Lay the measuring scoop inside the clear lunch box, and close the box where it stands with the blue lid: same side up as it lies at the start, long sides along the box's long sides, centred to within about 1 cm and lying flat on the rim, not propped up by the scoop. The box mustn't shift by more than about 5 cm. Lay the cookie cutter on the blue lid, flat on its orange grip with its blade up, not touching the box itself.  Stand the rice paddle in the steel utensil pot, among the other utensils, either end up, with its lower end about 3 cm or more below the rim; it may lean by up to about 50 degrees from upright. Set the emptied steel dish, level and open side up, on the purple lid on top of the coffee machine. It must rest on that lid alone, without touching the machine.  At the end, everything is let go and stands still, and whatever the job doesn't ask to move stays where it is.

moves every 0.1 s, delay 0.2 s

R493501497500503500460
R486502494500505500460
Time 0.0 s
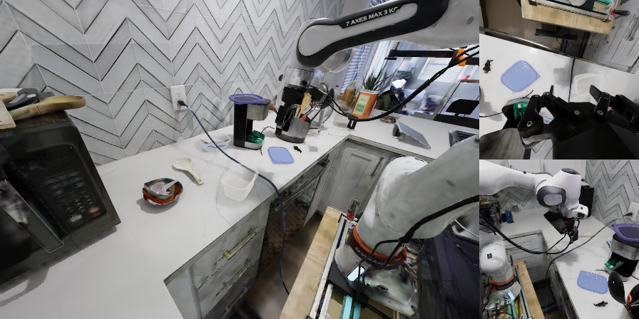C532 R544569402486598490448484416086e627490315

R473504489500511499460
R461506485500515499460
R458507484501516499460
R455509484501517499467
R455509484501518499477
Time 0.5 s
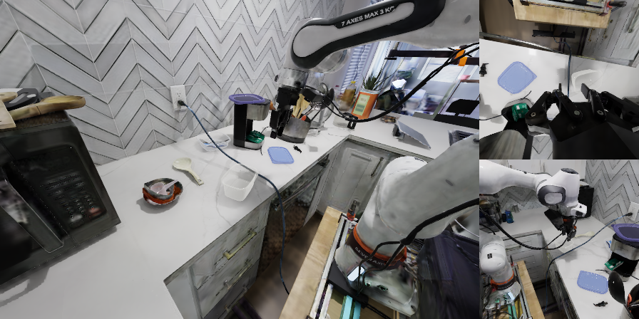C532 R535569399487599491439485422043e625490316

R455508484500519500488
R454508484500520500500
R453506484500520500500
R452505485500519500500
R451505485500519499500
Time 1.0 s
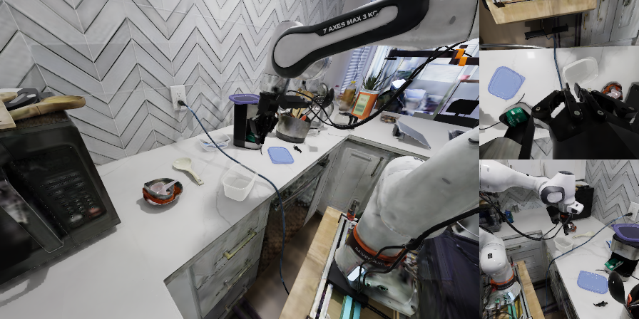C532 R519573392487599495423486437019e618488318

R450505485500520499500
R450505485500520499500
R449505485500520500500
R449505485500520500500
R450505486500519500500
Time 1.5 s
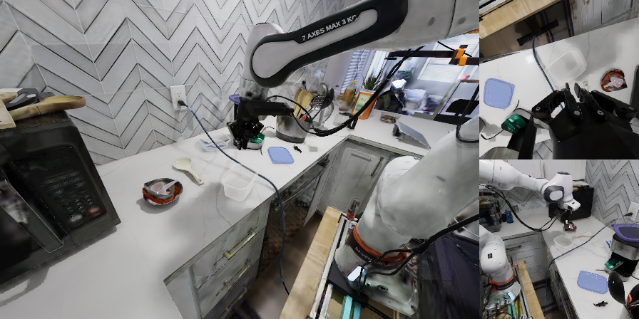C532 R501576385487599499410488459019e609487321

R450506486500519499500
R450506487500519499500
R451506488501519498500
R450506488501519498500
R449506488501519498500
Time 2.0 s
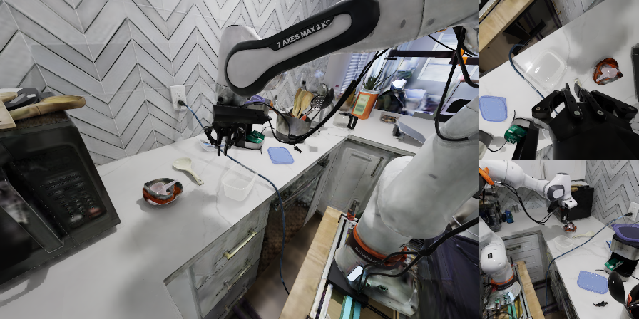C532 R485578378488599501403489481019e598487326

R449506488501519499500
R449506488501519499500
R448506487501519499500
R449506487501519499500
R449508486501519498500
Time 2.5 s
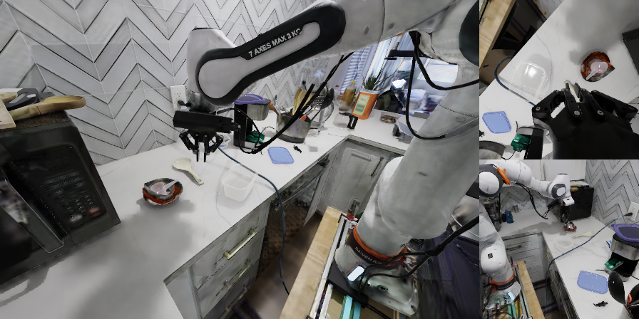C532 R468581372490599504401490503019e586489333

R450509486500518498500
R453509486500518497500
R458515488500514497500
R464518490500511497500
R470519492500508497500
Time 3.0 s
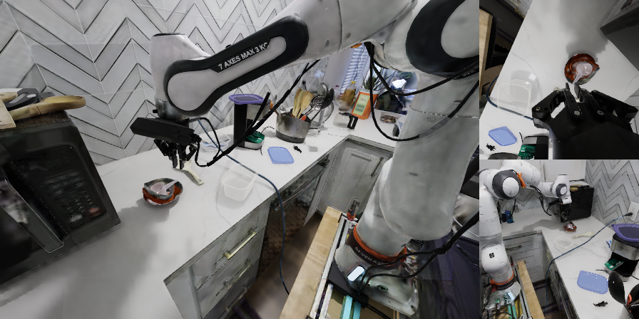C532 R451585366491599506403490523019e574494339

R476517495500506497500
R482512497501504498500
R486509498501503498500
R490507499501502498500
R492506499
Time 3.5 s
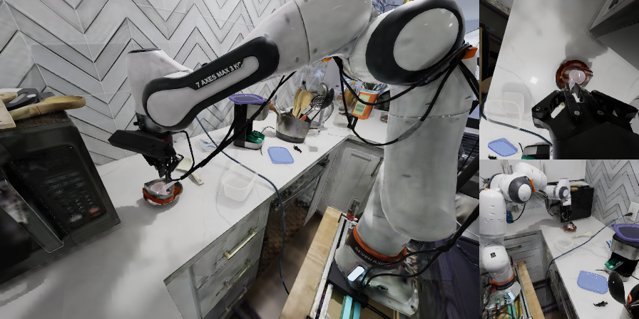C532 R443592364493600505404492527019e565499343

R493506500
R494506500
R494506500
R494505500
R495503501
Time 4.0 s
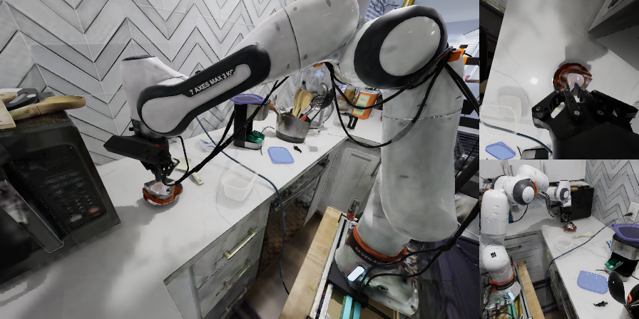C532 R441595363493600505404492527019e562501344

R496500501
R497499502
R498498502
R499498503
R499498503
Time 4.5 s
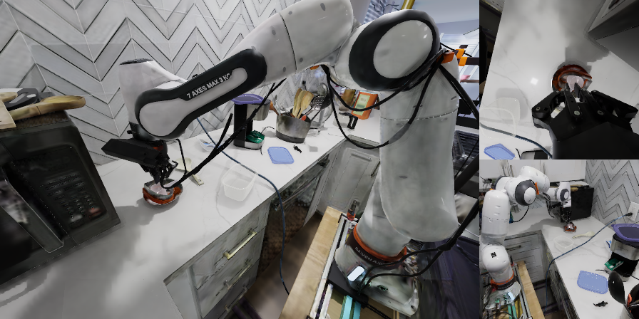C532 R440596362494600505404492528019e561502344

R500498502
hold
hold
hold
hold
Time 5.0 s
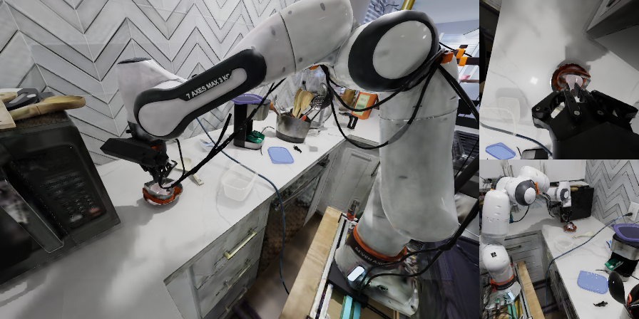C532 R440596363494600506404492528019e561502344

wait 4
R499504500
R499509501
R498519503500501501500
R497527505
R496528504
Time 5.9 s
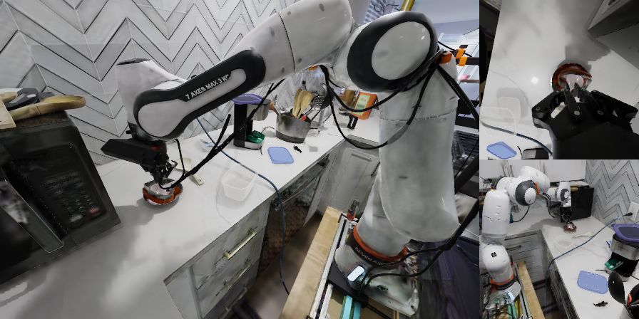C532 R441597363495600506404494529019e560502344

R496526503
R497520501501500503500
R497514500501500503500
R498508500501500503500
R499505500501500503500
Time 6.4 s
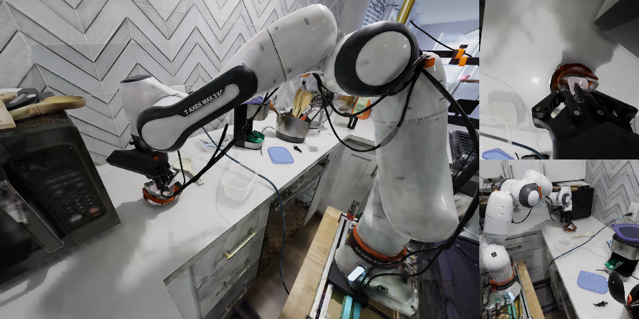C532 R440606365496600506405495530019e557505346

R499503500501500503500
R499502500500500503500
R499502499500500503500
R499502499500500503500
R501502499500500503484
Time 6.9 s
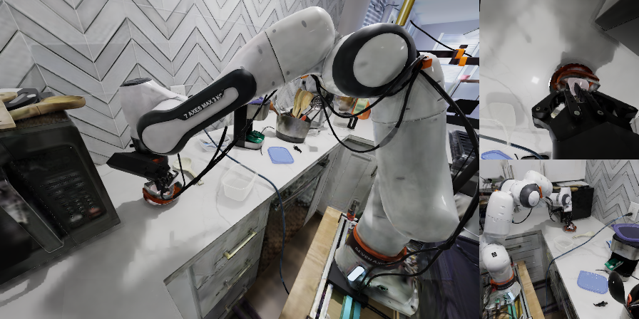C532 R439607365495600507405494529019e556505346

R502501500500500502484
R503499500500500501487
R504496501
R504496500
R504496500
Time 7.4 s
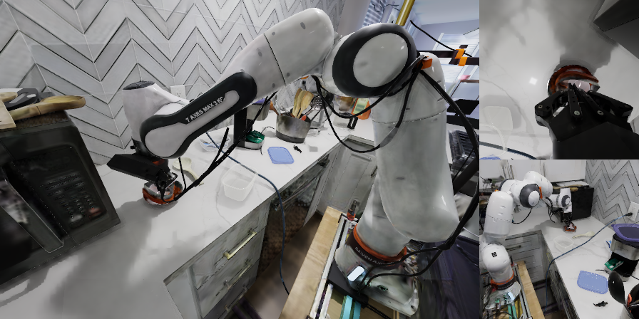C532 R439608365493600507405492529005e557505346

R503497500
R502498500
hold
hold
hold
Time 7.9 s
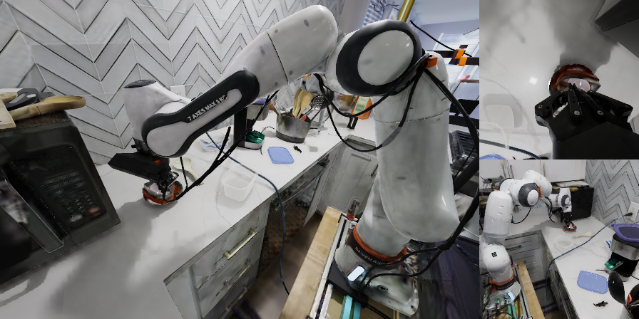C532 R440607365493600507405492529005e558504345

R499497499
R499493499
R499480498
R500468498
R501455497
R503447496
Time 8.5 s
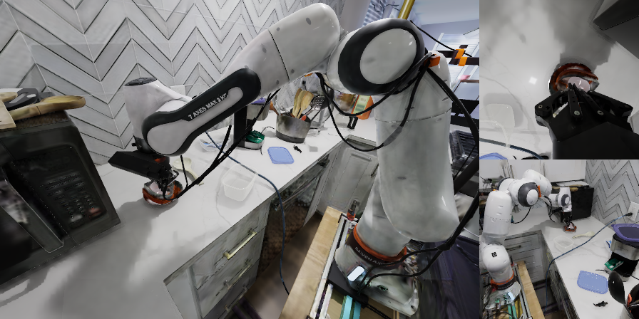C532 R439604365492599508405490530005e559503344

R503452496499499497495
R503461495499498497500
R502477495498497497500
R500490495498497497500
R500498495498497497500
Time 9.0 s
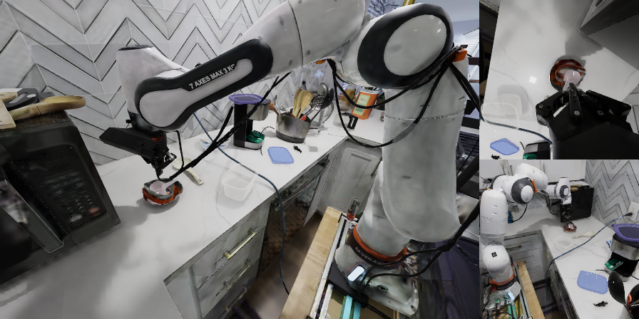C532 R440587365491599509406489531000e563500342

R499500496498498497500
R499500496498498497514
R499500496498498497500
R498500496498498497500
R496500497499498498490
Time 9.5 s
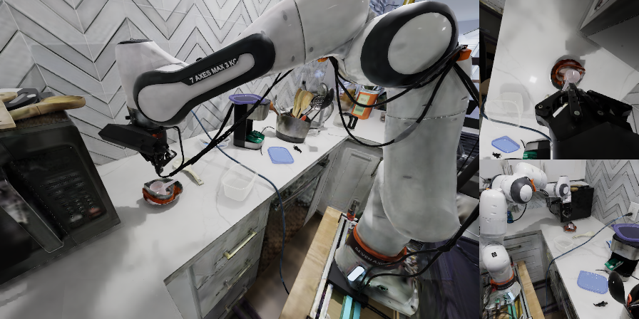C532 R441587365492599508405490530014e564499342

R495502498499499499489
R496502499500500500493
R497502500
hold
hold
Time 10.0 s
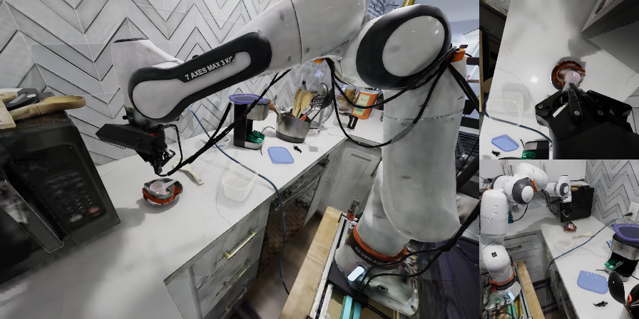C532 R440587364493600507405492529003e562500342

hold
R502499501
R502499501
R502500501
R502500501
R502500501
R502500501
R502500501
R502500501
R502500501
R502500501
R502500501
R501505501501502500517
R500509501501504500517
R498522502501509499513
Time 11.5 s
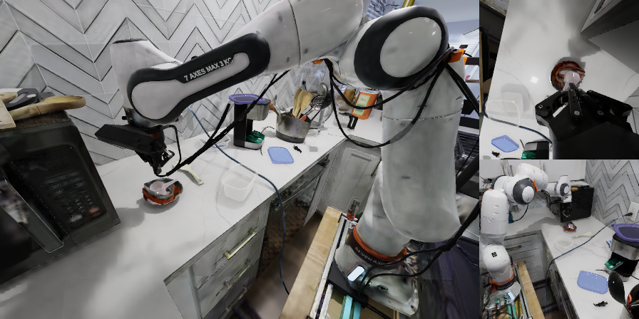C532 R440588364494600507405492530011e562501343

R494532503501512500500
R492530503501510500500
R489532503501508501500
R488531503500507501500
R488529503500506502500
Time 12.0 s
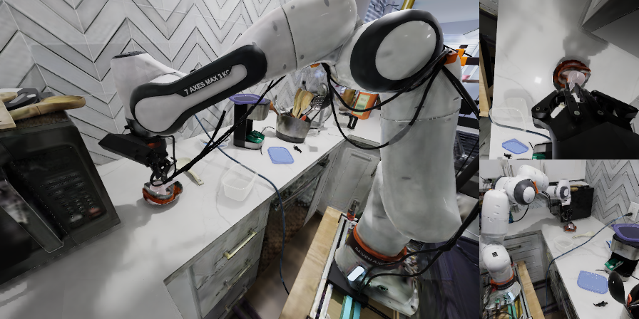C532 R441596364497600509409494542020e560502343

R488524502500505502500
R489521502500503502500
R490518502
R490516502
R491515502
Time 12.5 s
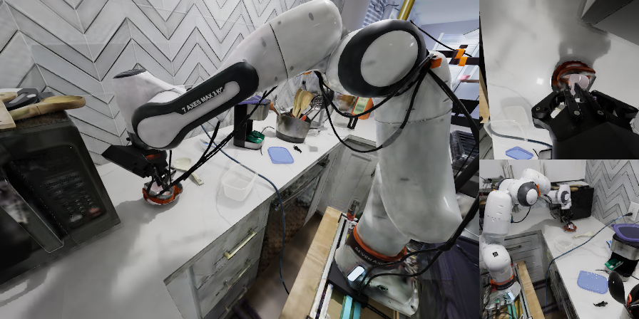C532 R440603365498599510412494546020e557504343

R491513502
R491514501
R492516501
R492516501
R492515501
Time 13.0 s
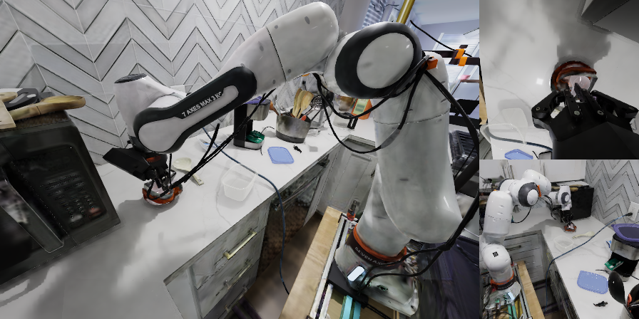C532 R440604365498599510412493546020e556505344

R491512501
R491508501
R491506501
R492506501
R492505501
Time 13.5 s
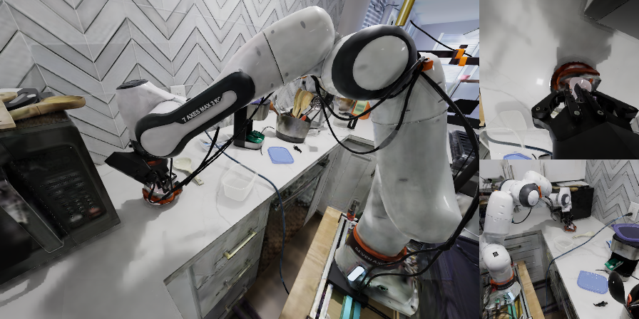C532 R440607366498599510412493546020e555506344

R493505501500499501483
R495504501500500501483
R496502500500500500487
R497500500
R498500500
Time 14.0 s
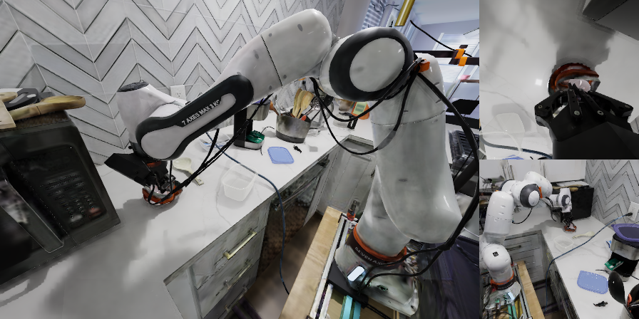C532 R438608366496599510412492546005e555506344

hold
hold
hold
hold
hold
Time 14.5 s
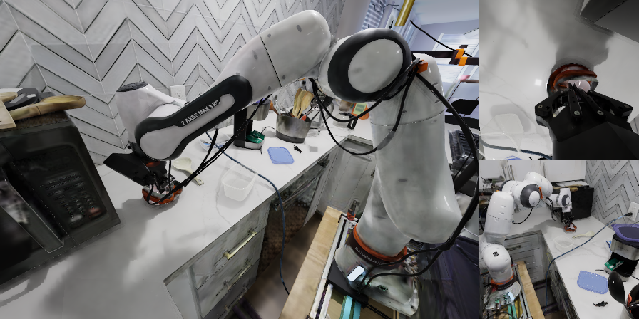C532 R438608366496599510412492546005e554507344

hold
R502500500
R502500500
R502500500
R502500500
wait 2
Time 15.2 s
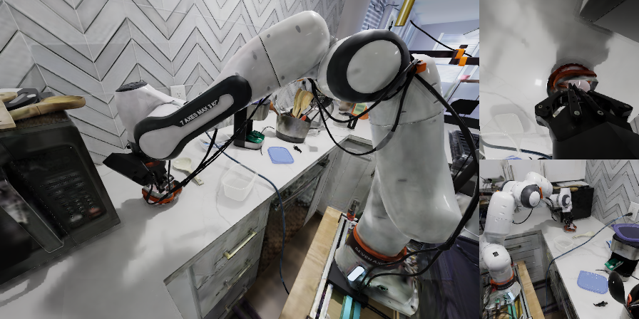C532 R438608366496599510412492546005e554507344

hold
R501497499
R501493499
R501480499
R500467498
R500452497
R502442496
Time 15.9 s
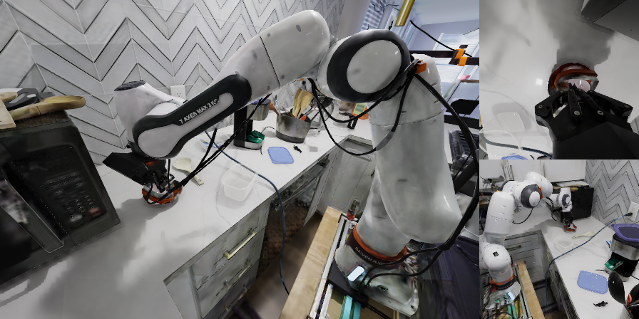C532 R438606366498599510412493547005e555506344

R503446495
R504455494
R504472493498498502496
R503485494497498501514
R503493495497498501500
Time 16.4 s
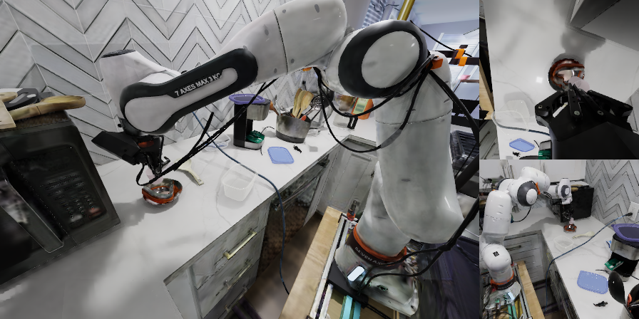C532 R438590366497599512412492548004e557504342

R503495495497498501496
R502495495497498501487
R502495495497498501485
R502495497498498501493
R500500500500500500500
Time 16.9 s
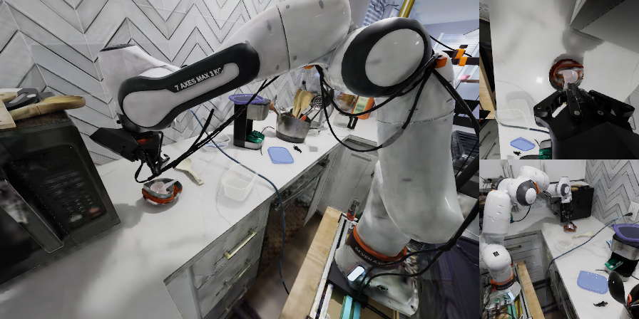C532 R438590365497599511412492547002e558503342

R500500500
hold
hold
R500503501499502501540
R500503501498504501540
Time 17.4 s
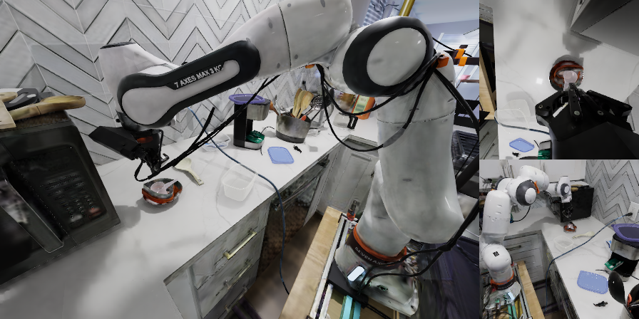C532 R438589365497599510412492547003e558503342

R500505502495509504540
R500507503493514506535
R499509505491518508525
R500509506491520510515
R501509506490521510506
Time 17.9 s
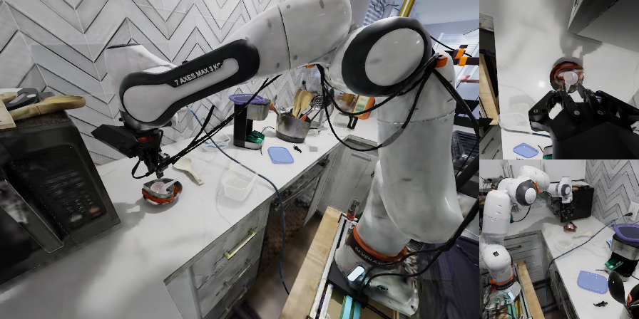C532 R437590365494600504417493556046e559503343

R502508505490522511500
R503507505490522511500
R503507505491522510500
R504507505491522510500
R504508504491521510500
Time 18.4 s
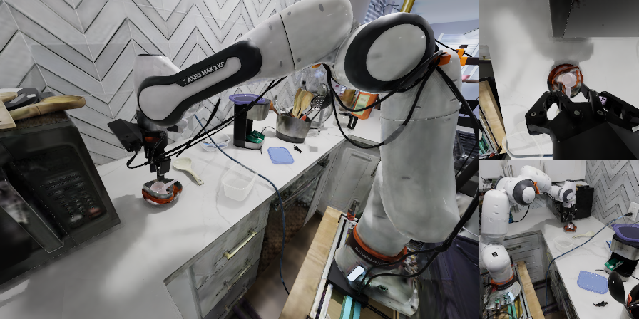C532 R437594367481598492436494577052e562501344

R504510503493517508500
R505511502496512505500
R504510501498508503500
R502509500499506503500
R501506501500505503500
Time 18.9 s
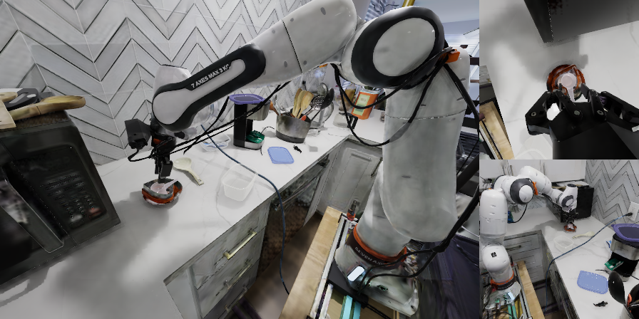C532 R437598368474596488449496586052e564500344

R500506501500504503500
R500507501500504502500
R500507501500503502500
R500505502501503502500
R499503502501503502500
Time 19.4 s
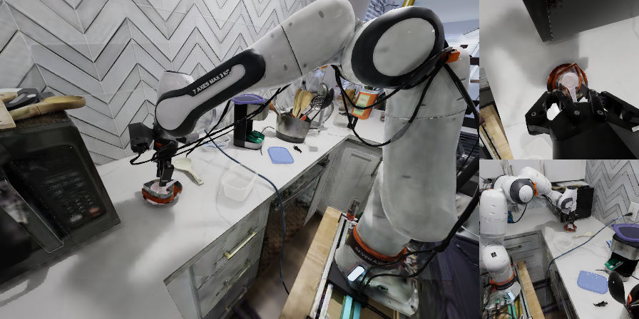C532 R438600368473595488451497587052e564500345

R498502502501502502500
R498501501
R498501501
R498501501
hold
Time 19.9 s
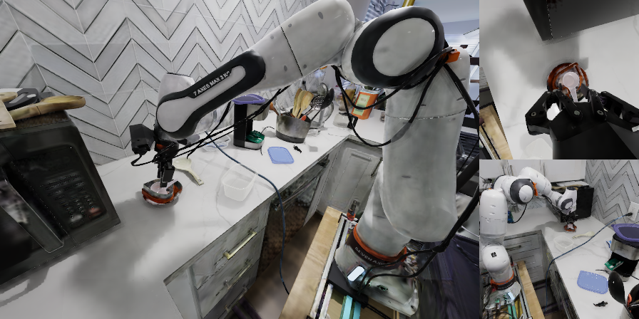C532 R438601368472595489451496587052e564500345

hold
hold
hold
hold
hold
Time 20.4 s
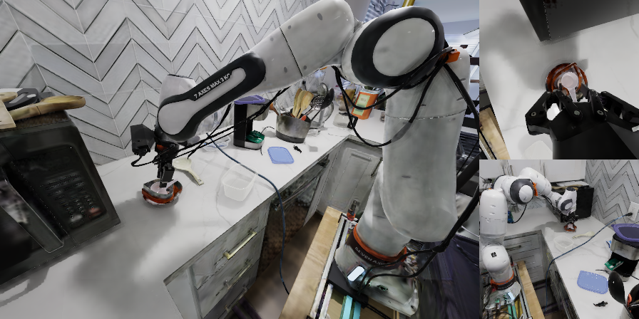C532 R437601369471595489453495588052e564500344

hold
hold
hold
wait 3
R499501501
R498504501
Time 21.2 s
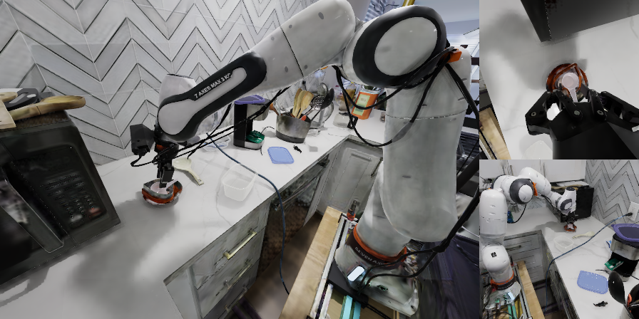C532 R438601368471595490452495588052e565499344

R497506501
R496509500
R494511500
R494510500
R493509500
R492509500
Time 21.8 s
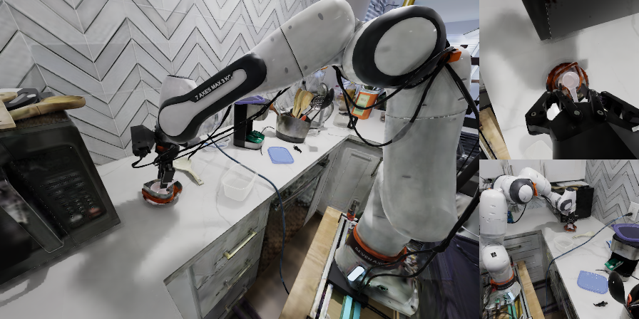C532 R438602368471595490452495588052e564499344

R492508500
R492507500
R493506500
R493505500
R493504500
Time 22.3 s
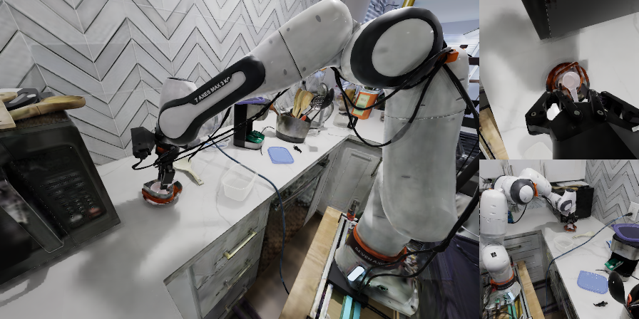C532 R438603368471595490452495588052e564500345

R494503500
R494501500
R496499500
R497498500
hold
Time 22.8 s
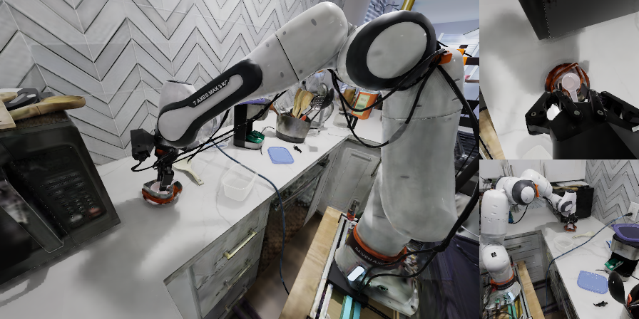C532 R436605368471595490452495588052e563501345

hold
hold
R502501500
R502501500
R502501500
R502500501
R502500501
R502500501
R502500500
R502500500
R502500500
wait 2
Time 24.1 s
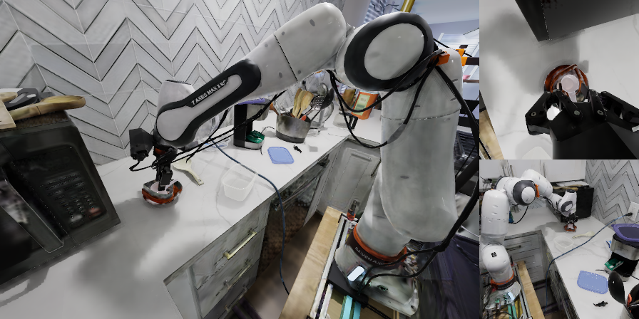C532 R436605368471595490452495588052e562501345

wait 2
R501499499
hold
R501500498
R502500498
R501502498
R500504498
R499505498
R498507498
R497508498
R496508498
R495507499
R495506500
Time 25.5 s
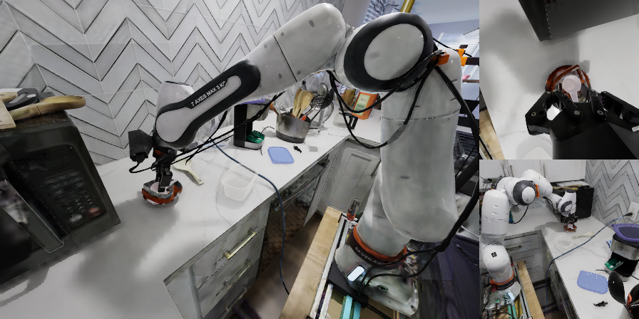C532 R436606367472595489452495587052e562501345

R494505501
R494504501
R494503501
R494503501
R494503501
R494503501
R495502501
R496502501
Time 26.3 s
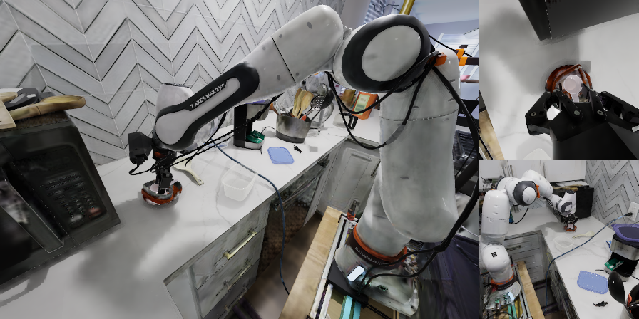C532 R436607367472595489452496588052e561502345

R497501501
hold
hold
hold
hold
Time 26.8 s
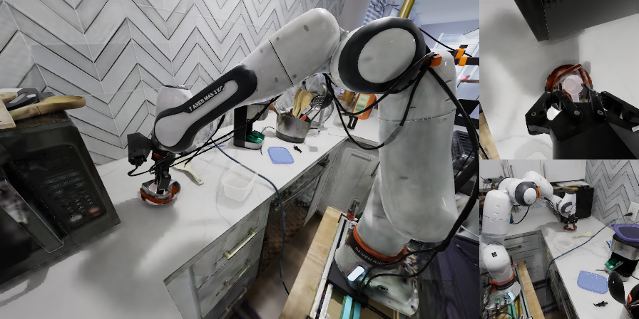C532 R434608367471595490452495588052e560503346

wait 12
R501499500500500500495
R501499500500500500495
hold
hold
hold
R500500500
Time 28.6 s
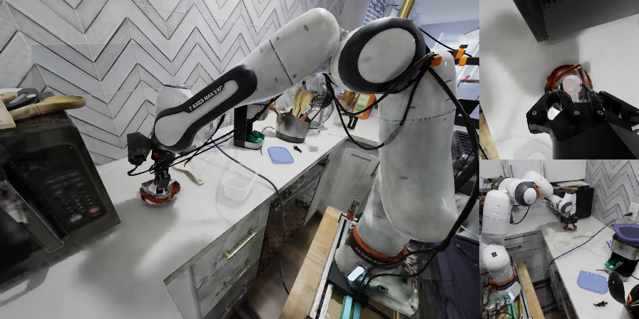C532 R434607367471595490452495588046e560503346

hold
hold
hold
hold
R499500499
hold
R498499498
R498499498
R497499498
R498500498
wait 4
R499501500500500500460
R499501500500500500460
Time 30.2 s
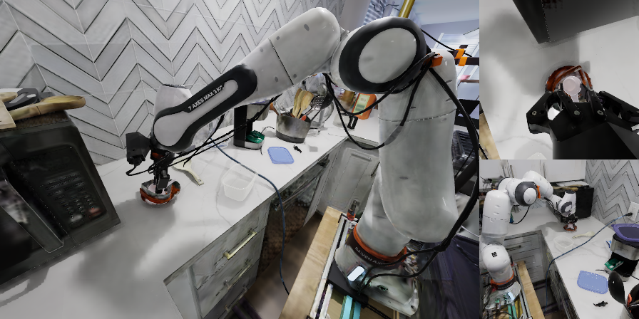C532 R434607367470595490452495588045e560503345

R499501500500500500460
R499501500500500500460
R499501500500500500460
hold
hold
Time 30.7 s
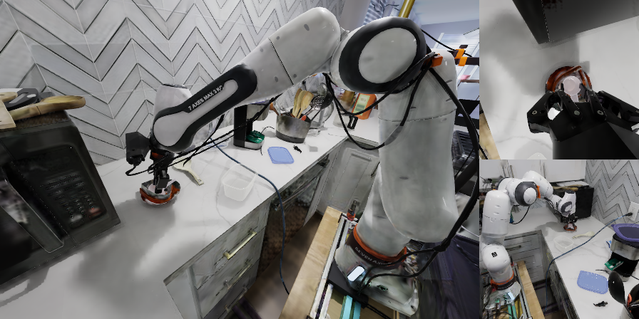C532 R433607367470595490453494588043e560502345

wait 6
R501500500
R501498500
R502495501
R503491501
R505485501
R507479501
R510471501
R512464501
R514459501
R515457500
R515463499
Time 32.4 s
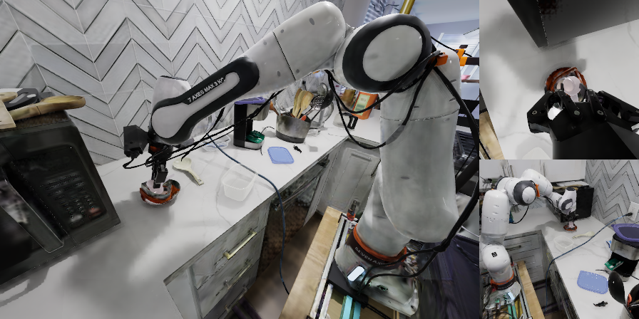C532 R433599368470595491452493588043e562501345

R514470499
R512481498
R510489498
R509494497
R508495497
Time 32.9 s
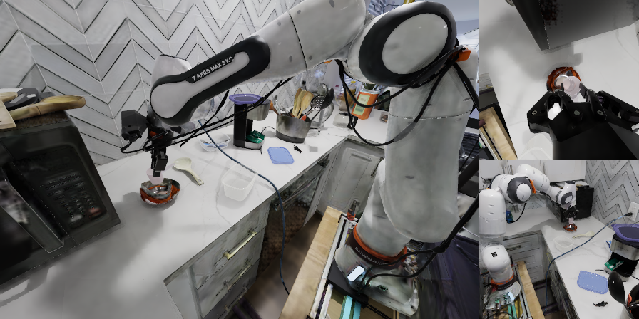C532 R435590369470595491452493588043e566498343

R507495498
R506495498
R505497498
R504499498
R503501498
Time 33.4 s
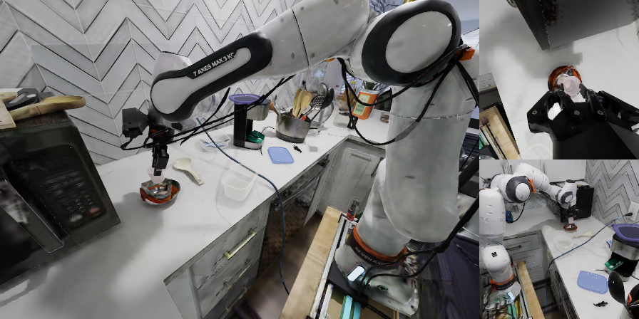C532 R436589368470595490453494588043e567498342

R502502498
R500502499
hold
hold
R498499501
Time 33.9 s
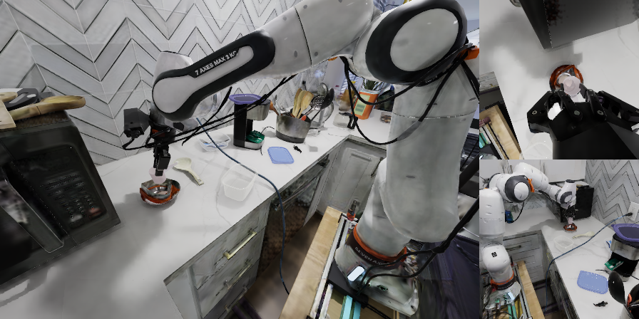C532 R437589368471595490453495588043e568497342

R498499501
R498499500
R498500500
R498500500
R498500500
R498500501
R498500501
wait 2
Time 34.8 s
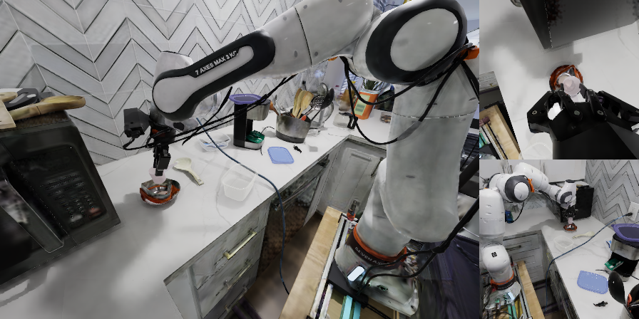C532 R437589368471595490452495588043e568497342

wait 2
R506500501500498500490
R513500502500496500490
R528499505499493500490
R541497507500490499490
R544495506500490499490
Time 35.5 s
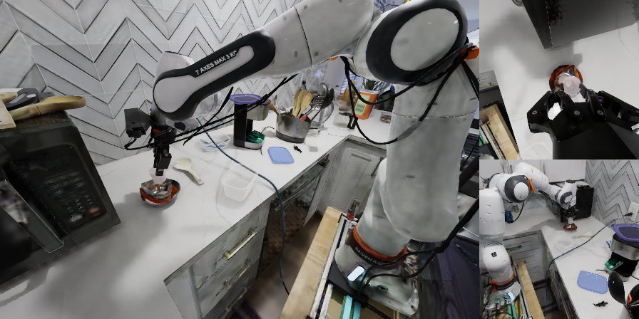C532 R440589369470595488449495586043e570496342

R549494505500489499490
R554493503500488499490
R554494502499488498490
R556494503499488498490
R558494503499487498490
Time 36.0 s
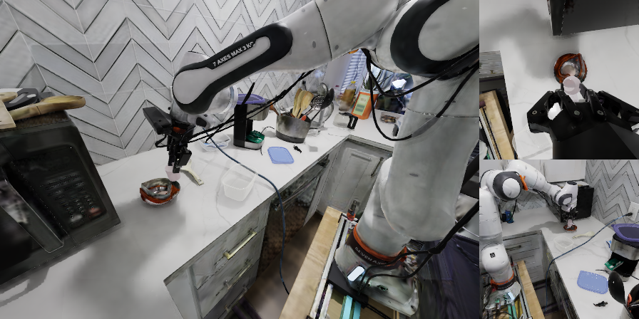C532 R454588372471594484438494578043e579492339

R554494503499488498490
R556494503499487498490
R556493503499487498490
R553493503499488498490
R554493503499488499490
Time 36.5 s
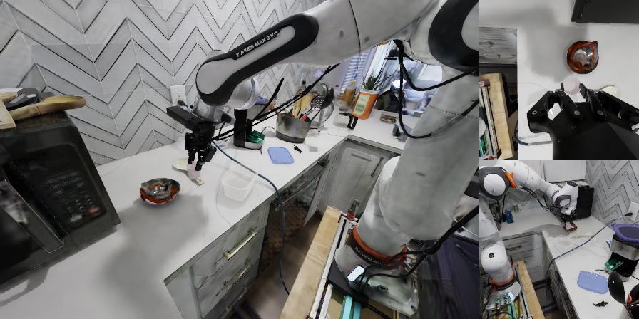C532 R470587374474595480428495569043e588489334

R555493503499487499490
R552493502499487499490
R553493502498487499490
R553493502498487499490
R547494501498489499490
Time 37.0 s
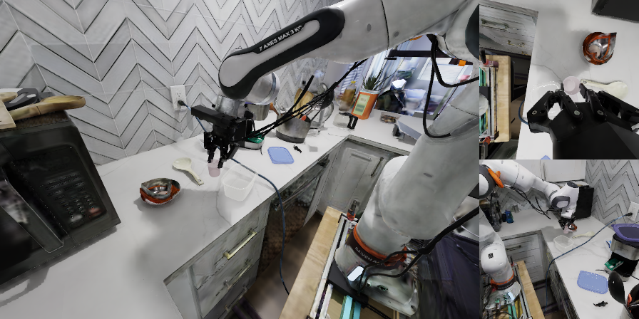C532 R489586377478595476417495556043e598487329

R543501501498490499490
R539508500498491499490
R529520499499493499490
R521529498499495498490
R511522499499497499490
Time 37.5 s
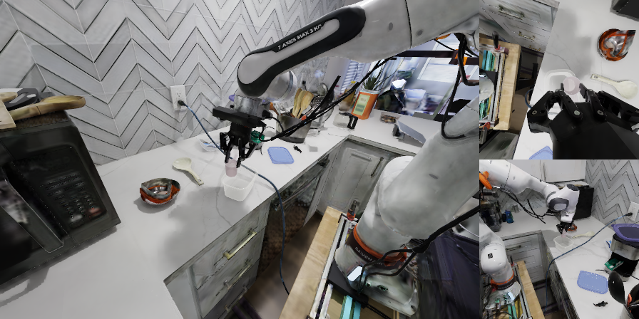C532 R501589377481594473412495547043e604487326

R505523500
R501522502
R500522503
R499519503
R498516503
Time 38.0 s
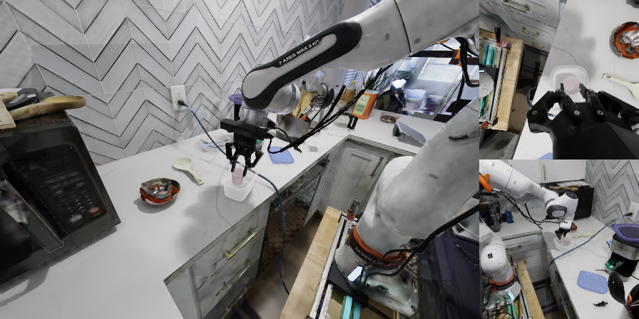C532 R505598376482594472411496545043e603487327

R497514502
R496512502
R496512501
R496509501
R496509501
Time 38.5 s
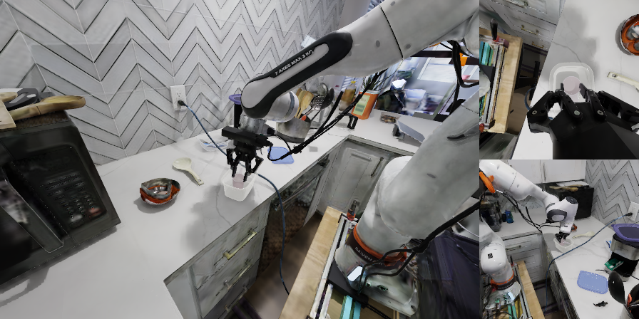C532 R505603377482594472411496545043e602487328

R496509501
R496507500
R495506500
R495504500
R495503500
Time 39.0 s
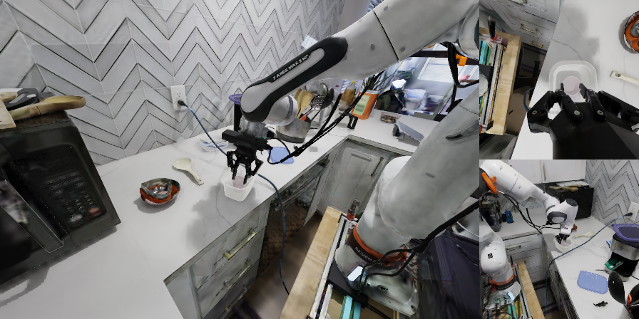C532 R505605377482594472411496546043e601487329

R495502500500499500514
R495501500500499500506
R496501500500500500506
R497500501
R498500502
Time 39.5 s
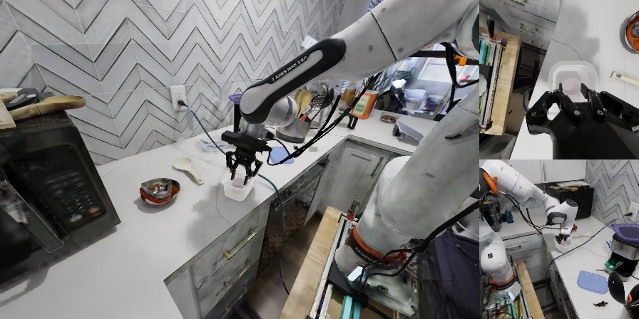C532 R505606377482594472411496545049e600487330

R498499502
R498499502
R498499501
hold
hold
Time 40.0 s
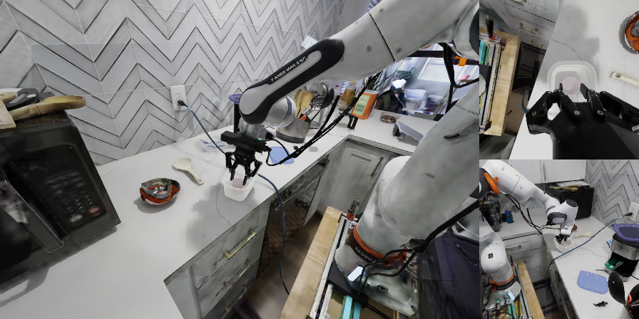C532 R504606377482594472411496545049e600487330

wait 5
R501490499
R501481499
R499464500500498500500
R500450500501496499500
R494455505504490500500
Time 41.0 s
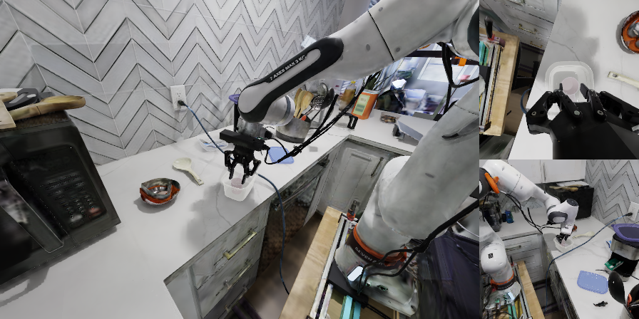C532 R502602378481594472411495545049e600487330

R488467509507484500500
R482484512508479500500
R477497514509475499500
R473504516509472499500
R470508518509471499500
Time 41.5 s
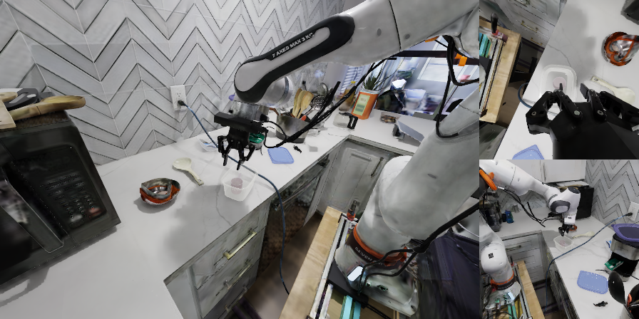C532 R496591380482596476405490530049e599487330

R468508519509471499500
R467507519509471500500
R466505519510471500500
R466504520510471500500
R465504520510472501500
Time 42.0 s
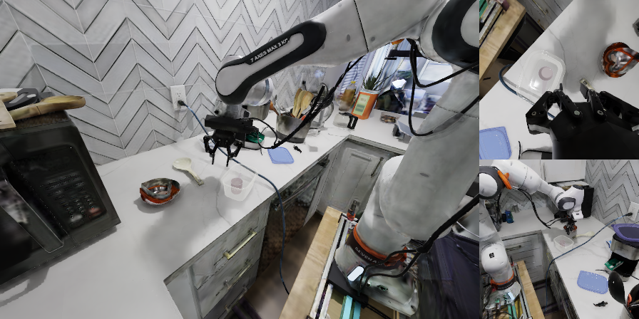C532 R484593387489598483401488493049e588489337

R465504520510472501500
R464504520510472501500
R464504521511471501500
R463504521511471502500
R462505521511471502500
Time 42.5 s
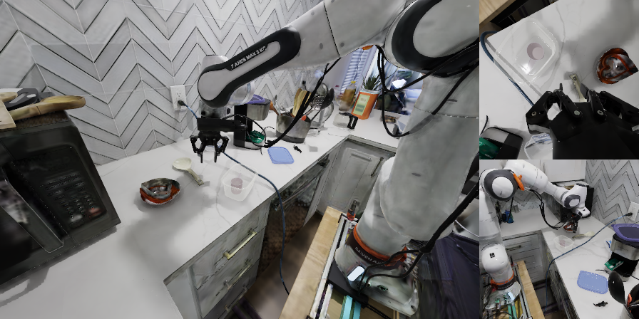C532 R473594392492599490408489464049e579492342

R464509520509476502500
R467512519507481501500
R471514517506485501500
R477512515505488501500
R481511512504492501500
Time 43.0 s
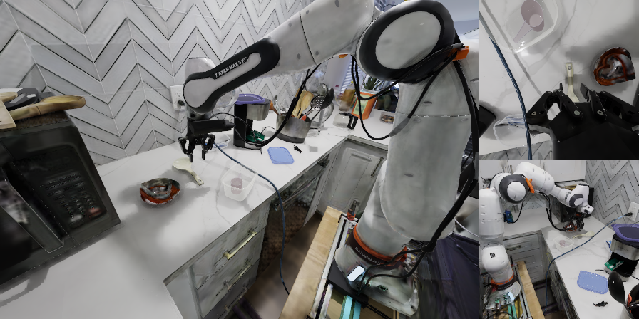C532 R462597398492600496420491441049e571497347

R485509510503494501500
R487507508503495500500
R489507507503496500500
R490506507503496500500
R491506507502497501500
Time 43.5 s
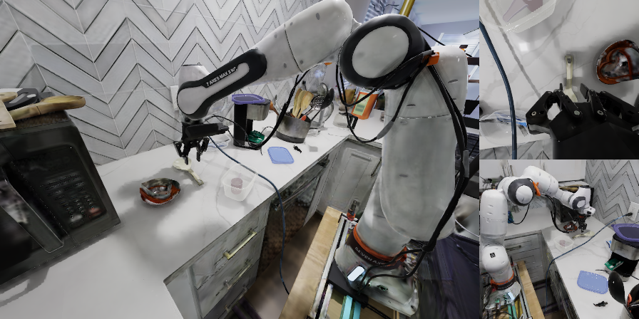C532 R457601401492600498423492437049e566500350

R491506507502497501500
R493505507502497501500
R495503506502497500500
R496501505502497500500
R497499504502497500500
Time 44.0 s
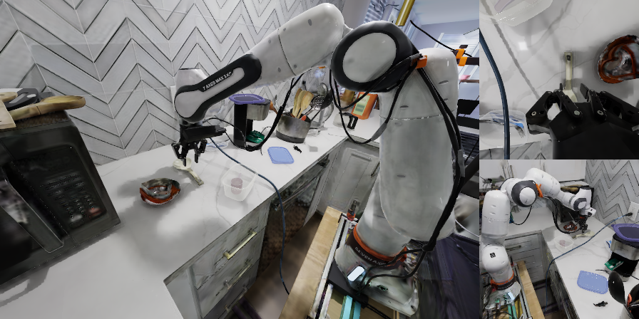C532 R455604402492600497423492437049e563502351

R498498504502497500500
R499498503502497500500
R500499502502497500500
R500500502
hold
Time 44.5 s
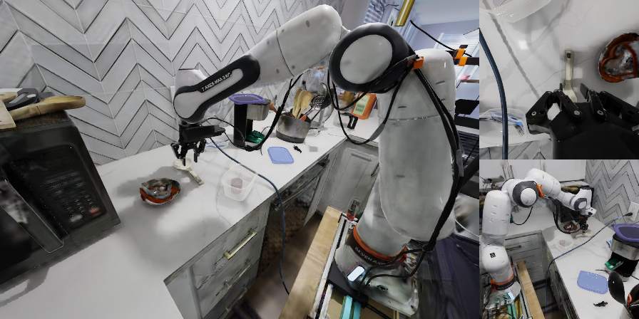C532 R454603402492600499424493435049e563503351

hold
hold
hold
hold
hold
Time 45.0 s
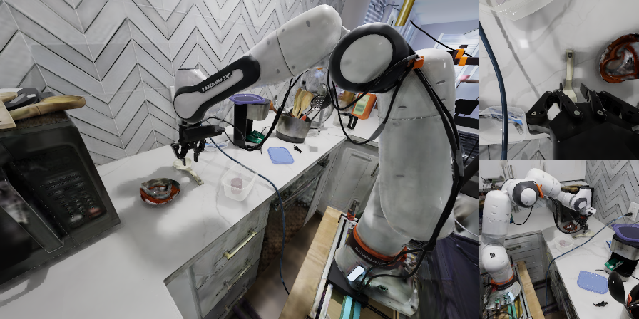C532 R454603403492600499425493434049e563503352

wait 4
R500504499
R499508500
R498519500500501500500
R497528500500502500500
R498531499
R499530499
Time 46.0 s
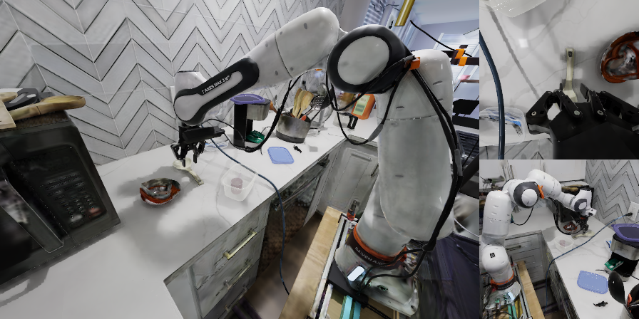C532 R453607403491600499425493434049e562504353

R500522498
R500514498
R501507497
R501503497
R502501497
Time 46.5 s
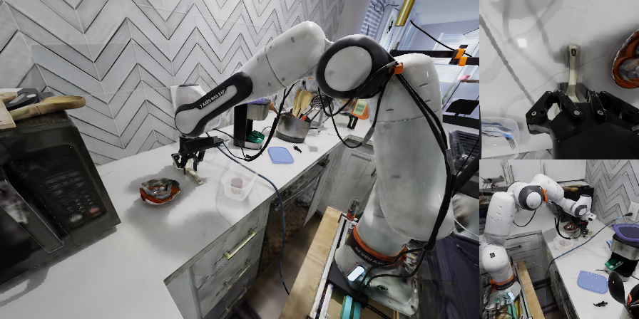C532 R452616404491600499425493435049e559507354

R502501497
R502501497
R502501497
R502501497501502500460
R503501498501502500460
R503500498500502500460
R503499499500501500465
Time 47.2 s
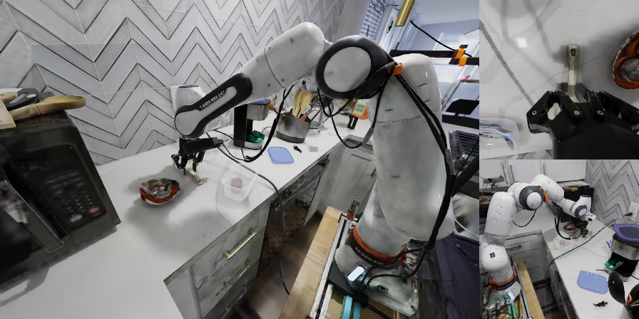C532 R452616403491600499424493435035e558507354

R503497500500501500476
R503497501500500500477
R503497500500500500477
R502497500500500500477
R502498499
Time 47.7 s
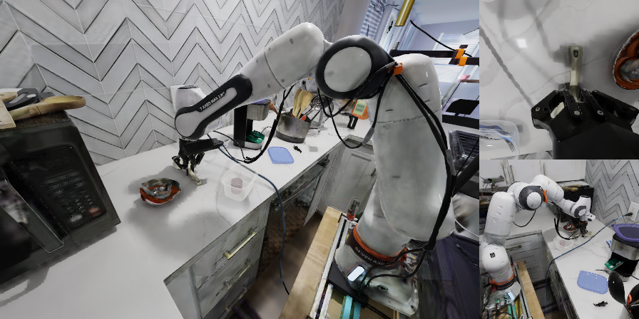C532 R452616403491600499424493436023e559507354

R501498499
hold
hold
R499497499
R499494499
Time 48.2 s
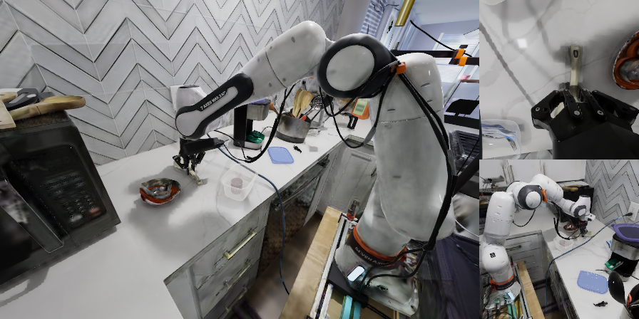C532 R453616403491600500424493436023e559506354

R501484496
R504475492
R508465487
R512458481
R513462481
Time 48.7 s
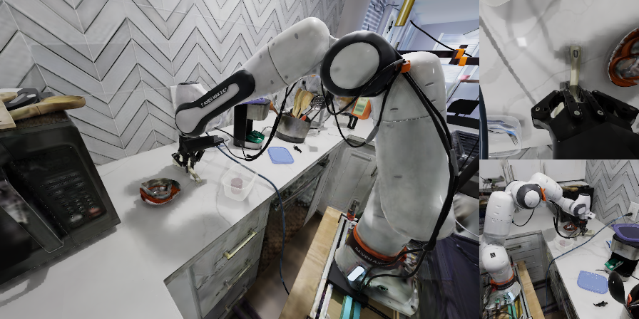C532 R452610402490599501424493435023e561504352

R512469483
R510483488498501498490
R507493492498501498490
R505500495498501498490
R504502496498501498490
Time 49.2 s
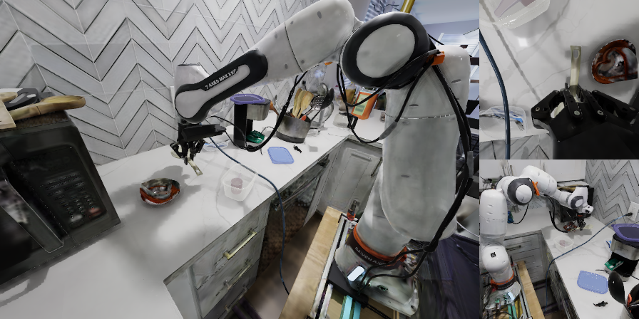C532 R455599398489599502424493435023e566499348

R503502497498500498490
R502501497498500498490
R501500498
hold
R498498499
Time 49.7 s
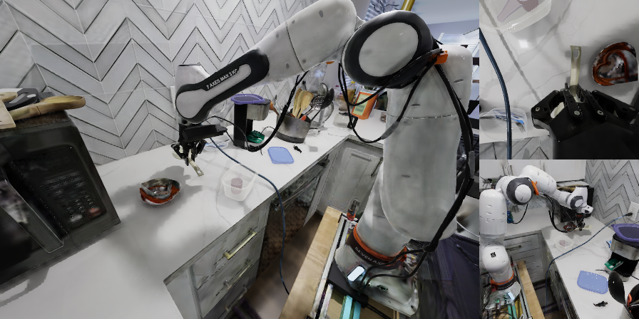C532 R456600397491600501424493436023e567499348

R497498500
R497498501
R497499501
R498501501
R498502501
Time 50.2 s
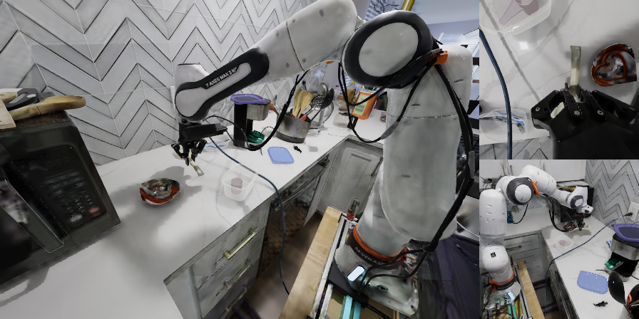C532 R456599397491600500423493436023e567499348

R498503500
R498503500
R498502500
R498502501
R499501501
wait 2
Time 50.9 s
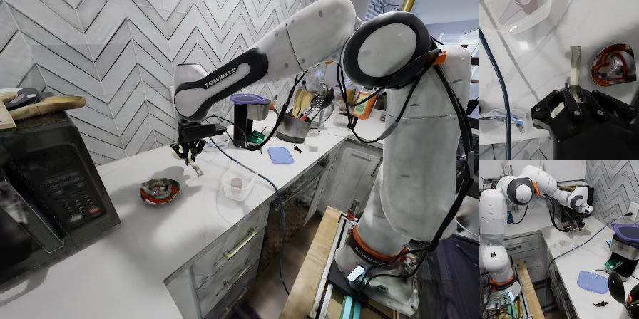C532 R456600397492600500424493436023e566499348

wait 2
R506496503501501500490
R512492505503503500490
R529480510507506501490
R546470514511509501490
R563460518515512502490
R572455518517514502490
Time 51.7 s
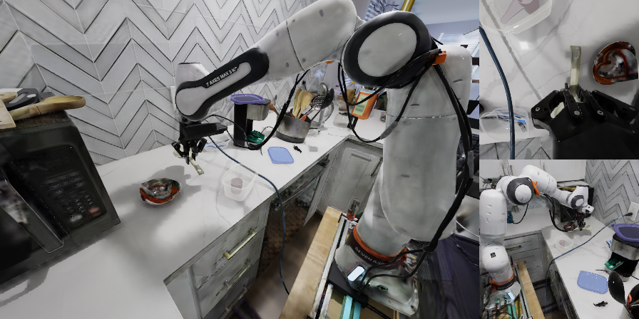C532 R459597400492600502422495438023e570497346

R577455517518515503490
R578456516518515504490
R577459516518515504490
R576461516517514505490
R568467515516513505490
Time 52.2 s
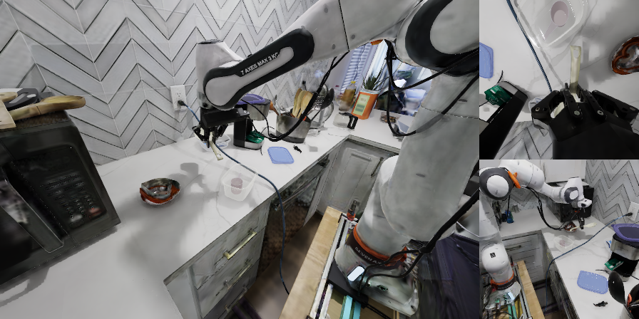C532 R484579409495597525412507454023e590489336

R561472514514511505490
R554476513513510504490
R549479515513509504490
R547480518513509504490
R546481519513509504490
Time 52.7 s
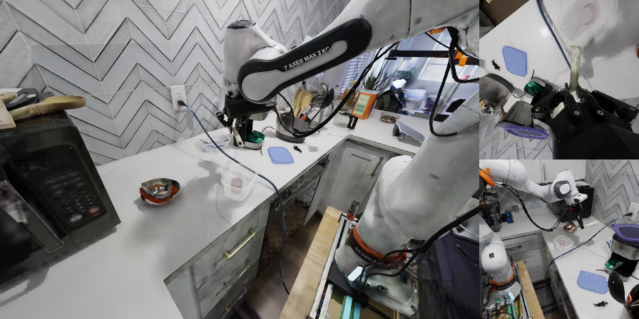C532 R503567415498592540406512468022e605487326

R545482520513509504490
R544483521513509504490
R542483522512509504490
R541484524512508504490
R540485525513508504490
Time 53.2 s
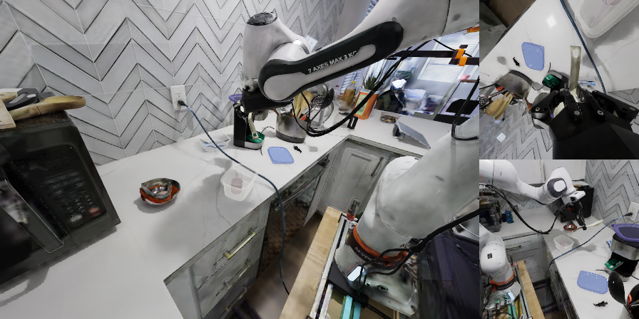C532 R518560423502586551403515480022e612487320

R539486526513508504490
R539488527513508504490
R538489528512508504490
R537489529512507505490
R526493520509505504490
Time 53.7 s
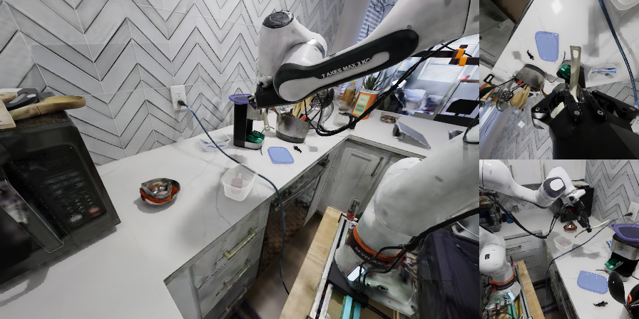C532 R534554435509578562401516495022e615488314

R526494521510505504490
R526493523510505504490
R531491528511506504490
R524494520509504504490
R524494521509504503490
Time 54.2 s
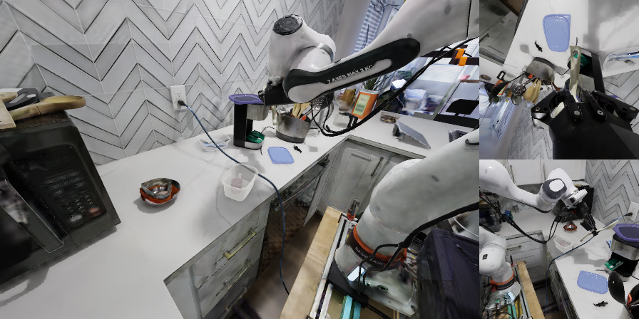C532 R545550445514571569401515505022e615489312

R525494523510504503490
R529493528511506504490
R522497521509504504490
R520500524509504503490
R520501528509504503490
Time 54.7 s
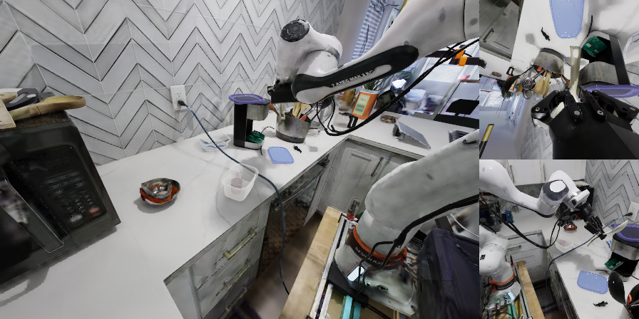C532 R555545454520564574402513515022e613488312

R522501534510505503490
R523501539511506504490
R522501543511506504490
R520501545511506504490
R518503547511506503490
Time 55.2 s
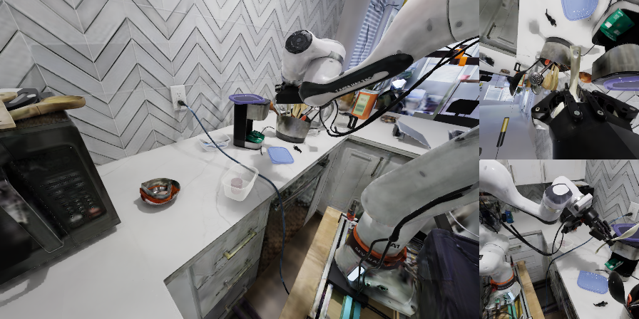C532 R567544466527555579404510526022e609488316

R516504549511506503490
R514505549510506503490
R507506537507503503490
R506506536507502503490
R506505534508502503490
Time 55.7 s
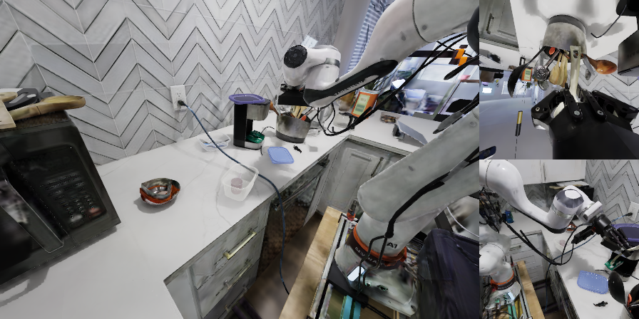C532 R575545479535546581407506537022e604487324

R507504533508502503490
R506505531507502503490
R504505527506502503490
R501504519504500502490
R500503515504500501490
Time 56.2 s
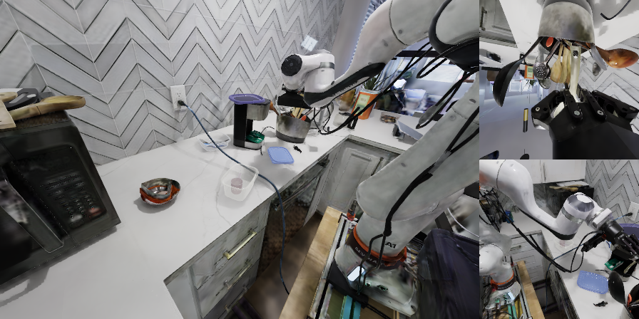C532 R580545490539540583409501542022e602487333

R501502513503500501490
R502502512503500501490
R502503511503501501490
R502503511504501501490
R502504511504501500490
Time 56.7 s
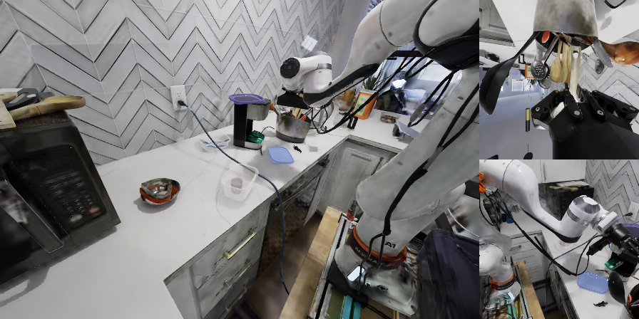C532 R582546494540538583410499544022e600487338

R501503510503500500490
R500503507
R499502505
R499502503
R498502501
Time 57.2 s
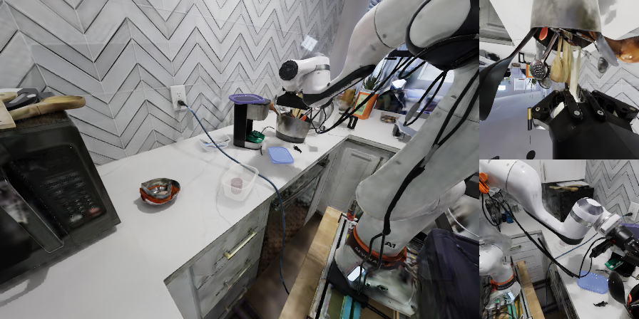C532 R583546497542537583411498546022e600488340

R498502501
R498503501
R498503500
R498503500
R497502499
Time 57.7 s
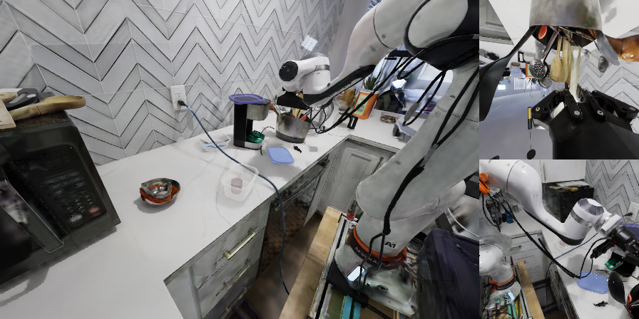C532 R583546498542535584411498545022e600488341

R497502498
R498501498
R499501498
hold
hold
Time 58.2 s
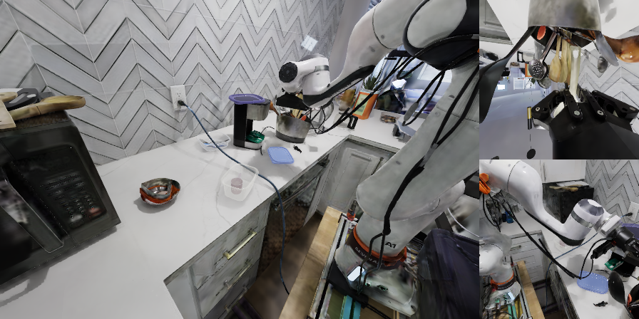C532 R582546498541535584411498545022e600488341

hold
hold
hold
hold
hold
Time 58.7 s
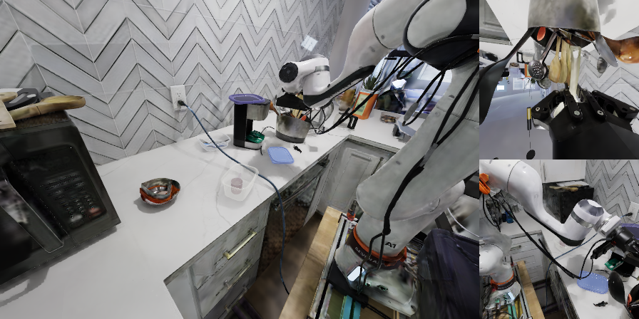C532 R582547498541536584411498545022e600488341

R501498499
R501498499
R501498499
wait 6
R501502503
R502503505
R504506512501501500490
R505509519
R505516524
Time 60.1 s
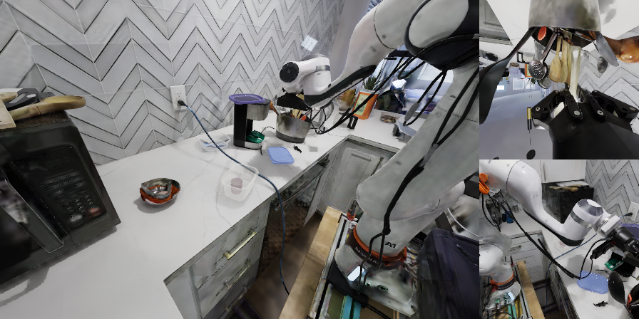C532 R583547498541535584411498545022e600488342

R504521528
R501528525
R499533521500501502490
R497538517
R496539514499501502490
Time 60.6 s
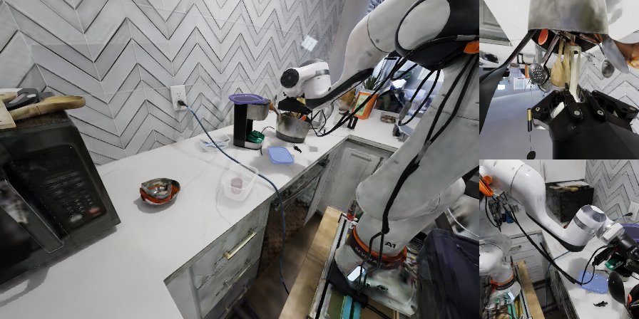C532 R586555501542536584411498545022e599489347

R496539513498500502490
R496536511498500502490
R497528510
R498523510498501503490
R498519510497501504490
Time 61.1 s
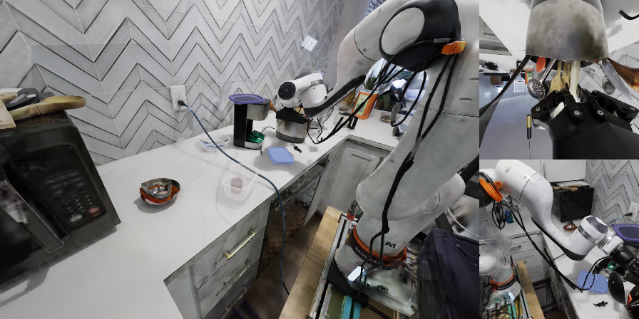C532 R585567503541538583411498546022e597491352

R498516510497501504490
R499514510496501504490
R499514510496501504490
R499514511496501504490
R499512511496501503490
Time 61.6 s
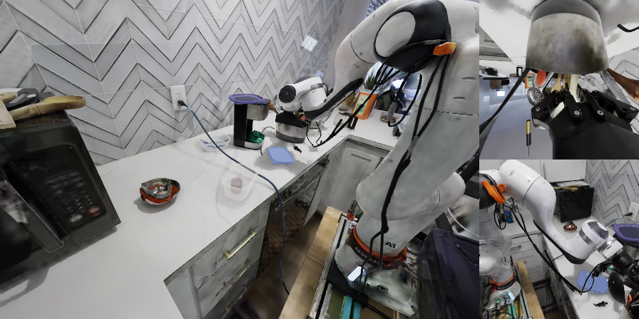C532 R586573503539543581411495545022e597491354

R498511512496501502490
R498511512496501502490
R498509511496501501490
R498508511497500501490
R498506511
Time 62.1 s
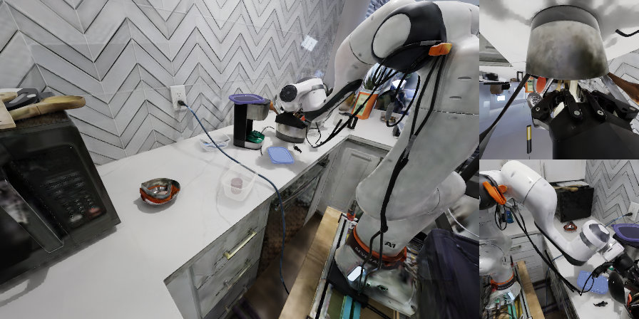C532 R586575503538546580411494546022e597492356

R499505510
R499504510
R498504510
R498504509499501500515
R498503507499501500515
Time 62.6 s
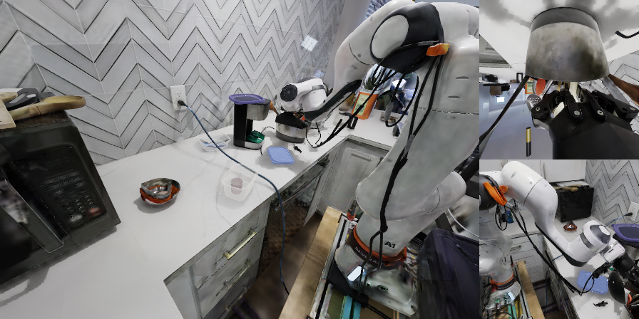C532 R586576504538547579411494546022e597492357

R499502504499500500515
R499500501500500500507
hold
R500499498
R500499498
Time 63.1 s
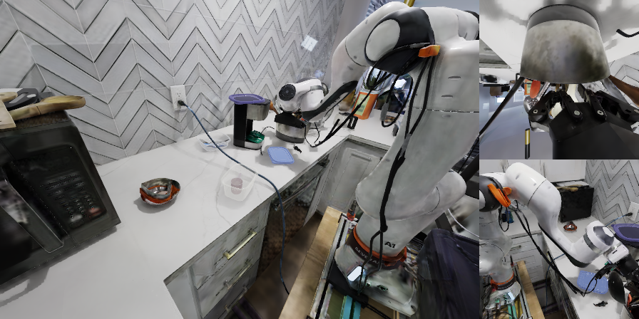C532 R585577506538548579412495546037e596493359

R500499498
R500499498
R500499498
R500499498
R500499498
R500499498
R501499498
R501499498
R501499498
R501499498
R500499498
R500500498
R500500498
hold
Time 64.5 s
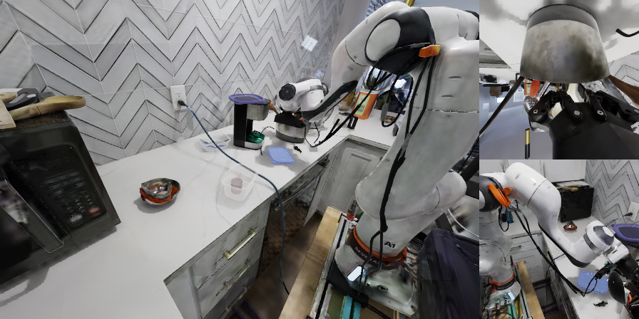C532 R585577506538548579412494546037e596493359

hold
hold
hold
hold
R499497497
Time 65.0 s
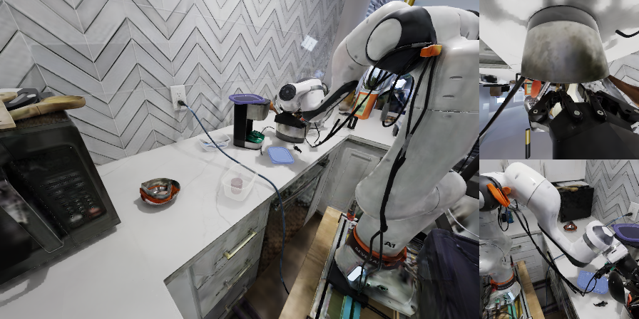C532 R585577505538548579411494546037e597492357

R497494493
R493486484
R490479475
R488476466498500500500
R489476460495500499500
R492483455490498499500
R495491453486496500500
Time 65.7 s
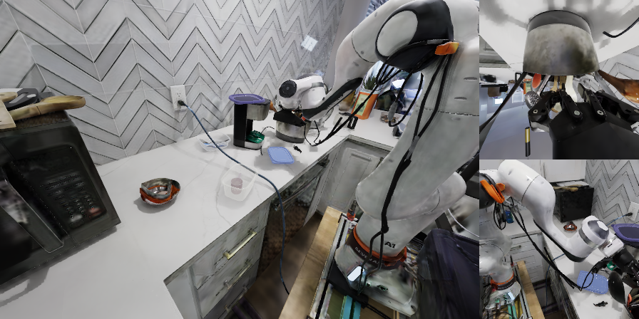C532 R580571499535549580411492544037e598490351

R498501451482493501494
R498508451479490503494
R498511451478488504500
R498512451477487504500
R496512452477486504500
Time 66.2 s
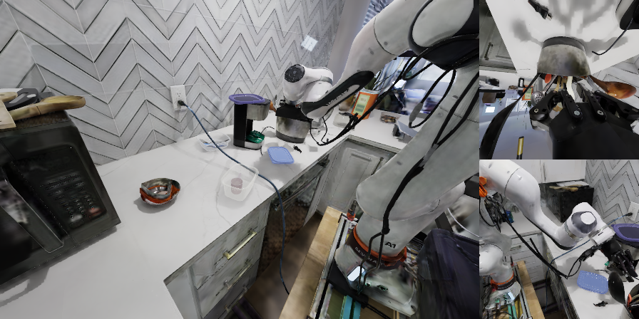C532 R578570483528565571408498538031e602487337

R495512452477486505500
R495515455477486505500
R497518457477486505500
R497523461476486505500
R497526464476486505500
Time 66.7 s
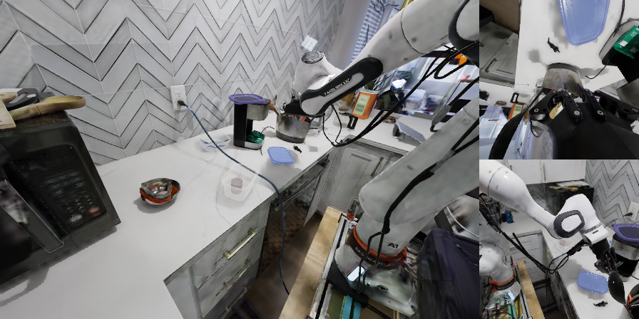C532 R576576465512585551403500522031e608487328

R497531469475486505500
R497534473475486505500
R497537478475486505500
R496540484476486505500
R496540490477487505500
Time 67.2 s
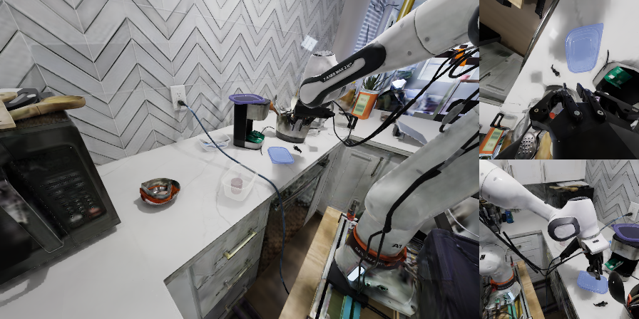C532 R577587453499597525400497507031e611487329

R495536496480488504500
R495531500483489503500
R494519504488492502500
R494515507492495501500
R494512508495497501500
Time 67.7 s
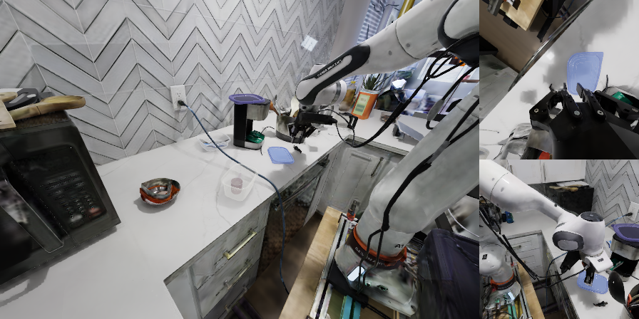C532 R577599448493600506400493497031e609487336

R494511507496497501500
R494511507496497501500
R494510508497498501500
R495510508497498501500
R495510509498498502500
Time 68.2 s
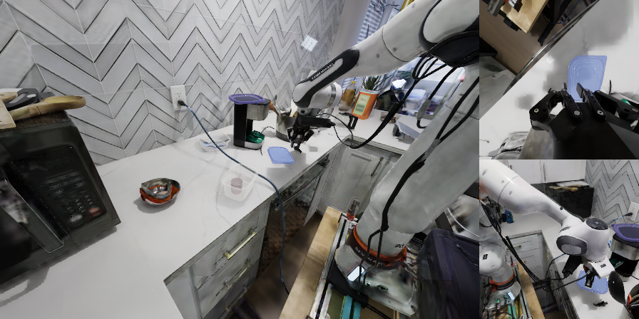C532 R577604447493600501400493495031e606487340

R495509510
R495506511
R494504511
R494502512
R494501512
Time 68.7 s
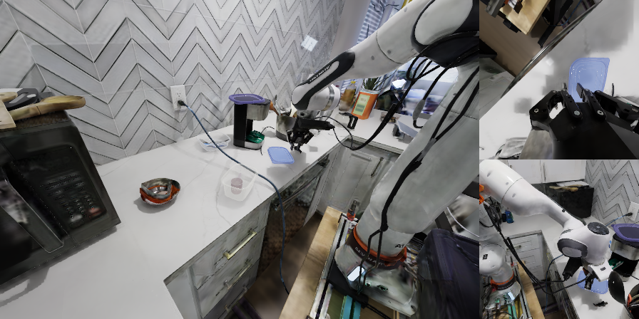C532 R577607446492600499400492495031e605488342

R494501512
R494501512
R495501511
R497501508
R499501505
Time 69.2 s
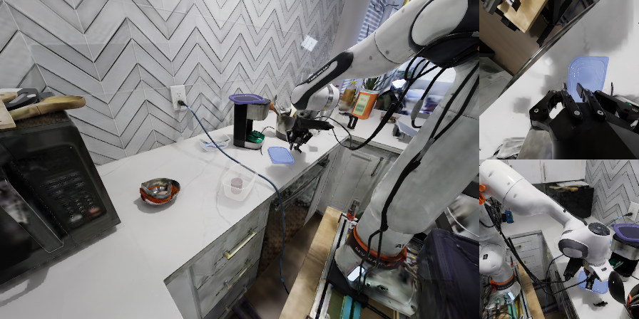C532 R576607449491600500401491494031e604488343

hold
hold
R500499498
R500499498
R500499497
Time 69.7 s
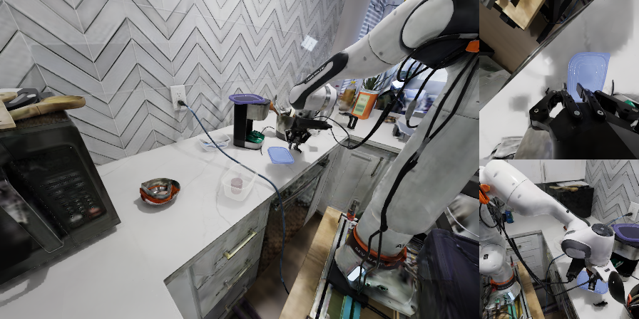C532 R575607450491600500401491493031e602488345

R500499497
R500499497
R500499497
R500499497
R500499497
R500499497
R500499497
R500499497
R500499498
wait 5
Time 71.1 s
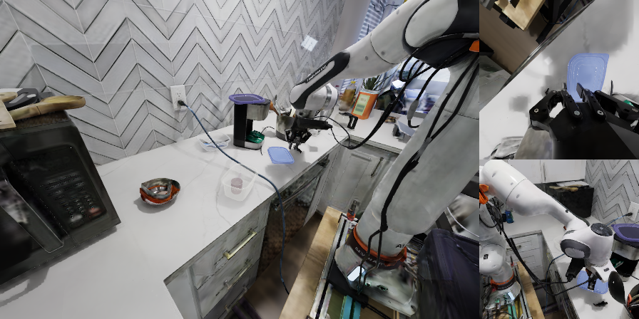C532 R575607449491600500401491493031e603488344

R500505501
R499509501
R498515502
R497519504
R496521506
R496520507
R496519507
R496517507
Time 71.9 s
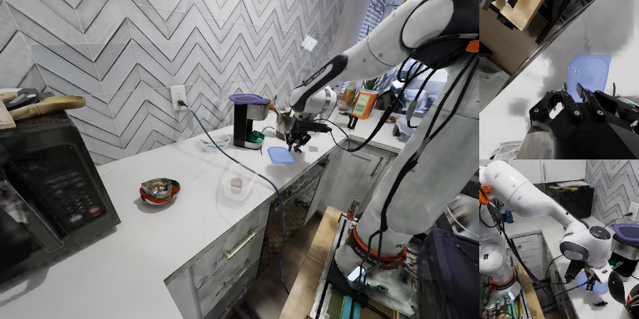C532 R575611448490600499401490494031e602489346

R497516506
R497514506
R497513506
R497511506
R498509506
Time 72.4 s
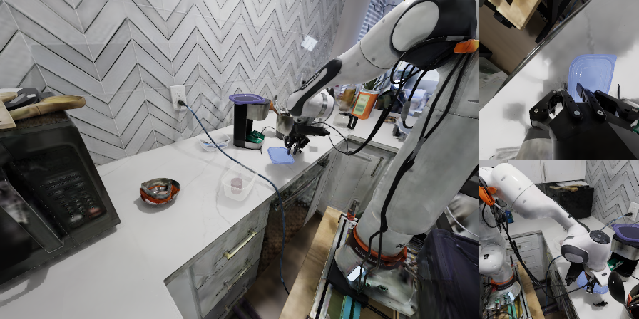C532 R575615449491600499401491494031e600489348

R498508506
R498507505
R498506505
R498506505
R498505505500500499469
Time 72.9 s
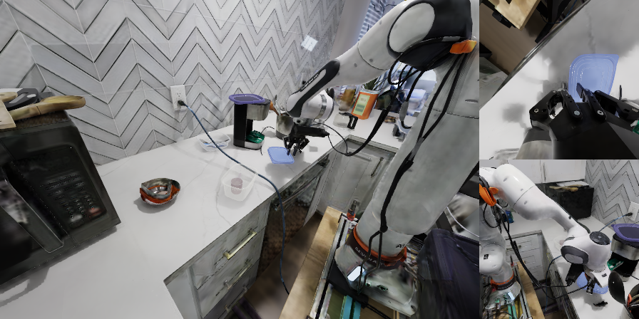C532 R574616449491600499401491494031e599489348

R499504504500500499469
R500503503500500499472
R502504502499500499483
R502504502499500499489
R502504502499500499489
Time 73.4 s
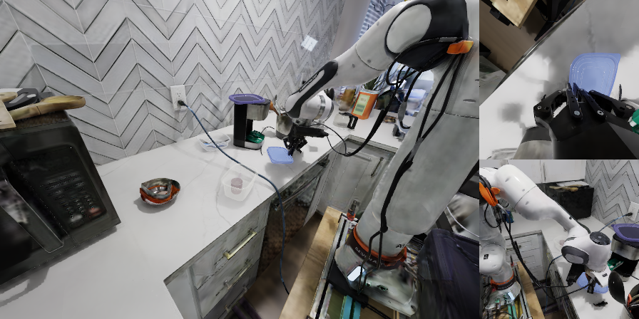C532 R574616450490600500401490494011e598490349

R502504502499500499489
R502504501
R502504501
R502504501
R502504501
R502504501
R502504501
R502504501
R502504501
R502504501
R502504501
R502504501
R502504501
R502502501
R502500501
R502495501
R502489501
R502477501
R502466501
R502455499
R503447496
R504450494
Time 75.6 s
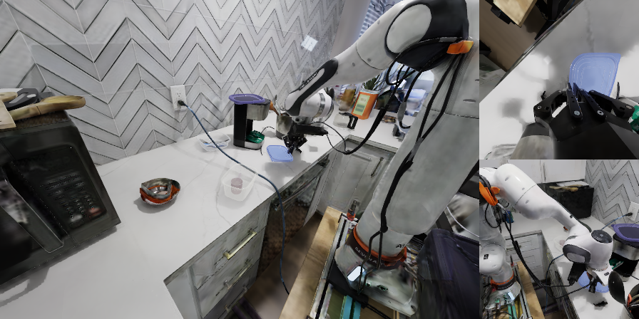C532 R573612452491600500401491493011e599489348

R505456493
R506469492
R507480492
R508487493498502498490
R508490493498502498490
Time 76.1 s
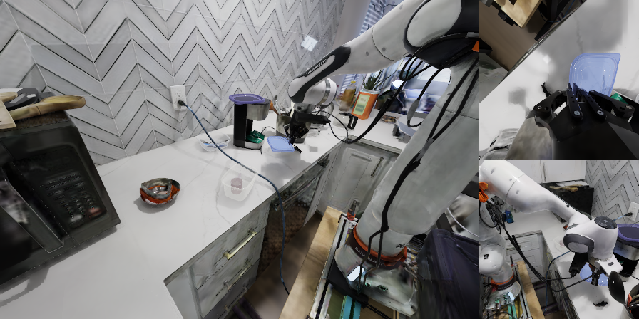C532 R572600452489599501401489492011e603488343

R508490493498502498490
R506490495
R503492496
R501495498
R500498499
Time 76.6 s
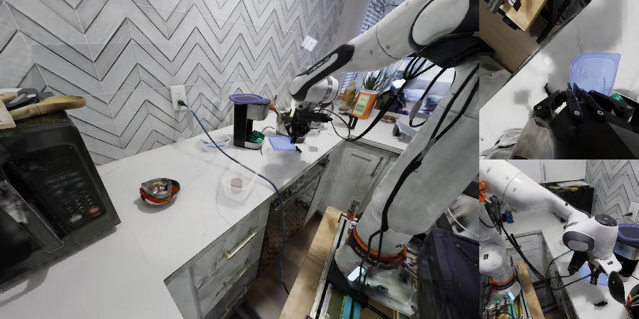C532 R574598450491600499401491494011e604488342

hold
R499503500
R499503500
R500503500
R500503501
R501503501
R501503501
R500503501
R500502501
hold
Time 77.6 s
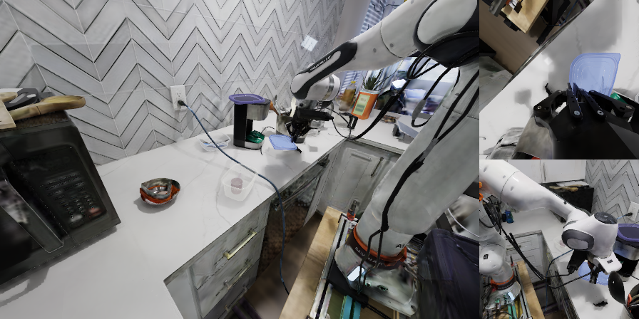C532 R574598450491600499401491494011e605488341

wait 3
R495498494501501500490
R490497488501502500490
R482495476501504500490
R477492465501506500490
R474490459502507501490
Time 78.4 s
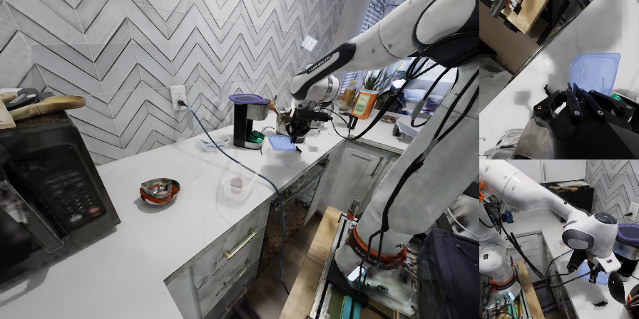C532 R572598448492600498400492496011e605487340

R473488454502508502490
R473488453502508502490
R474488452502508502490
R481490463502506502490
R481491463502506502490
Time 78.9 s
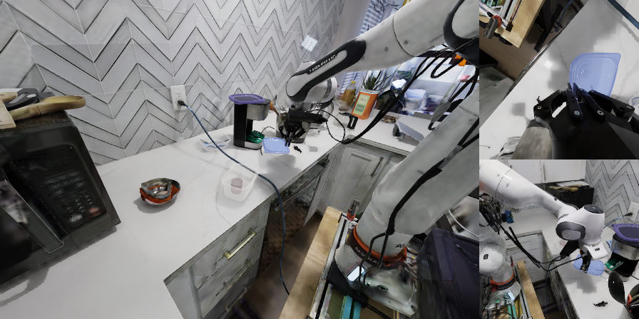C532 R561596435493600499400493505011e609487332

R480492462502507502490
R476492458502508501490
R481494465502506501490
R481494464501506501490
R480494462501507502490
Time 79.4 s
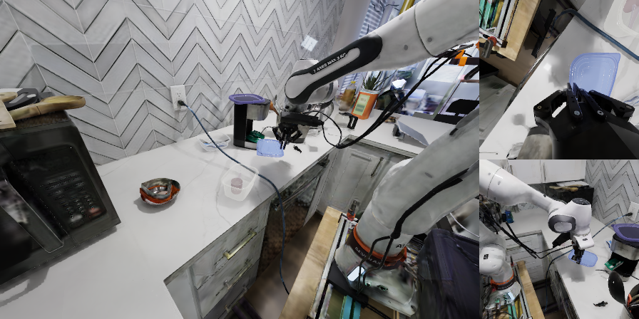C532 R552594422493600501401493514011e614487324

R477494458501508502490
R482495465501506502490
R480495463500506502490
R479496461500507502490
R475496456500508502490
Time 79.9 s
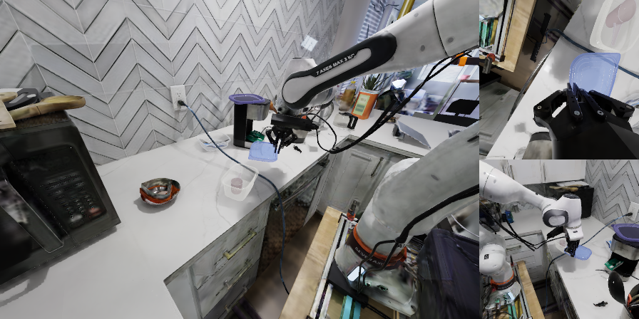C532 R545593412494600503402493520011e616488318

R480497463499506502490
R479497461499506503490
R478497460499507503490
R475498455499508503490
R480498463499506503490
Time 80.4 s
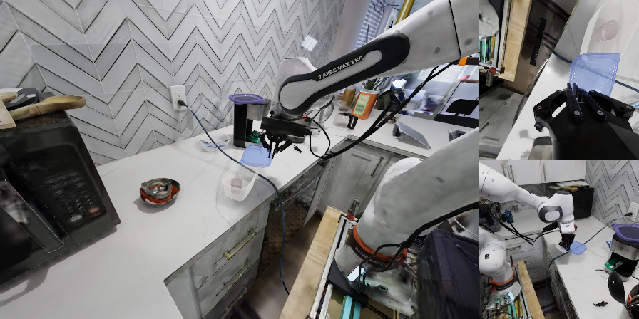C532 R536592401494600504404493527011e618489314

R480498462499507503490
R479498461499508503490
R475498457499508503490
R480498464499506503490
R481500466499506503490
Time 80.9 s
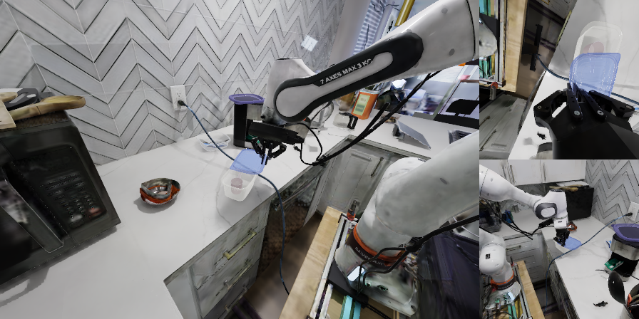C532 R527593388494600505407493535011e619489311

R483501470498506503490
R483502471498506503490
R484503473499505503490
R487502479499504503490
R491506486499503503490
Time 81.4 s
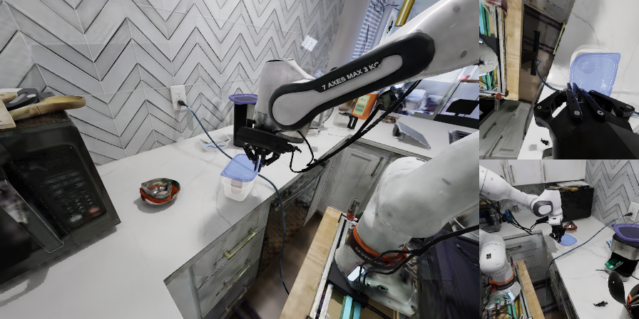C532 R521593378495600506409493541011e619490310

R494508491498502503490
R495510494498501503490
R495511494498501503490
R494510494498501503490
R494510494498501503490
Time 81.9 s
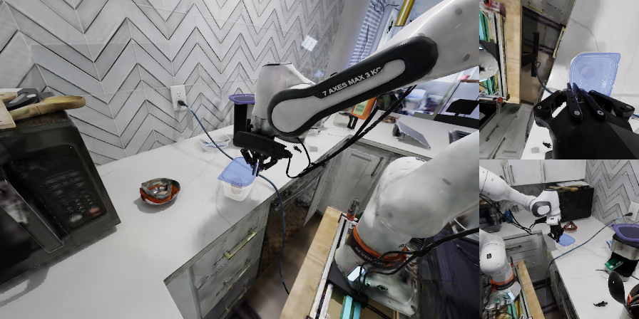C532 R520596376495600506410493542011e618490310

R494510494498501503490
R494507494
R494506494
R493504495
R493503495
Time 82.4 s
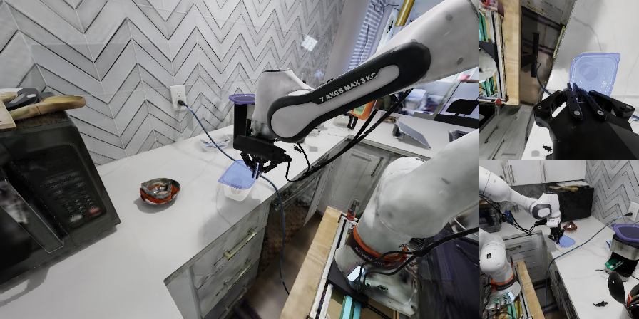C532 R520599376495600506410493543011e617489311

R494502494
R494502494
R494502494
R495501495499500502514
R497501497499500501513
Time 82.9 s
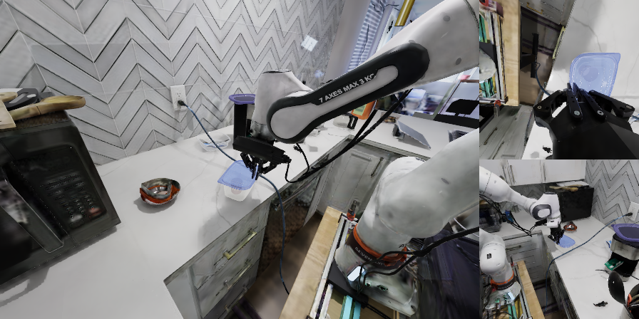C532 R519599375493600505410492543011e617489311

R499501499500500500513
hold
hold
hold
hold
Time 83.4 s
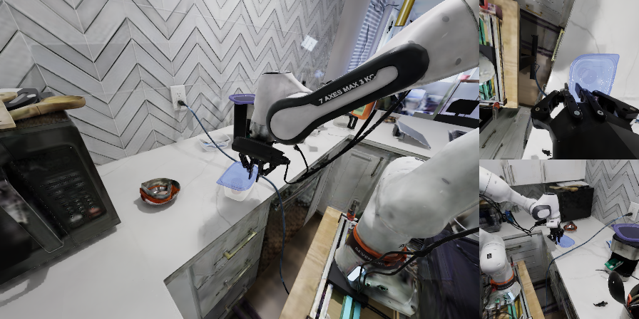C532 R518599375492600505410491543024e617489311

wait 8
R500489501
R500478501
R490467500499501501500
R482458499499502501500
R470466498498504501500
R461478496496505501500
R455491495495505501500
R450500495494505500500
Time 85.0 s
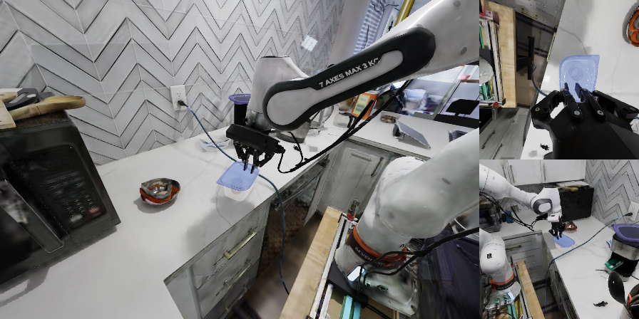C532 R511589376488599506412487546024e615489312

R446503495494505501500
R443503496494506502500
R441502497494506503500
R441502497494506504500
R442501497494506504500
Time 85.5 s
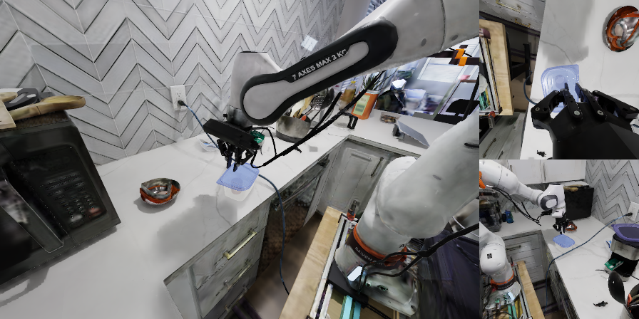C532 R493590376487599503416487553024e603487321

R442501497494506504500
R441500497494506504500
R441500498495505504500
R441500498495505504500
R441500499495505503500
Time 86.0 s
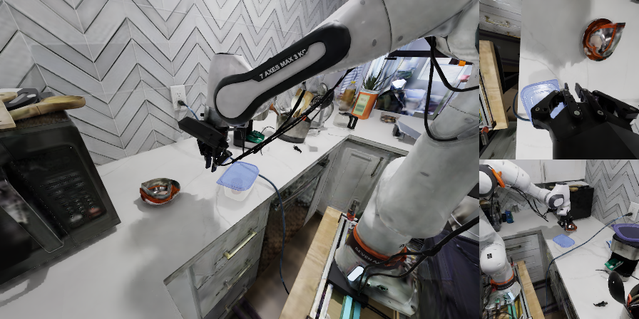C532 R476591376482598500421486559024e592488330

R442500499496506503500
R442500499496506503500
R441500499496505503500
R442500499496505503500
R442501500497505503500
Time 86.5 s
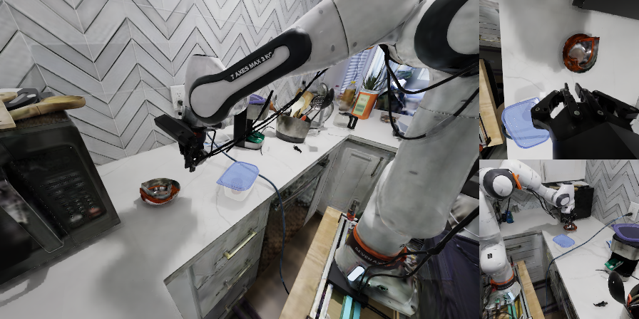C532 R458592376478598497426486565024e580492339

R446502500497505503500
R451502500497504503500
R458501500497503503500
R469499500498502502500
R475499501
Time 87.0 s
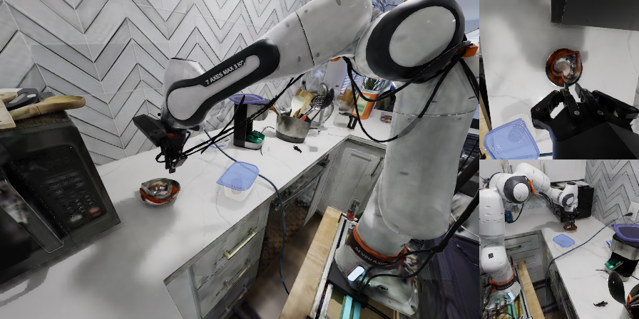C532 R441594376475597495430485570024e569497345

R479500500
R482501500
R484501500
R485501500
R486500501
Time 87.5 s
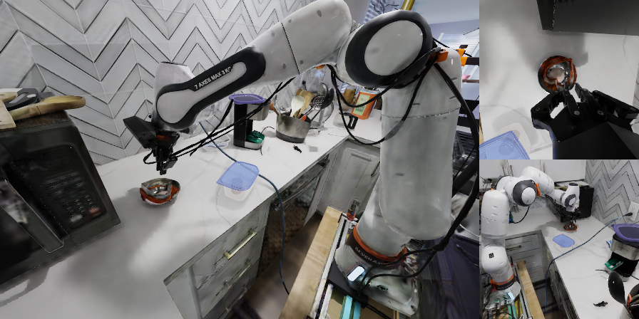C532 R435596376474596494431485571024e564501348

R487500501
R488500501
R491498501
R493497501
R495495501
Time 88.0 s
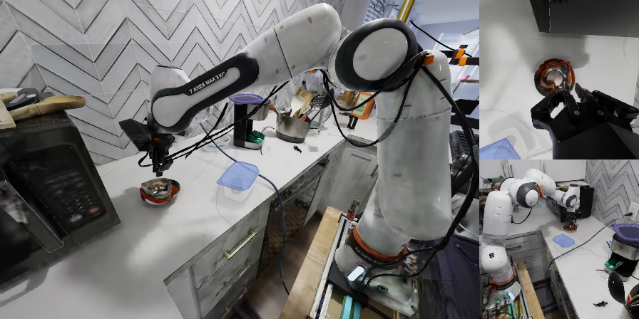C532 R432598376473596494431485571024e561503349

R496495501
R497495501
R497495501
R498496501
R499497501
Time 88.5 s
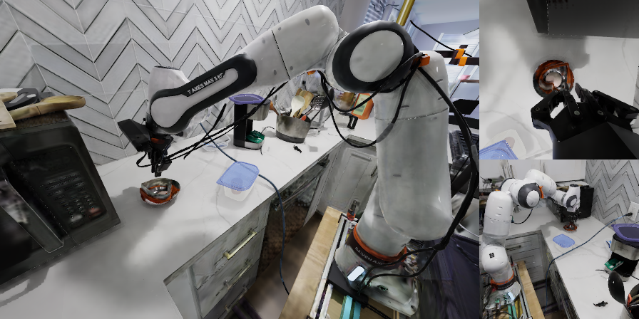C532 R431597376473596494431485571024e560504350

hold
R502500500
R502500499
R502500499
hold
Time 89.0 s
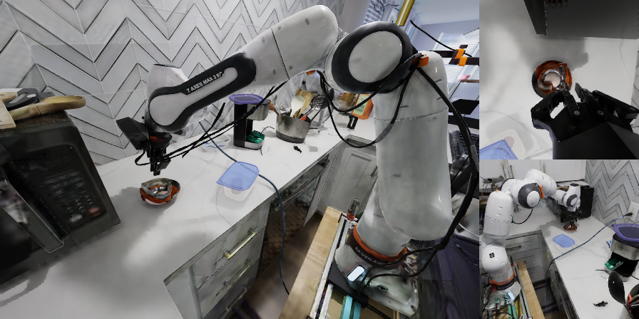C532 R430597377473596494431485571024e560504350

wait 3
R499504500
R498508499
R497514499
R495517499499500501500
R494517499
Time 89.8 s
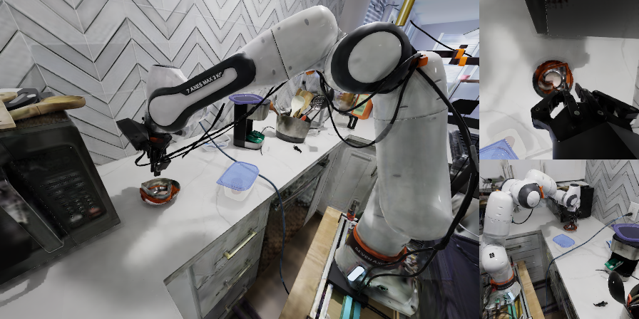C532 R430598376474596494431486571024e559505350

R492515500
R491512501
R490510500
R491508501
R491507501
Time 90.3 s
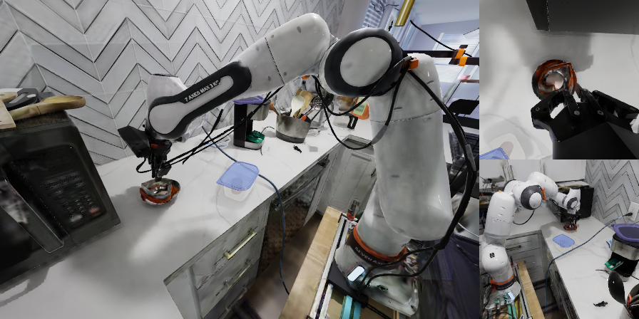C532 R430604375476597493431488571024e557506351

R492506501
R492505501
R492504502
R493502502
R493501502
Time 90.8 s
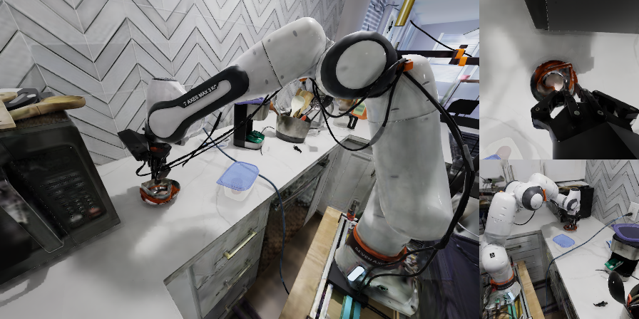C532 R429606375476597493431488571024e556507351

R494500502
R494500502
R495501501500500502476
R498502501500500501476
R499501500500500501480
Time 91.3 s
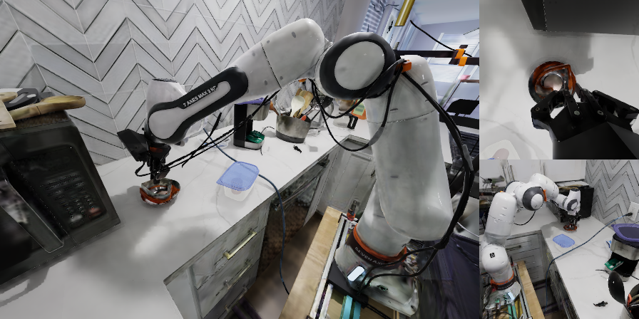C532 R428606376474596493431486571015e556508351

R500500500500500500491
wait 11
R501497500
R501495500
R502489500
R502482500
R505471501
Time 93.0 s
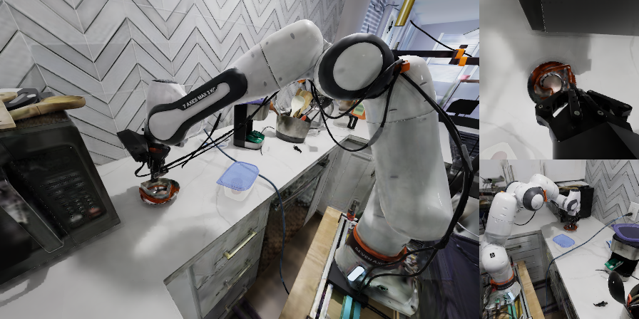C532 R427605376473596493431485571003e556507351

R509462501
R510462500
R511465500
R509477499
R508488498
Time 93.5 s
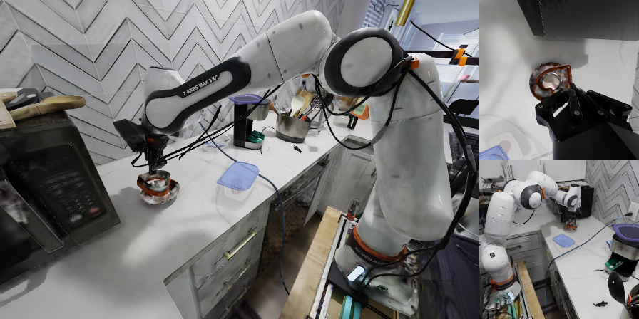C532 R428595377473596495431484571003e558505350

R506495498
R505498498
R505498498
R505498497
R504498498
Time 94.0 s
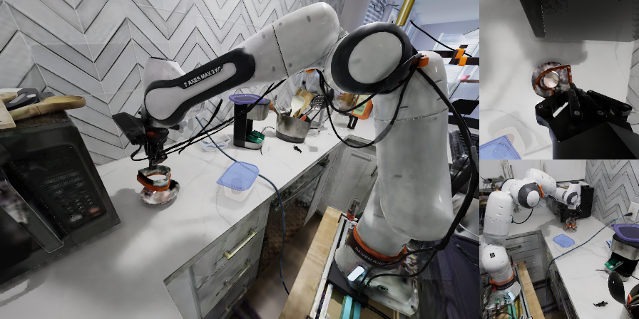C532 R429593377473596495431485571003e559504349

R504497499
R503497500
R503498500
hold
hold
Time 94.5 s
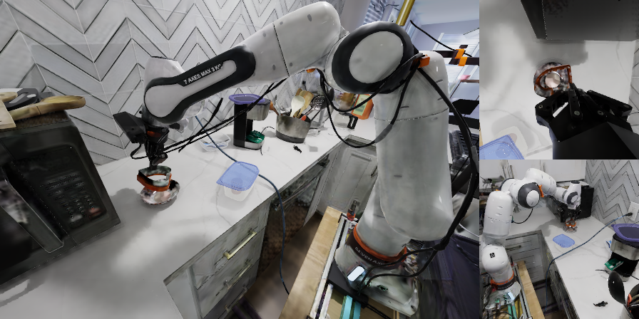C532 R429592376473596493431486571003e560504349

R501502499
R501502499
hold
hold
hold
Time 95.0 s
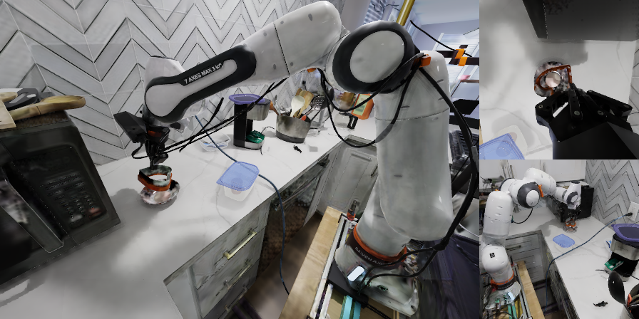C532 R430593376474596493431486571003e561503349

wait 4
R507499502501499500497
R515498503501498499497
R528496506502495497497
R540493507502494496497
R547492508502493495497
R552491507503493494497
R554491506503493493497
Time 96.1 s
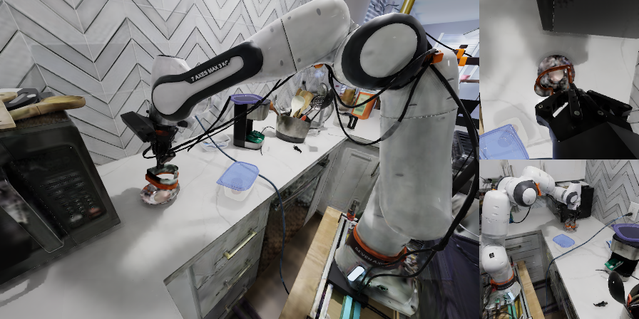C532 R438592378477597493427487567003e565500347

R555491506503492493497
R542493504502494495497
R542493505502494495497
R544493506502494495497
R548493508502493494497
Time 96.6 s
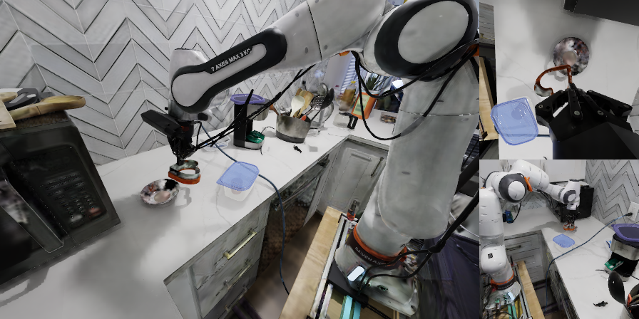C532 R455589380484599495421490560003e575494343

R538493507502495495497
R540491507502495495497
R542491507502494495497
R547491508503493495497
R537491507502494496497
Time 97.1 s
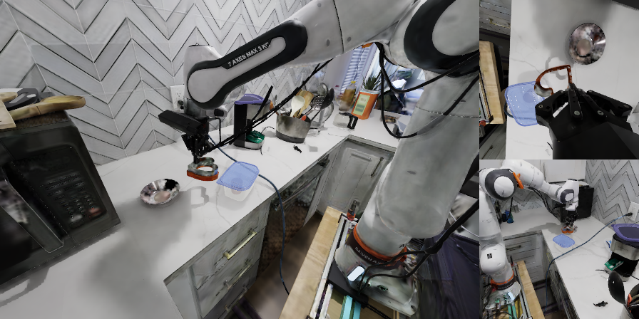C532 R470588382491599496416494554003e583490338

R539491508503494496497
R541490508503494495497
R544491509503493495497
R536491509503494496497
R531497509503495496497
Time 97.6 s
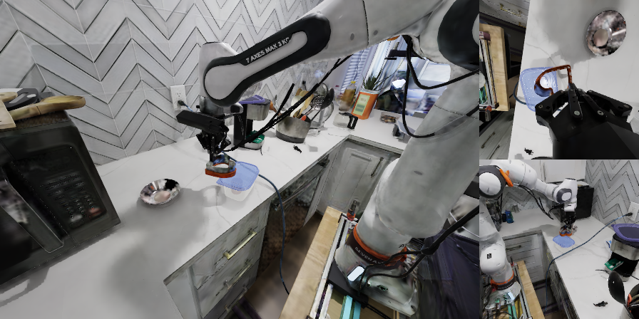C532 R486586384497600498411498546003e591488332

R526503508503496497497
R523507509503497497497
R518506509503497497497
R511506510503498499497
R505505509503499500497
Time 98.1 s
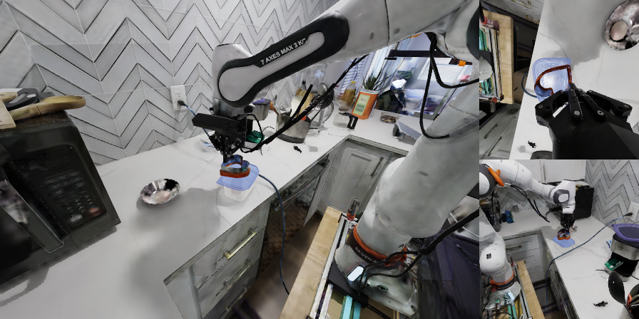C532 R495588384500600498410501543003e595487329

R501506509503499500497
R499506510503499501497
R497503510503499501497
R496504510503499501497
R495504510503499501497
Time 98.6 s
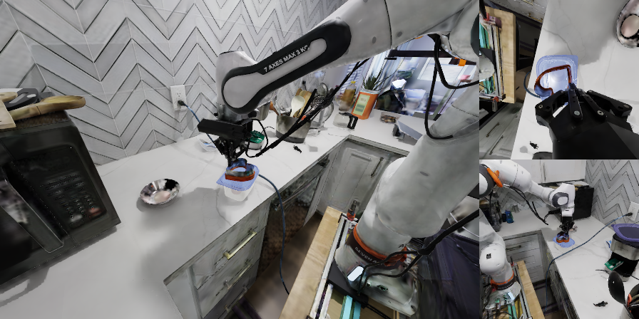C532 R498592384502600497410502543003e596487329

R495504510503499501497
R495504510503499501497
R494504510503499501497
R494504511503499501497
R494503511503499501497
R494503511503499501497
R494503511503499501519
R495504509502499501519
R496503505501499500517
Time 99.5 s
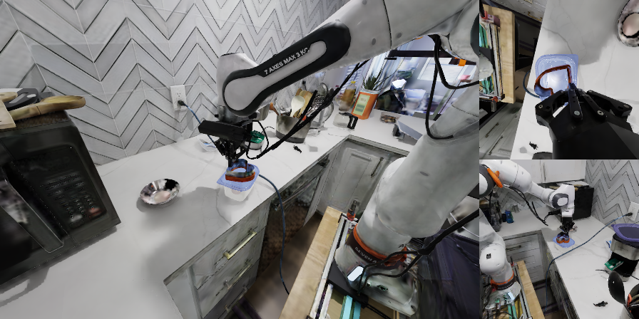C532 R497592385501600499410501543005e596487329

R496500502500499500507
R496498500
R496496499
R497496499
R498497499
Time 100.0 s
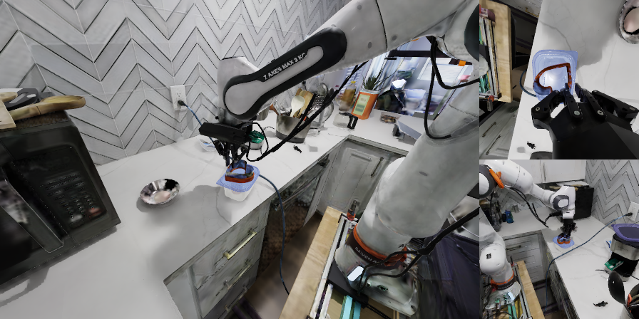C532 R497594387500600500409500542022e595487330

hold
hold
hold
hold
hold
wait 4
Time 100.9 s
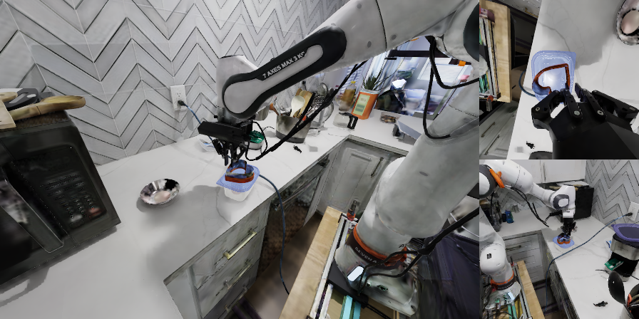C532 R496593387500600500409500542022e595487330

hold
hold
R500488500
R500477500
R496465501500497502500
R493458501499494504500
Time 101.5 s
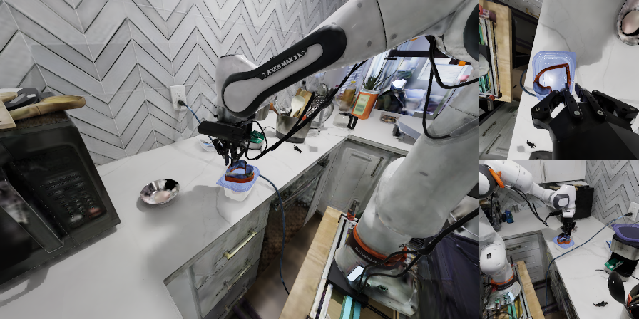C532 R496592387501600500409501542022e595487330

R487469500498488508500
R482482499496483511500
R478496498495480513500
R474503500495478514500
R470507502495477516500
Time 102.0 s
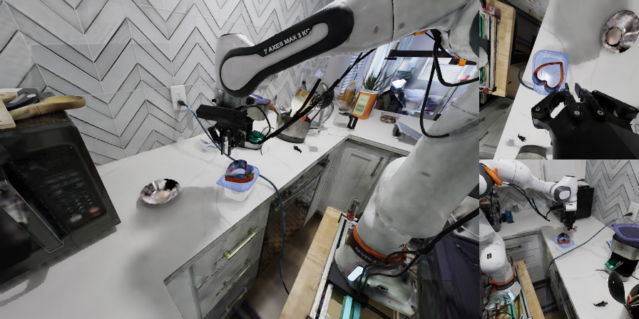C532 R492581388494600497404495527022e596487330

R468509502495477516500
R467509504495477516500
R466508505496478516500
R465507505496478516500
R465507506496478516500
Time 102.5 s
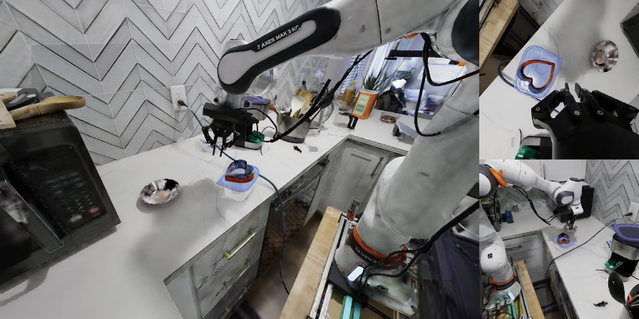C532 R483583388480597485402479498022e593488333

R465506506496478516500
R464506507496478516500
R464507507496478516500
R465507507496478515500
R467507506495477515500
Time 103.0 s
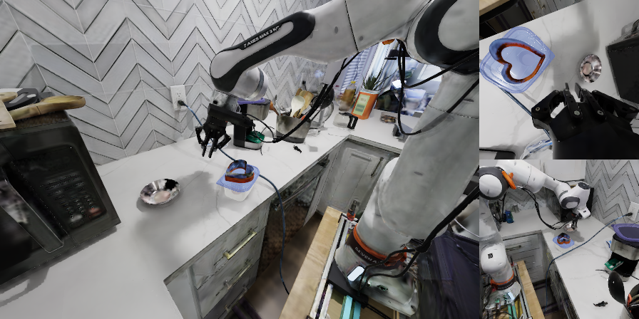C532 R472585389468591472412461472022e586490340

R468505506494477514500
R468505507494477514500
R468504508494477515500
R468505509494478515500
R467505509494478515500
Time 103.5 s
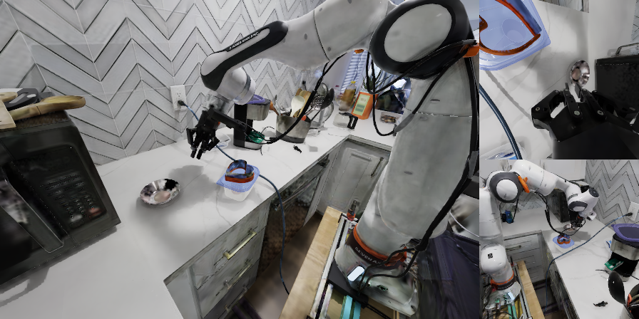C532 R462588389465583457433445450022e576495348

R468509507494479514500
R467512504494480513500
R471521499495486510500
R475525496496491508500
R480526494497496506500
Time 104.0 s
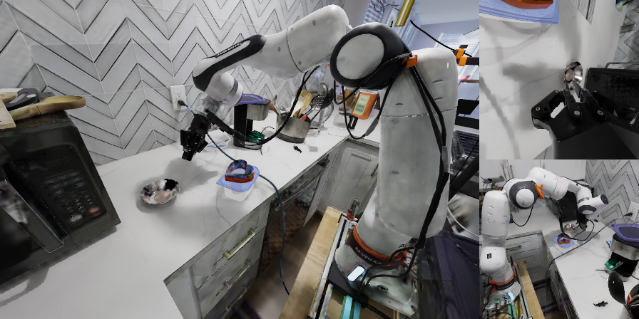C532 R452594390467575443459434437022e566504358

R485521494497498504500
R488513498498500504500
R489509500499501503500
R490508500500502503500
R491508500500503503500
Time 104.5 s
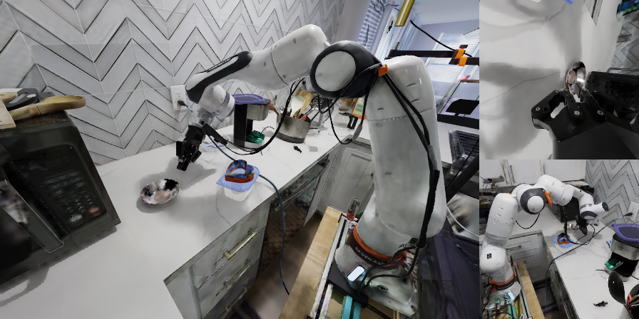C532 R449601387469573439464431437022e561509362

R491509500500503503500
R491510500501504503500
R491510500501504502500
R492510499501504502500
R493508499501503502500
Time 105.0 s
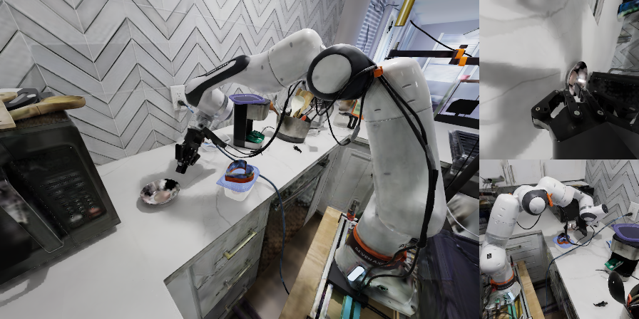C532 R448604386468572438464431437022e560510363

R494505500501503502500
R494503502501504502500
R494502503501504502500
R495502503501504502500
R495502502501504502500
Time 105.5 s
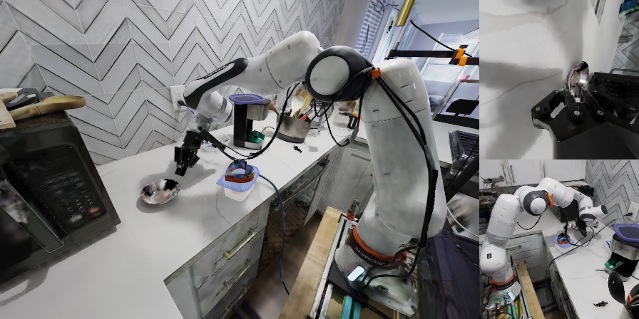C532 R447605386469572438464431437022e559511363

R497502501500503502500
hold
hold
R502499501
R502498501
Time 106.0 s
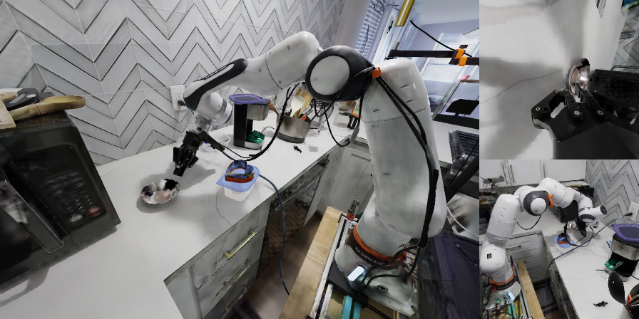C532 R446606386465572440464431438022e559511363

R502497500
R501498499
R501498499
R501498499
R502498499
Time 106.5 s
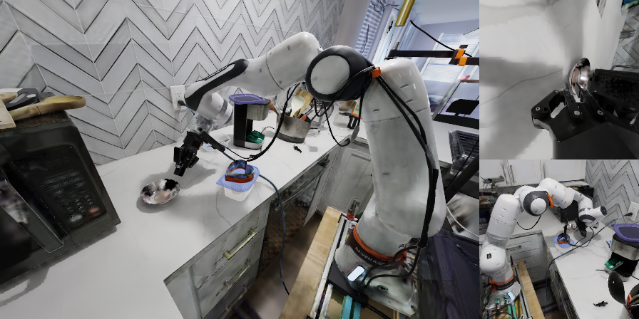C532 R446606386465572440464430438022e560510363

R502498499
R502499499
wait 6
R498503498
R496505495
R493509491
R491512489
R489513488
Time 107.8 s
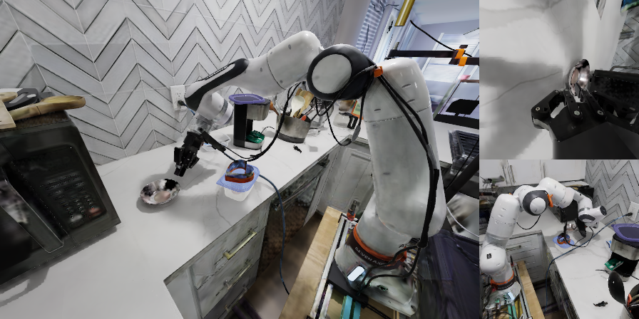C532 R446607385465572439464430438022e560510363

R489514490
R489513492
R490513494
R490513495
R490513496
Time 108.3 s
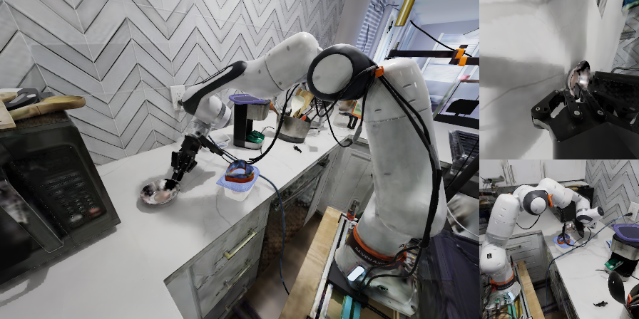C532 R445609381466572439464430438022e559510362

R490512497
R491510498
R491509499
R492508499
R492507500
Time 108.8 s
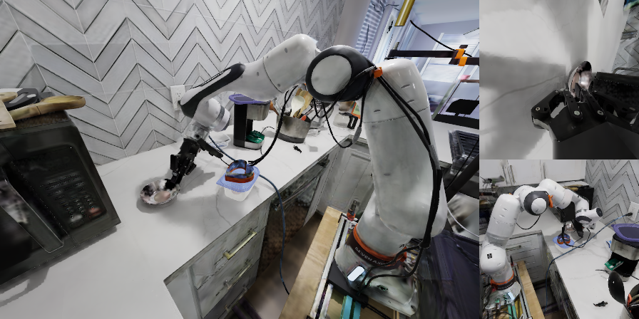C532 R444611380466572439464430438022e558511362

R492507500
R492507500
R492507500500500500477
R493506500500500500477
R493504501500500500481
R494501502500500500492
R497501503
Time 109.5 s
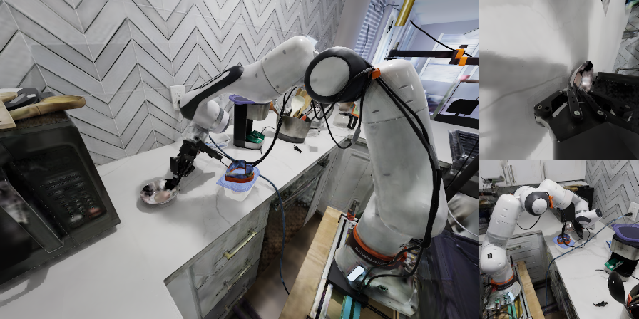C532 R443612379465572440464430438003e557512362

R499501502
hold
hold
R502501500
R503501500
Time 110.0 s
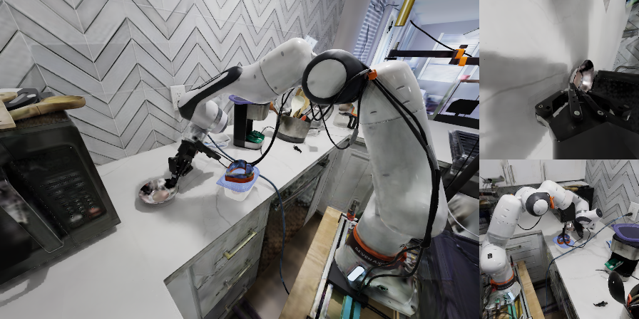C532 R441612380465572440464430438003e557512362

R503501500
R503501500
R503501500
R503501500
R503501500
R502501500
R502501500
R502501500
R502501500
hold
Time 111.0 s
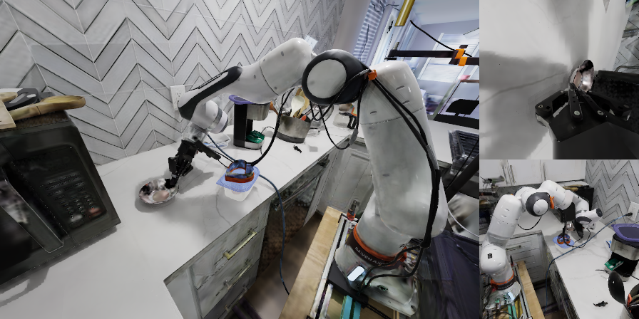C532 R442612380465572440464430438003e557513362

R501498500
R501496500
R500488500
R500481500
R499468499
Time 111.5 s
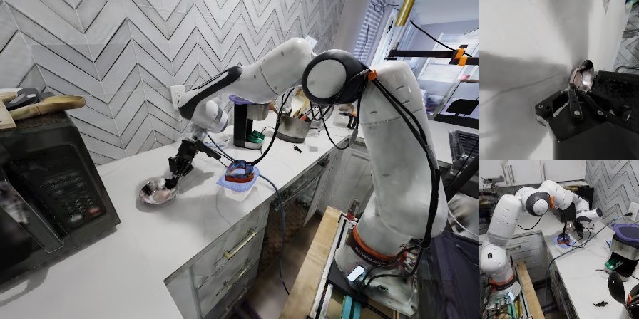C532 R442612380466572440464431438003e557512362

R499455498
R499451498
R500452497
R501464497
R501475496
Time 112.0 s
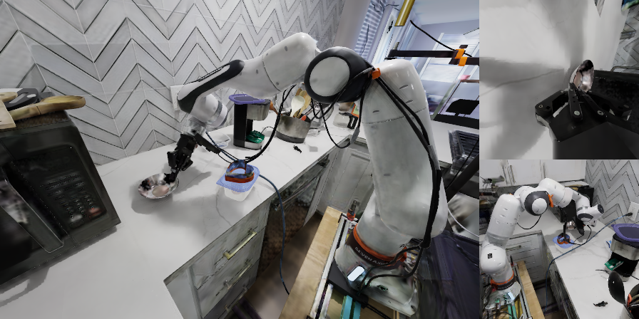C532 R442604381467573440464431437003e558511362

R501483496
R500487496
R500488496
R500490497
R500493497
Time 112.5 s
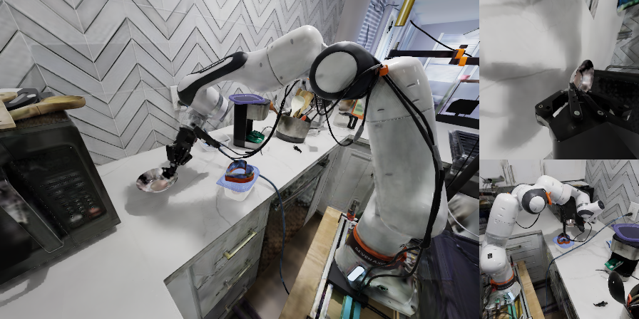C532 R442599381467573440463431437003e560509360

R500497497
R501500497
R501501498
hold
hold
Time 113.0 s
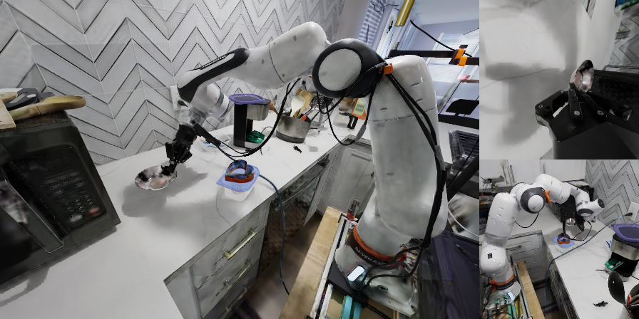C532 R442598380466572440463431438003e561508360

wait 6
R502495506501502501498
R504488510501505501498
R511471521501511501498
R517456530501517500498
R524444537500522499498
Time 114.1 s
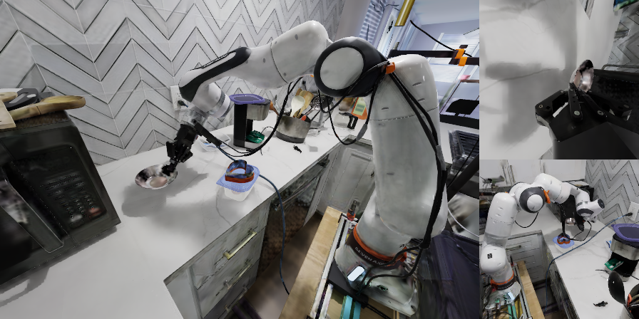C532 R443595382463572441462430439003e563505358

R528437539500525499498
R529436539500526499498
R530438537500526499498
R531444536500526498498
R532448536499527498498
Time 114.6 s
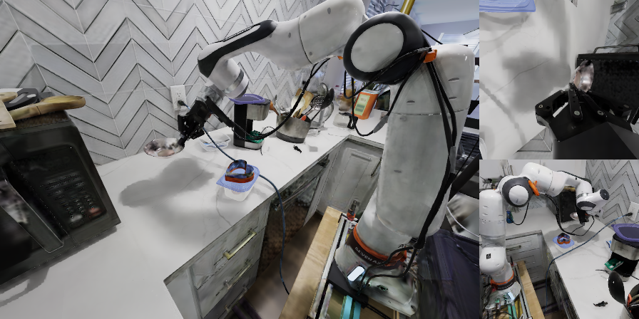C532 R453570399446571455446430453003e577496351

R535454537499527499498
R538458537499527499498
R538466534499525499498
R537472530499524499498
R533479526499521498498
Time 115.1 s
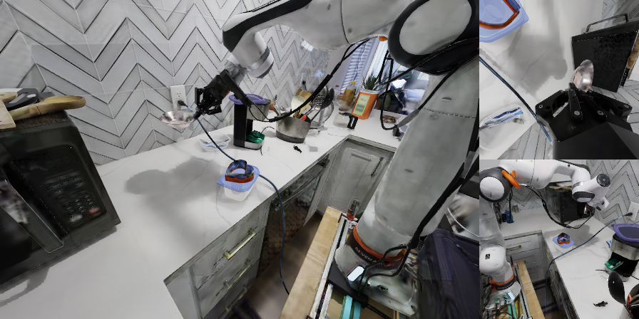C532 R467552413435571474434430473003e589490342

R533483525499520498498
R535486526500520498498
R535488526500519498498
R538488526500519497498
R539487526500520497498
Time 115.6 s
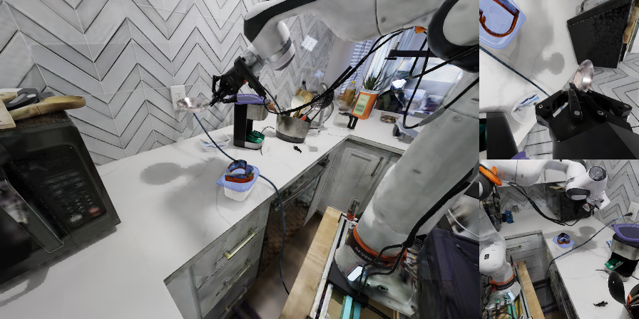C532 R479545422430570490430429490003e598487334

R538487526500520498498
R538487526500520498498
R539487527500520498498
R538487526500519498498
R538486527500520498498
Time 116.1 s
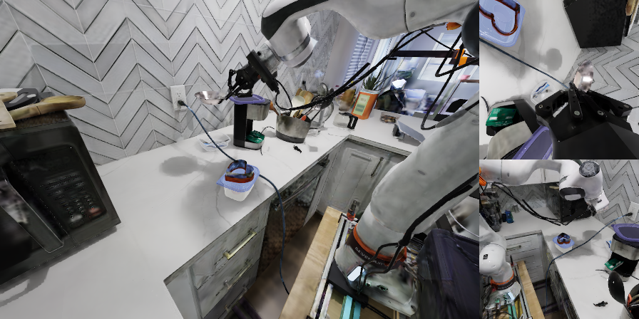C532 R493541431429571505429429505003e604487328

R538486528500520498498
R535486528500520498498
R534487531500521498498
R532488535500523498498
R525491530500519498498
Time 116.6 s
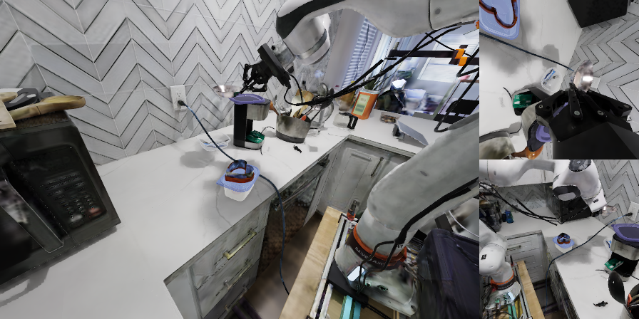C532 R509536441434571523433430524003e608487322

R519493535500521499498
R516494540500523499498
R510496533500518499498
R504499538500520499498
R500501543499521499498
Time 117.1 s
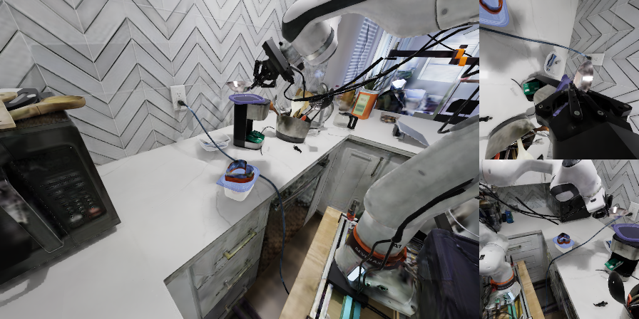C532 R518534451441571538441430540003e608487321

R497502540499518499498
R495502540499517499498
R494499539499515499498
R494497539500514500498
R493496536500513500498
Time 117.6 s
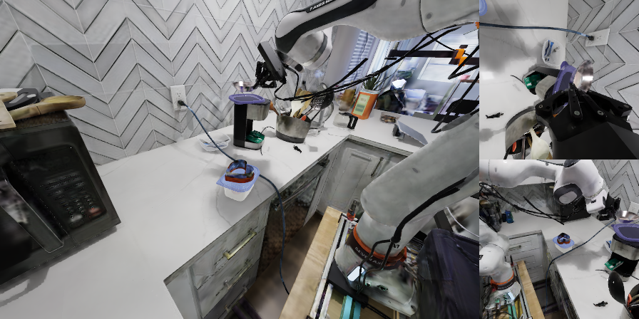C532 R520537460450572547449431552003e604487323

R492495532500511500498
R492495529500509500498
R491495527500508500498
R492495526501507500498
R492495525501507500498
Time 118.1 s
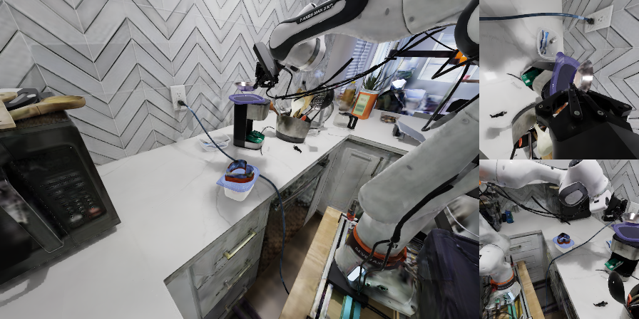C532 R521537467457573553456432558003e601487327

R492495525501507501498
R492495522500505501498
R491495519500504501498
R491495517
R491494515
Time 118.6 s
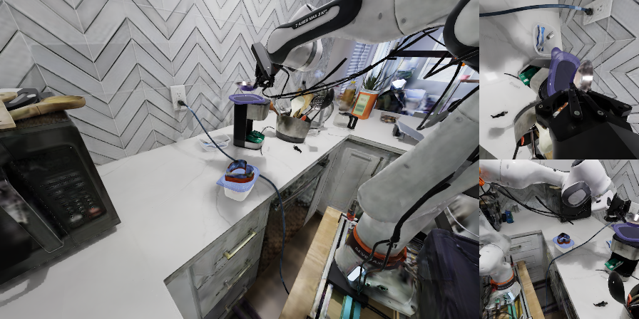C532 R522537470459573555460432561003e600487329

R491494514
R492494514
R493496513
R495497510
R497498506
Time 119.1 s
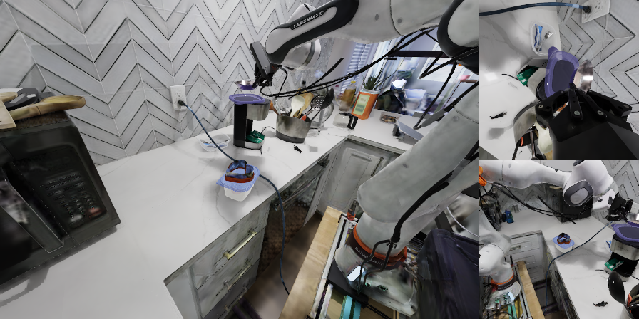C532 R520536472460573556461431561003e599487331

R499499502
hold
R501499497
R501500497
R501500497
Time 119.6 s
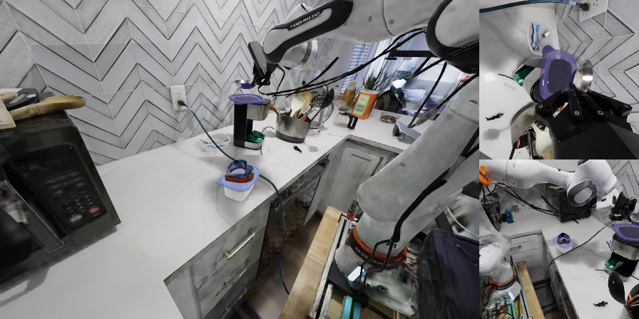C532 R519536474460572556461431561003e598487333

R502500497
R502500497
R502500497
R502500497
R502500497
R502500497
R502501497
R502502498
R501502498
R501501499
hold
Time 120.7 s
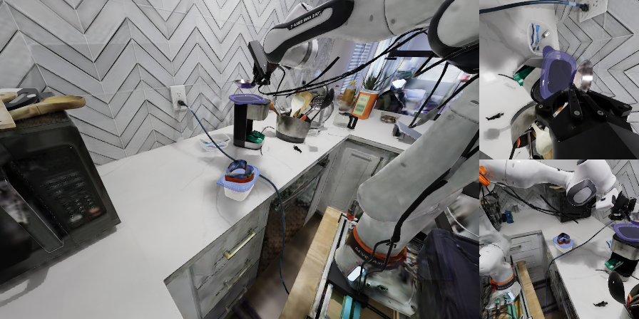C532 R519536474460573556461431561003e598487332

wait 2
R500504499
R500508499
R501516497501500501498
R500520497
R500521496
R498516496
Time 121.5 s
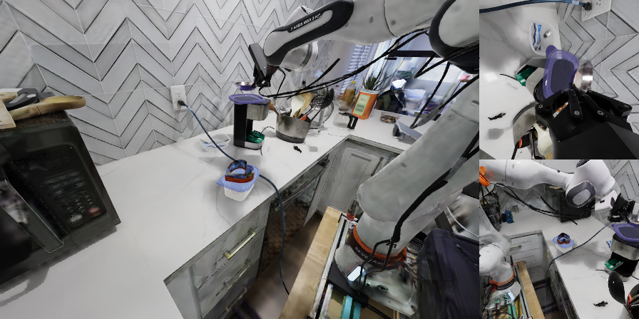C532 R520540473460573556461432562003e598487332

R496512496502499502498
R495509497502498503498
R495508497501498503498
R496508498501498502498
R497507499
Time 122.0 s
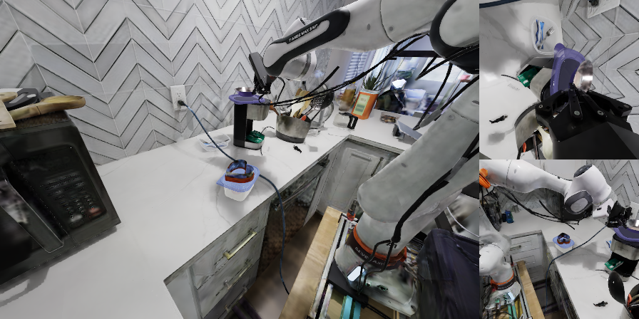C532 R521546472460572556462431562003e598487332

R497507500
R496505501
R495504501
R495502501
R495502501
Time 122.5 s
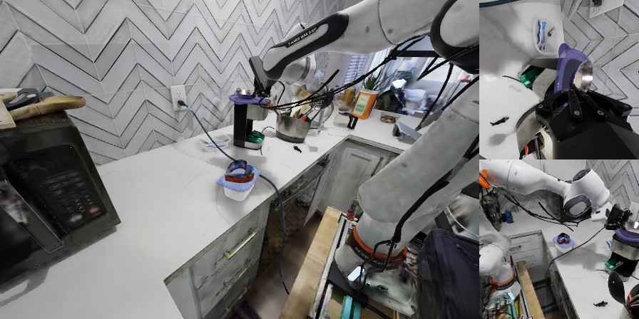C532 R521548471460572557462431561003e598487332

R495502501
R495502501
R496502501501499501516
R497502502501499501516
R499501503500500500513
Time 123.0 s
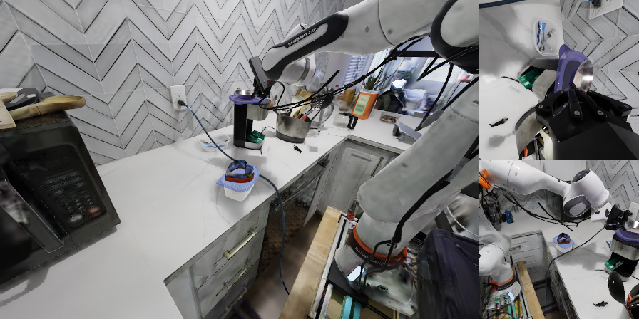C532 R520548471459572557462430561004e598487332

R499501503
R500501503
R499500502
R499499502
R499498502
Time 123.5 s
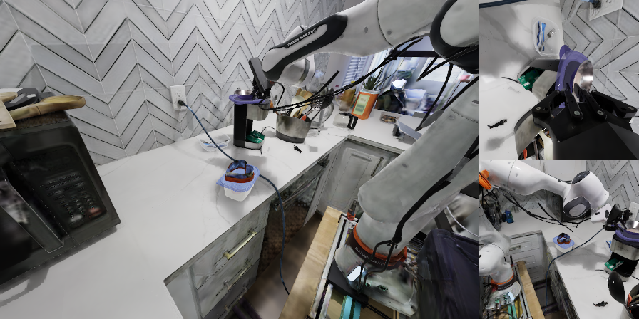C532 R520549471459571557462430560018e598487332

R499498502
R499499502
hold
hold
hold
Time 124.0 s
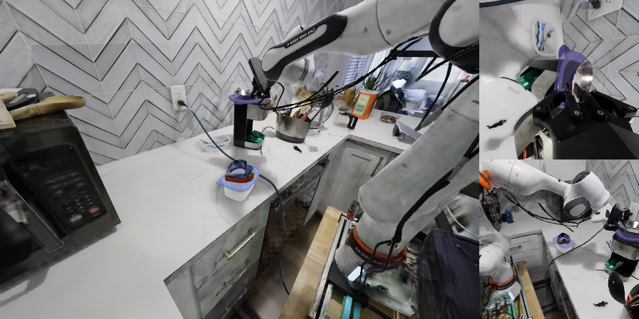C532 R520549472459571557462430560018e598487333

hold
hold
hold
hold
R503497497
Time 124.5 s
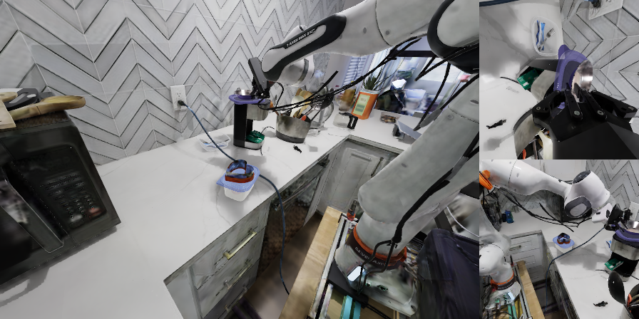C532 R520549472459571557462430560018e598487333

R505493494
R512481486
R518469477
R525458468
R529451461
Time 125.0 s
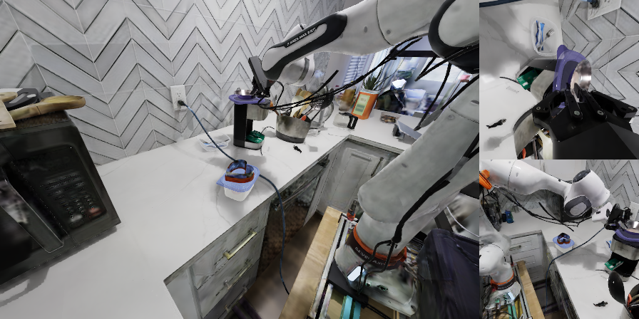C532 R521544470459571557462430560018e600487329

R528457462
R525467466
R519484475
R513497483
R509505489
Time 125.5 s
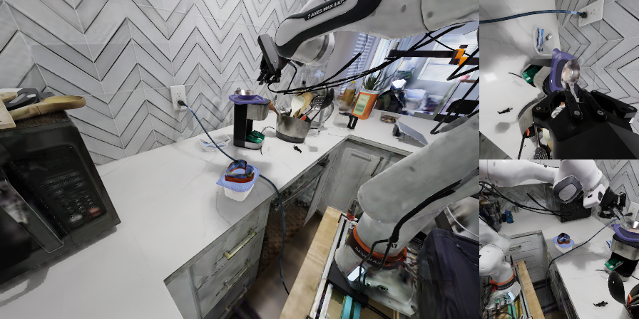C532 R527529462458571557462429560018e604487319

R507507492
R506506493
R506505494
R505503494
R504501494
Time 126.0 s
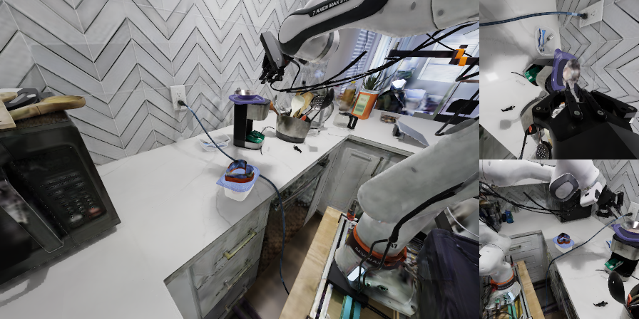C532 R528530460459571557462430561018e605487316

R503500495
R502499497
hold
hold
R499501502
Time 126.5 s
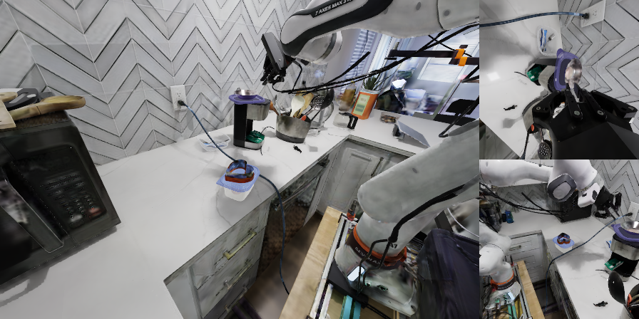C532 R529530458459572557462430561018e605488315

R499501502
R499500502
R499500502
R498500502
R498500502
R498500502
R498500502
R498500502
R498500502
R498499502
R498499502
R498498501
R499498501
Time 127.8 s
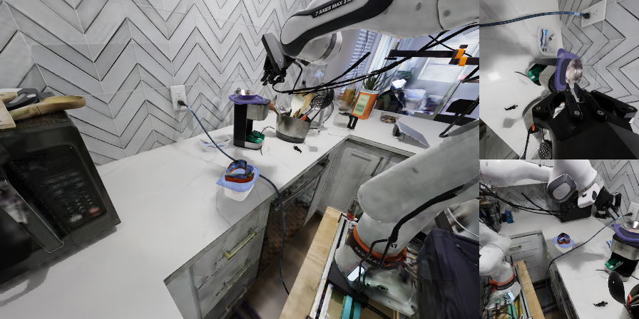C532 R529530459459572557462430561018e605487315

R499498501
hold
hold
hold
hold
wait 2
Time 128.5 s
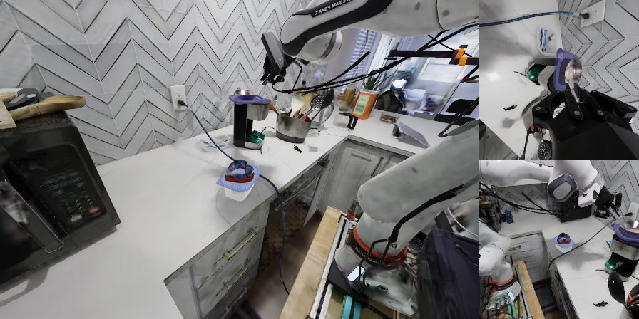C532 R529530459459572557462430561018e605487315

hold
hold
hold
hold
hold
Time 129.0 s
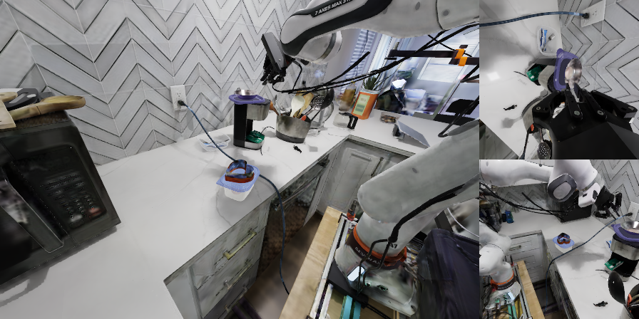C532 R529530459459572557462430561018e605487315

hold
hold
hold
hold
hold
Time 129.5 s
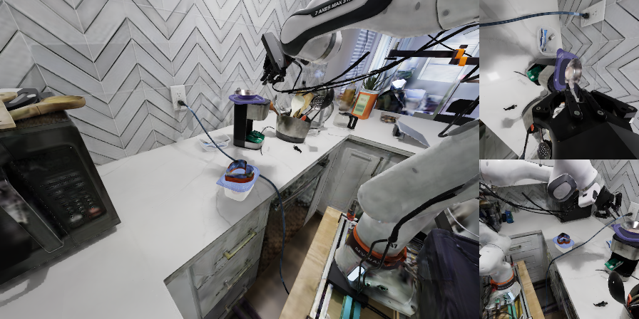C532 R529530459459572557462430561018e605487315

done
